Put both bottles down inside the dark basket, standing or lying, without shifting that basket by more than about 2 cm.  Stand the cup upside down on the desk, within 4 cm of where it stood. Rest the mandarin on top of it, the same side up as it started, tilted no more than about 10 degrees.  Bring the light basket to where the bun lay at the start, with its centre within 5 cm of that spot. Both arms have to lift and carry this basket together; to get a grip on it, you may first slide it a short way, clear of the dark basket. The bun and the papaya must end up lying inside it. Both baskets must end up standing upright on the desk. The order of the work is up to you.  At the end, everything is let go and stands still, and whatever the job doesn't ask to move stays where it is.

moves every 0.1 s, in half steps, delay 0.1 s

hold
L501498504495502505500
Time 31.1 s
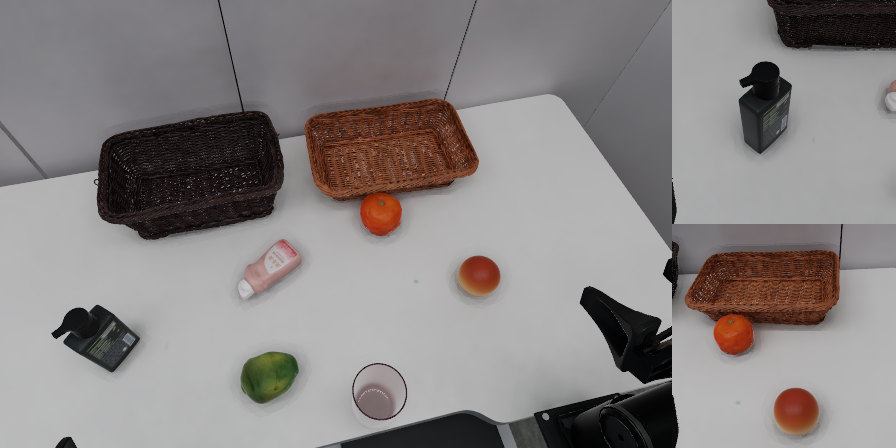C556 R572598299467543584594508532100 L429608263489556582598494518100

L502496511488506508500
L502496517480510514500
L504490526476514515500
L505490534473518519500
L502490544469522518500
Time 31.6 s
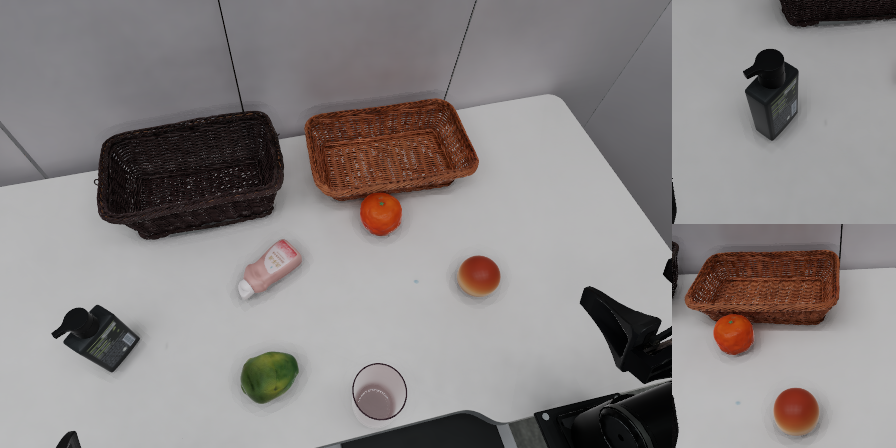C556 R572598299467543584594508532100 L429608265487565575599504514100

L501490551467526517500
L496494561466528515500
L491500568466530515500
L486508573467532511500
L479516575468534507500
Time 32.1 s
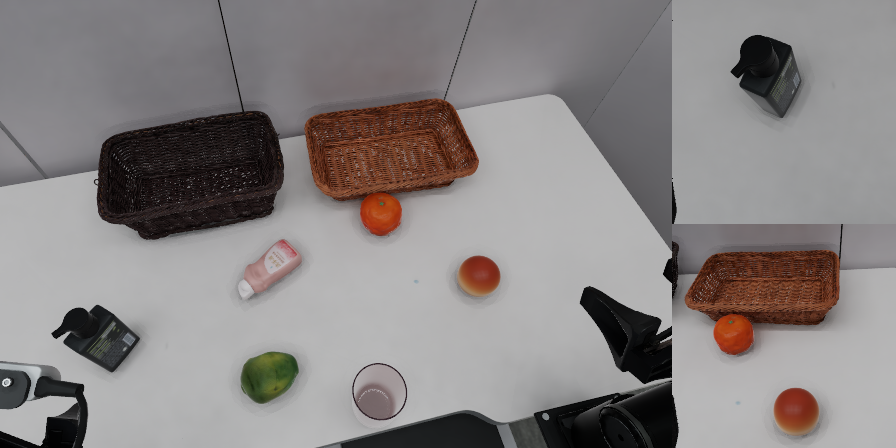C556 R572598299467543584594508532100 L427609274490582556598517493100

L476524579469536503500
L470532577471534500500
L467538574474534496500
L464544568477532493500
L463548561481528492500
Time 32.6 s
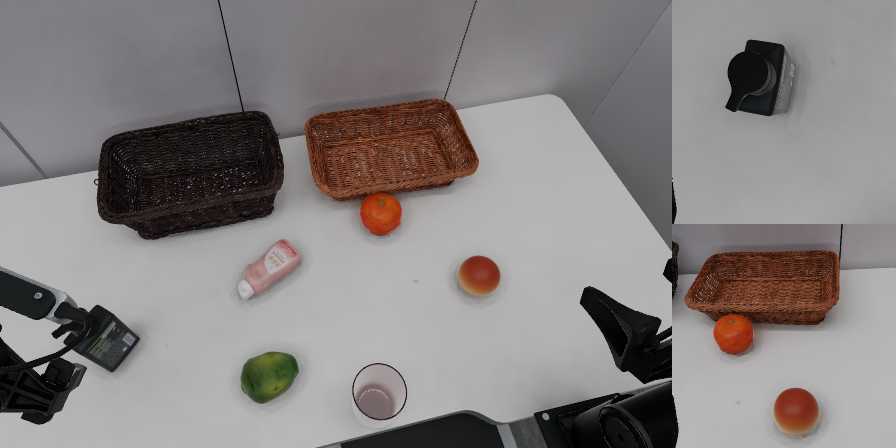C556 R572598299467543584594508532100 L421616287500594535593513466100

L465548556486524491500
L467546548488522489500
L473538539492518490500
L479530530495514493500
L487520522499508496500
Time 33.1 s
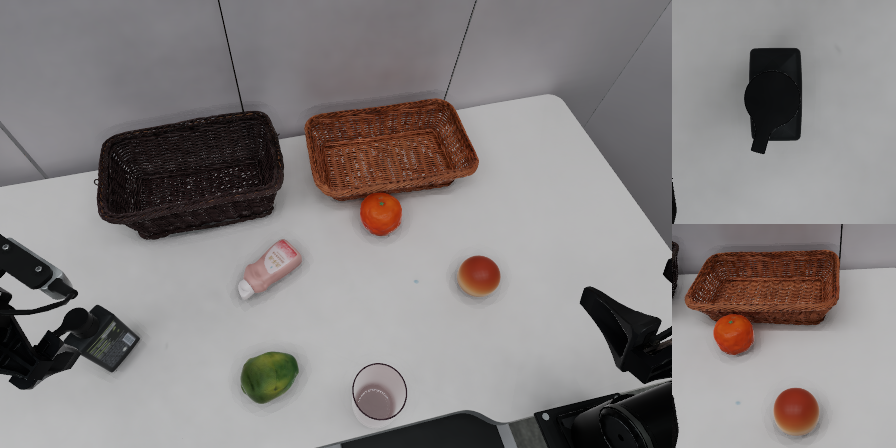C556 R572598299467543584594508532100 L414627295512597520586500448100

L494508517
L497502514
L499498512
L500498510
L500498510
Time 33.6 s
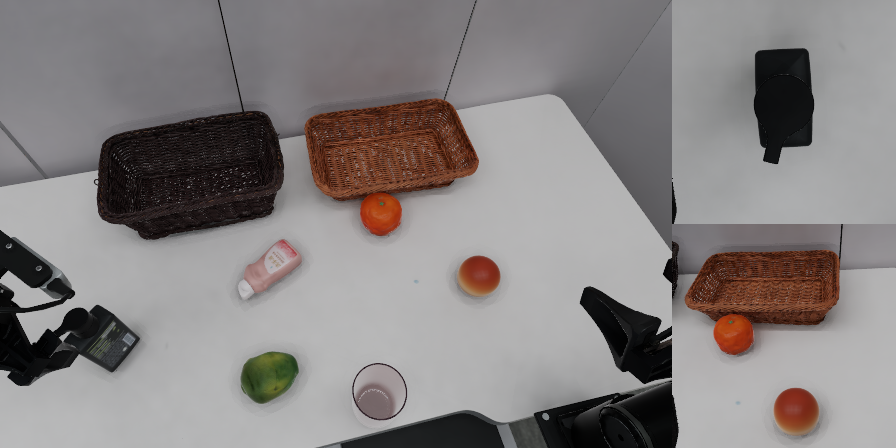C556 R572598299467543584594508532100 L413629296513597519585499447100

L500498510
L500498508
L499498504
hold
hold
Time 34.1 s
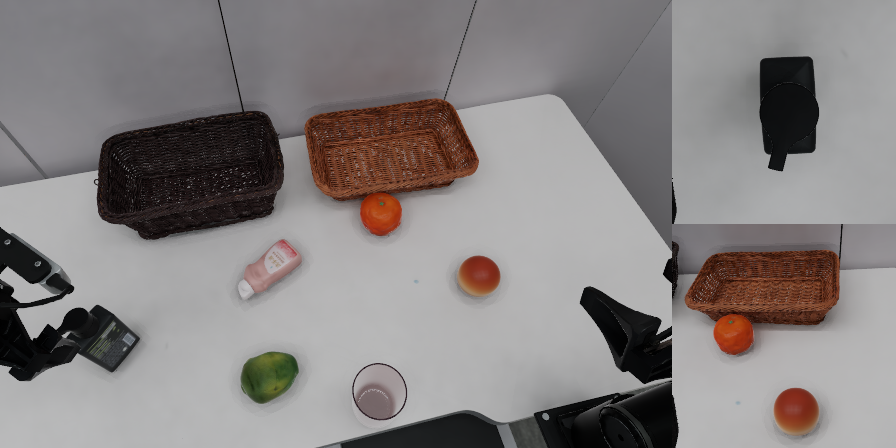C556 R572598299467543584594508532100 L413628297514597520585499448100

hold
hold
L503518505500500498469
L505534507500498498469
L508554512500498498482
L511568513
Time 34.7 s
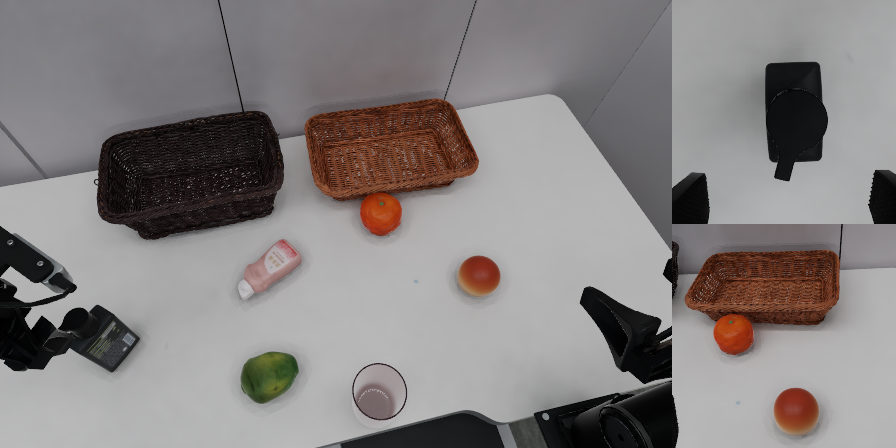C556 R572598299467543584594508532100 L413631299514597521586499449070

L513570515
L513564513
L512552509
L511542507
L510534502
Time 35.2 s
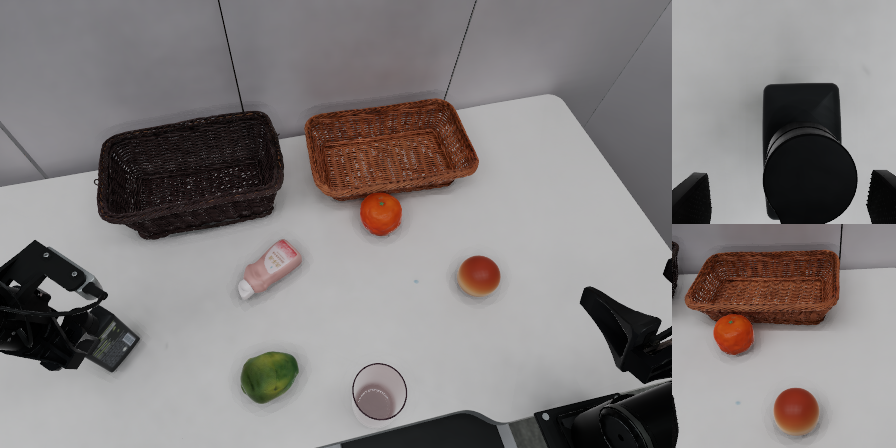C556 R572598299467543584594508532100 L414644302514597522586499449069

L508530500
L509526498
L509520496
L509518496
L509520496
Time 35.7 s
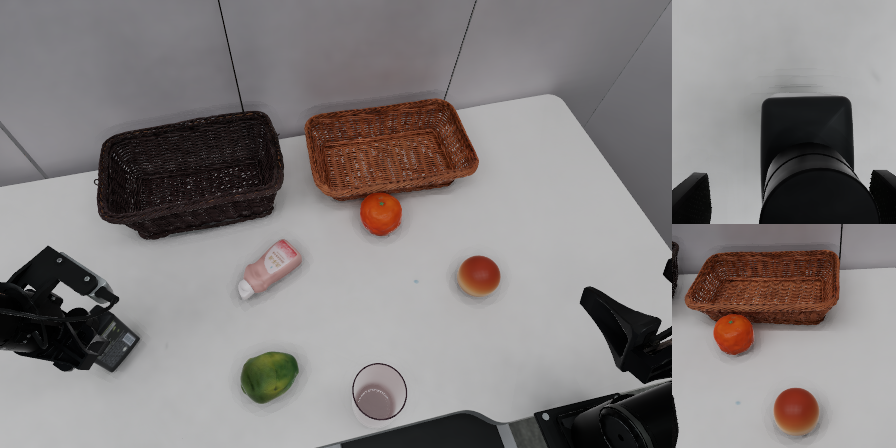C556 R572598299467543584594508532100 L414648303514597522586499449069

L509520496498500500500
L509516496
L508512494
L508508494498500500460
L508506494498502500460
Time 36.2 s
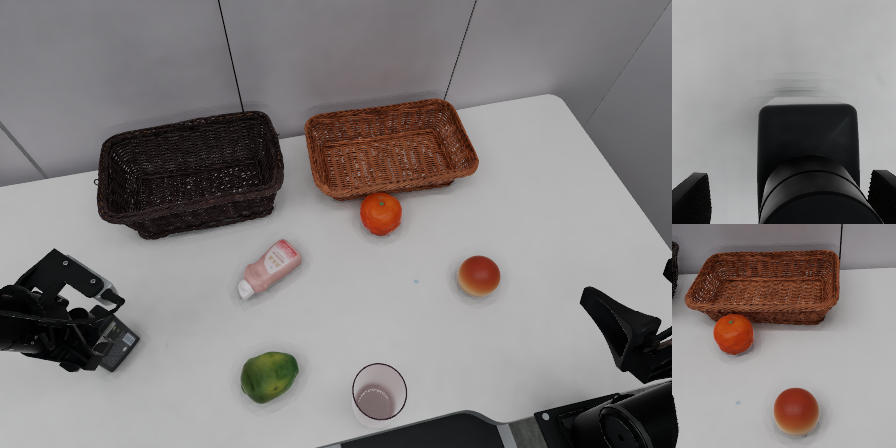C556 R572598299467543584594508532100 L415650303514597522586499450062

L508506494498502500470
L506506493498502500490
L506506493498500500492
L506506493498500500492
L505504495498500500492
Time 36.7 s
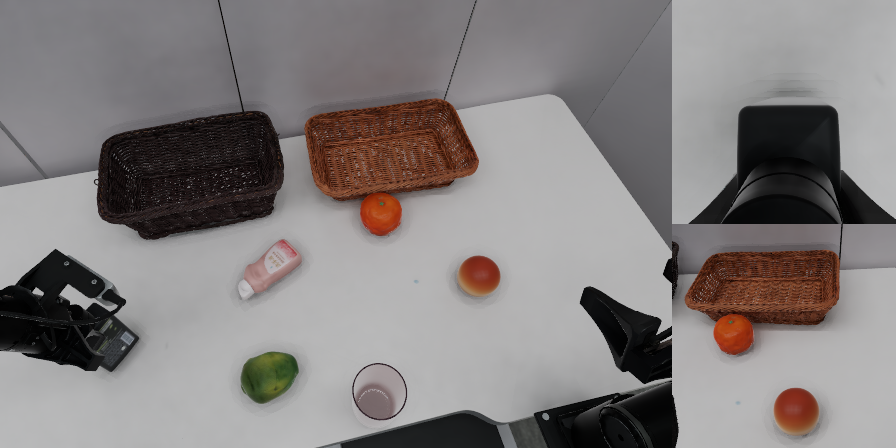C556 R572598299467543584594508532100 L415650303514597522586500449033

L505504495
L505504495
L505504495
L505504495
L503504495
L504504493
L503504495
L503504495
L500480500500500500490
L497456505503500503490
L493430515507498504490
L486406527513498507490
L482398533515496507490
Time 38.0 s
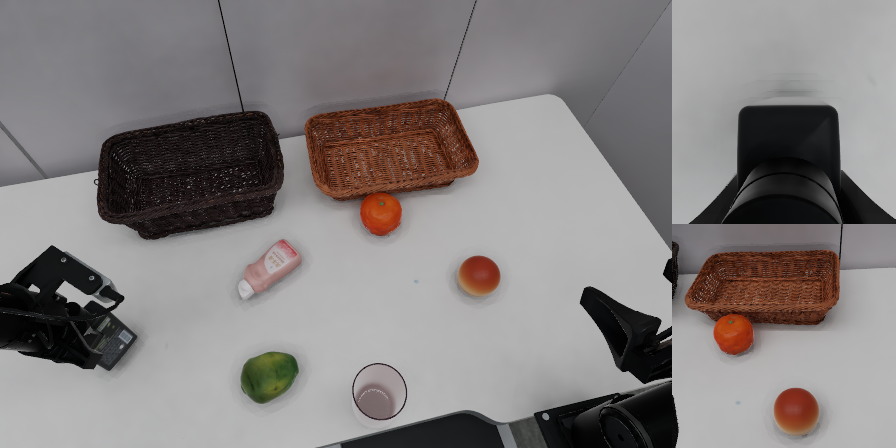C556 R572598299467543584594508532100 L415646303513596523587500450033

L484398535515496507490
L486398534515496507490
L486400534515496507490
R497504512493500496500 L487400540515494507490
R493506521485500494500 L488400544515492507490
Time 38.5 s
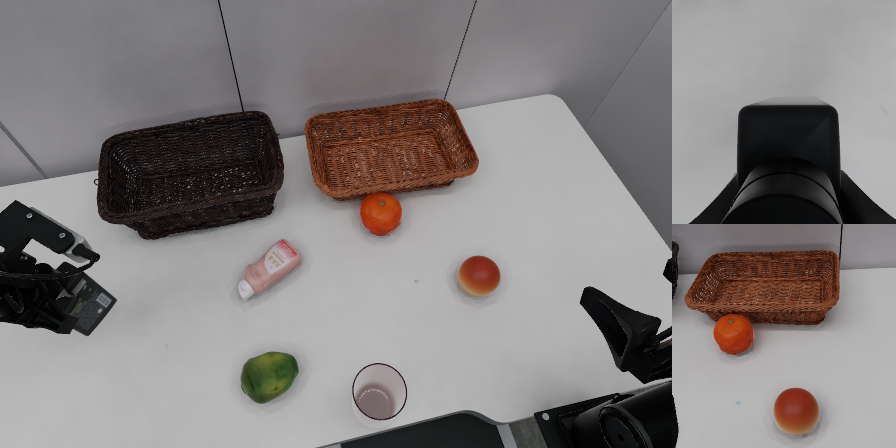C556 R572598299467543584594508532100 L413629310509595530588506453033

R492506525483500494500 L488408544515492507490
R489508539477498491500 L490414551513488505490
R486508552472498487500 L493418558513488505490
R488502542481500492500 L494438544509490504490
R488508544480500489500 L495448550510488502490
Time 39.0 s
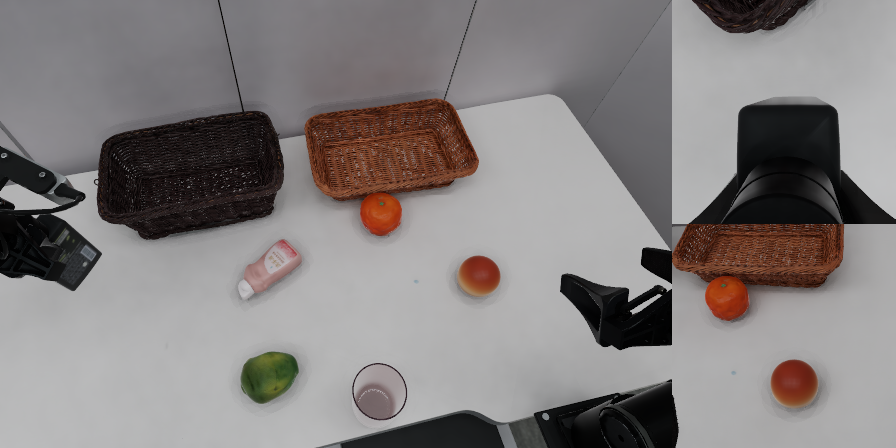C556 R570602305470560574594508532100 L413616320505593537591512459033

R486516552476500488500 L497454559508486502490
R480528559470498487500 L501458576508482500490
R478532563468498487500 L504464583510480500490
R478538559471498485500 L506476583508480500490
R483542558471498485500 L508484582507478497490
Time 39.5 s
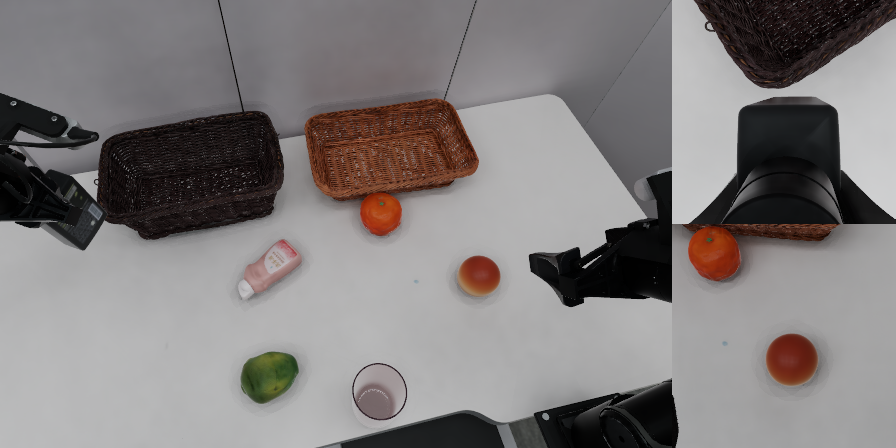C556 R566609315475578558594506532100 L414612333502592538594511469033

R484548554473498486500 L508492582507478497490
R482552551473498486500 L508498582507478497490
R483556547474496486500 L508502580507480497490
R484558544474496486500 L508504580507480497490
R485560540476496486500 L510506580507480497490
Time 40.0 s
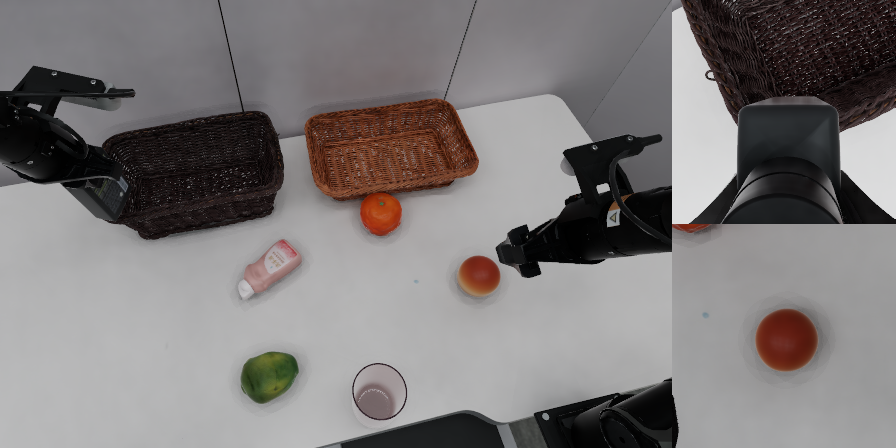C556 R563621324484591538595504532100 L418618348500593536598507482033

R486562536476496486500 L510506580507480495490
R489558530480496489500 L509510576507482495490
R490550526484498490500 L508512572505482497490
R493542521488498491500 L508518565503482497490
R494536519489498493500 L508520563502482498490
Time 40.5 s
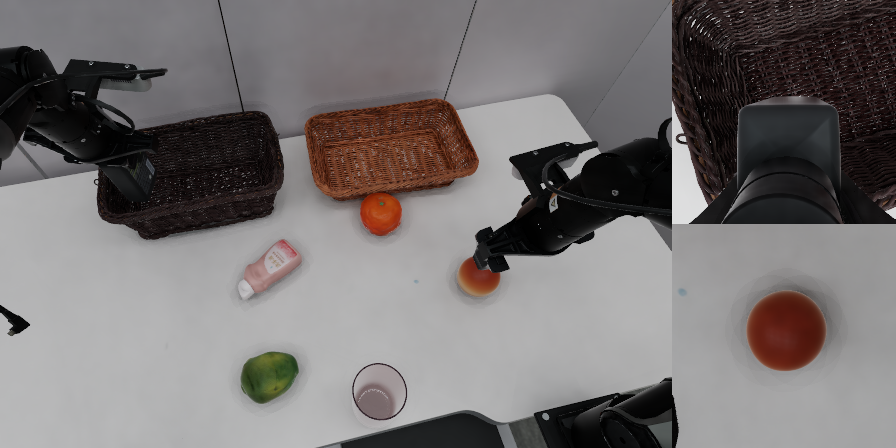C556 R560634328491598520594502534100 L422627363499594534600503494033

R496530516491498494500 L506528553500484498490
R496524516493498494500 L506532546498484498490
R497520514495498497500 L502536529498488500490
R497518512497498497500 L497534514496492499490
R497516512497498497500 L493526503498496502490
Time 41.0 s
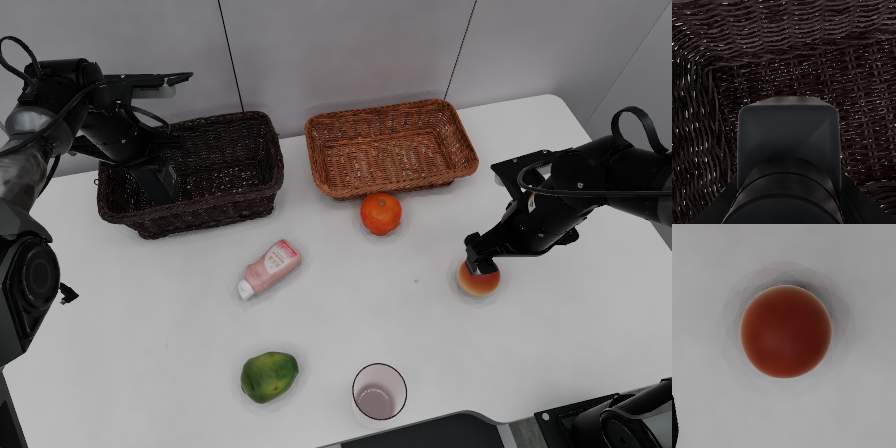C556 R560641330495599512594501535100 L425641370499596528600500504033

R497514512 L492518500500498502490
R498512510497500497500 L491506502
R498512510 L490498506505498503490
R498512510497498497500 L490496506
R498512510 L490496506
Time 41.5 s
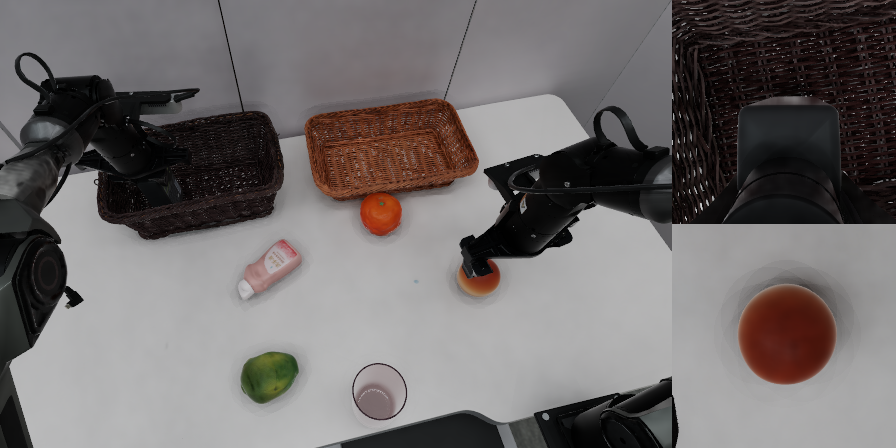C556 R559644330496600508593501536100 L426647369499597525600499505033

R498508510 L491496504502500502522
R498504508 L491496504502500502522
R498500508 L491494504503500503514
R498500508 L490490506
R500500508 L490488506
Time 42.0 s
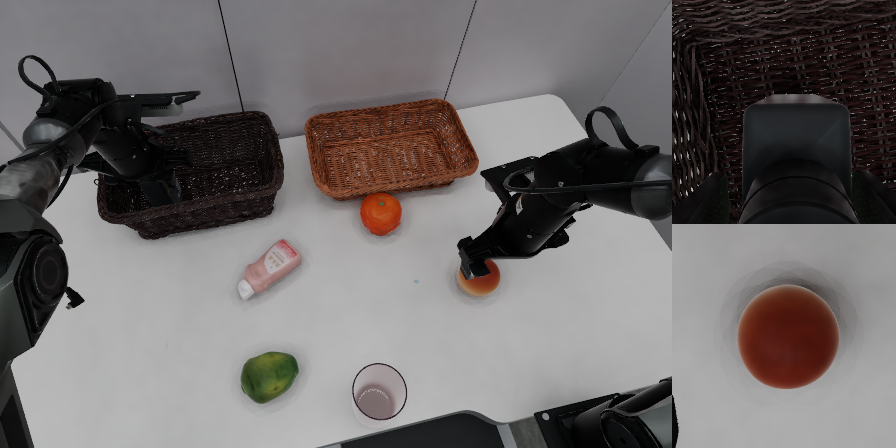C556 R559645330497600507593501536100 L426648369499597524600500505053

R501500506 L493486505
R501498506 L496464501
R499498506 L498442498
R499500504 L499418494506500501540
L500414490506500501540
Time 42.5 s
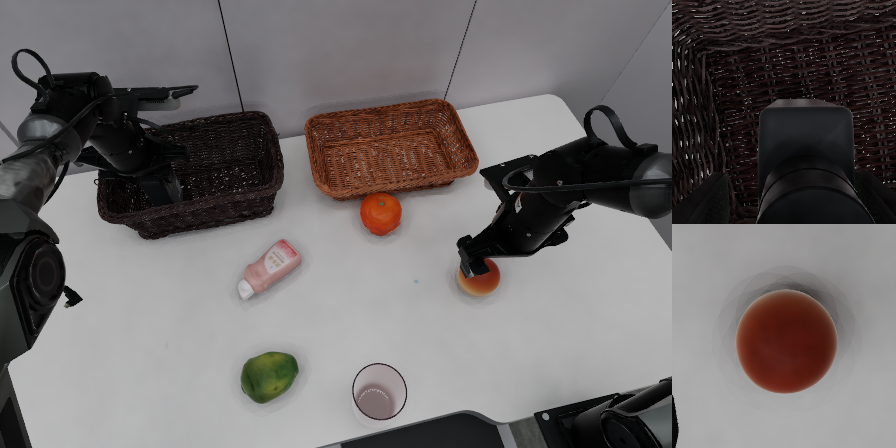C556 R559645331497600508593500536100 L425644369498596526600501505061

L500422490506500501532
L500436492504500499512
L499450496504500499500
L500460500504500499500
L502466502504500501500
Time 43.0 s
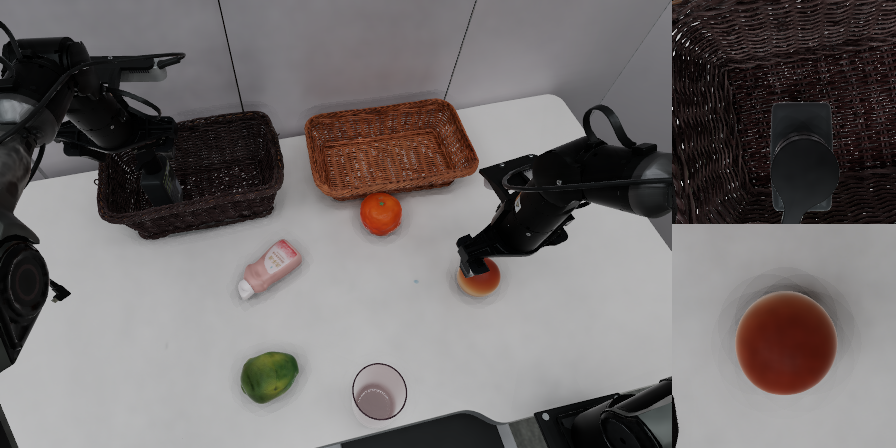C556 R559645331497600508593500536100 L425630369497595531600501505099

L502472502504500501500
L502476502
L500476502504500499500
L500476502
L500478502504500499500
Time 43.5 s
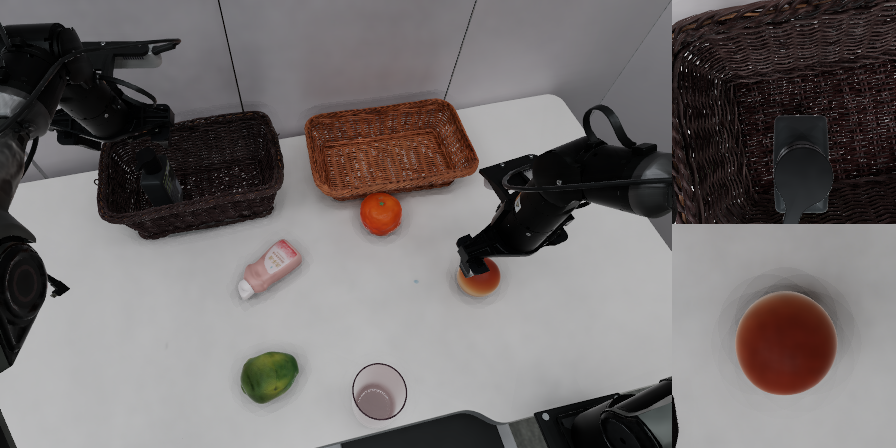C556 R559645331497600508593500536100 L425626371497594535600501505099

L500482500
L500490498
L502492498
L502494498
L502496498
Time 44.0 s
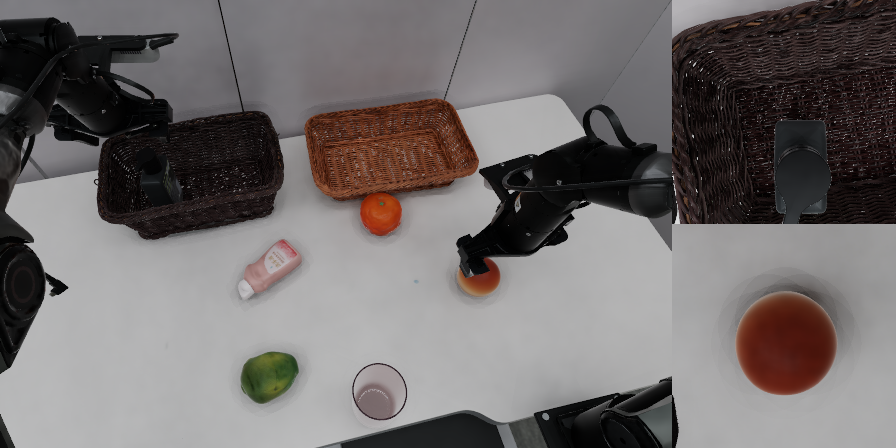C556 R559645331497600508593500536100 L425624371497593536600501505099

L500496498
L500496498
L502496498
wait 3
R498518502
R497538505
R496558507
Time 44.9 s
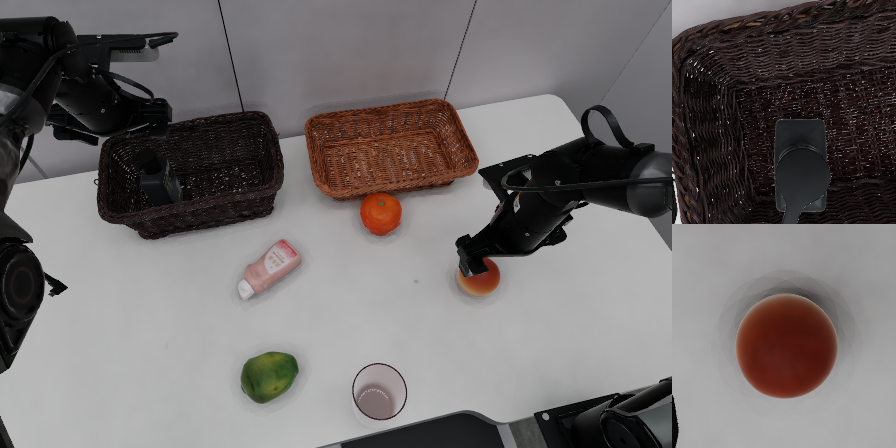C556 R559647332497600508593500536100 L425623371497593536600501505099

R497564503
R500556502
R500546500
R500538498
R503532497
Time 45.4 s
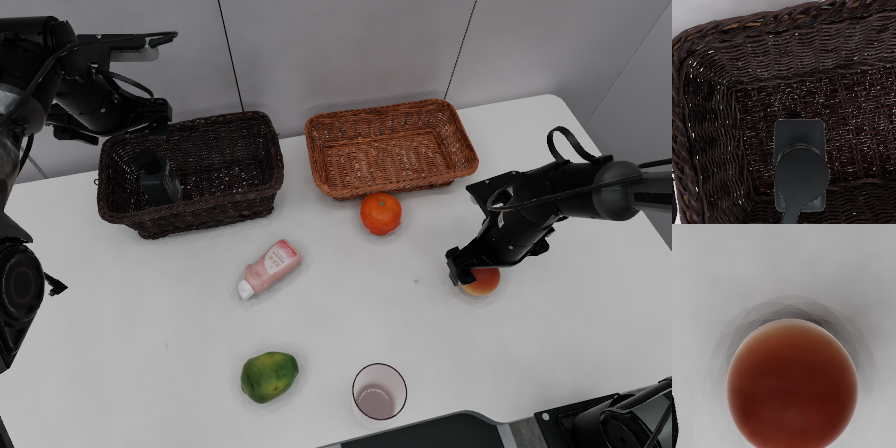C556 R558658333497600508593500538100 L425623371497593536600501505099

R503526497
R503522497
R503520495
R503520495
R504520493
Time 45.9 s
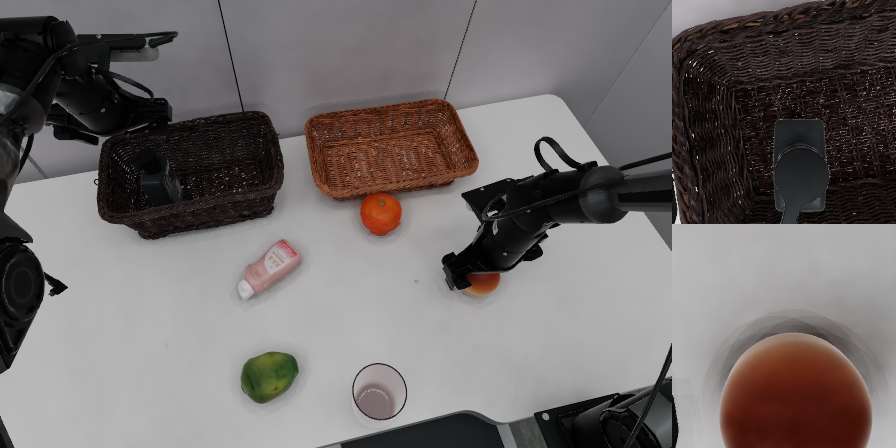C556 R558662334497600509593500538100 L425623371497593536600501505099

R506516493
R506512493
R506508493
R504506493498502498460
R504504493498502498460
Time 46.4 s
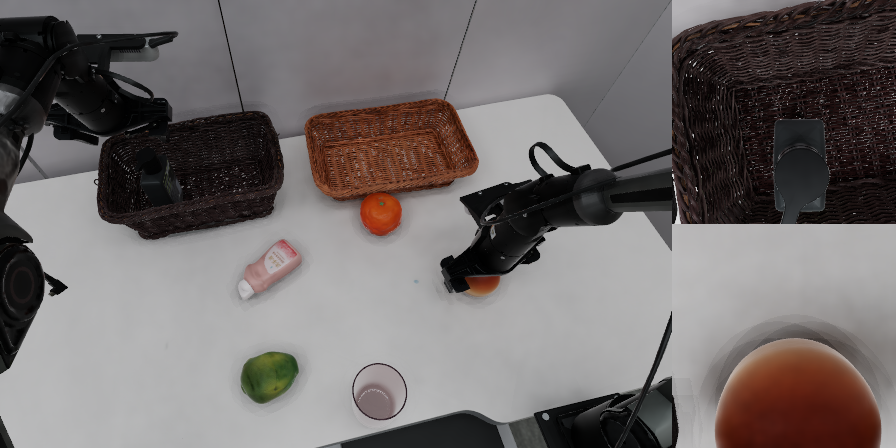C556 R558664334497600509593500538093 L425623371497593536600501505099

R506504493496504499463
R504504493496502499483
R504502493498502500492
R501502494498502500492
R501502494498502500492
R501502494
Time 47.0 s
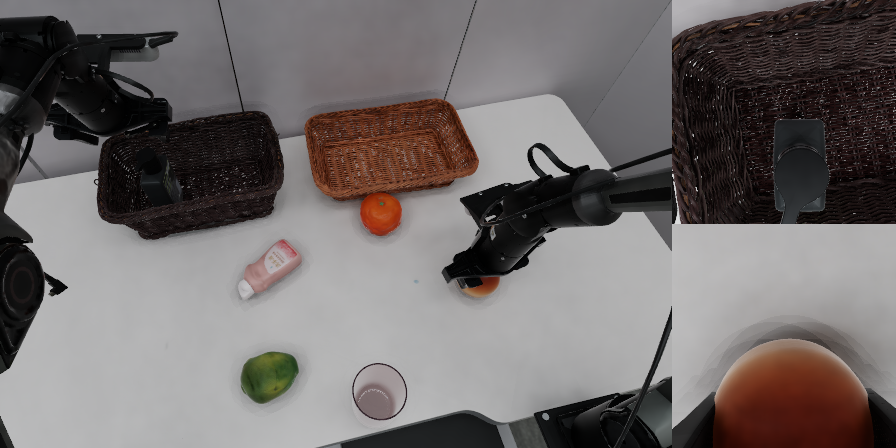C556 R558664334497600509593499537057 L425623371497593536600501505099

R501502496
R503500497
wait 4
R499474506500500500505 L513504489500508500495
R495448511 L527506480500516500495
R493424523 L537510474500522500491
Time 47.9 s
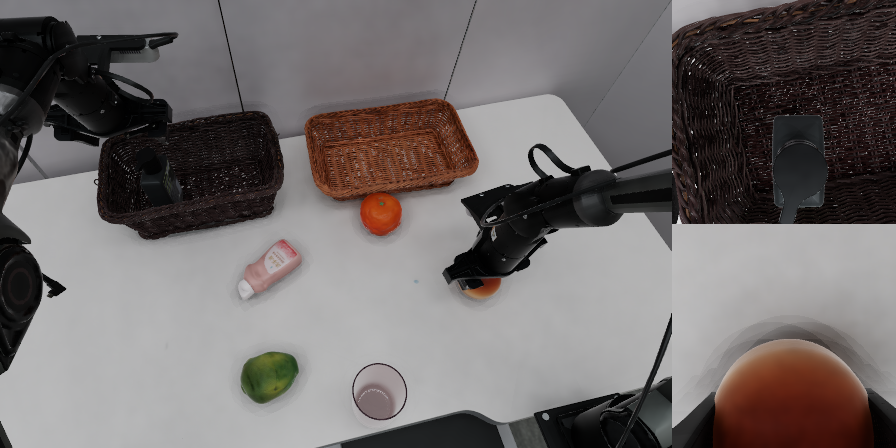C556 R558663333498600507593499537057 L425623370498593536600501503096

R485410538 L543510475502524500494
R484408544508498502500 L545512475504524501500
R481412549508498502500 L549512472504526499500
R477416554507498504500 L552514471504528499500
R479432548507498504500 L543512475504524499500
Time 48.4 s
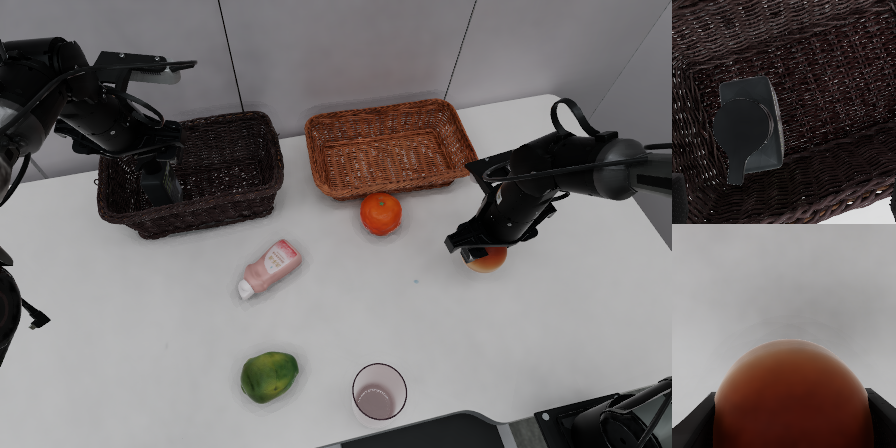C556 R557649339499600508594499535057 L433625362504593535599500487089

R475440556507498504500 L545514471504526499500
R473444564507498504500 L553516467504528499500
R469450575507498504500 L560520460504532501500
R465456580507498504500 L563520457504534501500
R467468583509498504500 L563522457504534499500
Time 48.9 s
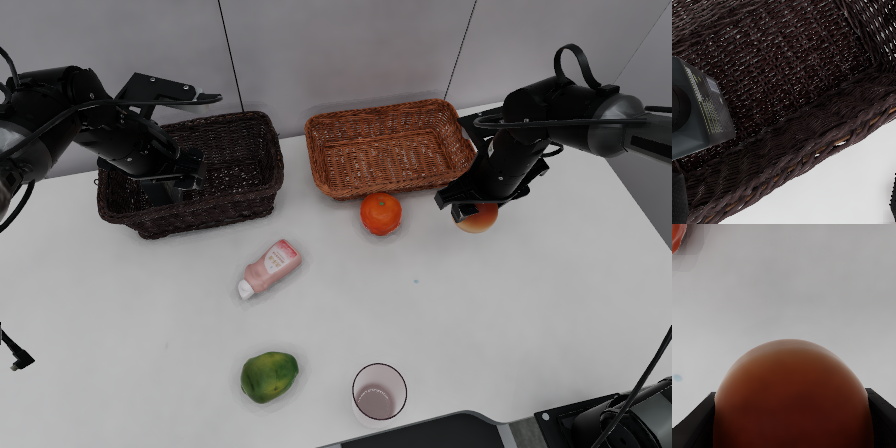C556 R552638350497599511594499535057 L443627354512593535595499468089

R466474585509498504500 L561524458504534499500
R466482587509498504500 L561526458504534499500
R465488589510498502500 L559530458502534498500
R466494587510498502500 L559534458502534498500
R468500587510498502500 L557536458504532499500
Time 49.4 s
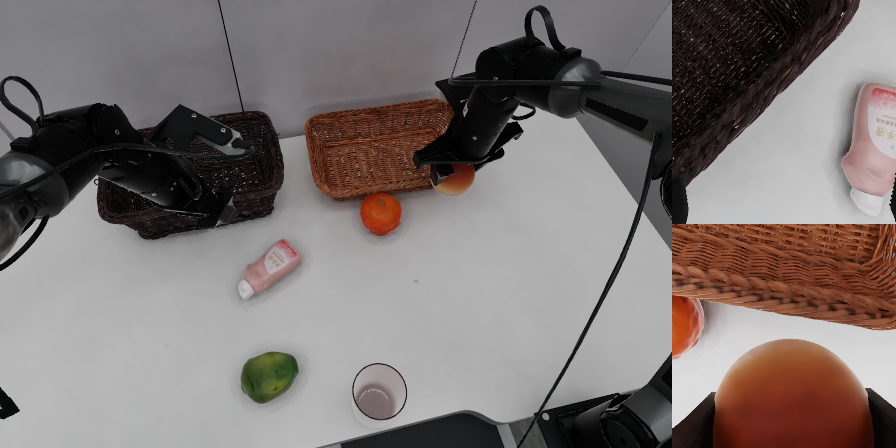C556 R545637366495599515594499535057 L455631344522592532584499446089

R468506587509498504500 L554540461504530499500
R470508586509498504500 L552542463504528499500
R471514584511498505500 L544542469502524500500
R471518582511498505500 L537542474502520500500
R474524580512500503500 L527542481502514500500
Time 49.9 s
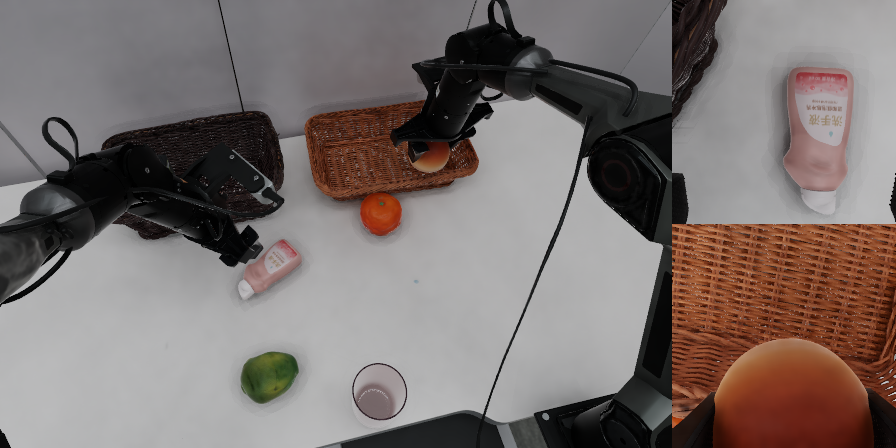C556 R539642382494598518594499535057 L465638336529592528571499430089

R475528581512500503500 L520544486502510500500
R479534573511500505500 L514542491500508500500
R481538563511500505500 L512542491500506500500
R489538549511500505500 L508540492
R492534537512500503500 L506536493
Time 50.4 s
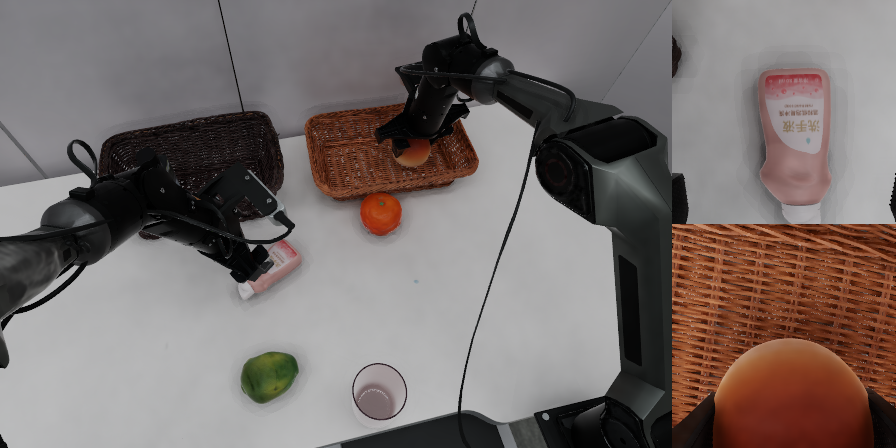C556 R535653393493598520594500535057 L468644334532591527566499425089

R496522528510500502500 L503534495
R497514522509500504500 L503532497
R498506518508500502500 L503532495
R500500516508500502500 L501532494
R500496516506500501522 L501532494
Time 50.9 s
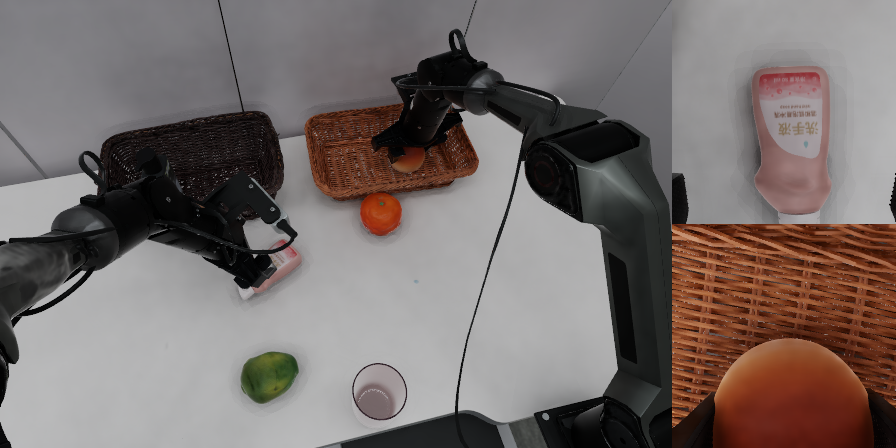C556 R534659395492597522594500535057 L469647333532591528566500425089

R501496515506500501522 L501530494
R502478511506500501512 L501526494
R502456509508500502500 L501522494
R506430501506500501522 L501518494
R508408492506500501522 L499518494
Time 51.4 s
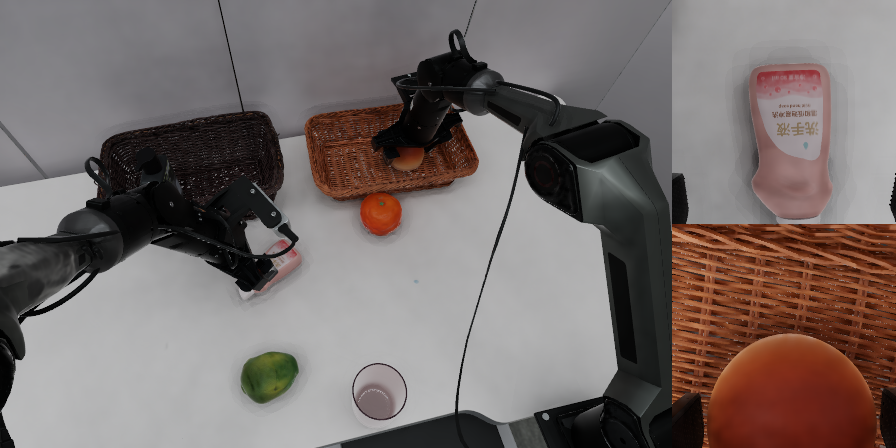C556 R534658395492597522594500535083 L469649333532590528566500425089

R508420492504500501511 L499514494
R509424490 L500508498
R507432489 L500504500
R507434489
R504438491
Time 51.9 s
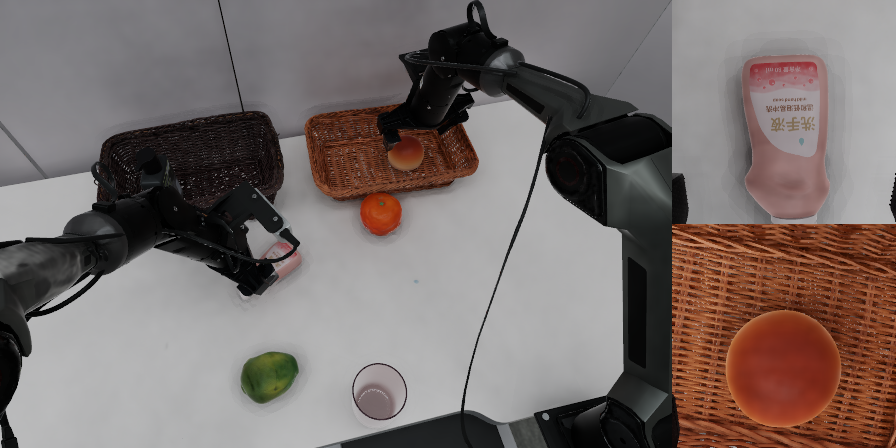C556 R535645393492597523594500535099 L469651333532591527566499425089

R503448497
R500452500
R500456502
R500458502
R502458502
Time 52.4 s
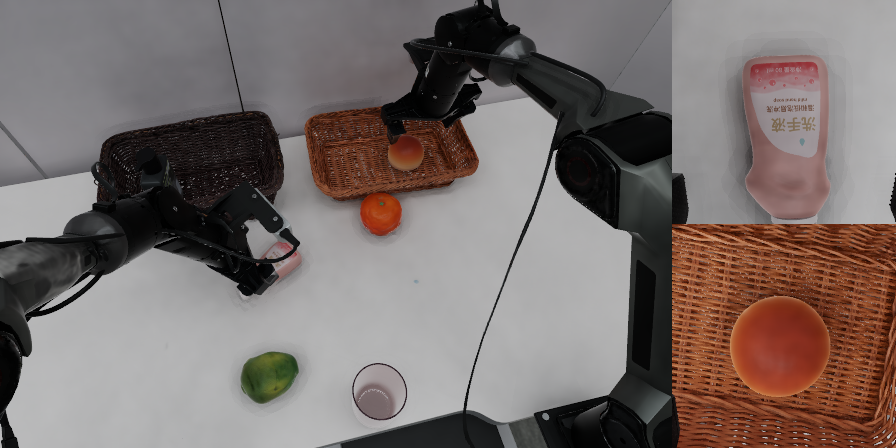C556 R536639391492597523594499535099 L469651333532591527566499425089

R500458502
R500458502
R500458502
R499464504
R499470504
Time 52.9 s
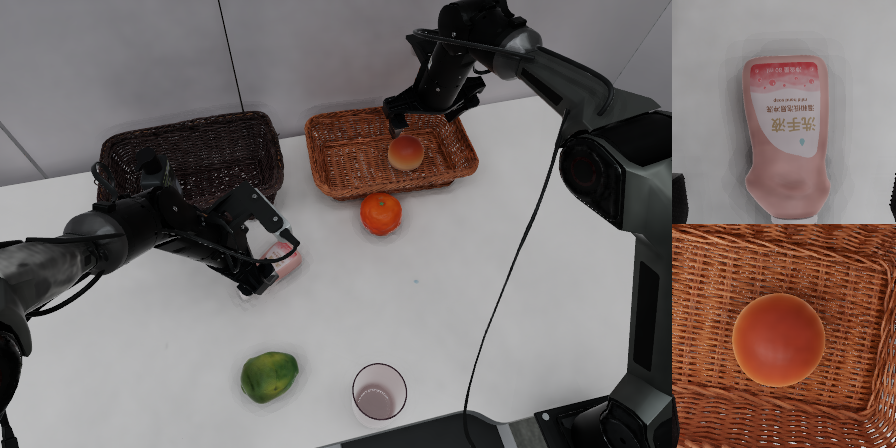C556 R536635391492597523594499534099 L469651333532591527566499425089

R499476504
R499478504
R499476504
R499478504
R499482504
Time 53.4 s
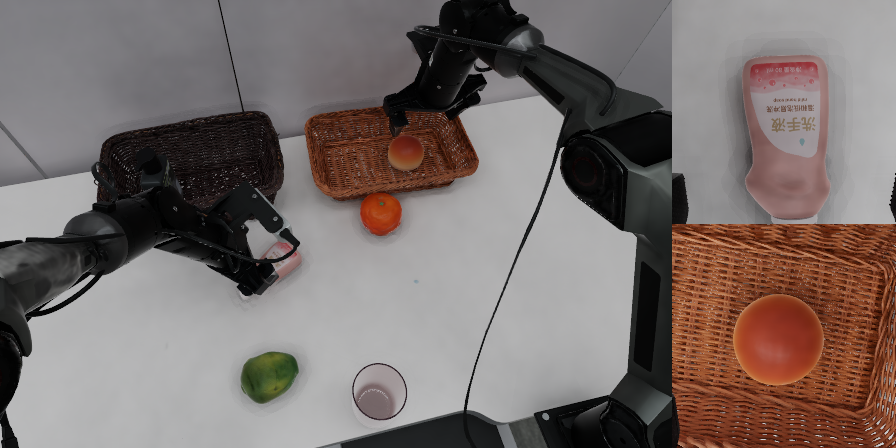C556 R536634391492597523594499534099 L469651333532591527566499425089

R497486503
R498494502
hold
hold
hold
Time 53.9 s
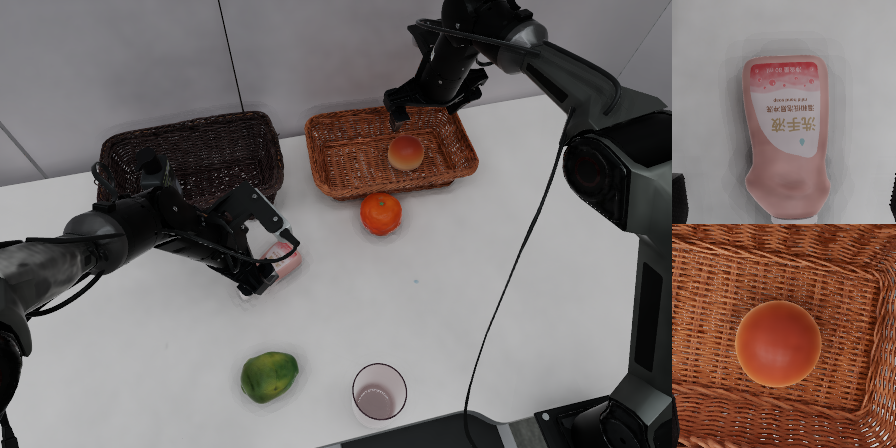C556 R536632391492597525594499535099 L469651333532591527566499425089

L507516506
L513532513
L518546519
L522546521
L522538521
L520532519
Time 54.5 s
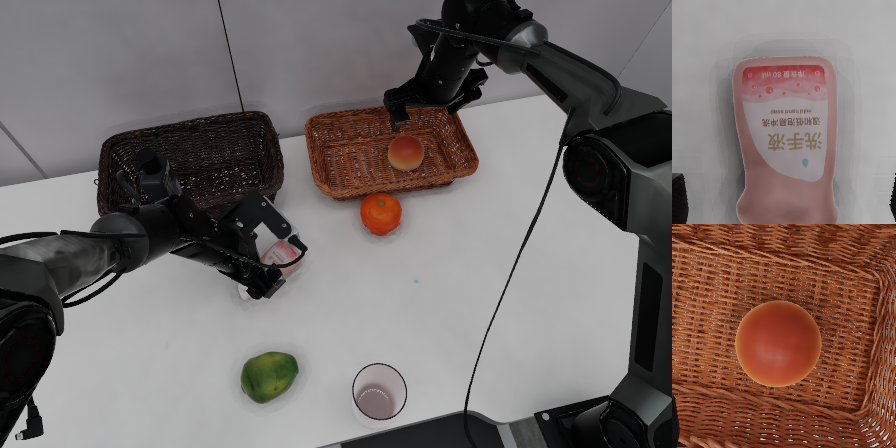C556 R536632391492597525594499535099 L471660334532591525566498425089

L517524516
L513520515
L511514513
L510510510
L510508509
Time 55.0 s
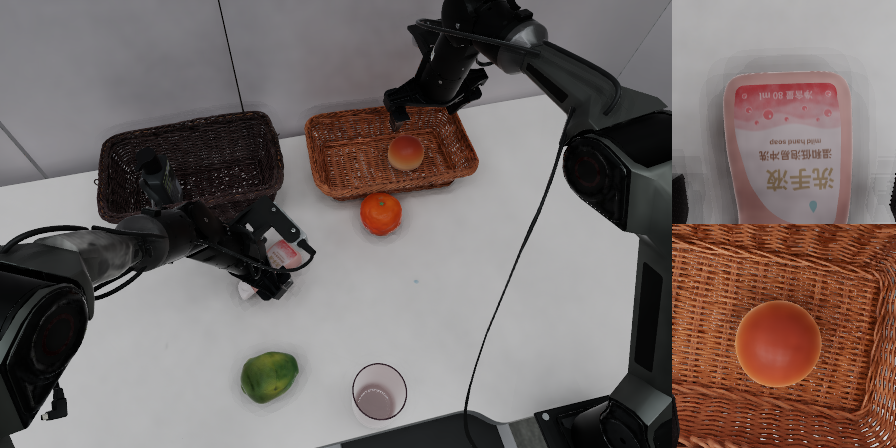C556 R536632391492597525594499535099 L473665336532591526566498425089

L510510509
L510510510
L508506508
L506502508
L507498506502500498460
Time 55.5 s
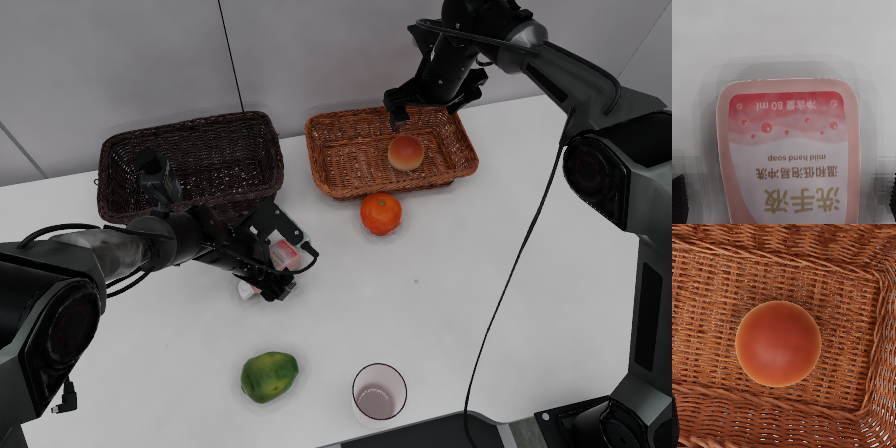C556 R536632391492597525594499535099 L474668337532591526566498425089

L505496505502500498460
L505496505502500500469
L503496503502500500488
L503496503502500500492
L502498502502500500493
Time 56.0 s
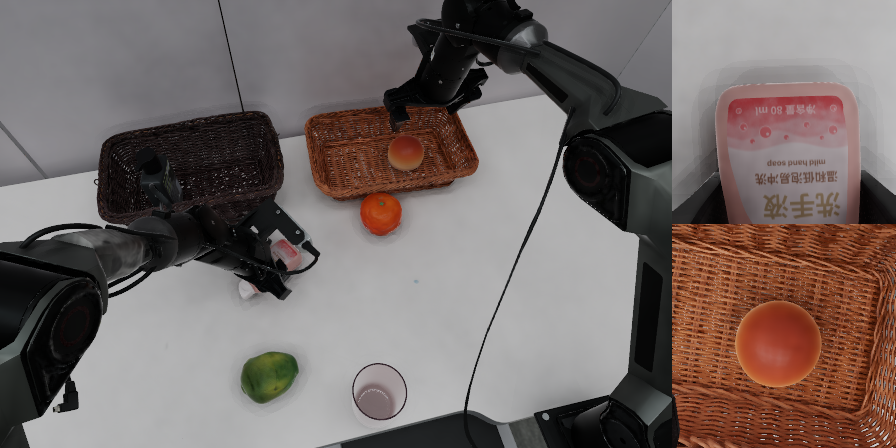C556 R536632391492597525594499535099 L475668337532591526566498425051

L502498502502500500493
hold
hold
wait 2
L507474504500502498504
L513450507499504494500
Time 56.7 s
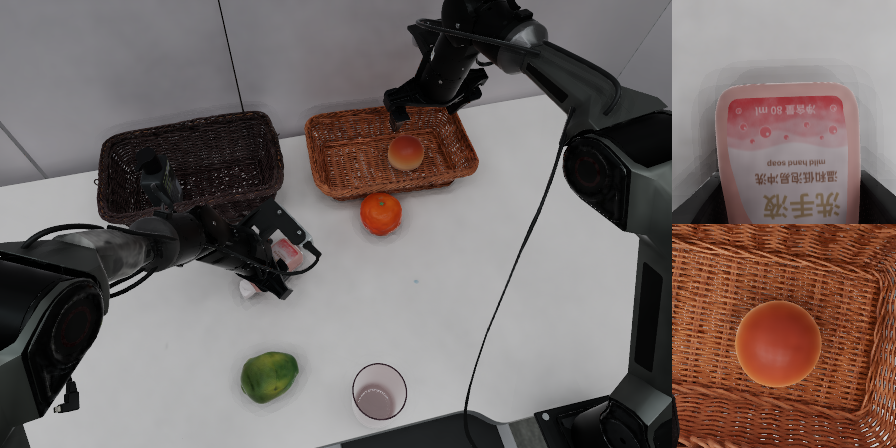C556 R536632391492597525594499535099 L475668338532591527566499425051

L516424510499504494500
L518406512499504494500
L514406511499504494500
L506406512499502496500
L500408510
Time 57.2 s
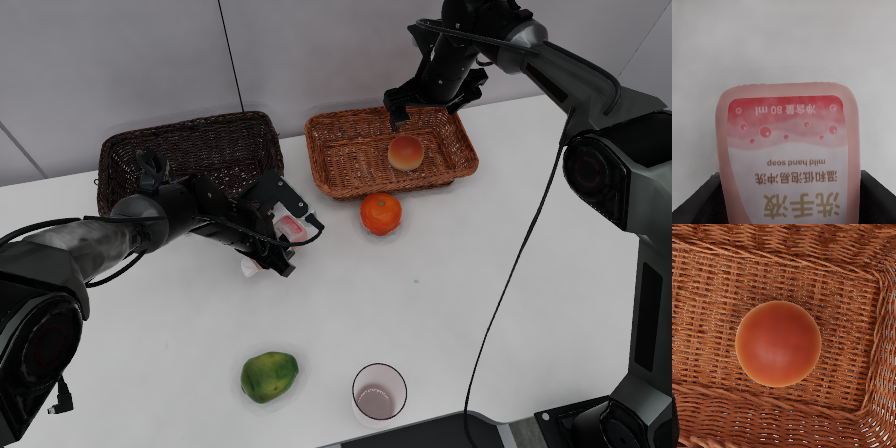C556 R536632391492597525594499535099 L478654342535589528565498424051

L493410513498498500500
R492502488500492500500 L486412524498494502500
R483504474500486500500 L476414532497490503500
R480504471500484500500 L475428529497490503500
R467506456502476502500 L469438536499486504500
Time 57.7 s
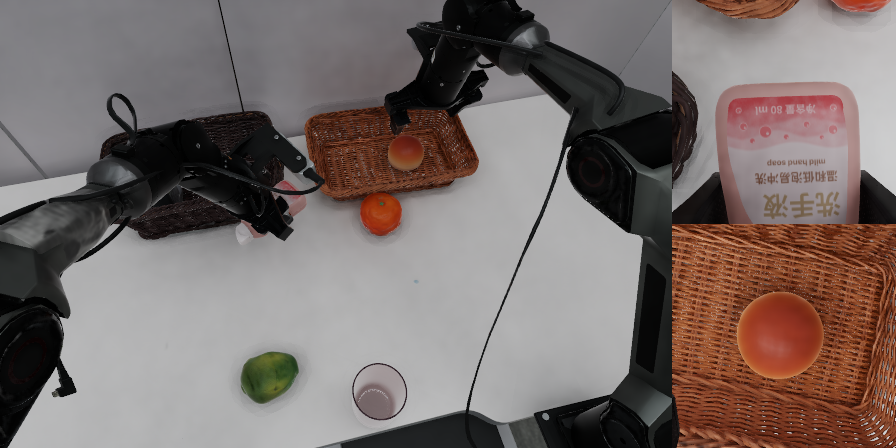C556 R536633389491597523592499538099 L478637347534590528566498425051

R460508444503470503500 L465444545499484504500
R453510434503464503500 L460458557497482503500
R450510431503464503500 L455470564497480503500
R450510431503464503500 L454488565498480502500
R452510430503464503500 L454500567498480502500
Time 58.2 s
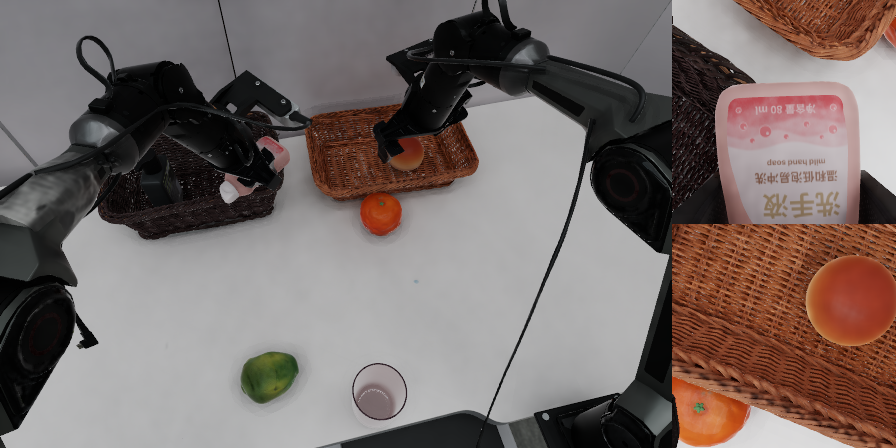C556 R529634377485597521583500557099 L472627359529590533574500433051

R452510430503462503500 L454512567498480502500
R452510430503462503500 L454520565498480502500
R452510430503464503500 L453530561498482500500
R455512428503464503500 L452536557498482500500
R455512428503464503500 L454546551498484500500
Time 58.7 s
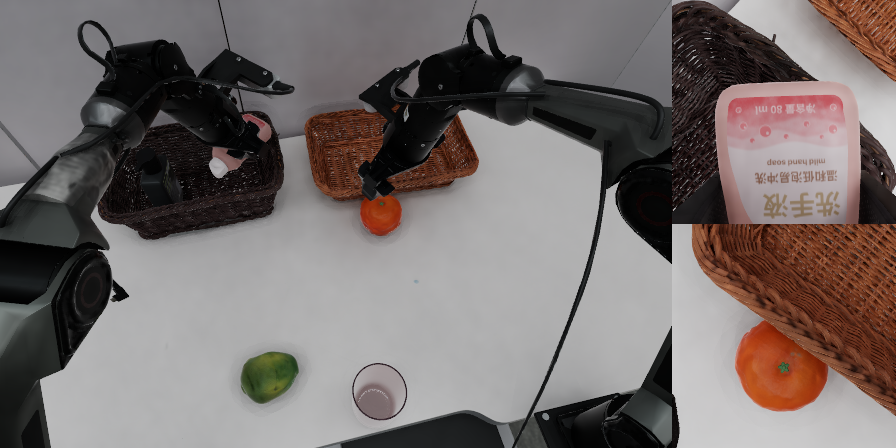C556 R520636362479596517565501576099 L464631374524590536582500443051

R455512428503464503500 L454552547498484500500
R455510428503464503500 L461560538498486500500
R455510428503464505500 L464566533500488500500
R455512426501462504500 L469568526500490500500
R455512426502464502500 L474570525502492500500
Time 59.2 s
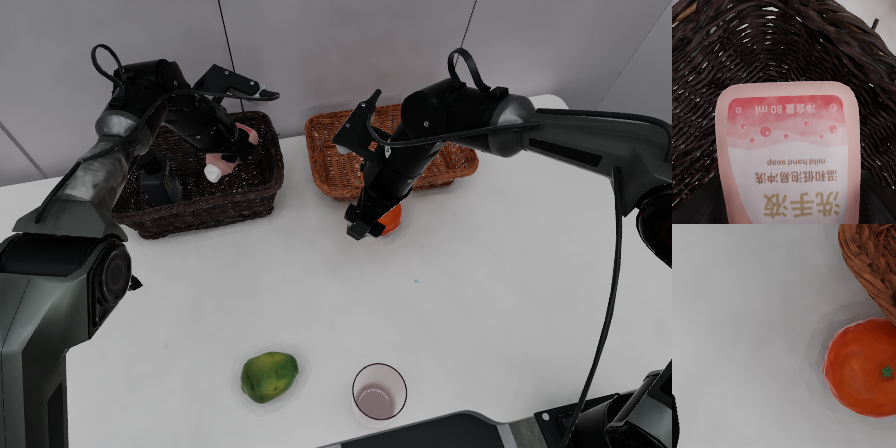C556 R510638346473596511542502591099 L457647382521591536587499451051

R455512426502464502500 L480570516502494500500
R455510426503464503500 L484570509
R455510426503464505500 L487562503
R455510426503464505500 L490552500500498500500
R457512427502464502500 L492536500
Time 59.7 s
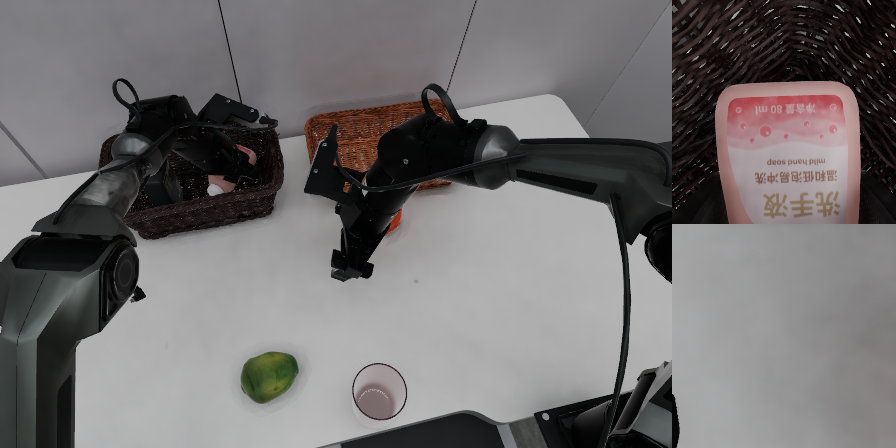C556 R502640333470595504520502598099 L454660383519591536589500453051

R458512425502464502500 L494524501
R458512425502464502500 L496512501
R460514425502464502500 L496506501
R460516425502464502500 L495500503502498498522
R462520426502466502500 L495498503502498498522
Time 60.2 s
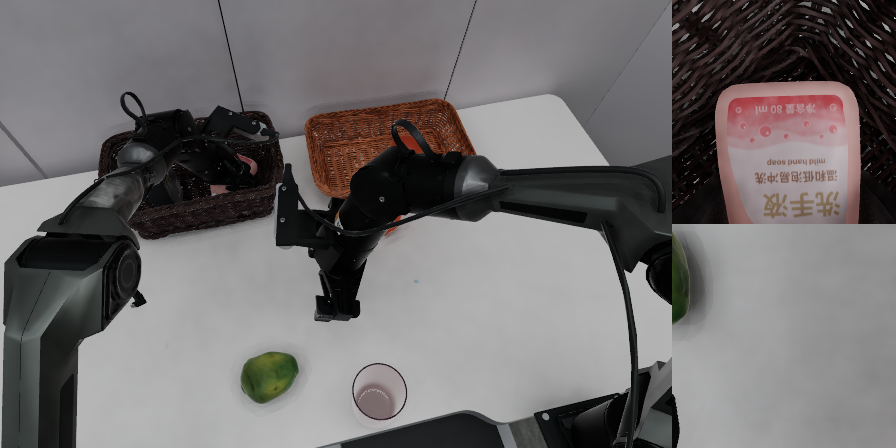C556 R493640318468595498494501600099 L454665382519592536589500454055

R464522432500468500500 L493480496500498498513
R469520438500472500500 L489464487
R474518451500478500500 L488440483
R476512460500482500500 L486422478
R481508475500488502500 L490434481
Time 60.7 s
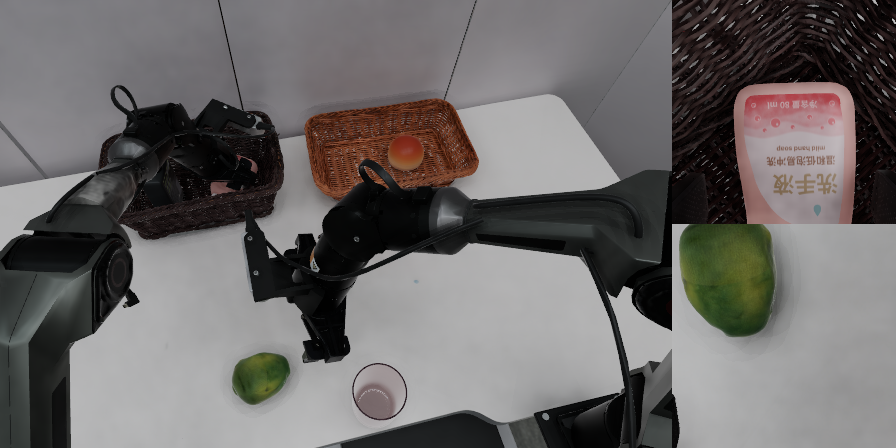C556 R487642306469595491474501597099 L453659382519591538589500455072

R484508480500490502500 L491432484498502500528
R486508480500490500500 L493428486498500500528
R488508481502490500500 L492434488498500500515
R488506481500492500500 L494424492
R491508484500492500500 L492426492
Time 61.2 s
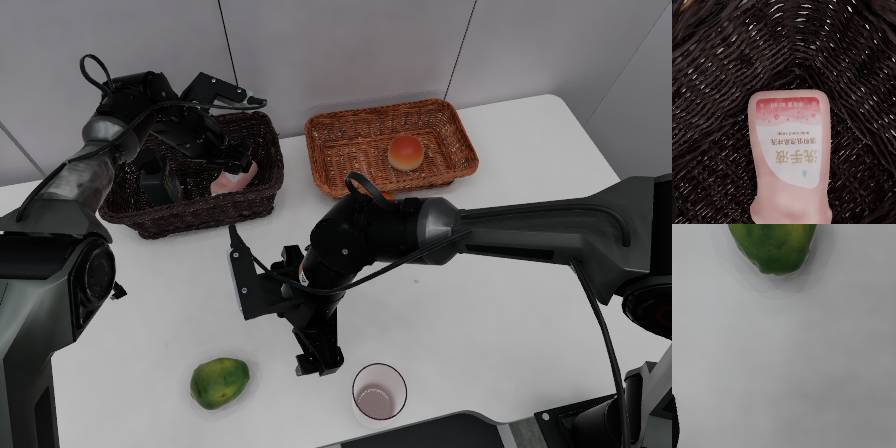C556 R484643302469594489468500595099 L453645380520590538589500454099

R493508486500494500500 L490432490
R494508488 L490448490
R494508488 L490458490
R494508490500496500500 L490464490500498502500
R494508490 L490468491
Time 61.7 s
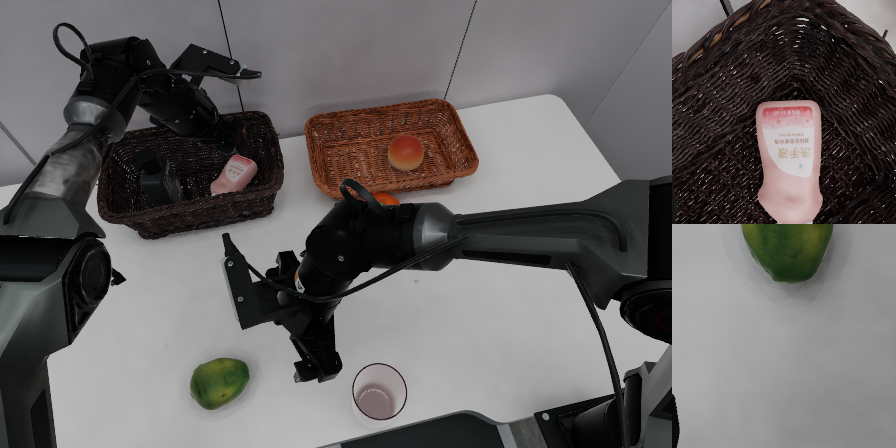C556 R483643300469594488465500594099 L453633380520590538589500454099

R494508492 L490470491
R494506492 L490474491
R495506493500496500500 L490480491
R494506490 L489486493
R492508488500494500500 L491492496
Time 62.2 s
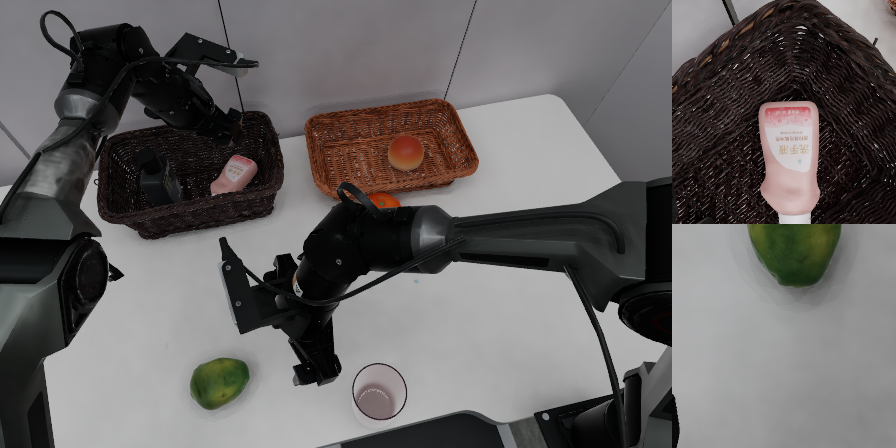C556 R483643299469594488463500593099 L452629379520590539589500454099

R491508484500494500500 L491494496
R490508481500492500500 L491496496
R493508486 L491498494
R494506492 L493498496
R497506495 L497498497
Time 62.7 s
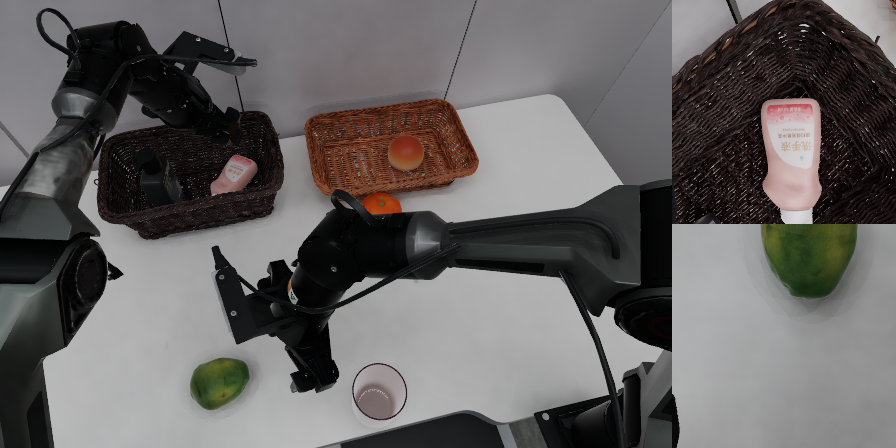C556 R481643297469594487460499592099 L452628379520590539589500454099

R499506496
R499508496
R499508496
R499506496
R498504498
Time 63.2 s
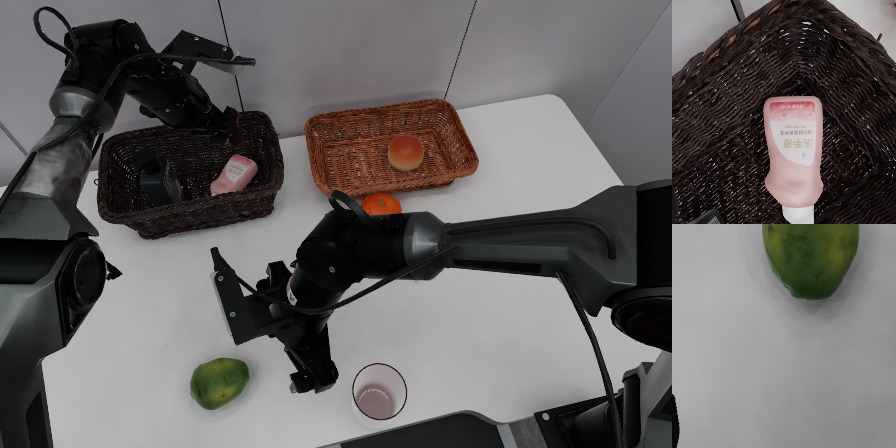C556 R481644297469594487460500591099 L451628379519590539589501455099

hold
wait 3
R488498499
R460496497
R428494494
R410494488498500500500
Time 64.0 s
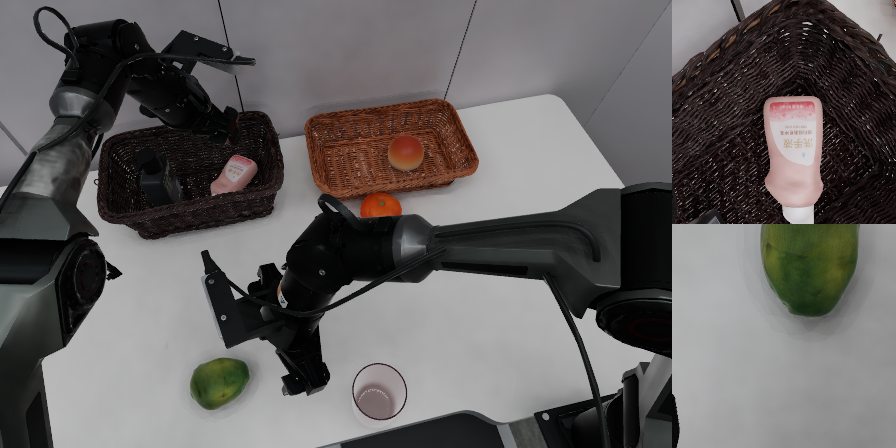C556 R477644296468594486459499591099 L451628379519590539589501455099

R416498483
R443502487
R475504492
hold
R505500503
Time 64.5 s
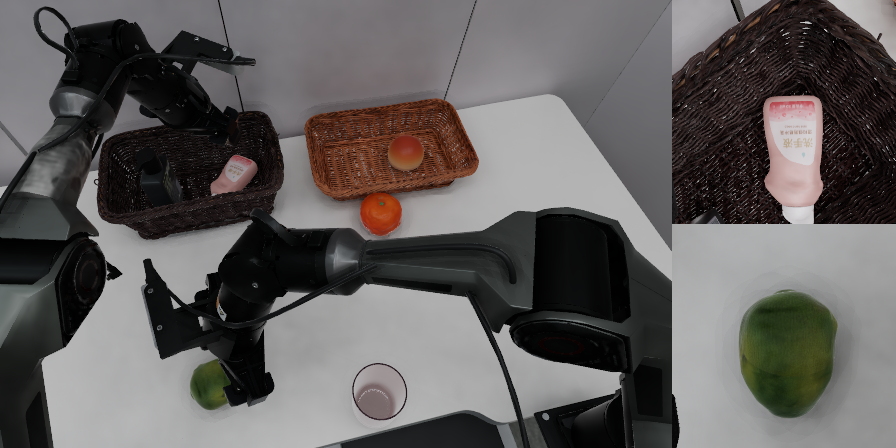C556 R462644293468593485458500591099 L451628379519590539589501455099

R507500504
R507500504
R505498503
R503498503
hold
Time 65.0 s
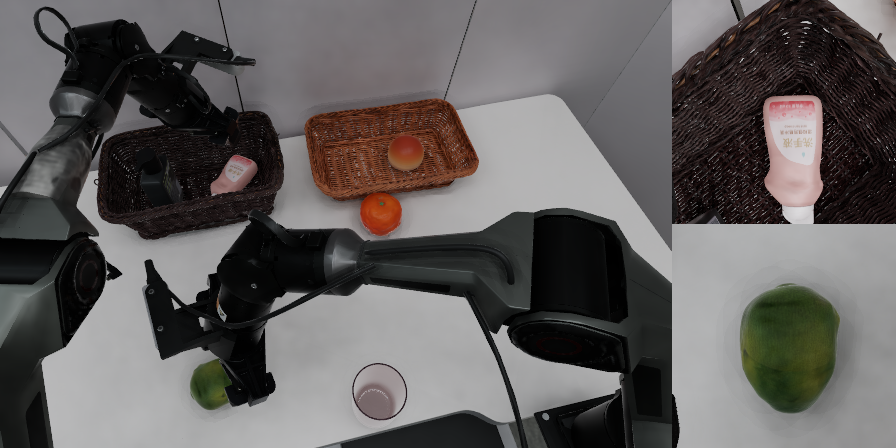C556 R463645294469594486458500591099 L451628379519590538589501455099

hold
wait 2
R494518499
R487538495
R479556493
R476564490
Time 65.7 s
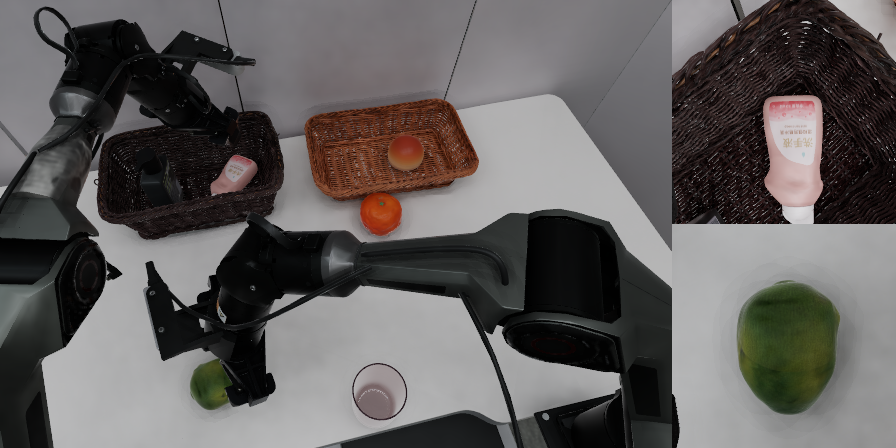C556 R462649294470594486459501591099 L451628379519590538589501455099

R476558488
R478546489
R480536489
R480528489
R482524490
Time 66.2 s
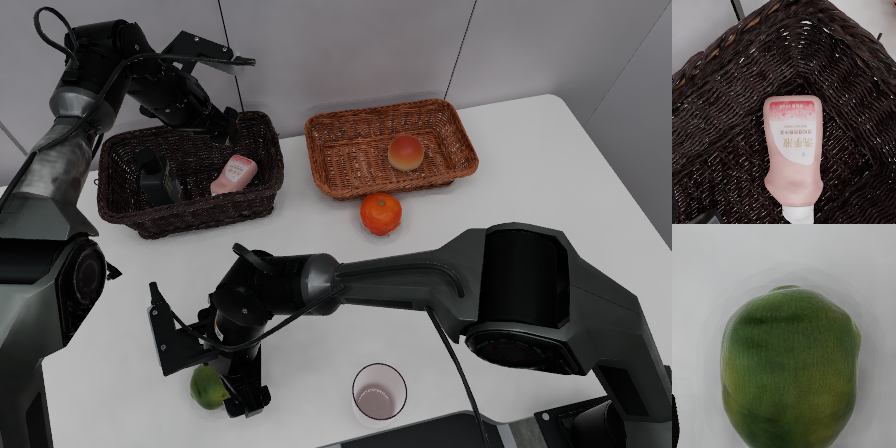C556 R460658293471595486459501591099 L451628379519590538589501455099

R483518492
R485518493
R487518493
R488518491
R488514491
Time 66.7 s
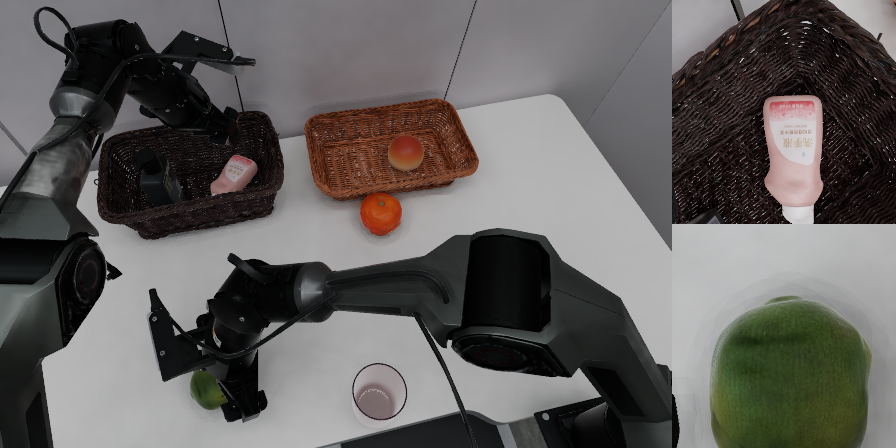C556 R459662292471595486459501591099 L451628379519590538589501455099

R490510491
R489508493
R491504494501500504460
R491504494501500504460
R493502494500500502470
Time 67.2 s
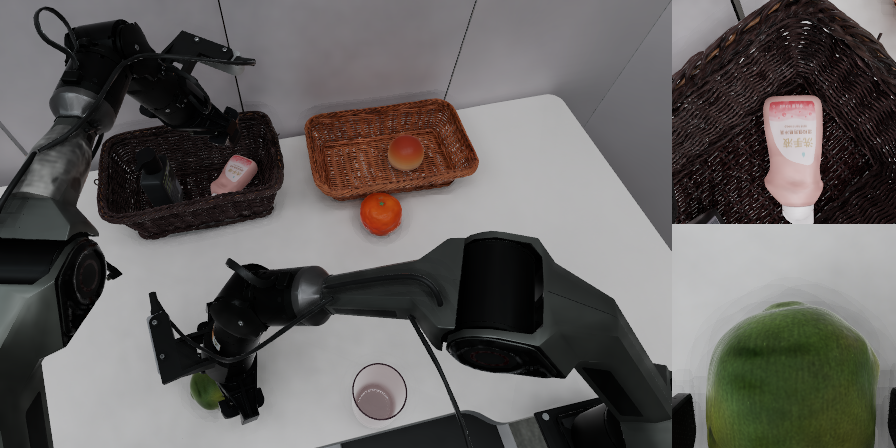C556 R458663292470595486459500591075 L451628379519590538589501455099

R495504495500500502489
R497504495500500502495
R497502495
R498502498
R502504498
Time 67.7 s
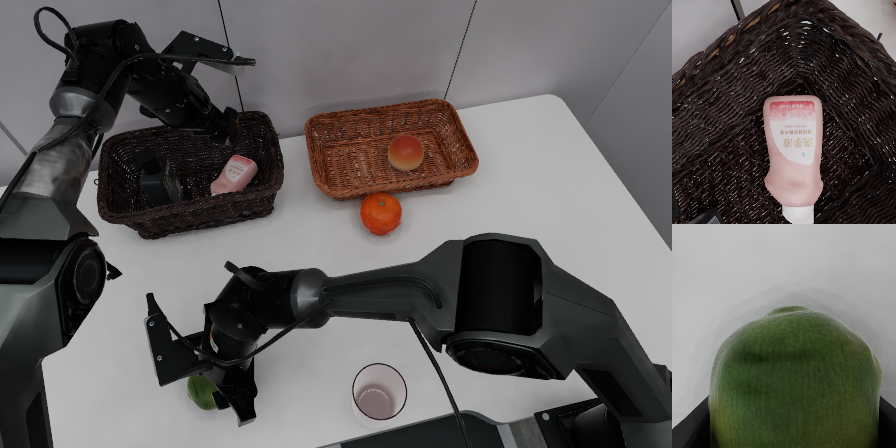C556 R457663291469594487460500592057 L451628379519590538589501455099

R502504498
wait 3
R504474501500500498495 L484494496500494500500
R503448503500500498505 L471488491502490500500
R509424512500504498500 L461484491504486499500
R511404525502508502500 L454480494506486499500
R511406533501510504500 L458482497506486499500
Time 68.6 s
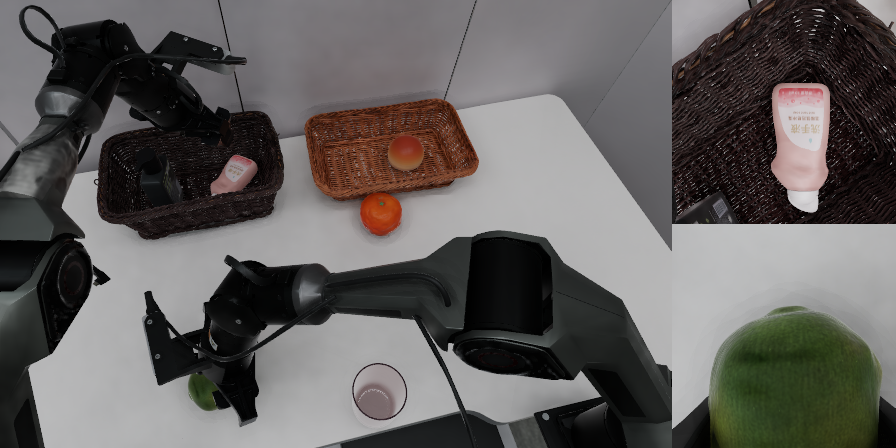C556 R458656291471595486459501591056 L447626377517590540592500460099

R518416547502514502500 L460484495504486501500
R525424563502518500500 L462484495504486501500
R532434575502522500500 L466486494504488499500
R535440580502524502500 L468486497504490499500
R539448583502524502500 L472488498504492499500
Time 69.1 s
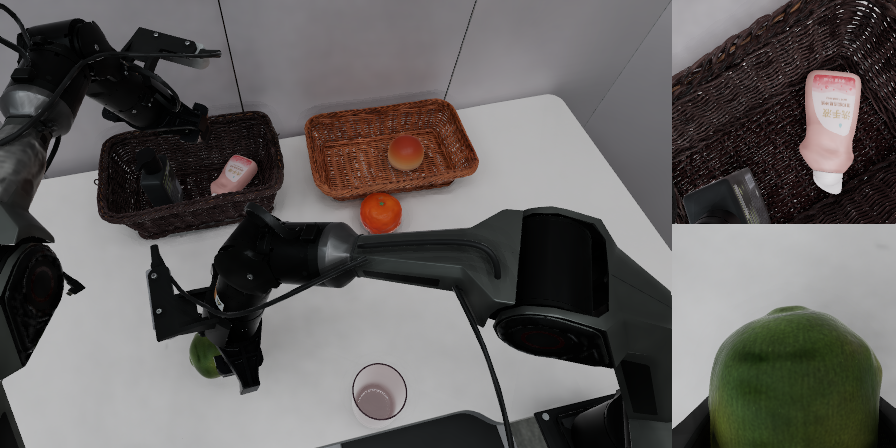C556 R462645299468594489468500595056 L440623375514590542594501467099

R543458582502526500500 L478490499504492499500
R545468580502526498500 L482492500504494501500
R547472581502526498500 L484492500504494501500
R547474582502526500500 L484494500504494501500
R547476582500526500500 L484494500504494501500
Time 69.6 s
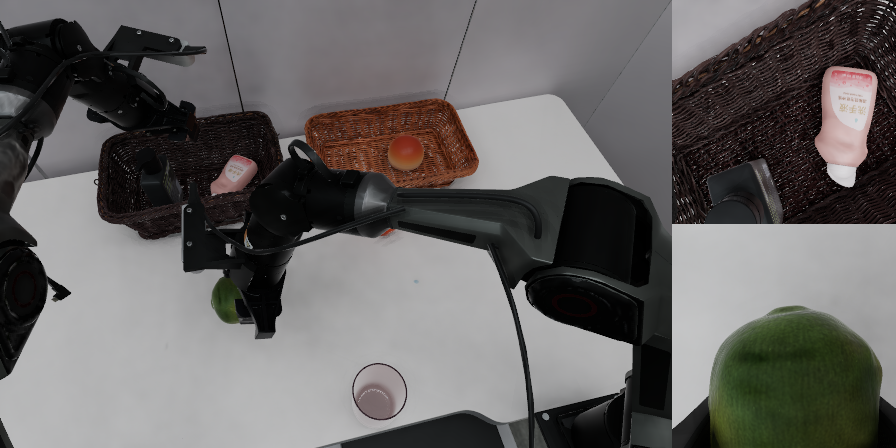C556 R469639315466594495483499599056 L436622374512589544596501471099

R546478584500526500500 L484492500504494499500
R547480582502526500500 L484492500502494498500
R547480582502526500500 L487494501
R547482582502526500500 L493496503
R546484584502526500500 L497498503
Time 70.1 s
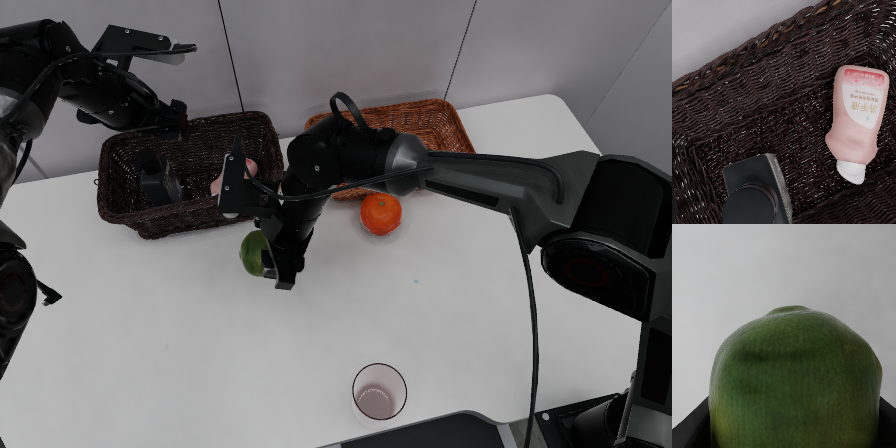C556 R477637330465594500500500600056 L434621373511589545597502474099

R546482584502526500500 L497498503
R544482586502528500500 L497498503
R544484586502528500500 L497498503
R544488586502526500500 L499498504
R546492584502526500500
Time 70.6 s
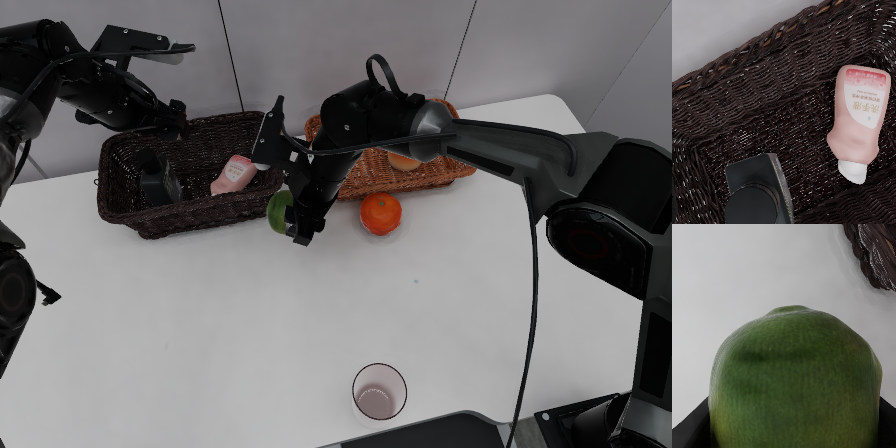C556 R485636346465593507517499599056 L433621373511589545597502474099

R546496584502526500500
R546496584502526500500
R546496584502526500500
R546498584500528498500
R549500583500528498500
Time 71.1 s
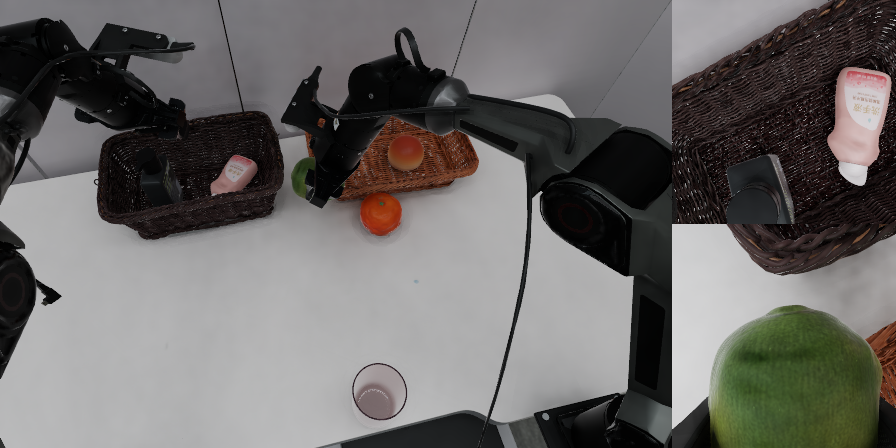C556 R494637362466593513533499594056 L433620374511588545597502474099

R549502581500528498500
R549504581500526500500
R549506581500526500500
R547512581500526500500
R548516579500526500500
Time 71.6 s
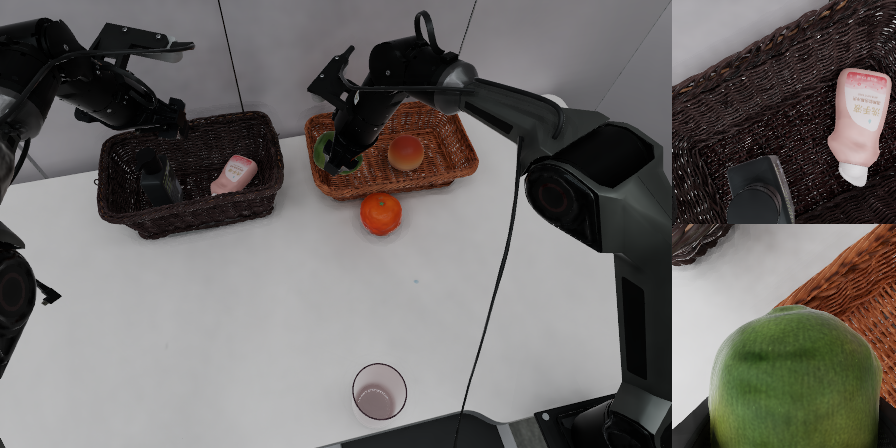C556 R502640377469593518548500588056 L433620374510588546597502474099

R547526574500524498500
R546532570500524498500
R539542556500520498500
R533548544500516498500
R523546532500510498500
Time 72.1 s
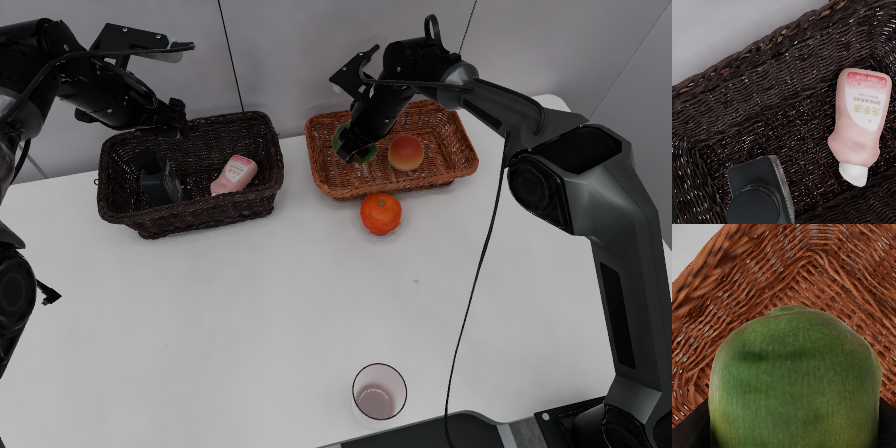C556 R509649389472594520560500580056 L433620374510588546597502474099

R515540524502508500500
R510528519504506501500
R509518516504504501500
R508510512
R508504510
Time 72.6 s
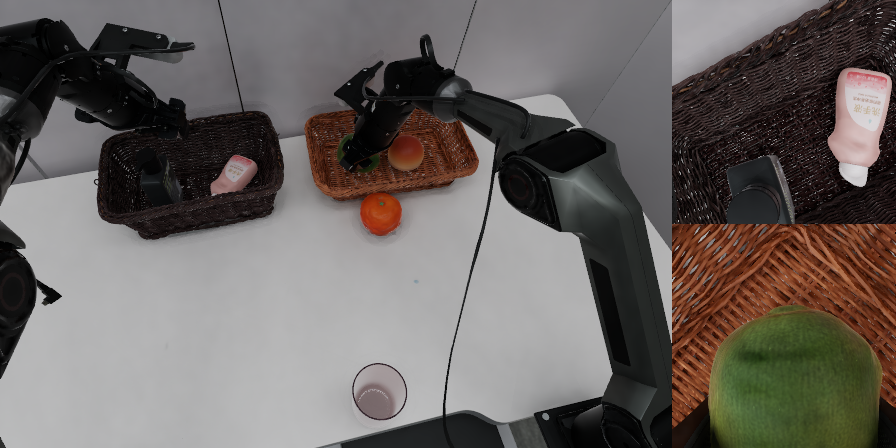C556 R511657391474594520562501578056 L433620374510588546597502474099

R508498510502504500523
R508498510502504500523
R508496508502504498513
R508496508
R508498508
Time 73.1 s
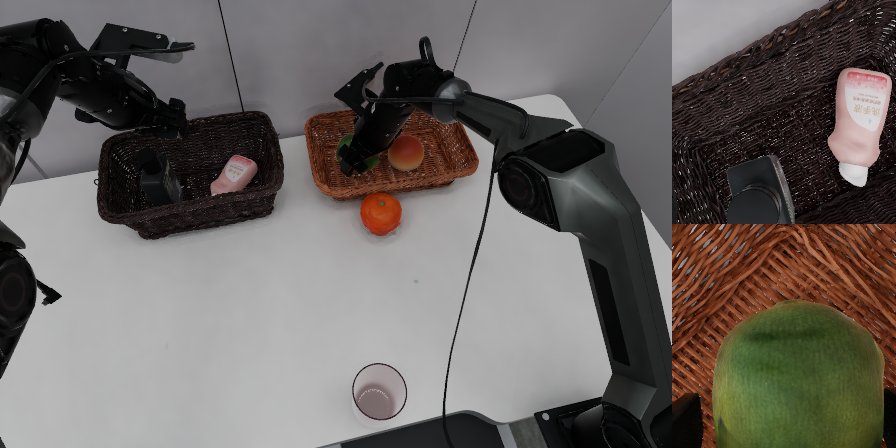C556 R511658391474594521562500578078 L433620374510588546597502474099

R506496508
R512480503
R515464497
R519440490500500500522
R520418484500500500522
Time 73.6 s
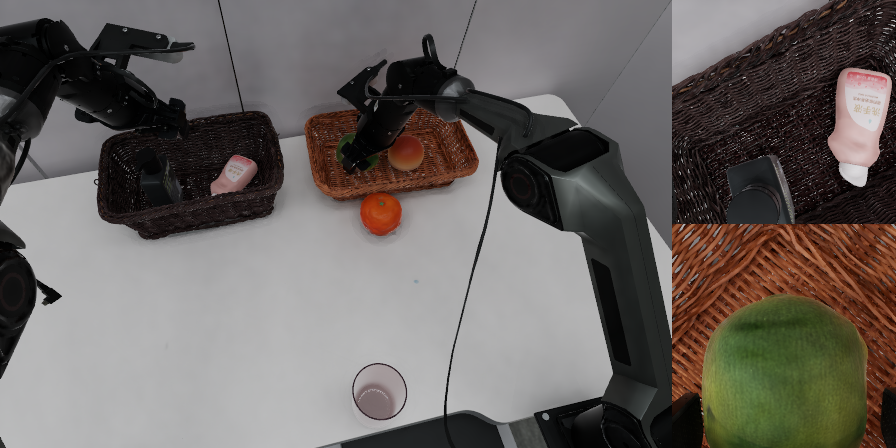C556 R512656392474594522564500577084 L433620374510588546597502474099

R518430484500498500510
R516434483
R514442483
R512446482
R509450486
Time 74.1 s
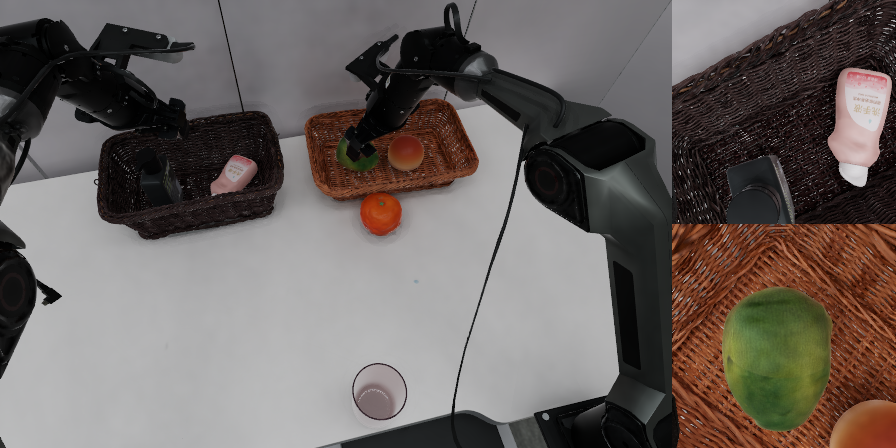C556 R515643390473594523564499577099 L433620374510588546597502474099

R506460491
R505462495
R505464497
R505464497
R505464497
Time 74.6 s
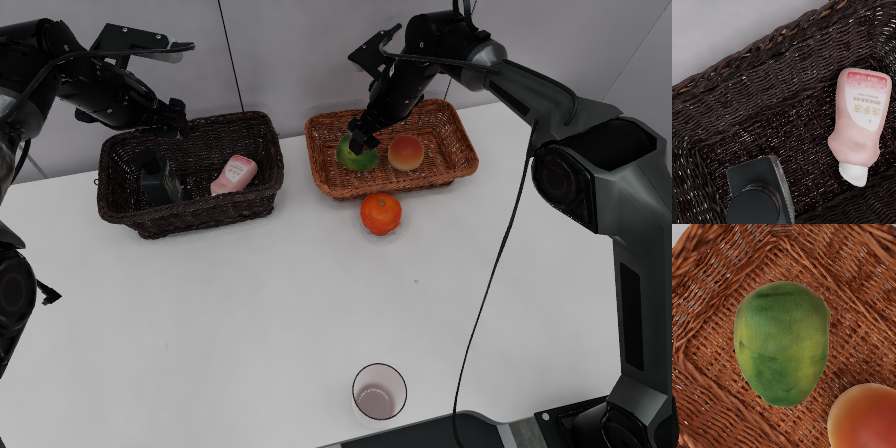C556 R516638389474594522563500578099 L433620374510588546597502474099

R503466495
R503466495
R503468497
R503474497
R503480497
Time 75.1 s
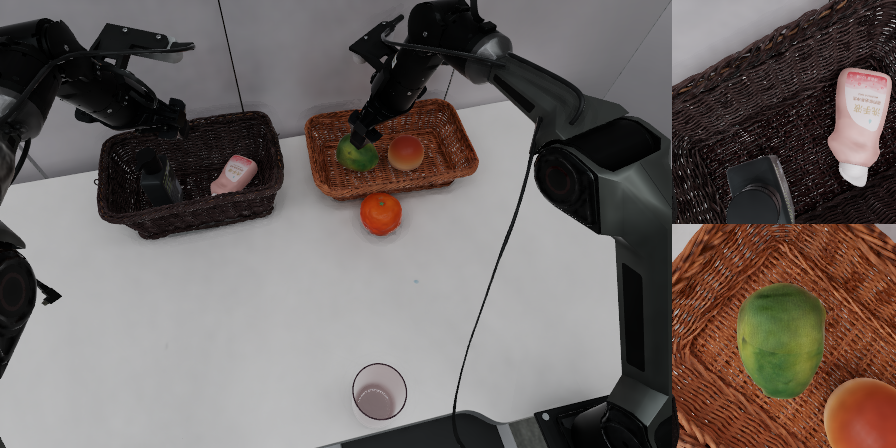C556 R516634389474594522563500578099 L433620374510588546597502474099

R503484497
R503484497
R503484497
R503486497
R500488498
R500492500
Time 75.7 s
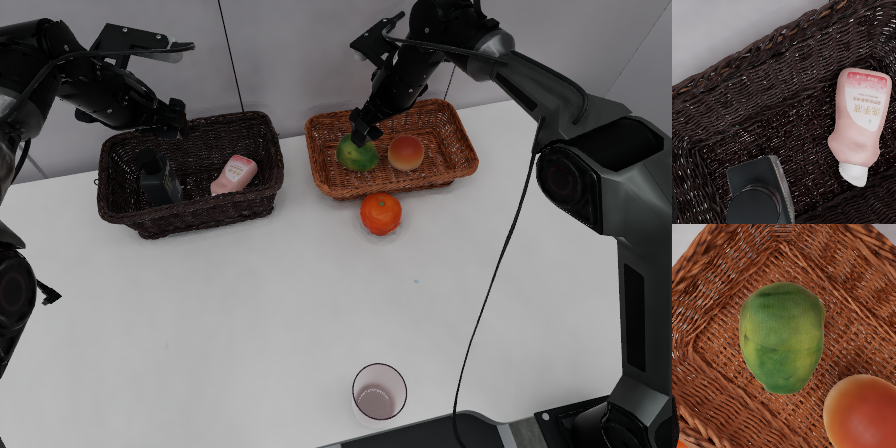C556 R516632389474594522563500578099 L433620374510588546597502474099

R500496500
hold
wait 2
L512502482
L522506466
L535508446
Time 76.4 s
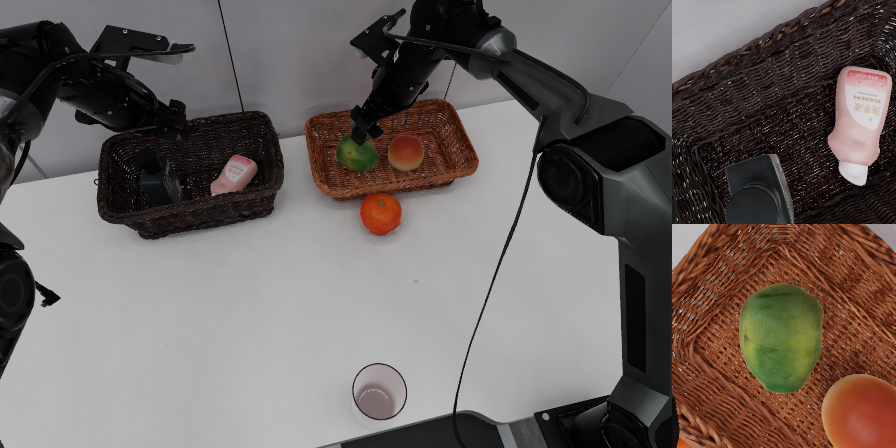C556 R516632389474594522563500578099 L434622372510589545597501475099

L545504436
L549502431
L547504431
L543506428
L541508427
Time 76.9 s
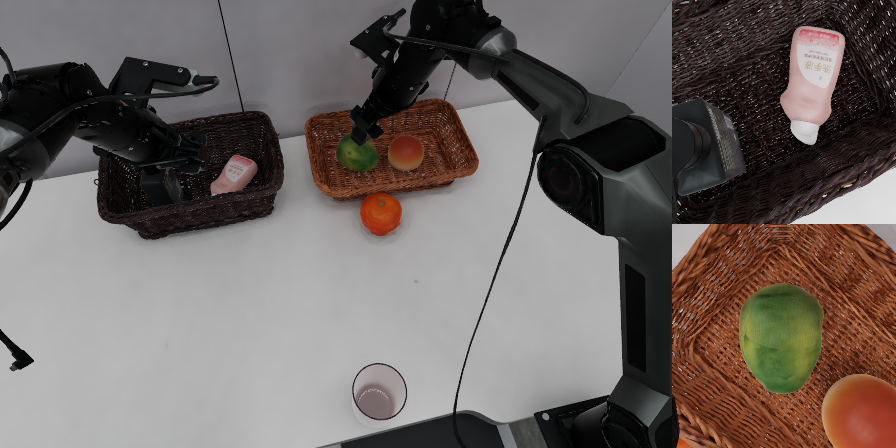C556 R516632389474594522563500578099 L443623359511589545597500475099

L539510427
L539510427
L537512426
L538512424502504502500
L536512424
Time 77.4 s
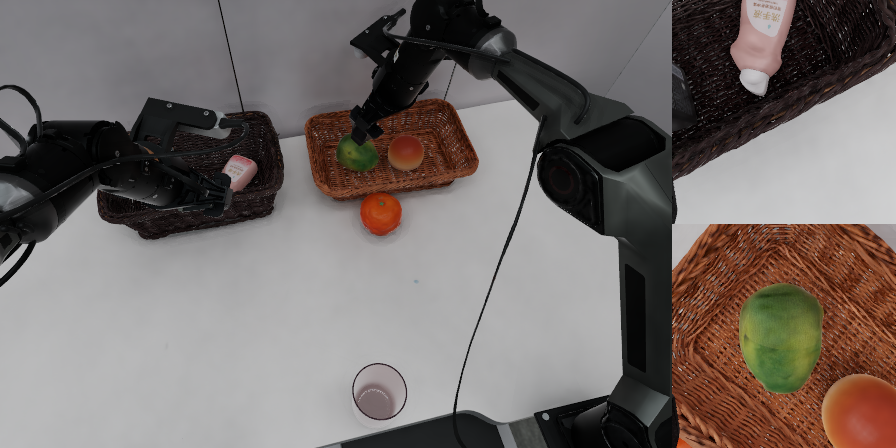C556 R516632389474594522563500578099 L452626344511588545597501475099

L536512424
L536514424
L534516424
L534516424502502500500
L532516423
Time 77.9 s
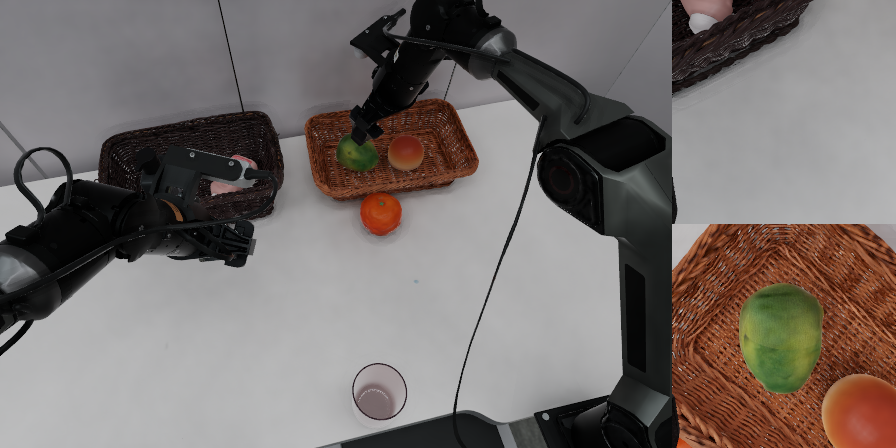C556 R516632389474594522563500578099 L460628329511588545597501474099

L530516423
L530516423502504502500
L530518423
L530518423
L530518423502504500500
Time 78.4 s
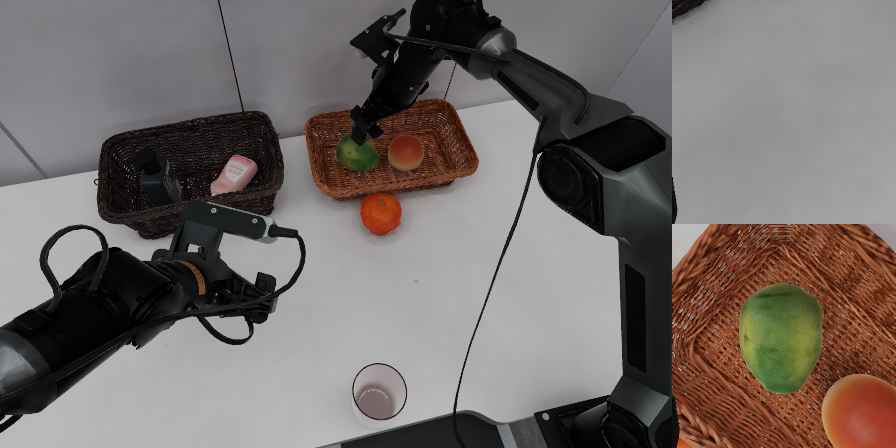C556 R516632389474594522563500578099 L467632313512588546596501473099

L528518422
L528518424
L528518424
L529518427502502502500
L527520426
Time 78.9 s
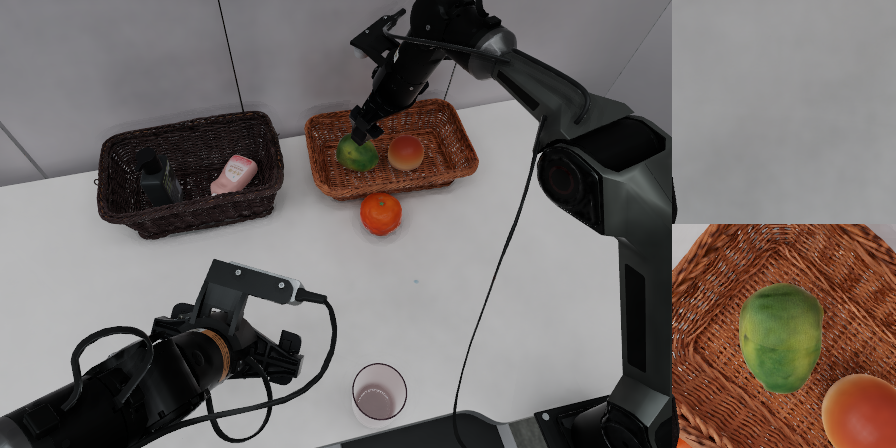C556 R516632389474594522563500578099 L475635297514587547596500471099

L527518426499502504500
L529518429
L534514434
L537514437
L542514444503500507500
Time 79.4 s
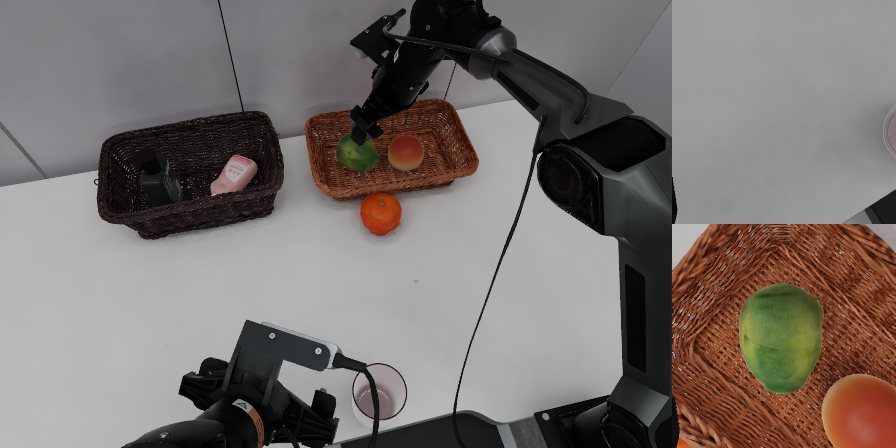C556 R516631389474594522563500578099 L485637282517587546595497469099

L549508454503500505500
L559500468505500505500
L564494480505500505500
L541494491505500505500
L534494502505500505500
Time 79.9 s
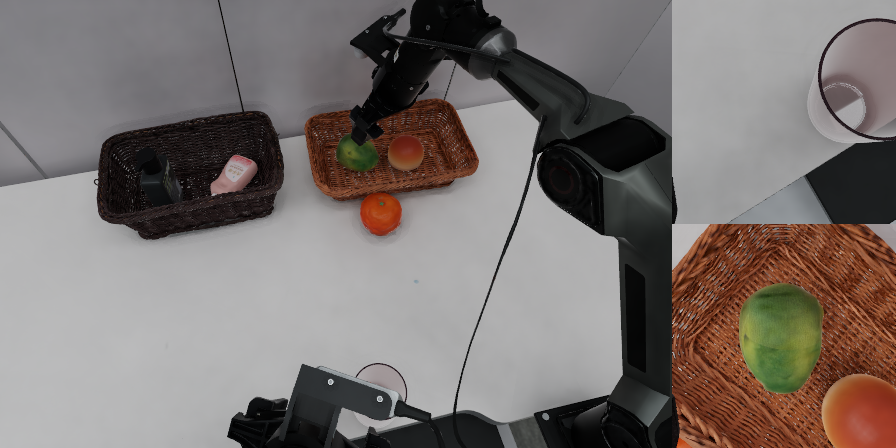C556 R516631389474594522563500578099 L499638273518587546595497469099

L529494509505500507500
L530492511505500507500
L524494510505500507500
L517496508503500507500
L511498507503500507500
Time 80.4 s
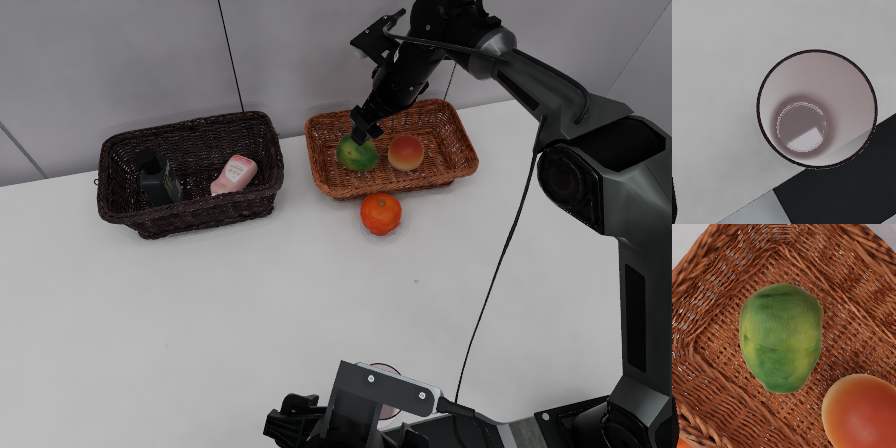C556 R516631389474594522563500578099 L507636274518586547595496469099

L506498508503502507500
L504498509502500509500
L504500509502500509500
L504500509502500509500
L500500508503500507500
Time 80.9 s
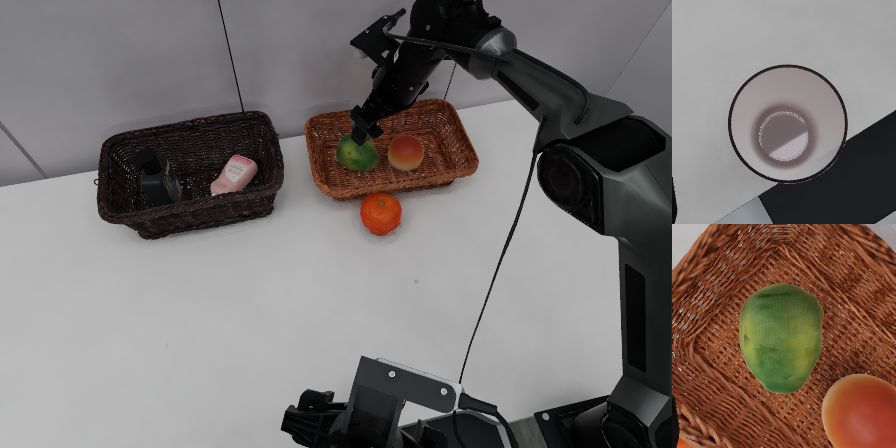C556 R516631389474594522563500578099 L512635275518587547595497469099

L494502507503500507500
L490502506503500507500
L488504506503500507500
L488504506503500507500
L488504506503498507500
L488502506503500507500
L491502504
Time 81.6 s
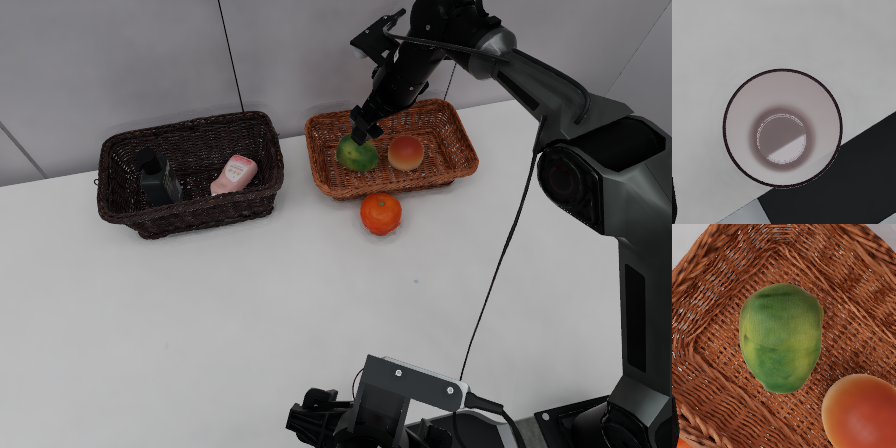C556 R516631389474594522563500578099 L512635275517587547595498469099

L495500503
hold
hold
L504516509
L509532516
L513548523
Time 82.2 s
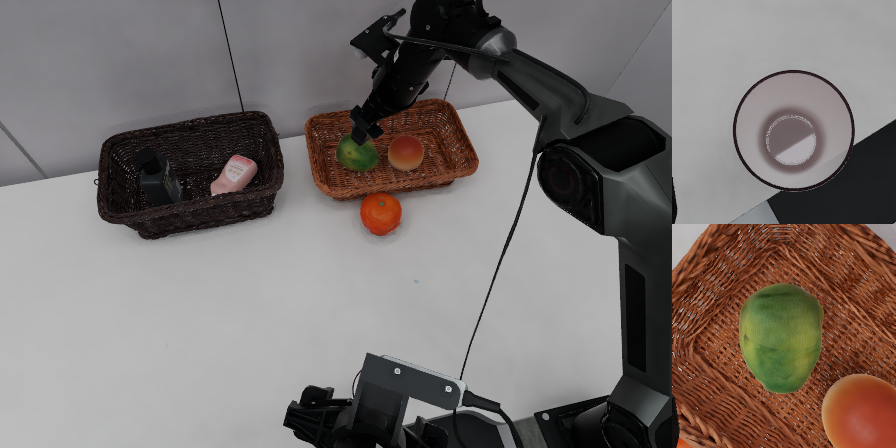C556 R516631389474594522563500578099 L511637276515587548595501469099

L517552524
L516546520
L515540516
L512532511
L510528509
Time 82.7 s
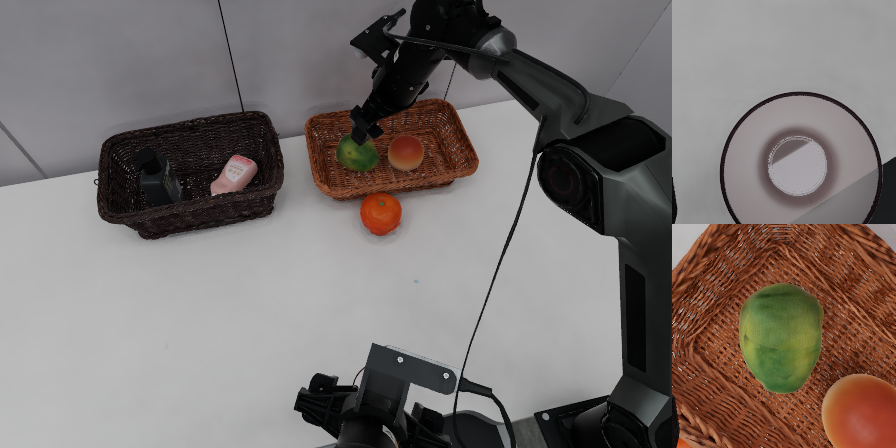C556 R516631389474594522563500578099 L513646282514586548595503469099

L509522506
L507518504
L505518503
L503518503
L503520503
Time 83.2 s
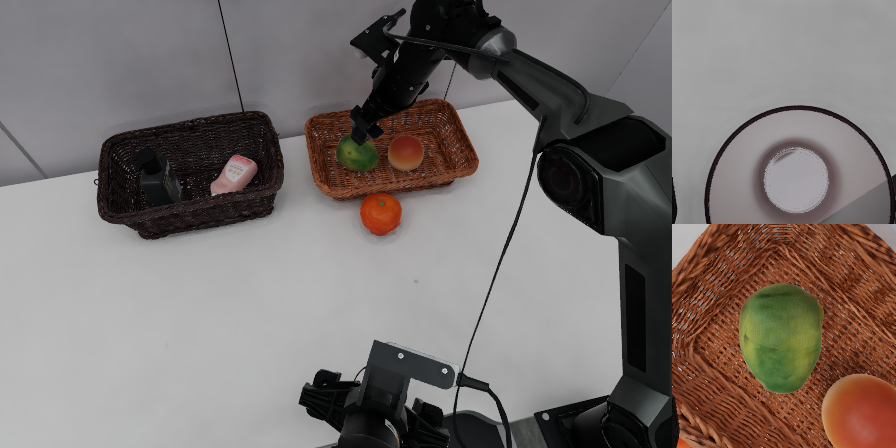C556 R516631389474594522563500578099 L513649283514586548595502469099

L504516501
L504512499
L505506497497500497460
L503504497497500497460
L503504495498500498475
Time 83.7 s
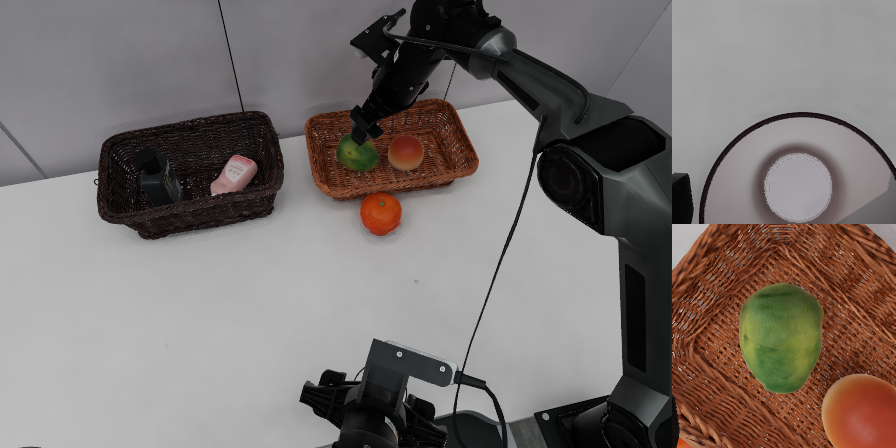C556 R516631389474594522563500578099 L513651284514586548595502469076

L503504495498500498493
L503504495498500498493
L503504497498500498493
L503504497
L503502497
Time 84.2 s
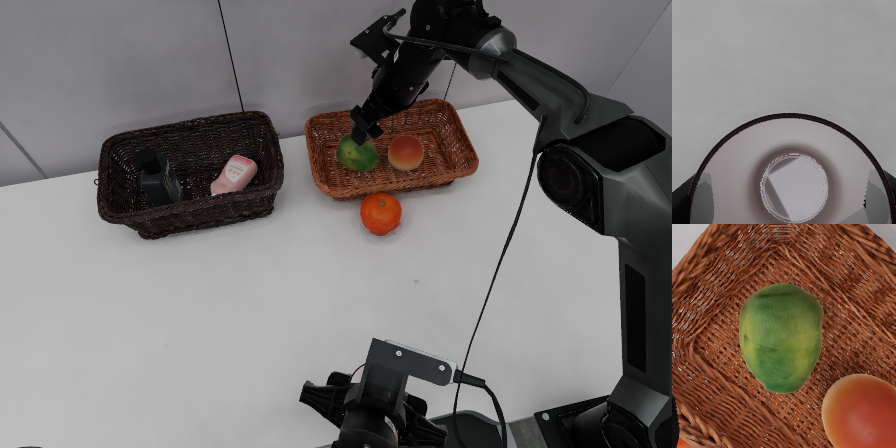C556 R516631389474594522563500578099 L513651284514586548595502469067

L503504497
L503504497
L501502496
L501502496
L503504497
L501502496
L500480500495496495505
L498456502494494492500
L492448506485484486500
L486442515482474480500
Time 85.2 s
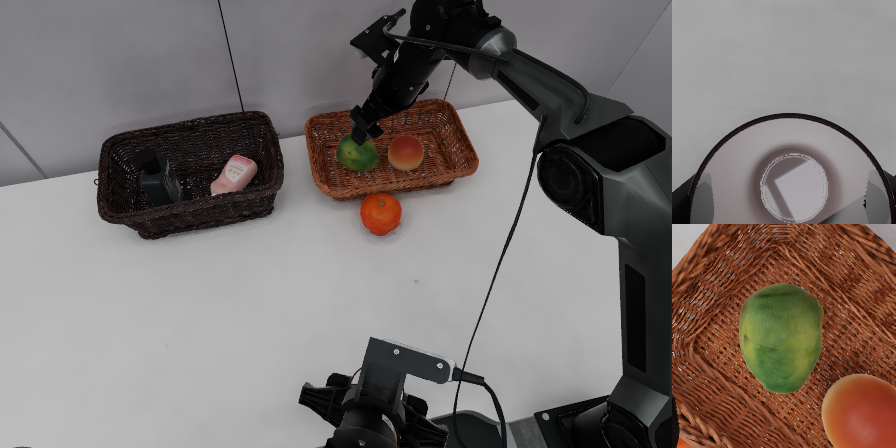C556 R516631389474594522563500578099 L513649283517588545596496472067

L485448521479468477500
L483452521477468474500
L483458519477468474500
L488460518478470472500
R499498485492508506500 L490464518476470472500
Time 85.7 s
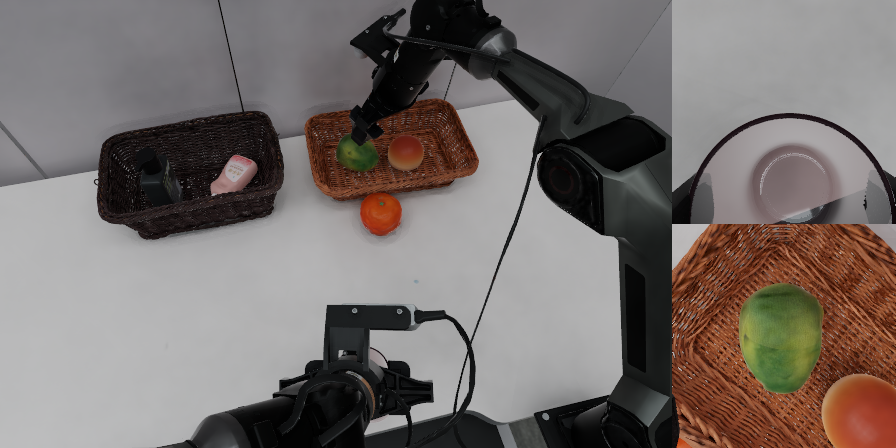C556 R516631389474594522563500578099 L509642288521592534598478498067

R496498470485514511500 L488466518476470472500
R494498454476522517500 L488466516476470472500
R492496443470528522500 L490466516478470472500
R492494435466530523500 L490468516478470470500
R493494433466532523500 L488468516478470470500
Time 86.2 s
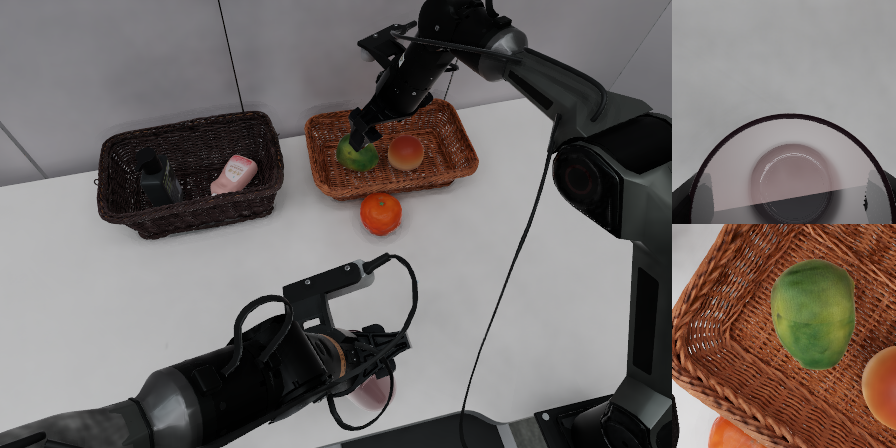C556 R516631382469594514571513569099 L506638291530592525590464524067

R490492434464532523500 L489470514476470472500
R490490434465532521500 L489472512476472472500
R492488437465532521500 L489470512476472472500
R492488435465532521500 L487470511478472470500
R492488435463532520500 L488470509476472472500
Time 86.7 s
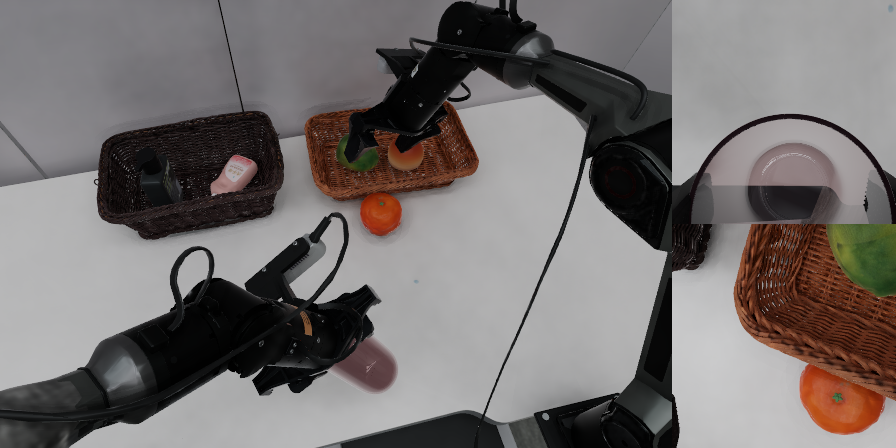C556 R515629368458591502581537545099 L503635296542589519573455551067

R492486435463532518500 L488472508476472472500
R492486437463532518500 L488474508474472471500
R494486437463532516500 L488474506474474471500
R493484439463532516500 L490472506474474469500
R493484441463532516500 L494468509477474468500
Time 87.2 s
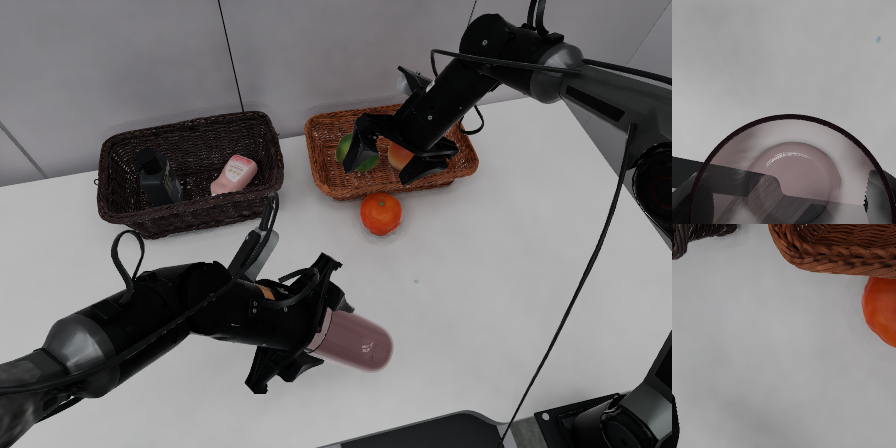C556 R515626355448585491583553515099 L499632300553583516549454574067

R493484441462532516500 L494466509477474468500
R492482443462532516500 L494466509477474468500
R494482445462532516500 L494468507477474468500
R494482445462532516500 L497470503477474468500
R496482448462534516500 L497468505477474468500
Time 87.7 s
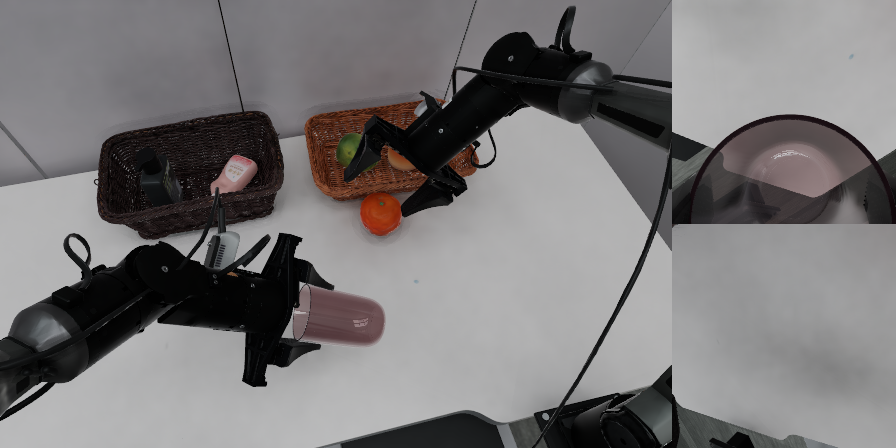C556 R514622343438576484578560483099 L495630305563575518521461590067

R495482450462534514500 L496466507479474466500
R494482454462532514500 L495462511479474466500
R496484454462532514500 L494460515479474465500
R496484456460532513500 L495460513479474465500
R498484456460532513500 L495462513479472465500
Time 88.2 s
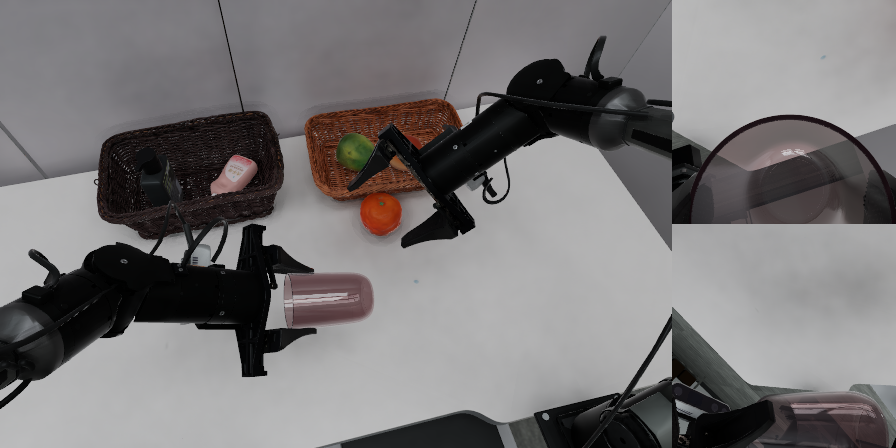C556 R514619332428566481566558451099 L490627309571566523493475596067

R497484458460532512500 L497464512477472464500
R498484463462530512500 L498464510479474465500
R498490475472522508500 L503466507486484472500
R499492479475520509500 L505468503489488477500
R498492481478518507500 L508470502492492480500
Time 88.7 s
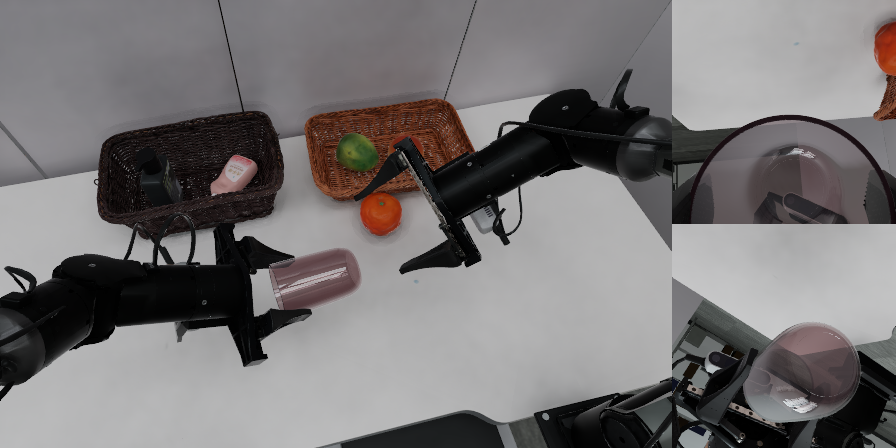C556 R514616324420557481551547428099 L487625312576558530469492595067

R500492482478518507500 L508470500494492480500
R499494485478516505500 L508470500496494483500
R499494487480516506500 L509472498497498485500
R499496485480516506500 L511472496501502488500
R499496485480516508500 L511472496503504488500
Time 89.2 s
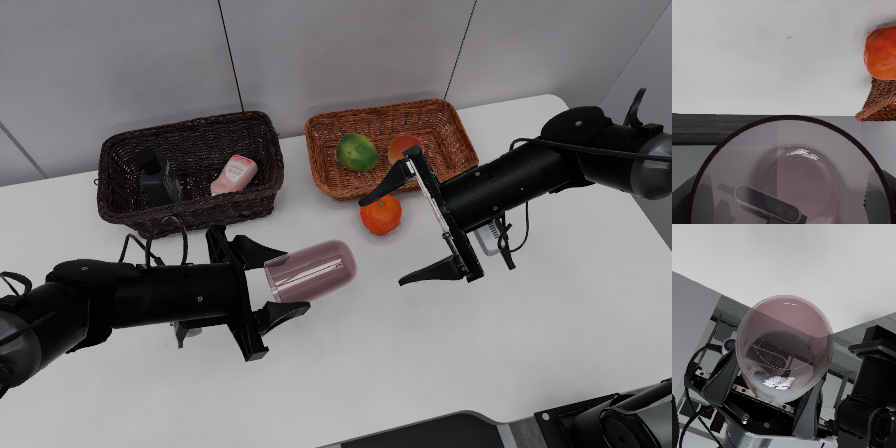C556 R514615320417552482542539418099 L486625313577555533461499592067

R500496490484512507500 L513472495505506489500
R499498496489508504500 L513474495504506491500
R498498500493504503500 L511478496504504493500
L507484497503504495500
L504490501
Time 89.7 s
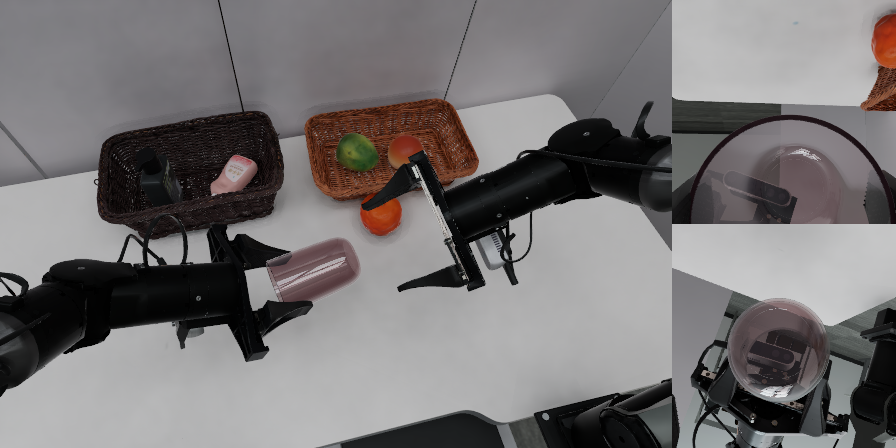C556 R514614318415549483537534414099 L487623313579552532462501593067

L502494502
L499496504
hold
hold
hold
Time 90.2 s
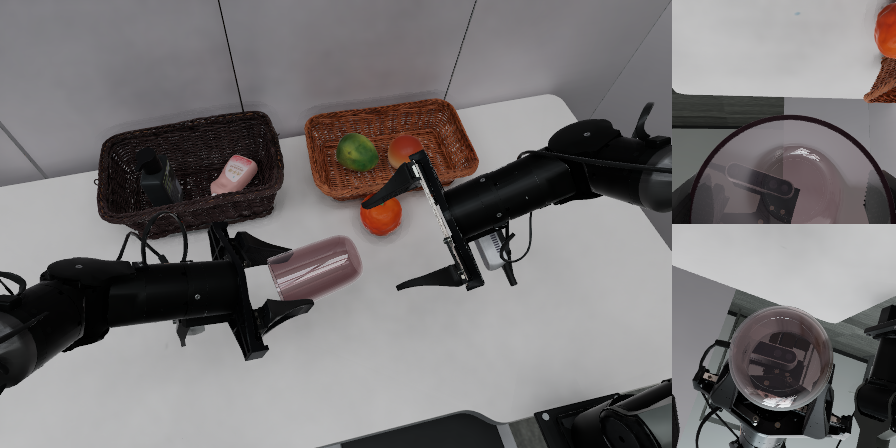C556 R514614318414548484536534413099 L487621313580551532463500593067

hold
hold
R486508499500498500486
R472512498500498500486
R457520498502498498493
R451520497
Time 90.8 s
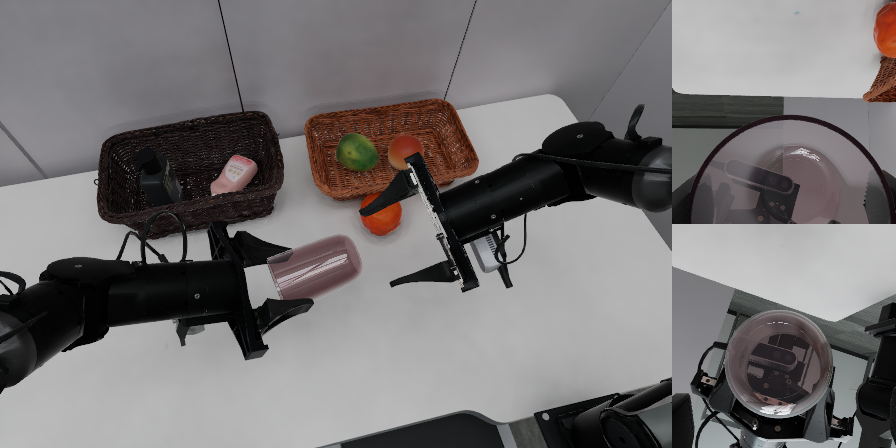C556 R511616318414548482536532412086 L487621313580551532463500593067

R455520500
R463514502
R469512503
R475508502
R479508503
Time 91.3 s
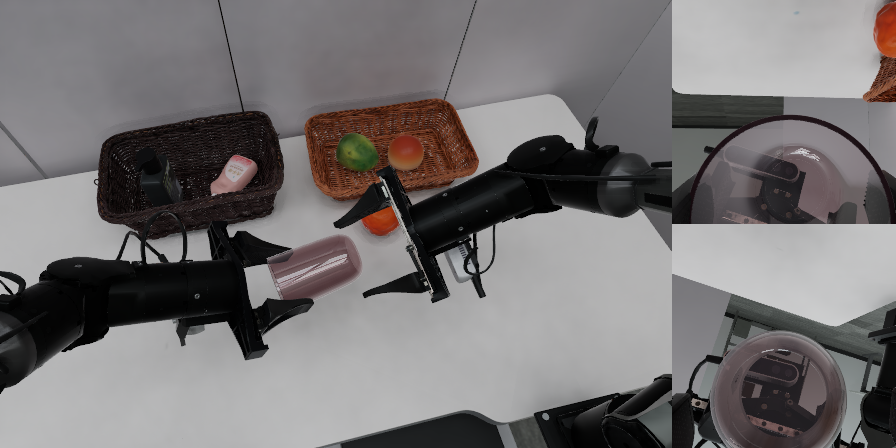C556 R505619317415549482536531412086 L487621313580551532463500593067

R483504504
R483504502
R481506502
R483506502
R487504503
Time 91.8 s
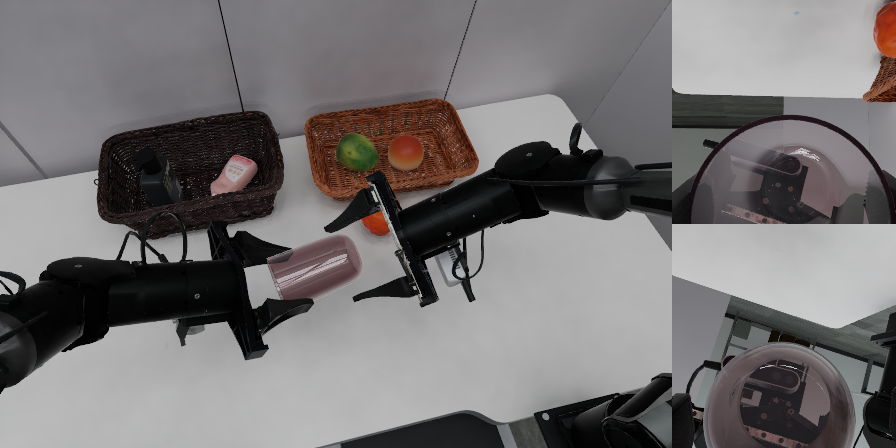C556 R502621316415549482536531412086 L487621313580551532463500593067

R489502502
R493500503504500501468
R493500503504500501468
R495500503504498499482
R496502499504498499491
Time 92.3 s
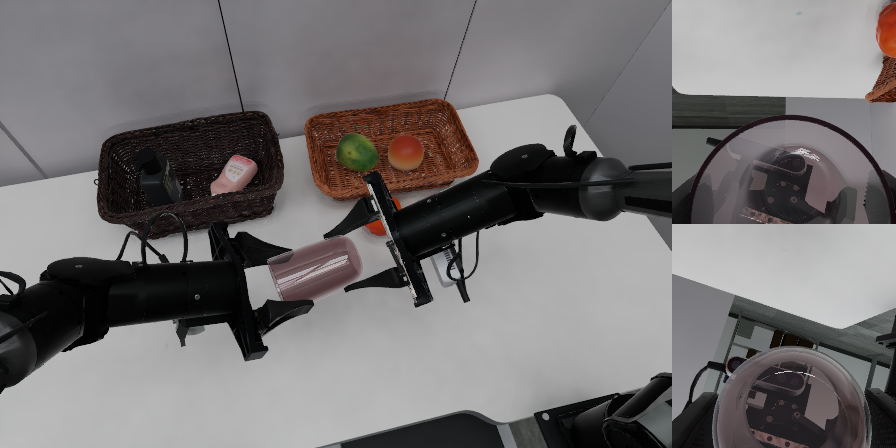C556 R501621316414549483535531412063 L487621312580551531464500593067

R496500499504498499491
R498502500504498499491
hold
hold
hold
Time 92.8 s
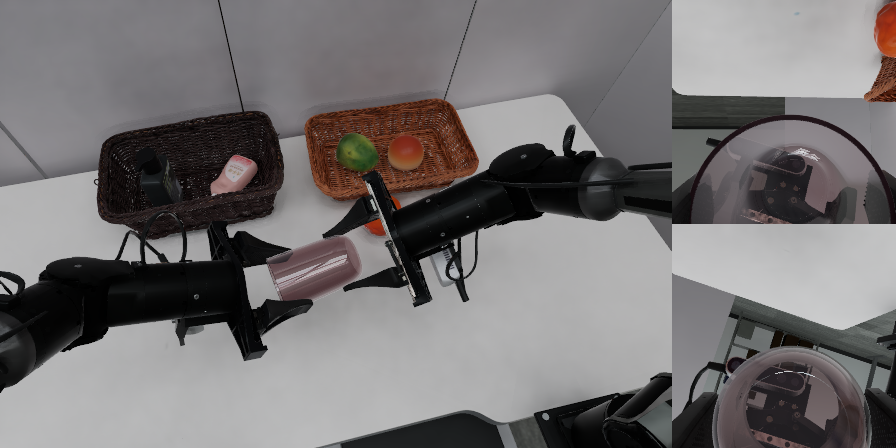C556 R501621317414549484535532412063 L487621313580551532464499593067

hold
R500500498502498500504 L500500500500498500528
L500500500500498500528
L500500500500498500517
R502496502
R502496502
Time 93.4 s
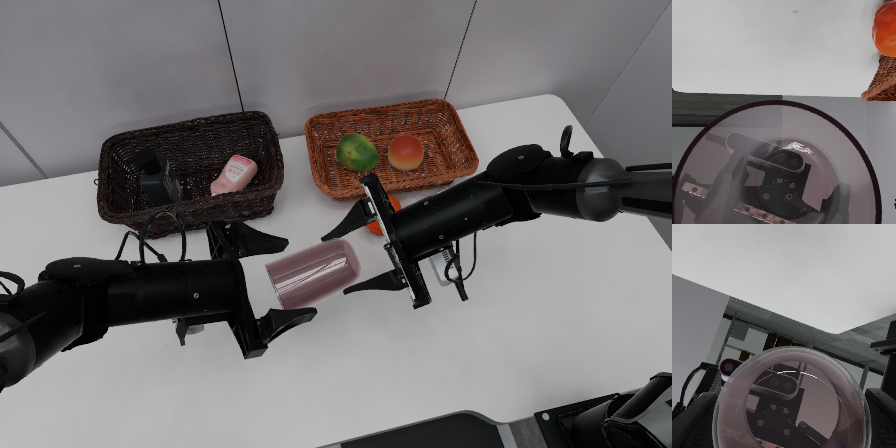C556 R500622316415550483537534414063 L487621313580550532463500593094

R502496502
hold
L487492495
L475484492
R501500494505496497500 L458474484
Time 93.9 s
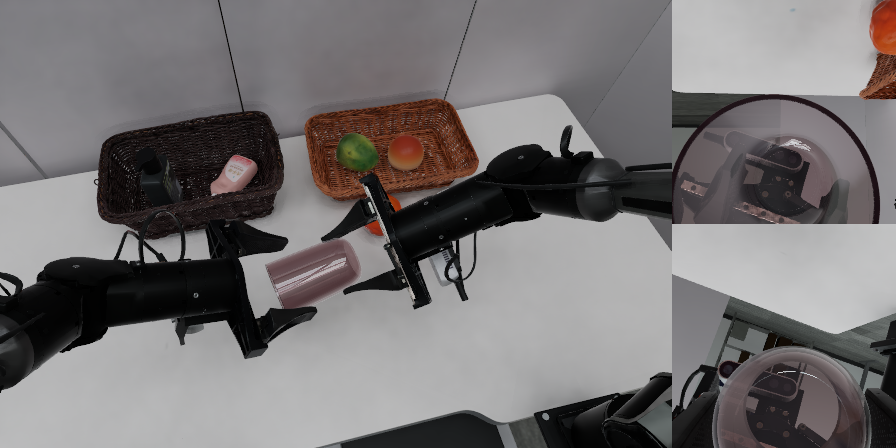C556 R500622316415550483537534414063 L486620313580550533462499592094

R502504490512490494500 L450470476
R506508483523482491500 L443476471503506505500
R509510479534476487500 L439486470506508512500
R510510476540472485500 L439504478510510521506
R509510477542470485500 L444516485512510527506
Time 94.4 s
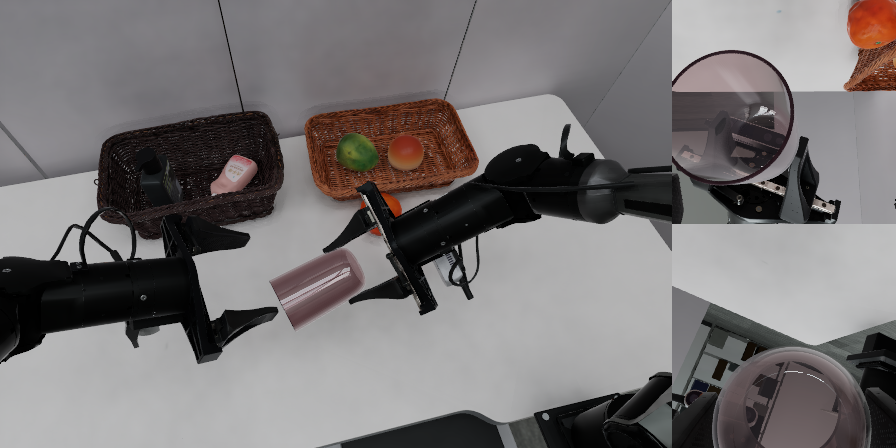C556 R502624313419556480546538420063 L475615311578552535461495592095

R509512477542470485500 L452522493514510530500
R507514477542472485500 L457520498514510528500
R509512479544472485500 L462518504513510525500
R508512483544472485500 L465516508513508523500
R509512486544472485500 L470514507512506519500
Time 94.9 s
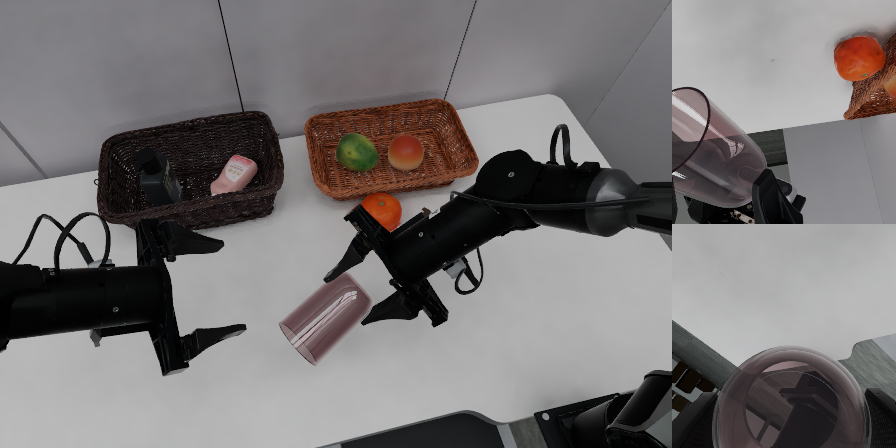C556 R504626307430569480565549443063 L467618309571561535469483593099

R511510488544472485500 L473512508512506517500
R511512486544472485500 L476510507511504517500
R512514484542472485500 L476508507509504514500
R509514486542474485500 L476508505507504514500
R509514486542474487500 L478508505507504514500
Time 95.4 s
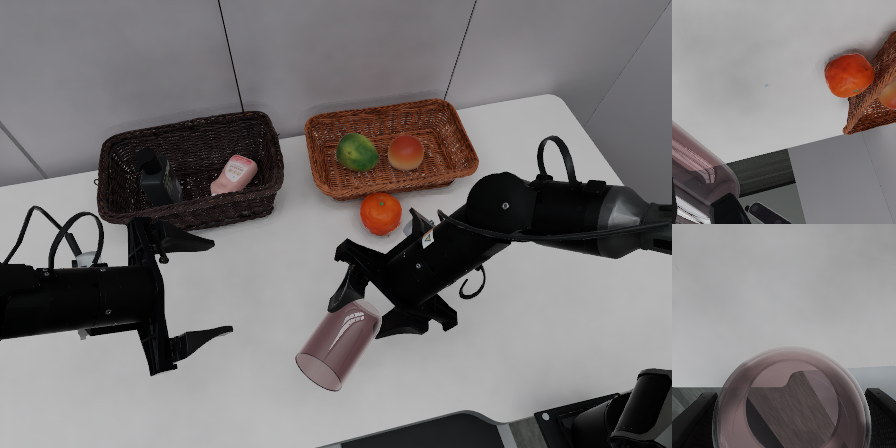C556 R506629302442580485580553473063 L464620310566565537474475593099

R509514486542474487500 L478508507507504514500
R509514488542474487500 L478506507507504514500
R509512488542474487500 L482504506506504512500
R509512488541474489500 L487502505505502507500
R507510487541474489500 L491502504503502505500
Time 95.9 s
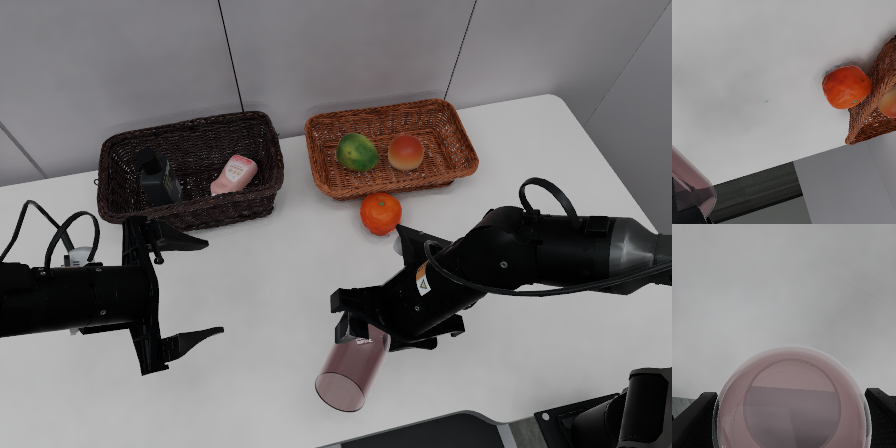C556 R508633296454589495589546502063 L461620310563568537477471593099

R503508488543472491500 L491502504
R501508488543472491500 L491502504
R501508488541472493500 L491502504
R501510486541472493500 L493502503
R500508484541470493500 L496502501
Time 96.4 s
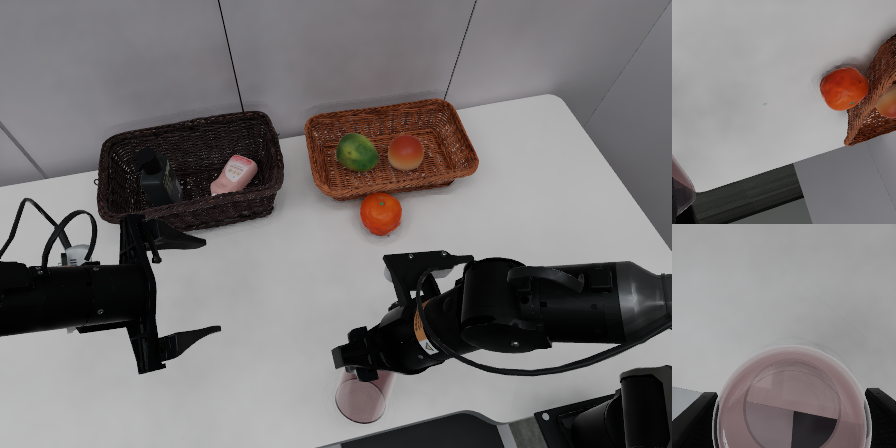C556 R511636292464593510590532530063 L460620311563568538478469592099

R498508483541470493500
R496510483539470492500
R502518482539470490500
R504524480538470486500
R506532481536472488500
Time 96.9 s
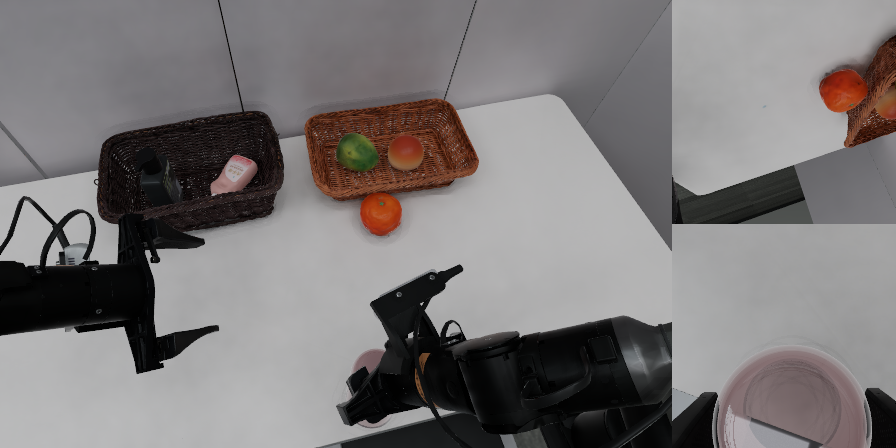C556 R511639287466590527583515554063 L460620311562568538478469592099

R504536482534474487500
R502542490524482493500
R498544498513490497500
R496538499506494499500
R493532496502494502500
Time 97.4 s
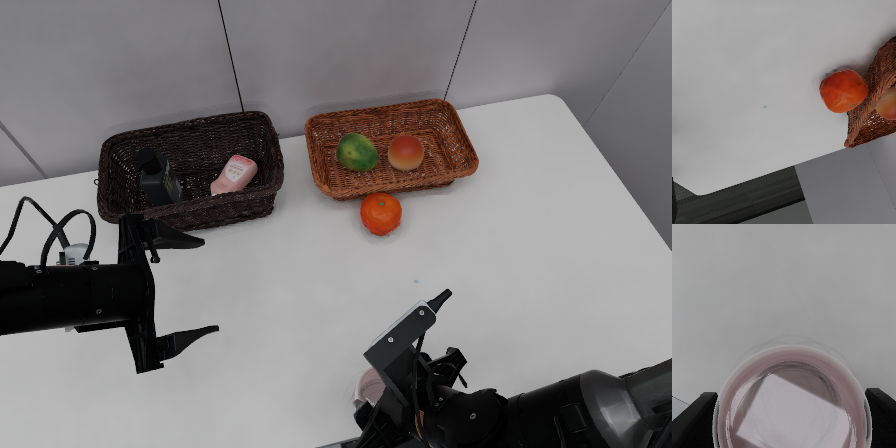C556 R513647285469587538577499564063 L460621311562568538478469593099

R493520494502494502500
R493512494500494502500
R497512493500492500526
R499512494500492498526
R499510494500492498515
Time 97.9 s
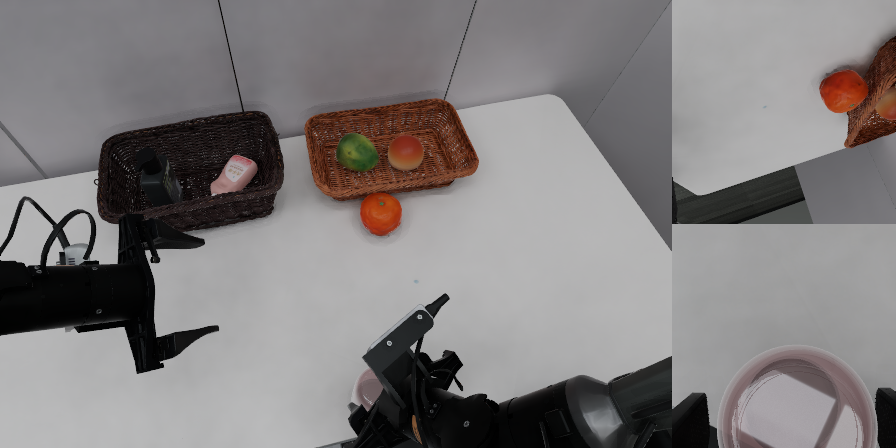C556 R512649285468587538577500564080 L460621311562568538478469593099

R497506495
R497504495
R498502498
R504482493
R509460486502500500500
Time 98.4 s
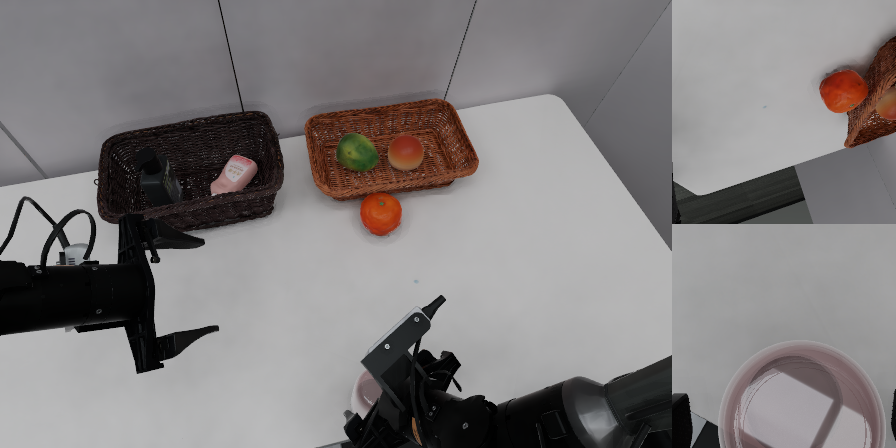C556 R512650285467587538575500566088 L460621311562568538478469593099

R514438483502502500512
R516428485502504500512
R513430487500502500506
R513442489
R508462494
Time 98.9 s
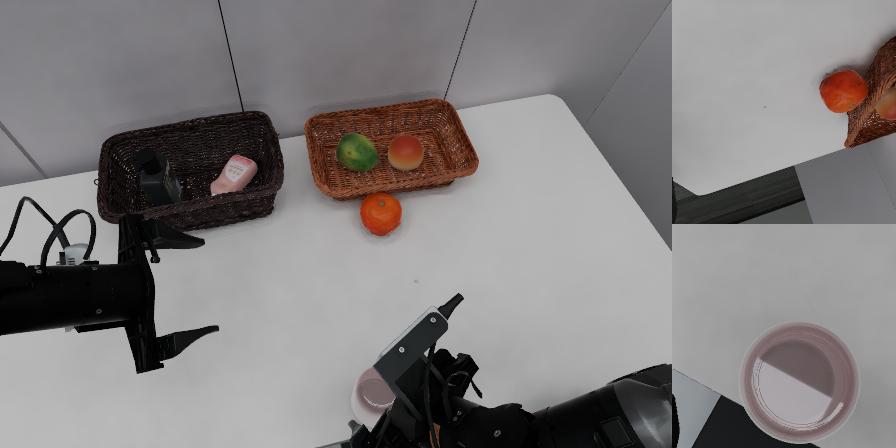C556 R515640281467586538575499566099 L460621311562568538478469593099

R505466495
R503466497
R503464497
R502468498
R502470498
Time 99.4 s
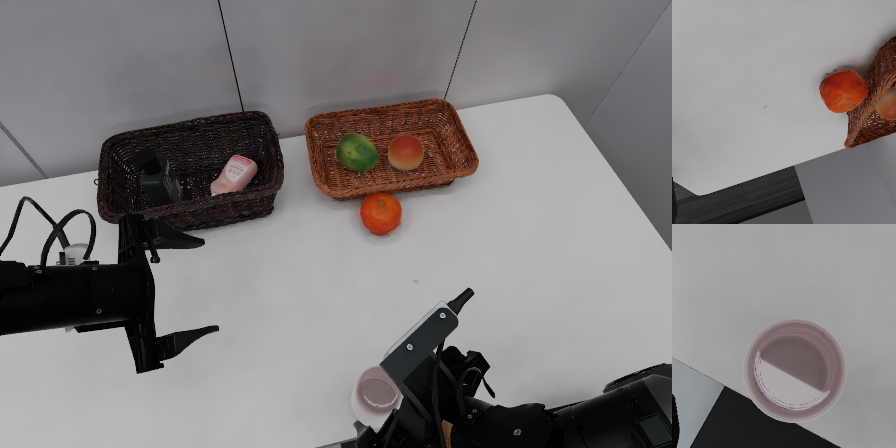C556 R516635280468587538575499566099 L460621311562568538478469593099

R502470498
R502470498
R500474498
R500480498
R500484498
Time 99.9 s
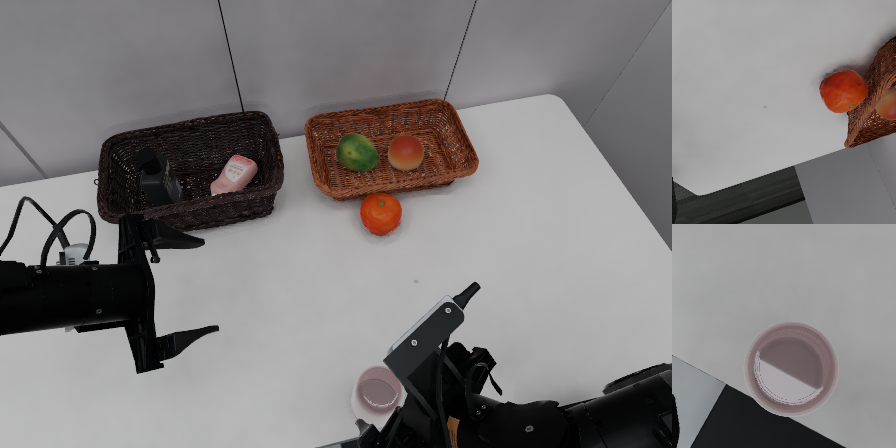C556 R516631280468587539575498566099 L460621311562568538478469593099

R500486498
R498488498
R498488498
R498488498
R500490500
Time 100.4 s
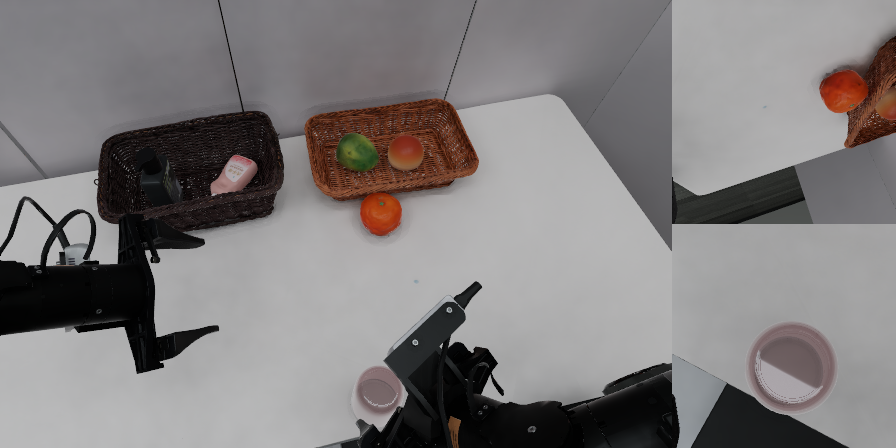C556 R516630280468587538575499566099 L460621311562568538478469593099

R500494500
hold
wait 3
R497500503498502500500
R493502513497504497500
R485506529497508495500
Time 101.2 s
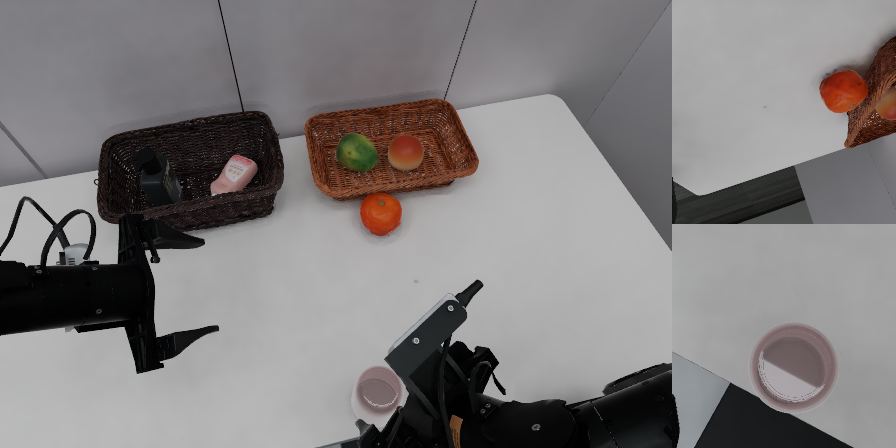C556 R516629280468587538575499566099 L460621311562568538478469593099

R477512548495514493500
R468518567494516492500
R464522584492520492500
R465524601492522492500
R469528620491524494500
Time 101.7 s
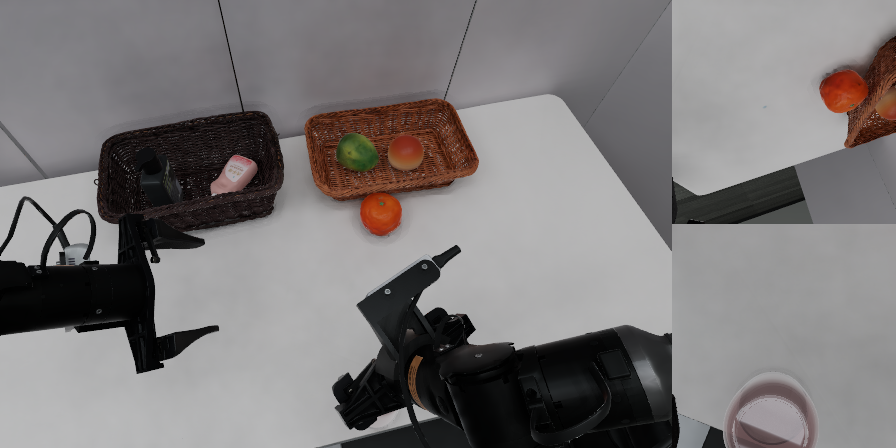C556 R512631293477590538583497556099 L460621311562568538478469593099

R477532636489526493500
R488536651489526495500
R500538660490526498500
R516540664492526500500
R529540660493524503500
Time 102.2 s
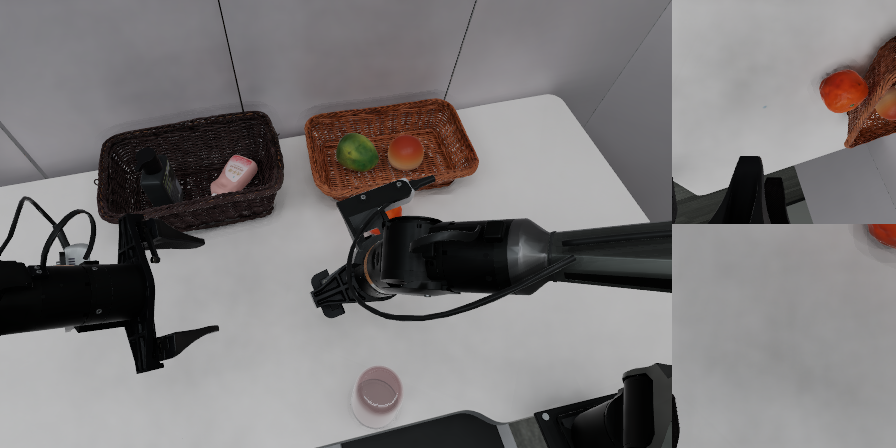C556 R510637322489593535593496538099 L460621311562568538478469593099

R541540651495522503500
R547536636497520503500
R546532615497518503500
R539526589499514504500
R525520559499508504500
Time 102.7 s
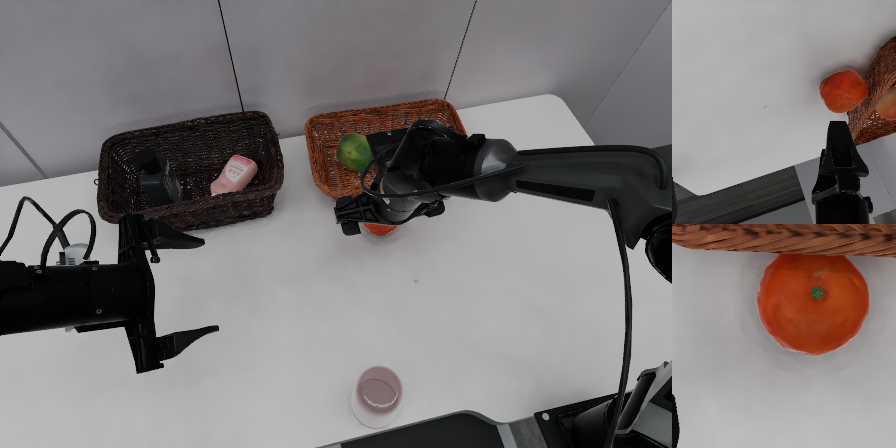C556 R519644350495594533597497522099 L460621311562568538478469593099

R511512531
R501508515
R496506509
R494506507
R494506507
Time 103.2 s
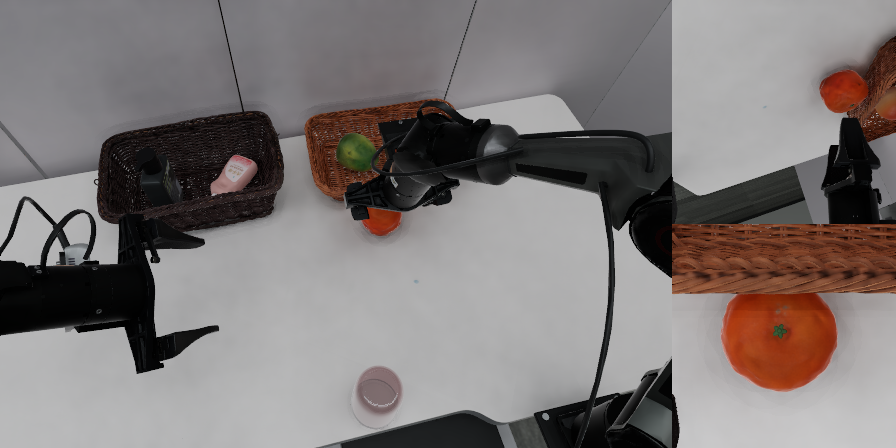C556 R522645355495595532598498520099 L460621311562568538478469593099

R495506505
R495504505
R498502502
hold
hold
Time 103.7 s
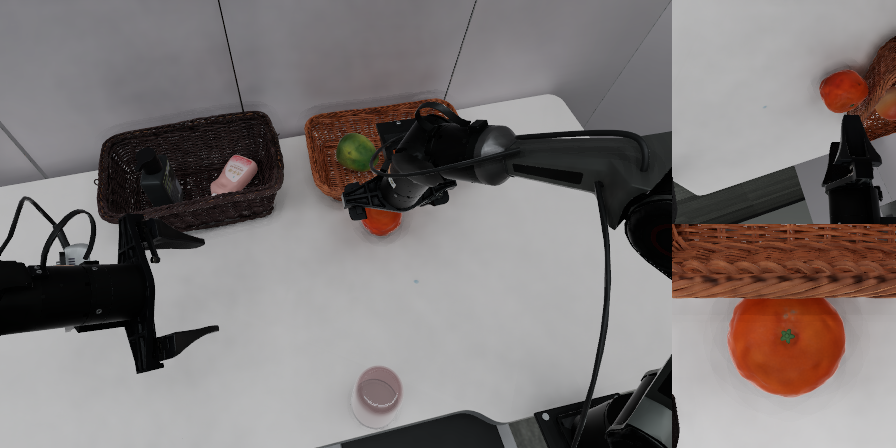C556 R521646356494594533598499520099 L460621311562568538478469593099

hold
R498518510
R496536520
R494554527
R494556527
R496548526
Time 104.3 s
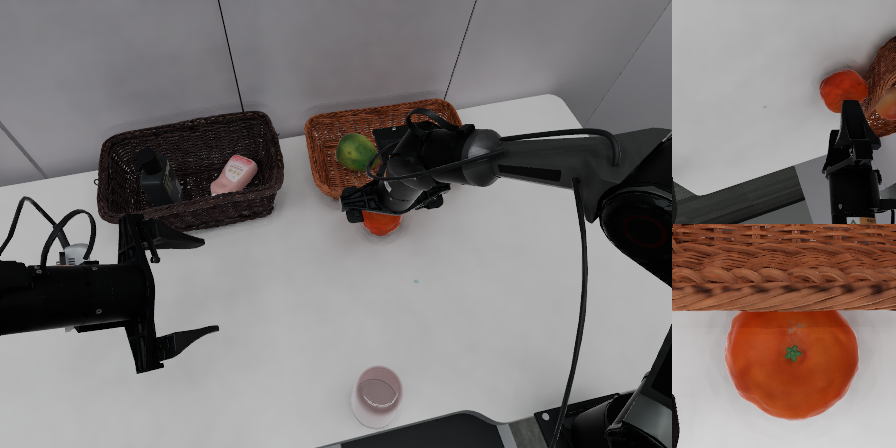C556 R520652358494595532598499520099 L460621311562568538478469593099

R497538522
R498530518
R498524516
R499520514
R499516512
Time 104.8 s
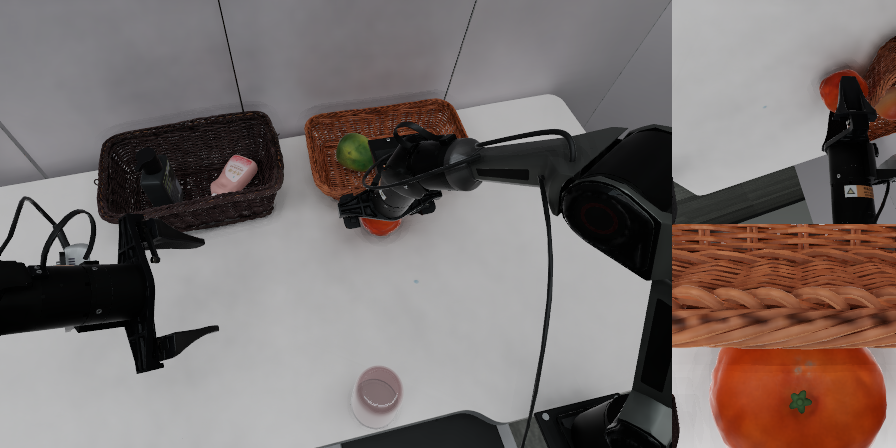C556 R520660361494595532598499521099 L460621311562568538478469593099

R502514511
R502514509
R500514508
R500510508
R501506506
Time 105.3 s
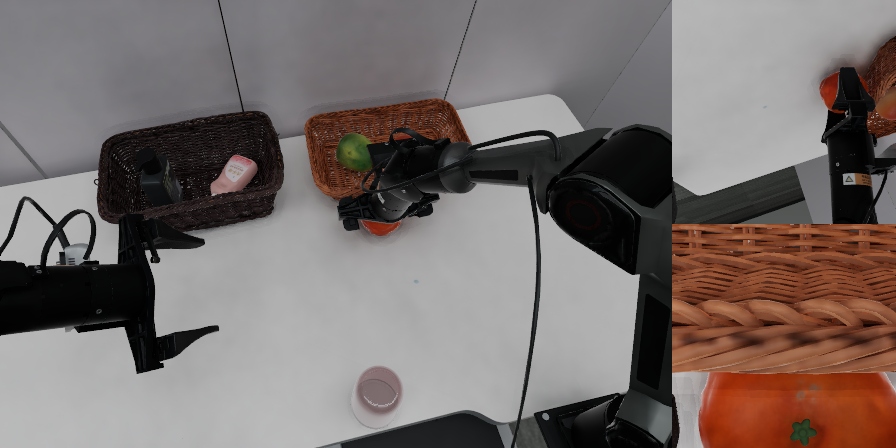C556 R519664362494595532598499521099 L460621311562568538478469593099

R503502507
R503500505504502501461
R503498505502502500461
R502500502502502500475
R504500499500500498490
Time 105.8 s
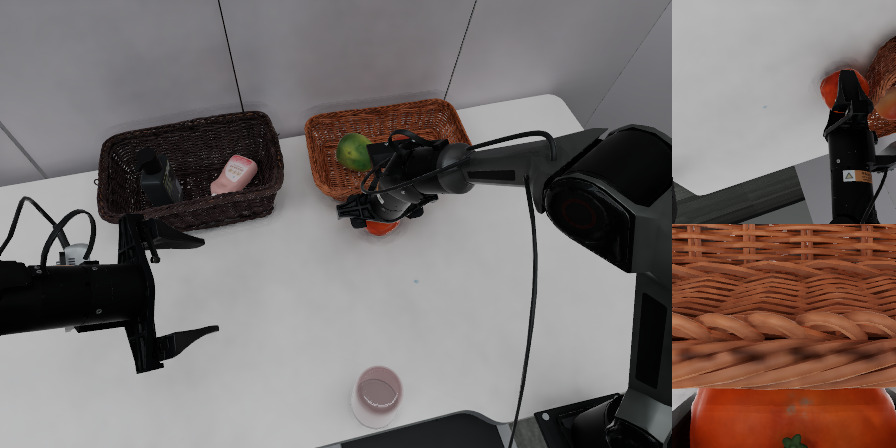C556 R519664363493594533598500520070 L460621311562569538478469593099

R504500499500500498491
R502500498500500498491
R502500498500500500491
hold
hold
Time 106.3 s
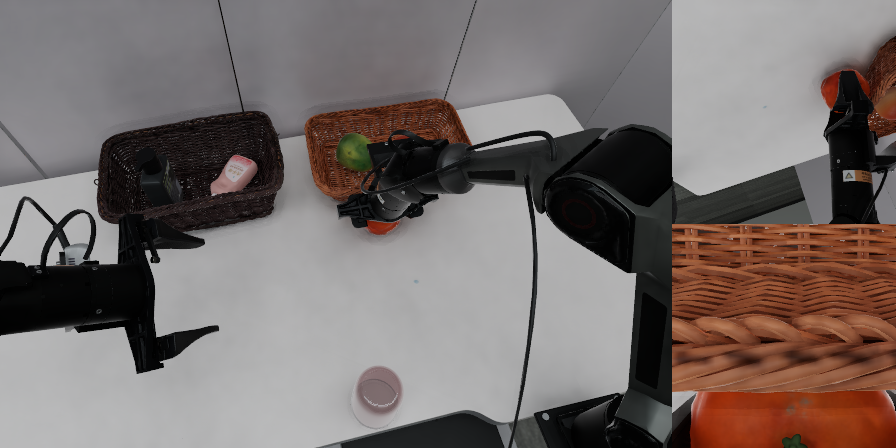C556 R519664363494594533598499520069 L460621311562569538478469593099

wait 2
R505482487500500500505
R510464476
R508452455
R507446444
R498448430498498500500
R496454425
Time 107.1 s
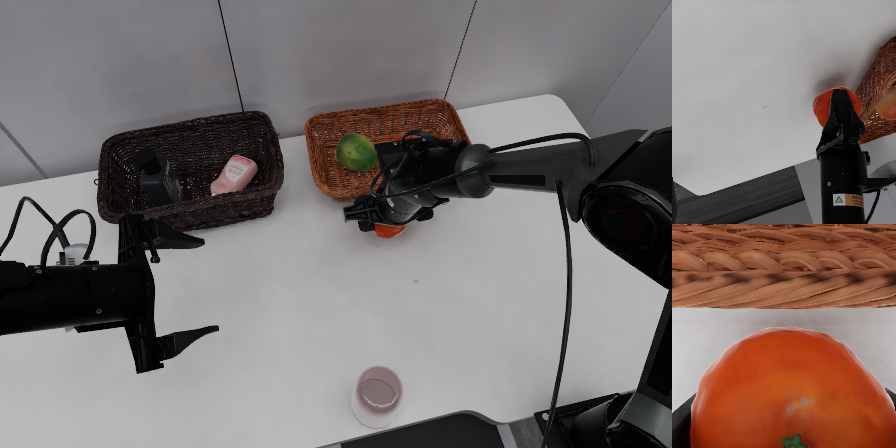C556 R522657357494594534598499520069 L460621311562569538478469593099

R495458423498496500500
R493460421
R493462421500498500500
R493464421500498500500
R493466421500496498500
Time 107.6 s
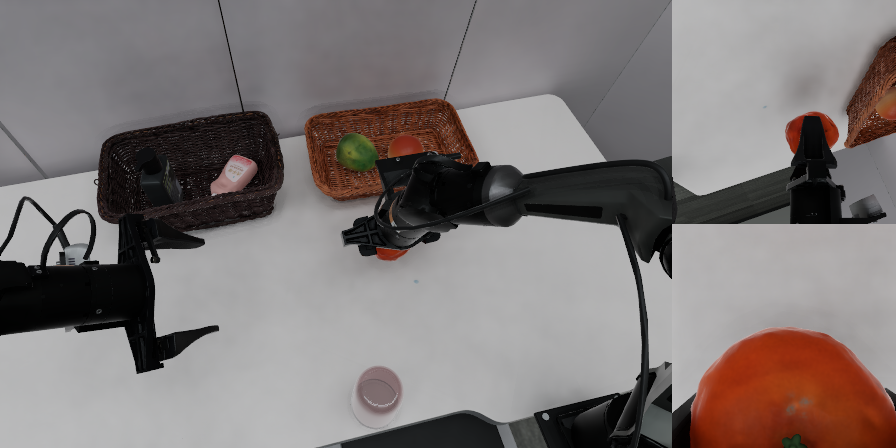C556 R520649341492594533597500523069 L460621311562569538478469593099

R495466421
R495466421498496498500
R495466421
R493468421500496498500
R494470419
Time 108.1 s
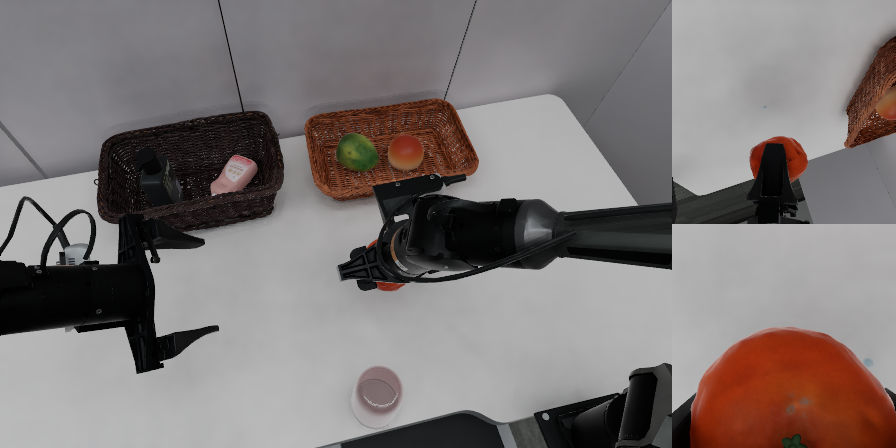C556 R518642325491594533596500527069 L460621311562569538478469593099

R496470419498498498500
R495470421
R495472421500498498500
R496472419500498498500
R496474419500498498500
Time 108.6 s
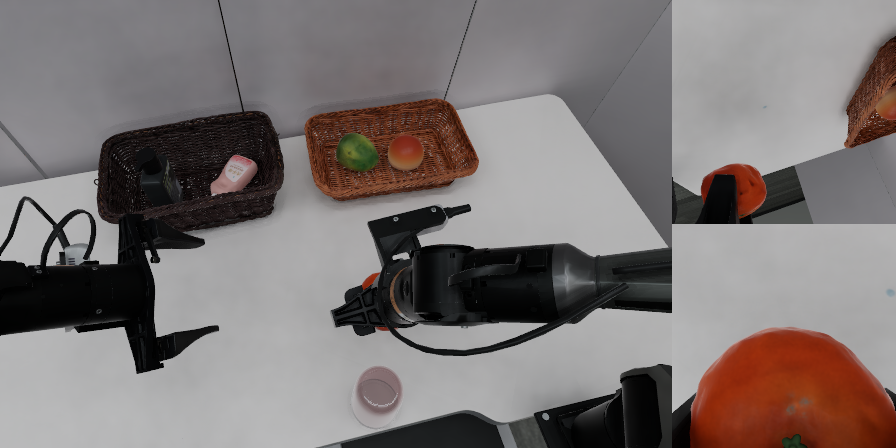C556 R516636309490594533596500529069 L460621311562569538478469593099

R498474420498498498500
R497478423500498498500
R495480431
R492482443500500502500
R492490455
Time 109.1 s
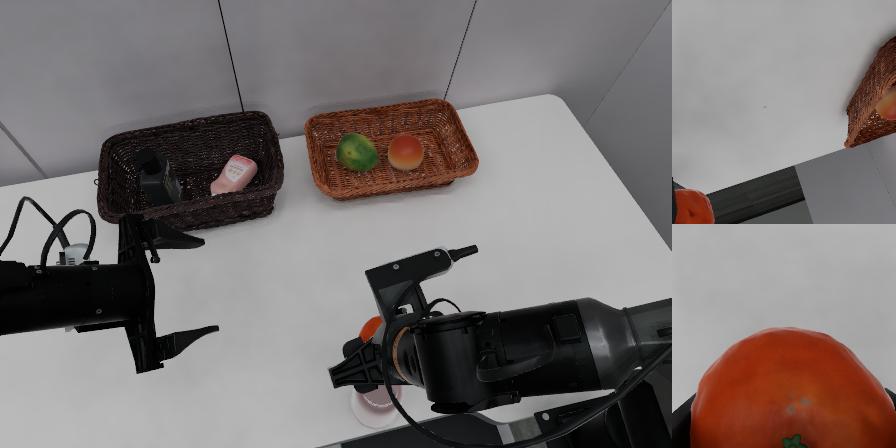C556 R515633293490594533595499532069 L460621311562569538478469593099

R492496465
R493502470
R493504476
R494506480500500498500
R494510488
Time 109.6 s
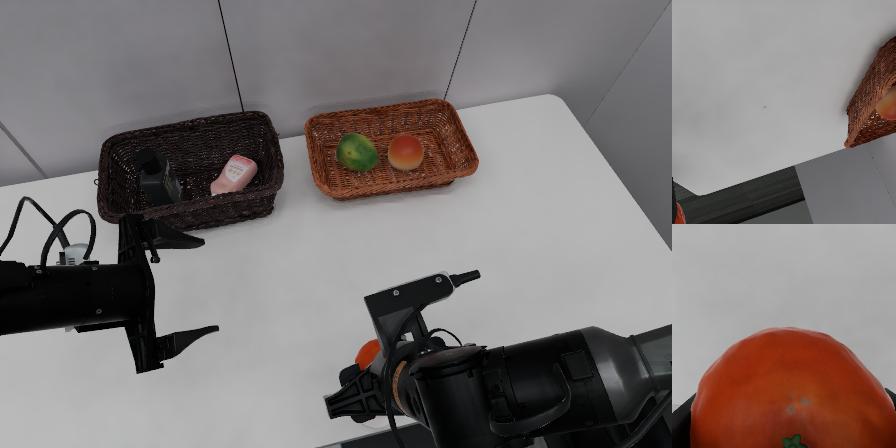C556 R514633287488594532595501532069 L460621311562569538478469593099

R495512493
R495516495
R495516495
R495512495
R497508497
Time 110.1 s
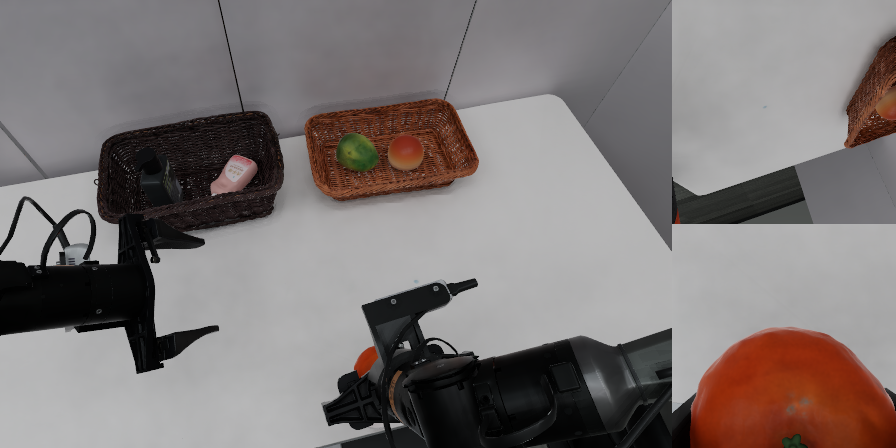C556 R513635285489594532595500532069 L460621311562569538478469593099

R497504497
R498504498
R498504498
R498504498
hold
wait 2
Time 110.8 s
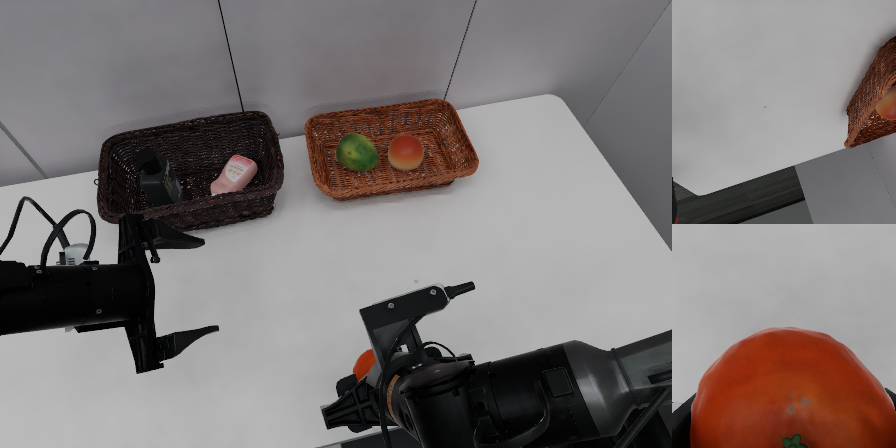C556 R513636285490594533595499532069 L460621311562569538478469593099

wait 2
R500506500500500498500
R498512500501500494500
R498510500499500496530
R498504500500500498530
R496498501500500502518
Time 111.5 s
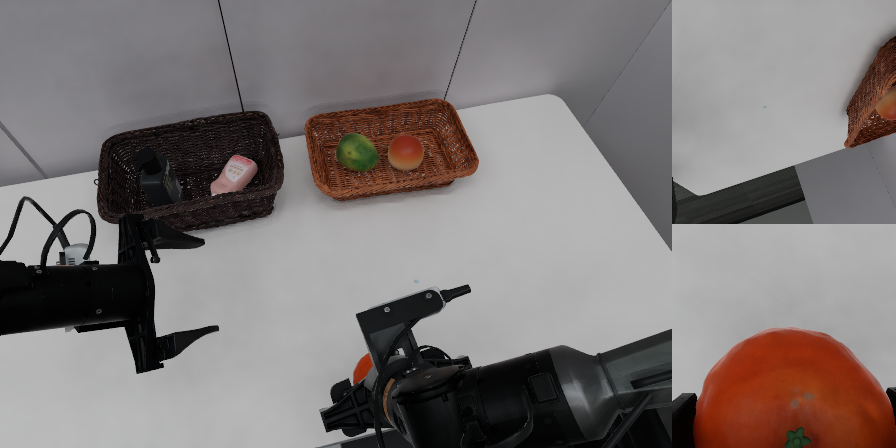C556 R513638285492594533595497533089 L460621311562569538478469593099

R496496501
R496496501
R498496502
R498496500
R499476494
R501454486
R506434485
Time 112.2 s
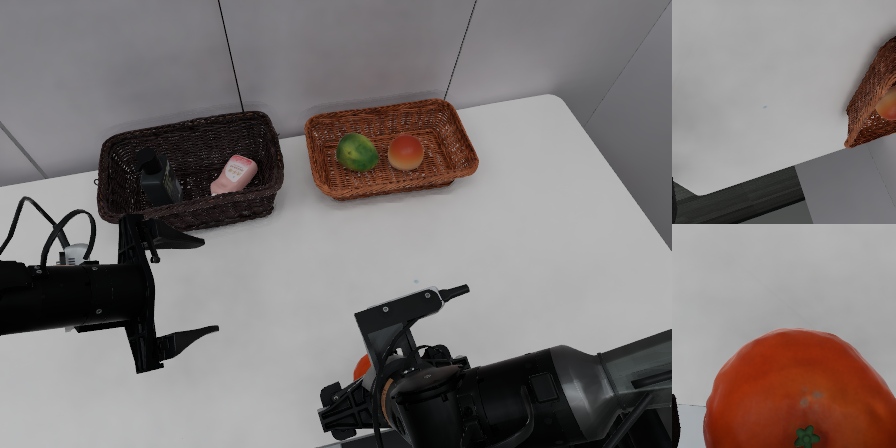C556 R512636285491594533595498532098 L460621311562569538478469593099

R511422486
R514444491
R513470495
R511492496
R509496496
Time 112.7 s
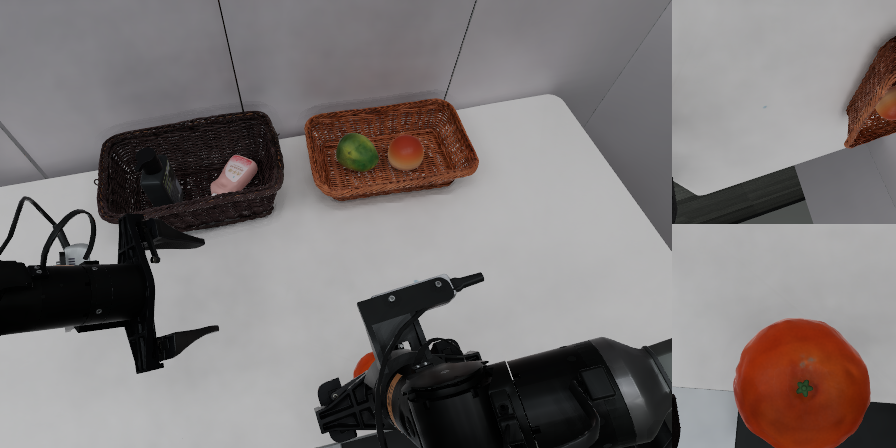C556 R512626283490594533595499532098 L460621311562569538478469593099

R507496497
R507496497
R507498497
R504498499
hold
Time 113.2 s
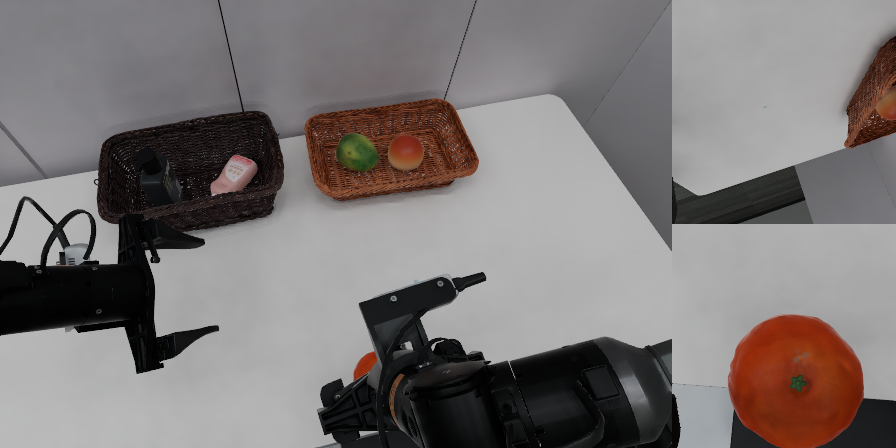C556 R513625283491594533595498532098 L460621311562569538478469593099

hold
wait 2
R506502520500500500495 L509506514503504507494
R512506540500502502495 L520510531505506513494
R519510560500502502490 L530516550507510522488
R525514571501502504490 L533520561508512527488
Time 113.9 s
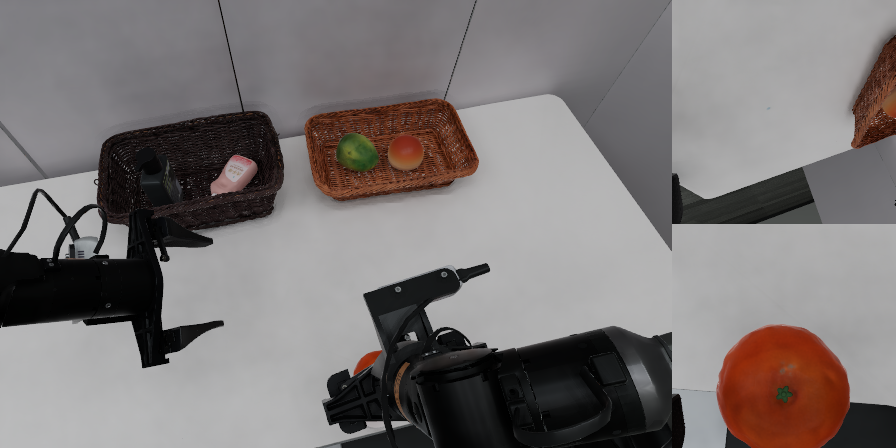C556 R515625286491594533595498532092 L462621313561570536483467593092

R526514576501500506490 L534522565508512527488
R527514578503500507490 L536524568510512527488
R525514580503500507490 L538522568510512527488
R523514581503500507490 L540522569512514529488
R525512581505500507490 L540520569512514529488
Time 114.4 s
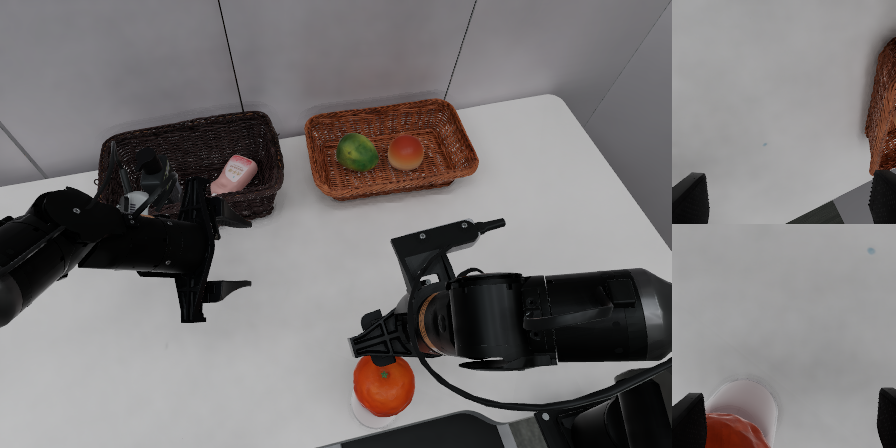C556 R521627301490594533596500529073 L471626326552579533500461592069

R527510580505500507490 L540520569512514527489
R527512578503500507490 L537518570512512527494
R524512575501500506491 L537518570512514527500
R524512575501500506495 L539516570512514527500
R523512577502500509500 L542516569512514527500
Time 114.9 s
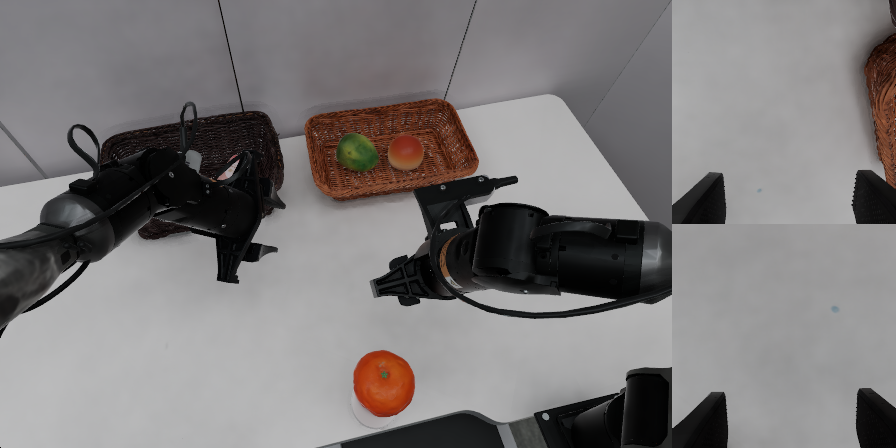C556 R527629317487593534596503527056 L479632339539586533519458589056

R525514578503500507500 L541516565512514527500
R525516578503500507500 L540516560510514527500
R525518578 L535514553509514525500
R521516579501502506500 L532512548507512522500
R522512583502502509500 L526508539506510518500
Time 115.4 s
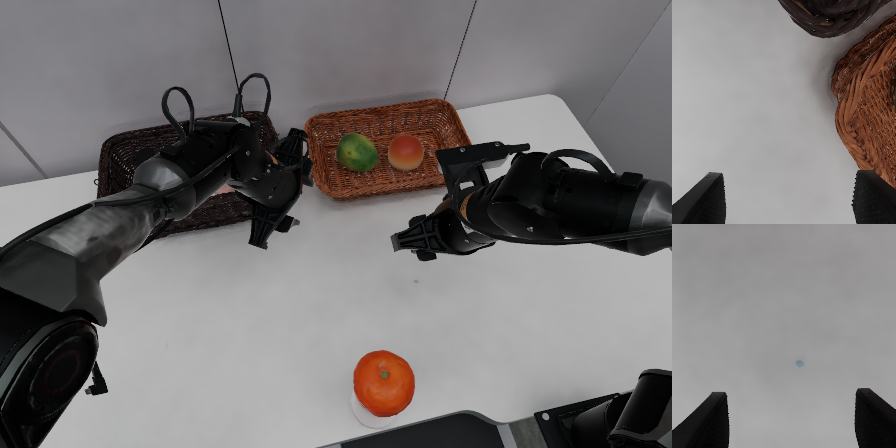C556 R534631332484593534596507526055 L487636353527590535536457583056

R525508588506502510500 L523506532505508515500
R516506563506500508500 L514502520504506509500
R512504562505500505500 L513500515504504509500
R513506569503502507500 L512500517504504509500
R520506583503504507500 L514500518504504509500
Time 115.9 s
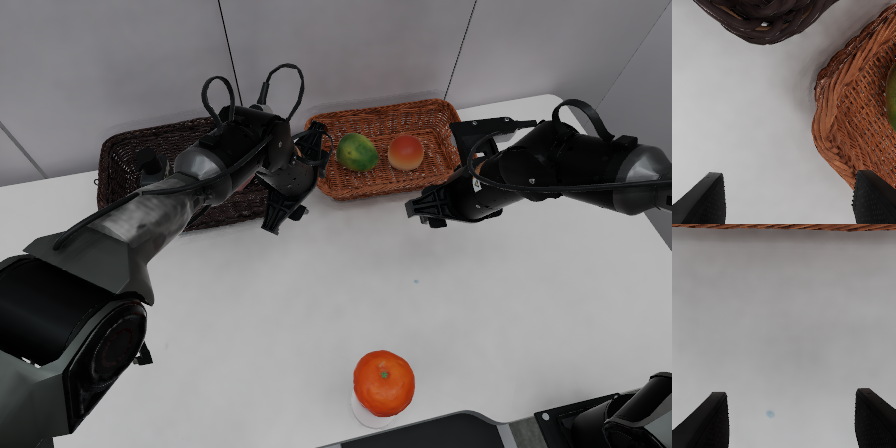C556 R539633345482592535596510525055 L491639358521591536544459580056

R523508587505504507500 L513500515505504507500
R525508588506504508500 L511500513503504507500
R527508588506504508500 L511498513503504505500
R529506589506504508500 L512496511503504505500
R529506591505504507500 L510496510505504505500
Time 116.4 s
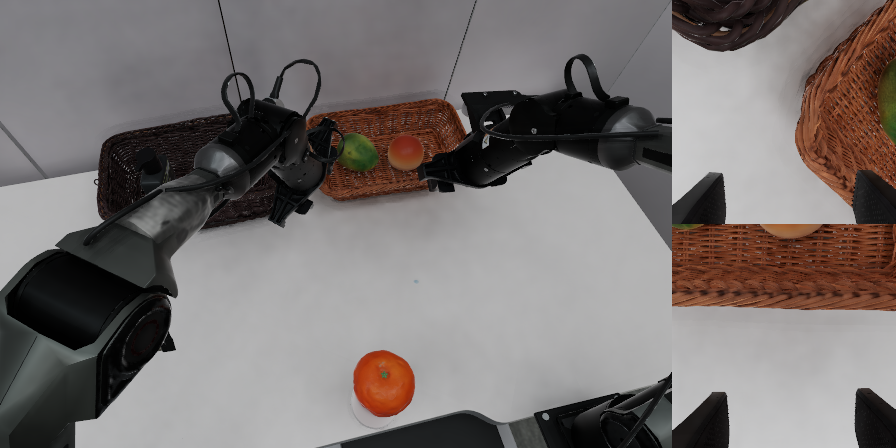C556 R544635361479591536596513523055 L493640361518591536548460578056

R531508589505504507500 L512498511505504507500
R533510588505504507500 L512498511505504507500
R532510583503504507500 L509496506
R530510583503504505500 L505496503
R531510581503504505500 L504494501
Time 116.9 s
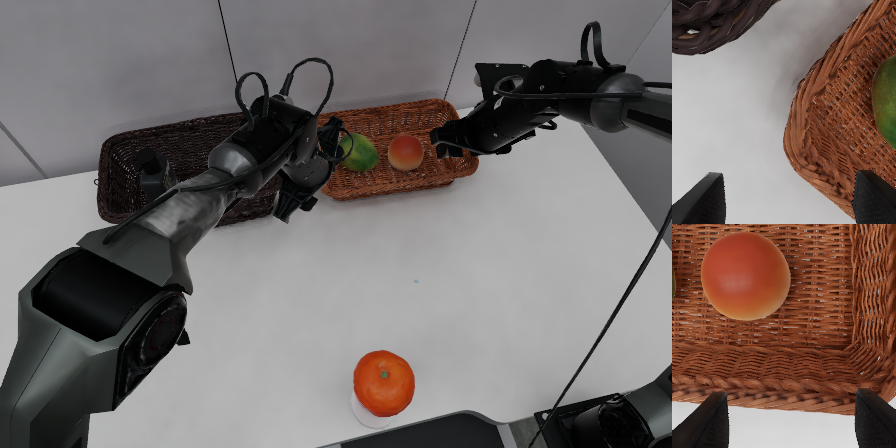C556 R550637378475589538596517522055 L494641363515592537551461576056

R535512580503504505500 L504492501
R535512582501504506500 L504492501
R533510579501504506500 L504492501
R524508555 L504494501
R522508546 L502496500
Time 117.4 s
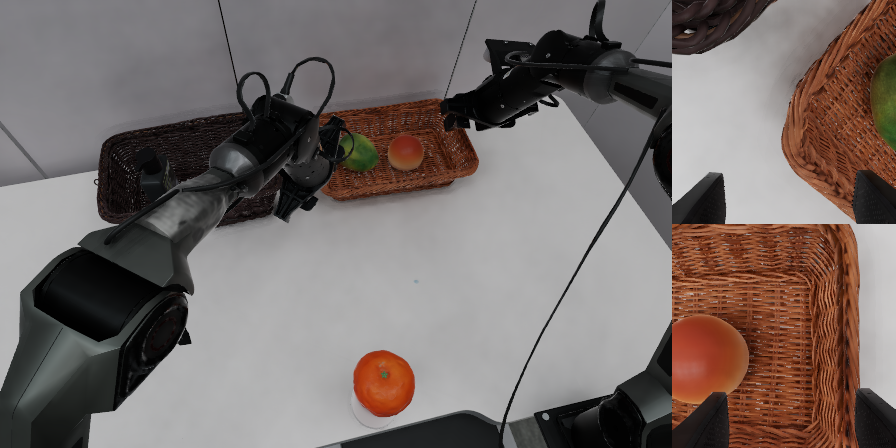C556 R556638394473588539596520520055 L495641363515592538552461576056

R519508543501504504500
R521508544
R520508539
R515506526
R514506522
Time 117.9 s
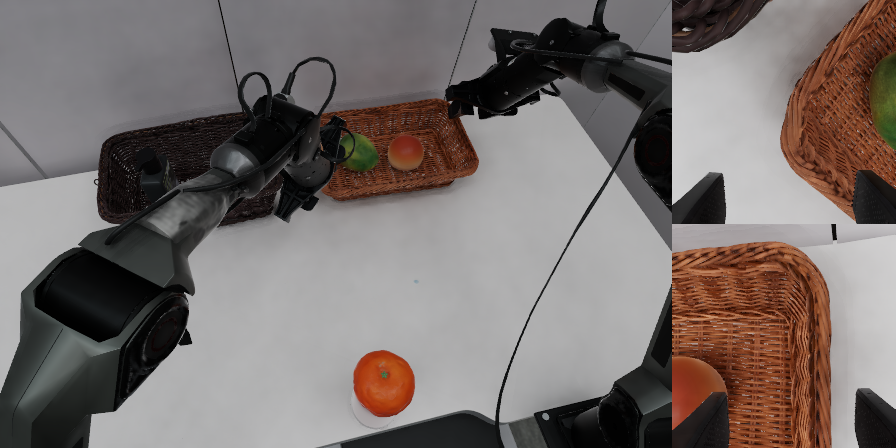C556 R559639401472587540596522519055 L495640363515591538552460576056

R512506519
R514506522
R516506522502502502500
R516506522
R516506522
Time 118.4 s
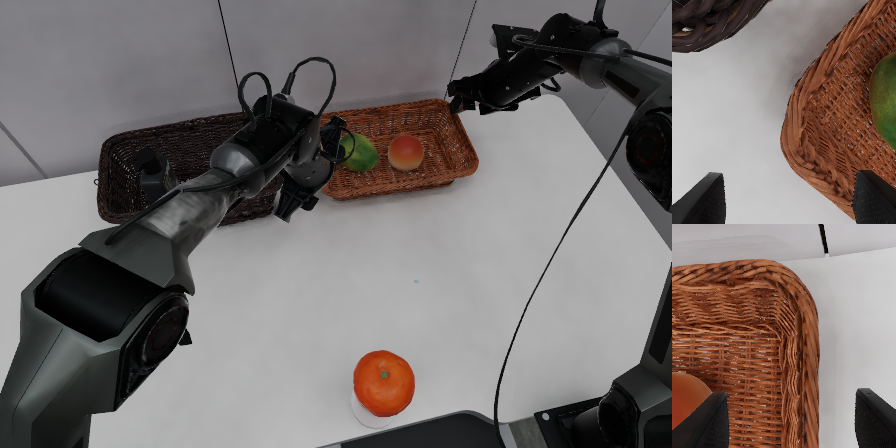C556 R560640405471587540595522519055 L495640363515591538552460576056

R512506517
R510504510
R507504506
R507504506
R507504506
R507504506
R507504506
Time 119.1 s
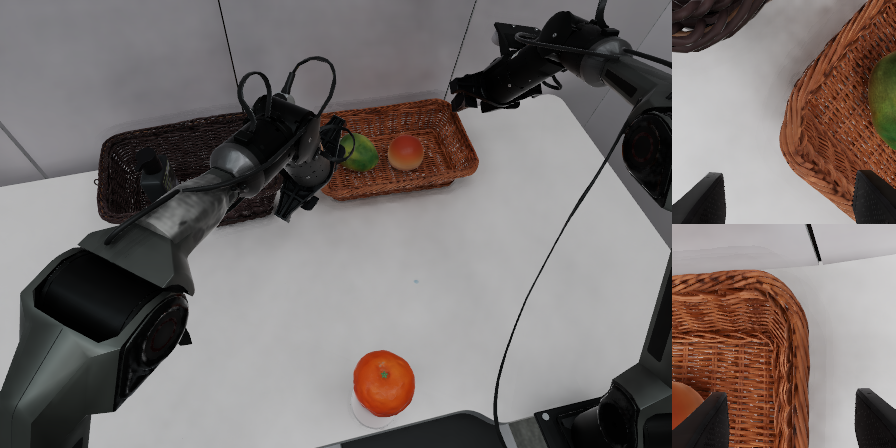C556 R561641406471587540595523519055 L495640363515591538552460576056

R505502505
R503500505
R501498504
R499498504
hold
hold
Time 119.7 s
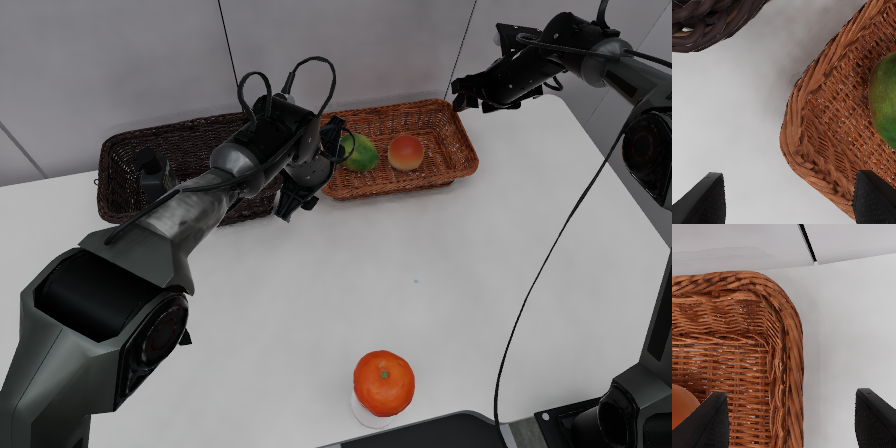C556 R562641407471587540595523519055 L495640363515591538552460576056

hold
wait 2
R495512511 L506514508
R493526521 L511530515500498500500
R487540528 L514546522
R486546526 L515556524
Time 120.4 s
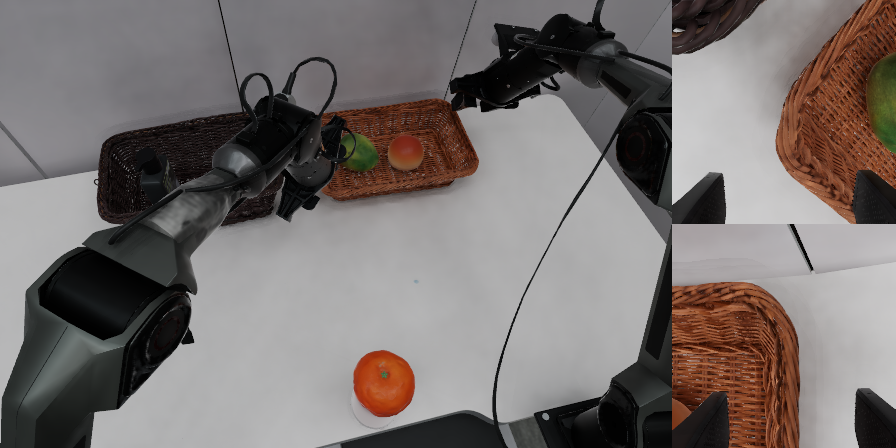C556 R562643409471587541596523518055 L495642365515591538551460576056

R485540521 L514554522
R484532517 L510544519
R483524512 L509534516
R485520511 L509528514
R488516509 L508524512
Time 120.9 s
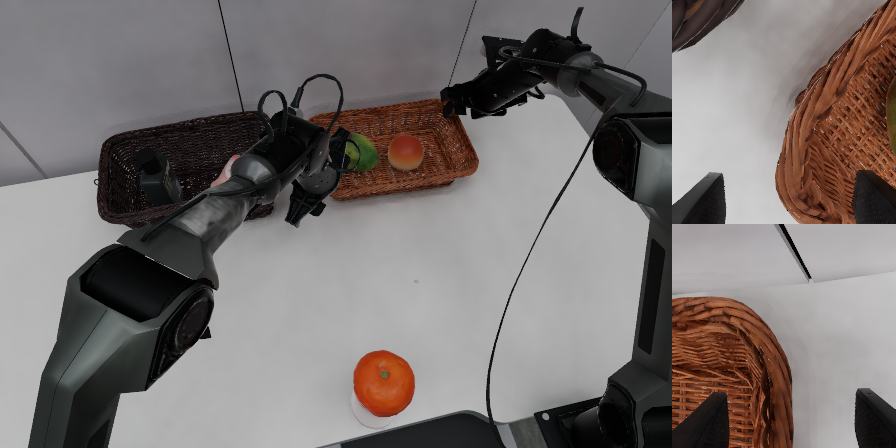C556 R560652413471587540596523519055 L497651368514591538551460576056

R490512506 L504520509
R491512504 L504520509
R490512506 L504520509
R488512506 L504520509
R489508504 L503518507
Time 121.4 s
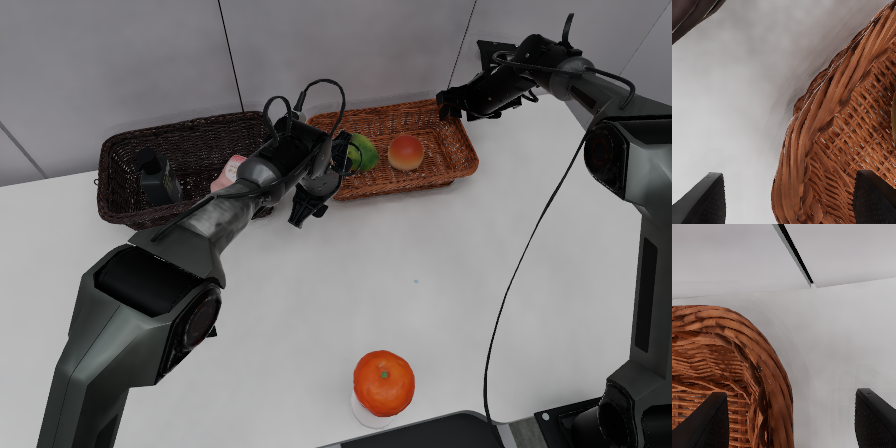C556 R559654415471587541596523519055 L498654369514591538551460576056

R492506500 L503514507
R494502501502500502460 L501510504500500500460
R494500499502500500460 L501506504500500500460
R494500499500500502460 L501506504500500500460
R497502495498500500479 L500508502498500500478
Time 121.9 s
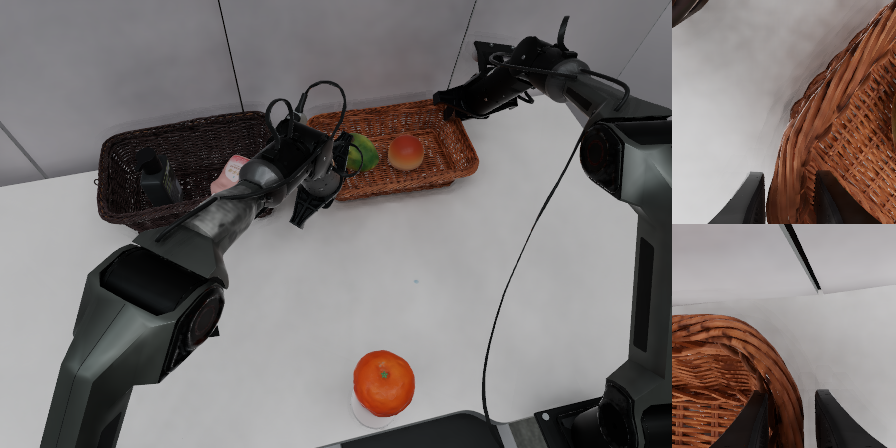C556 R557655416471586541595524519018 L498655370515591539550459576020

R501502496498500500485 L498510498498502502483
R501502496498500500485 L500510498498504502483
R501502496498500500485 L501510496498504502484
R501502496 L501508496
L501508496
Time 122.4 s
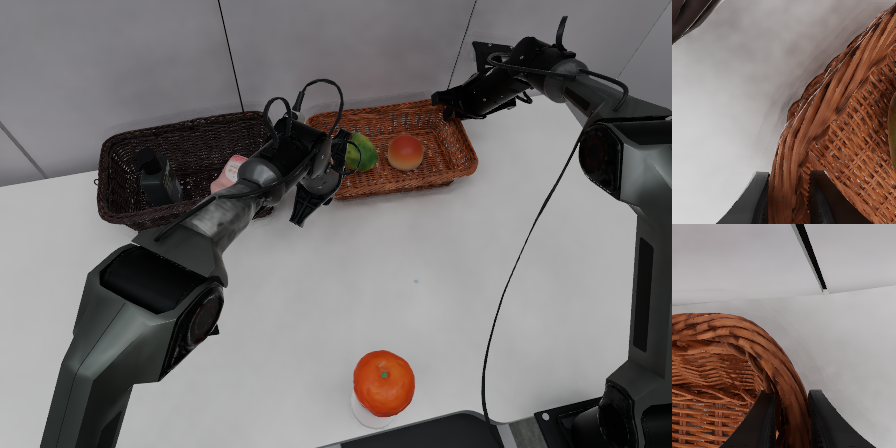C556 R557655416470586541595524519015 L498655371515591539549459577017

L501508496
L501508496
L501506496
L501506496
L501506496
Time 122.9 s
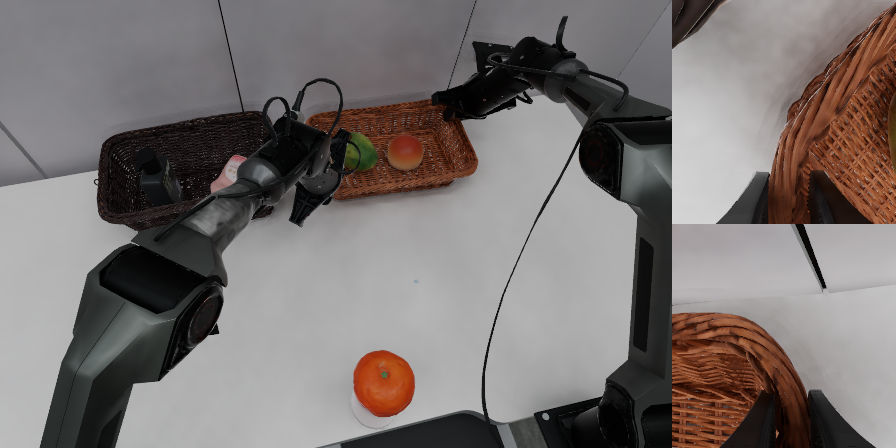C556 R557655415470586541595524519015 L498655371515591539549459577017

L501506496
L501506496
L503506497
L503504497
L501504496
L503504497
L503504497
L501504496
L501504496
L503504497
L503504497
L501504496
L501502496
L503502497
R500482500500500500504 L501486496500500502504
R500466500 L501468496
R502442490 L505442487
R507418485 L509418479
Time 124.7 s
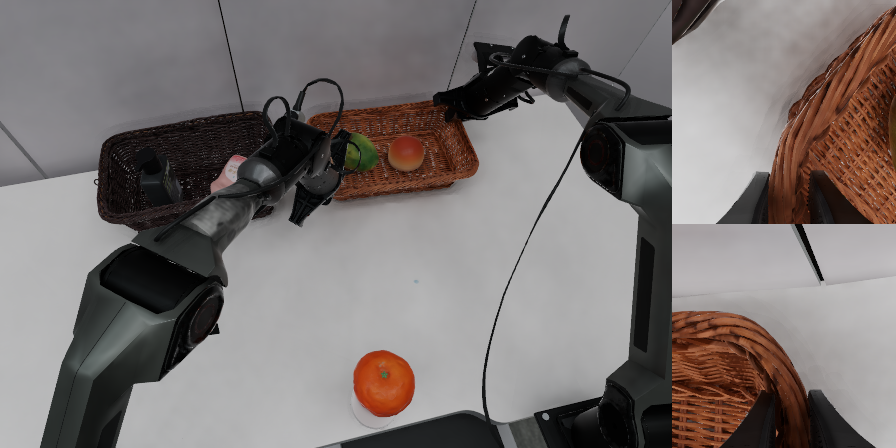C556 R558655414471588538595524519015 L498655370515591538550460577017

R513418472508502502500 L516416465
R519426463512504503500 L523418454507496495500
R527446455512506503500 L528434447510496494500
R529462455514506503500 L532446448510496494500
R533466456514508503500 L535450455512498492500
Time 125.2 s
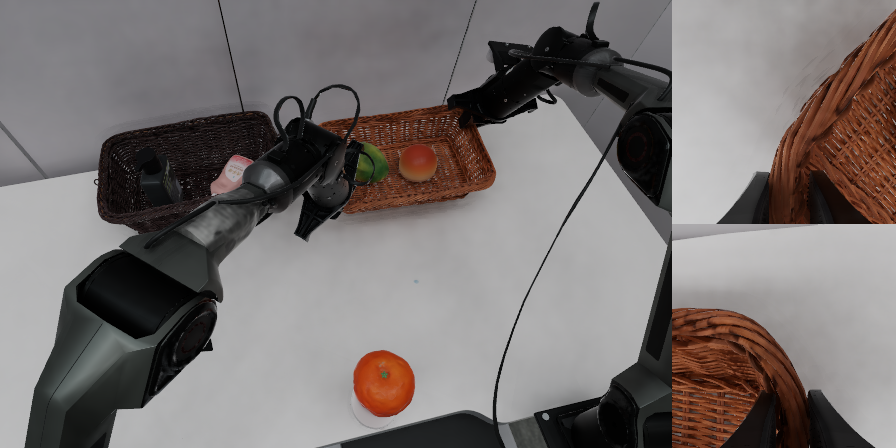C556 R562647401472590534595523519015 L502650358513594532553466578017

R535468457516508504500 L536450459514498493500
R538468459516510504500 L537450465514500493500
R539468462516510504500 L536450467514500491500
R540470460514512503500 L536450469514502491500
R542470460514514503500 L535450471512502491500
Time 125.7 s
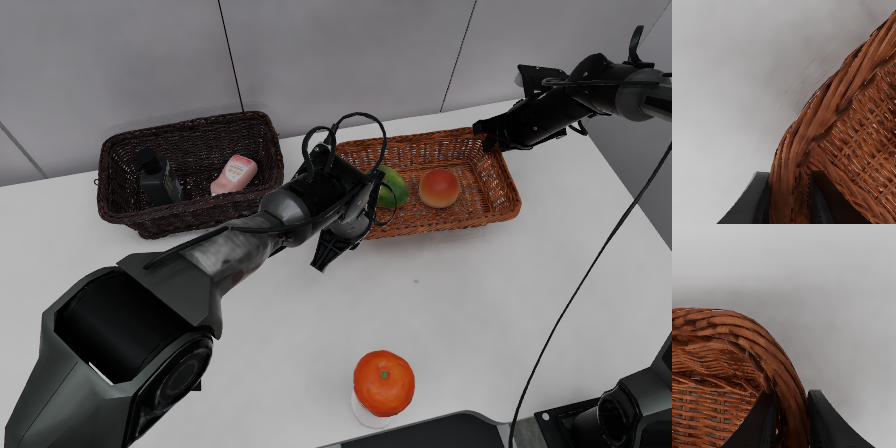C556 R571647385472589535596523516015 L509649344513594532556467576017

R542472460514514503500 L535450473512504491500
R542472460512516501500 L537452474512504491500
R542474458512516501500 L534454475513504489500
R544476459512518501500 L536454477513504489500
R545478457512518503500 L534454479513506489500
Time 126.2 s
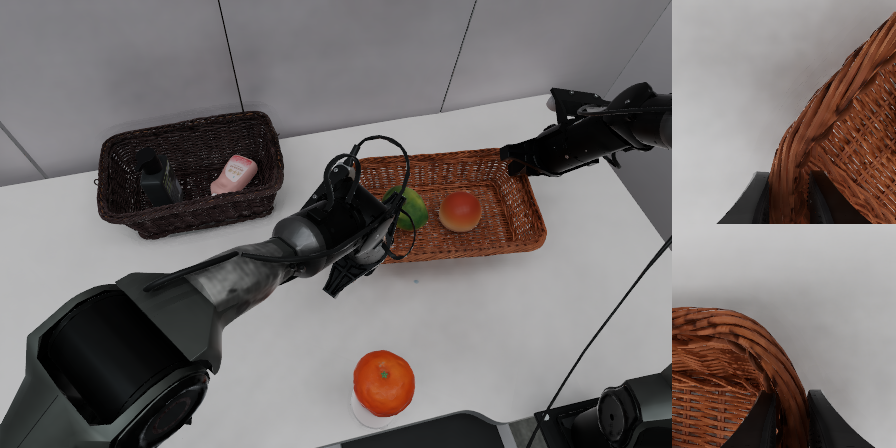C556 R578646372474589538597523511015 L514649334514594531561467572017

R545478457512520503500 L533454481511508488500
R543480454512520501500 L533454483511508488500
R543480454510522500500 L533454483511508488500
R544482453510522500500 L531456480509508488500
R542482450508522500500 L531456480509510486500
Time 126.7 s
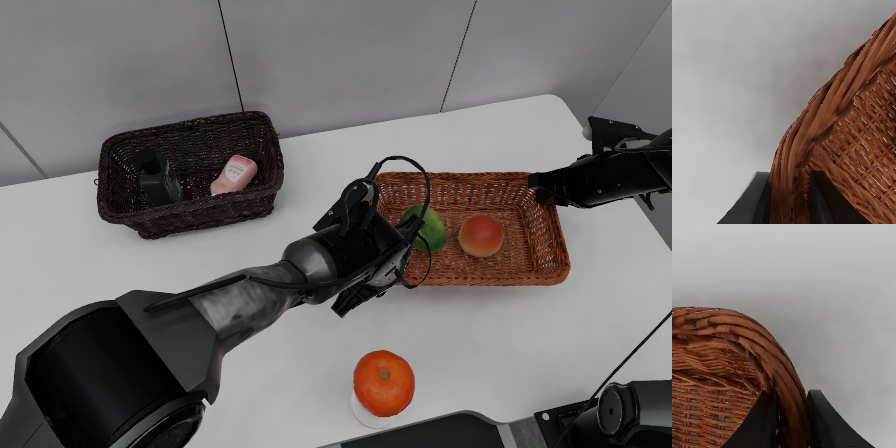C556 R586645358478588541597523502015 L518649326517594530568467566017

R541486448508524500500 L529458482509510486500
R540488450508524500500 L528460484509512486500
R537502453508522500500 L528474486509510488500
R534518459508522500500 L527488490509510488500
R528530478508518500500 L523500497507504485500
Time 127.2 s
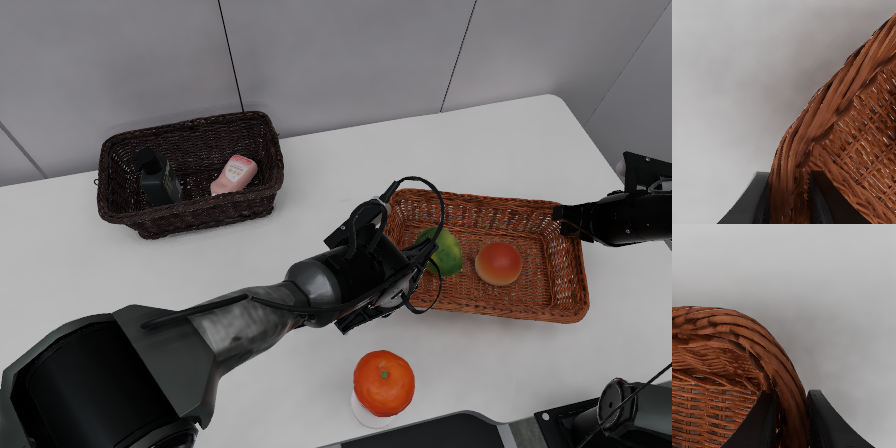C556 R592647342482588543597524492015 L521650319520594528575467557017

R522534495509514498500 L521508507507502485500
R520528513509512498500 L522504513509498486500
R519526517507510497500 L521498517509496486500
R517520516504510499500 L521494517507494485500
R516518512502510498500 L519498517507496487500
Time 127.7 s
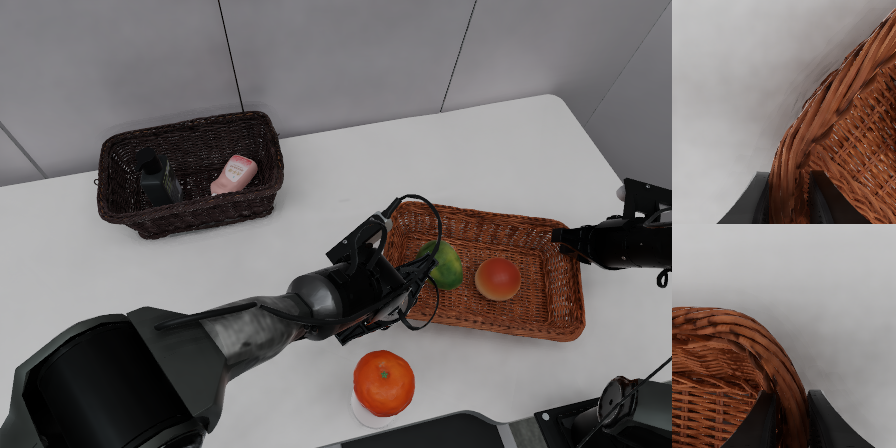C556 R593653339483587547597524490015 L522655317523593528576465555017

R514514509500510500500 L517500514507496489500
R513512505500510500500 L516500512504498491500
R511508505500510500530 L514500509504498493529
R512508503498510500530 L513500507504498493529
R512506503498508500519 L508496510502492492517
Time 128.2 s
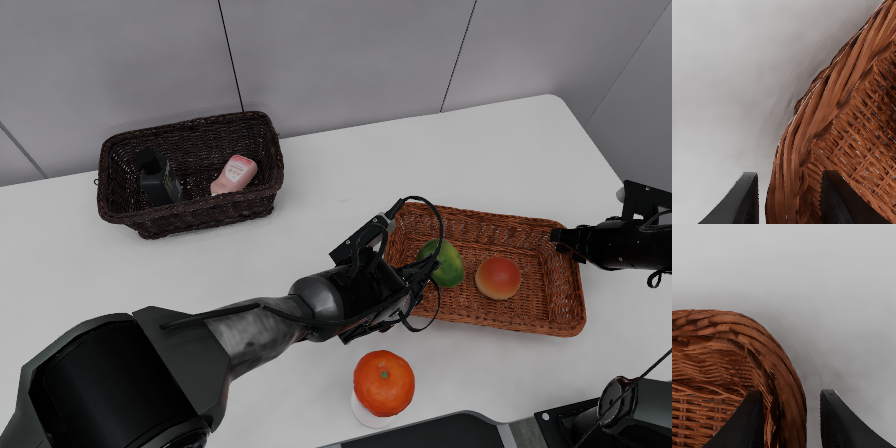C556 R594655341485586549596524487034 L523657317524593528578464552036

R508506502 L505478522503486488500
R506504501 L503476523503486488500
R505500503 L504478519504488491500
R503500503 L503480515504492493500
R502482500504498501500 L497464503503496495500
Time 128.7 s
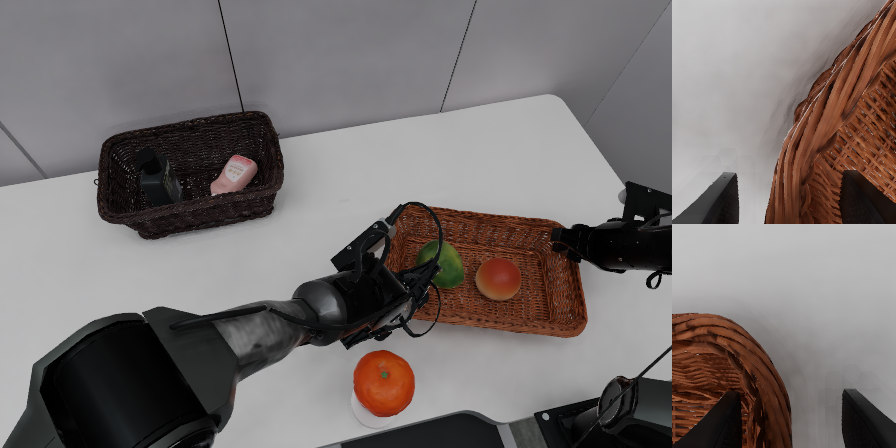C556 R595655340486587548596524484044 L524658317525592529575462554045

R502464500505498503500 L491448494
R503440488507496504500 L483422484
R501422480507494504500 L473408473
R504412466502494500500 L475412474497502505500
R507408459496496499500 L480418479495502505500
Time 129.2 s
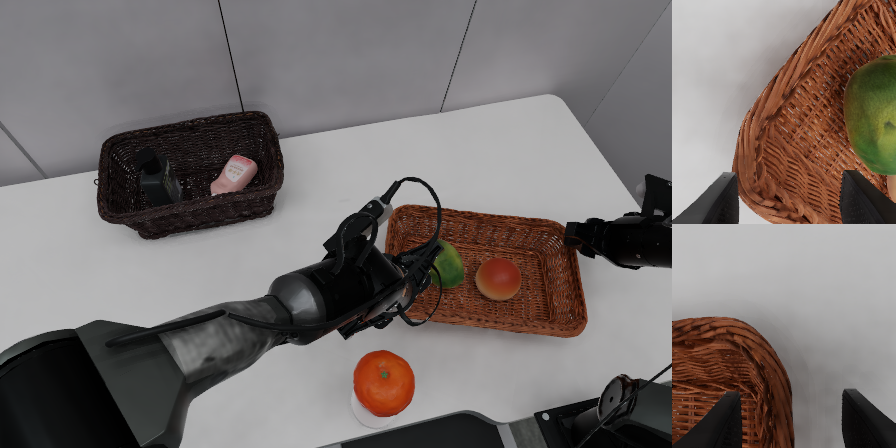C556 R596645338485584552596526486044 L522641317528590533573458554045

R506426464494498499500 L489450485495502505500
R504450474494500499500 L492478488497502505500
R500466484 L494498490
R500472490 L496504491
R502474492 L498504491
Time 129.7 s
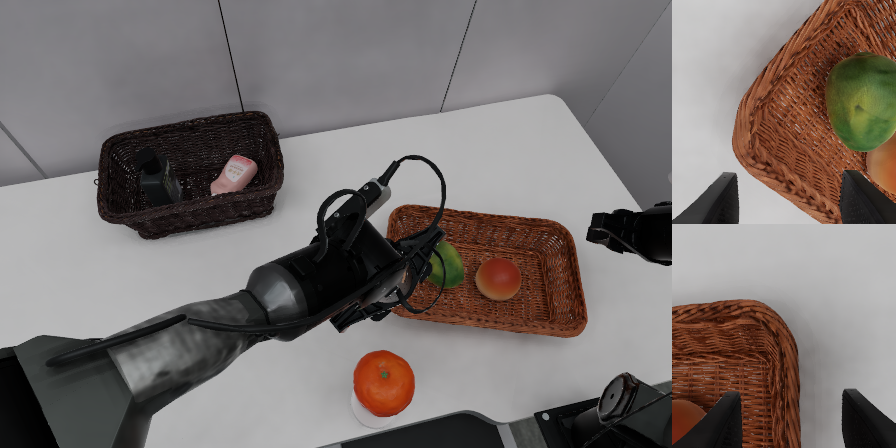C556 R597635334485586549596525485044 L521634316527591532573459555045

R501476494498500498500 L498502491
R503476495 L499502494
R503478495 L501502496
R501482496
R499488496
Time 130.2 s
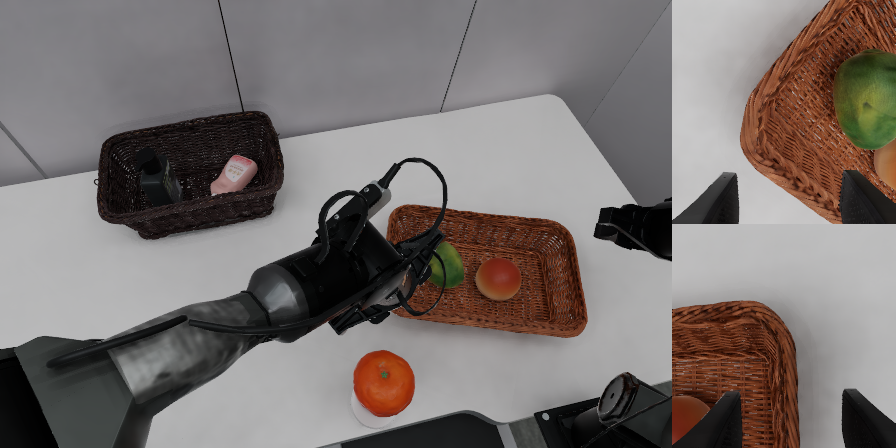C556 R598632333486586548596525484044 L521635315526591531574460555045

R500490498
R500492498
R502492498
R502492500
R502492500
R500496500
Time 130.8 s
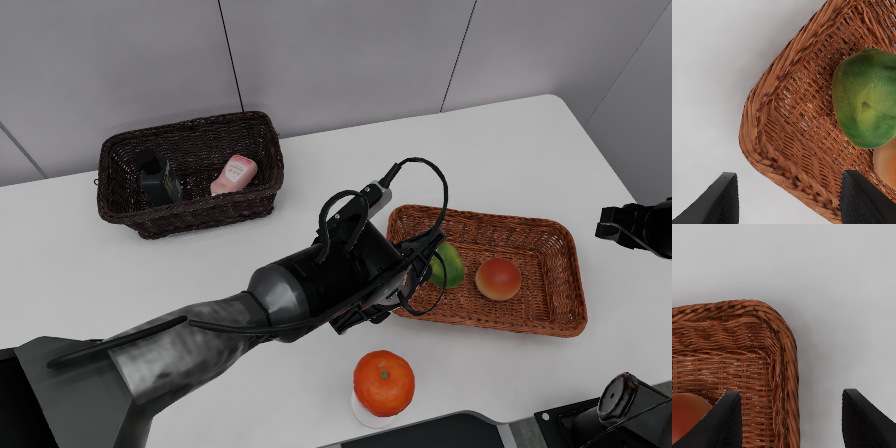C556 R598631333486586548596524485044 L521634315526591531574460554045

hold
hold
hold
hold
hold
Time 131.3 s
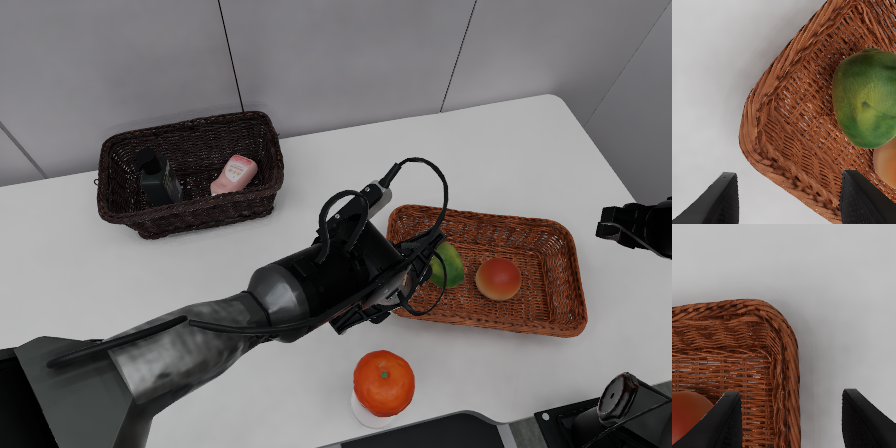C556 R597630332486586548596524485044 L521634315526591531574460554045

hold
hold
hold
hold
hold
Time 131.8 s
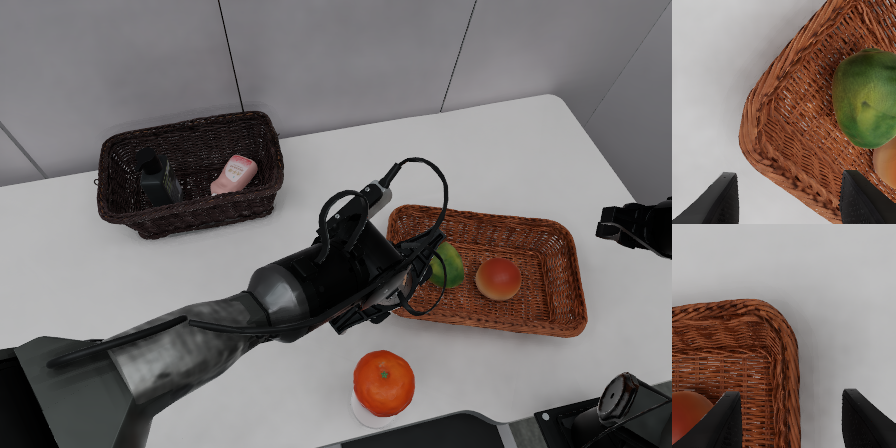C556 R597630332486586548596524485044 L521634315526591531574460554045

hold
hold
hold
hold
hold
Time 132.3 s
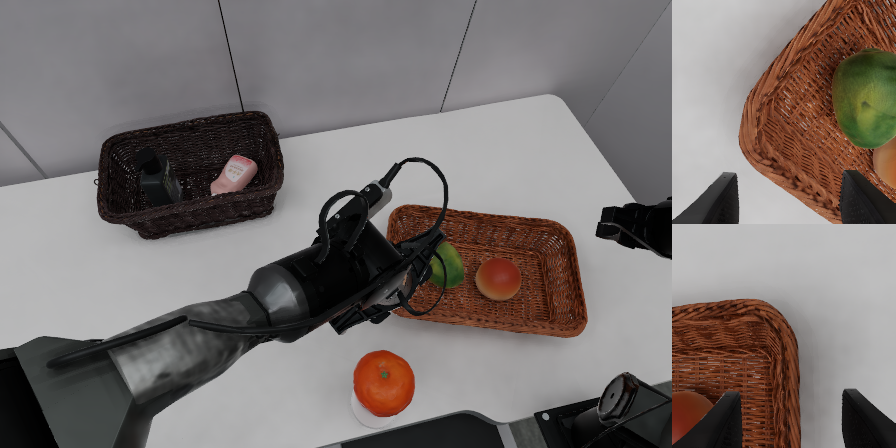C556 R597630332486586548596524485044 L521634315526591531574460554045

done
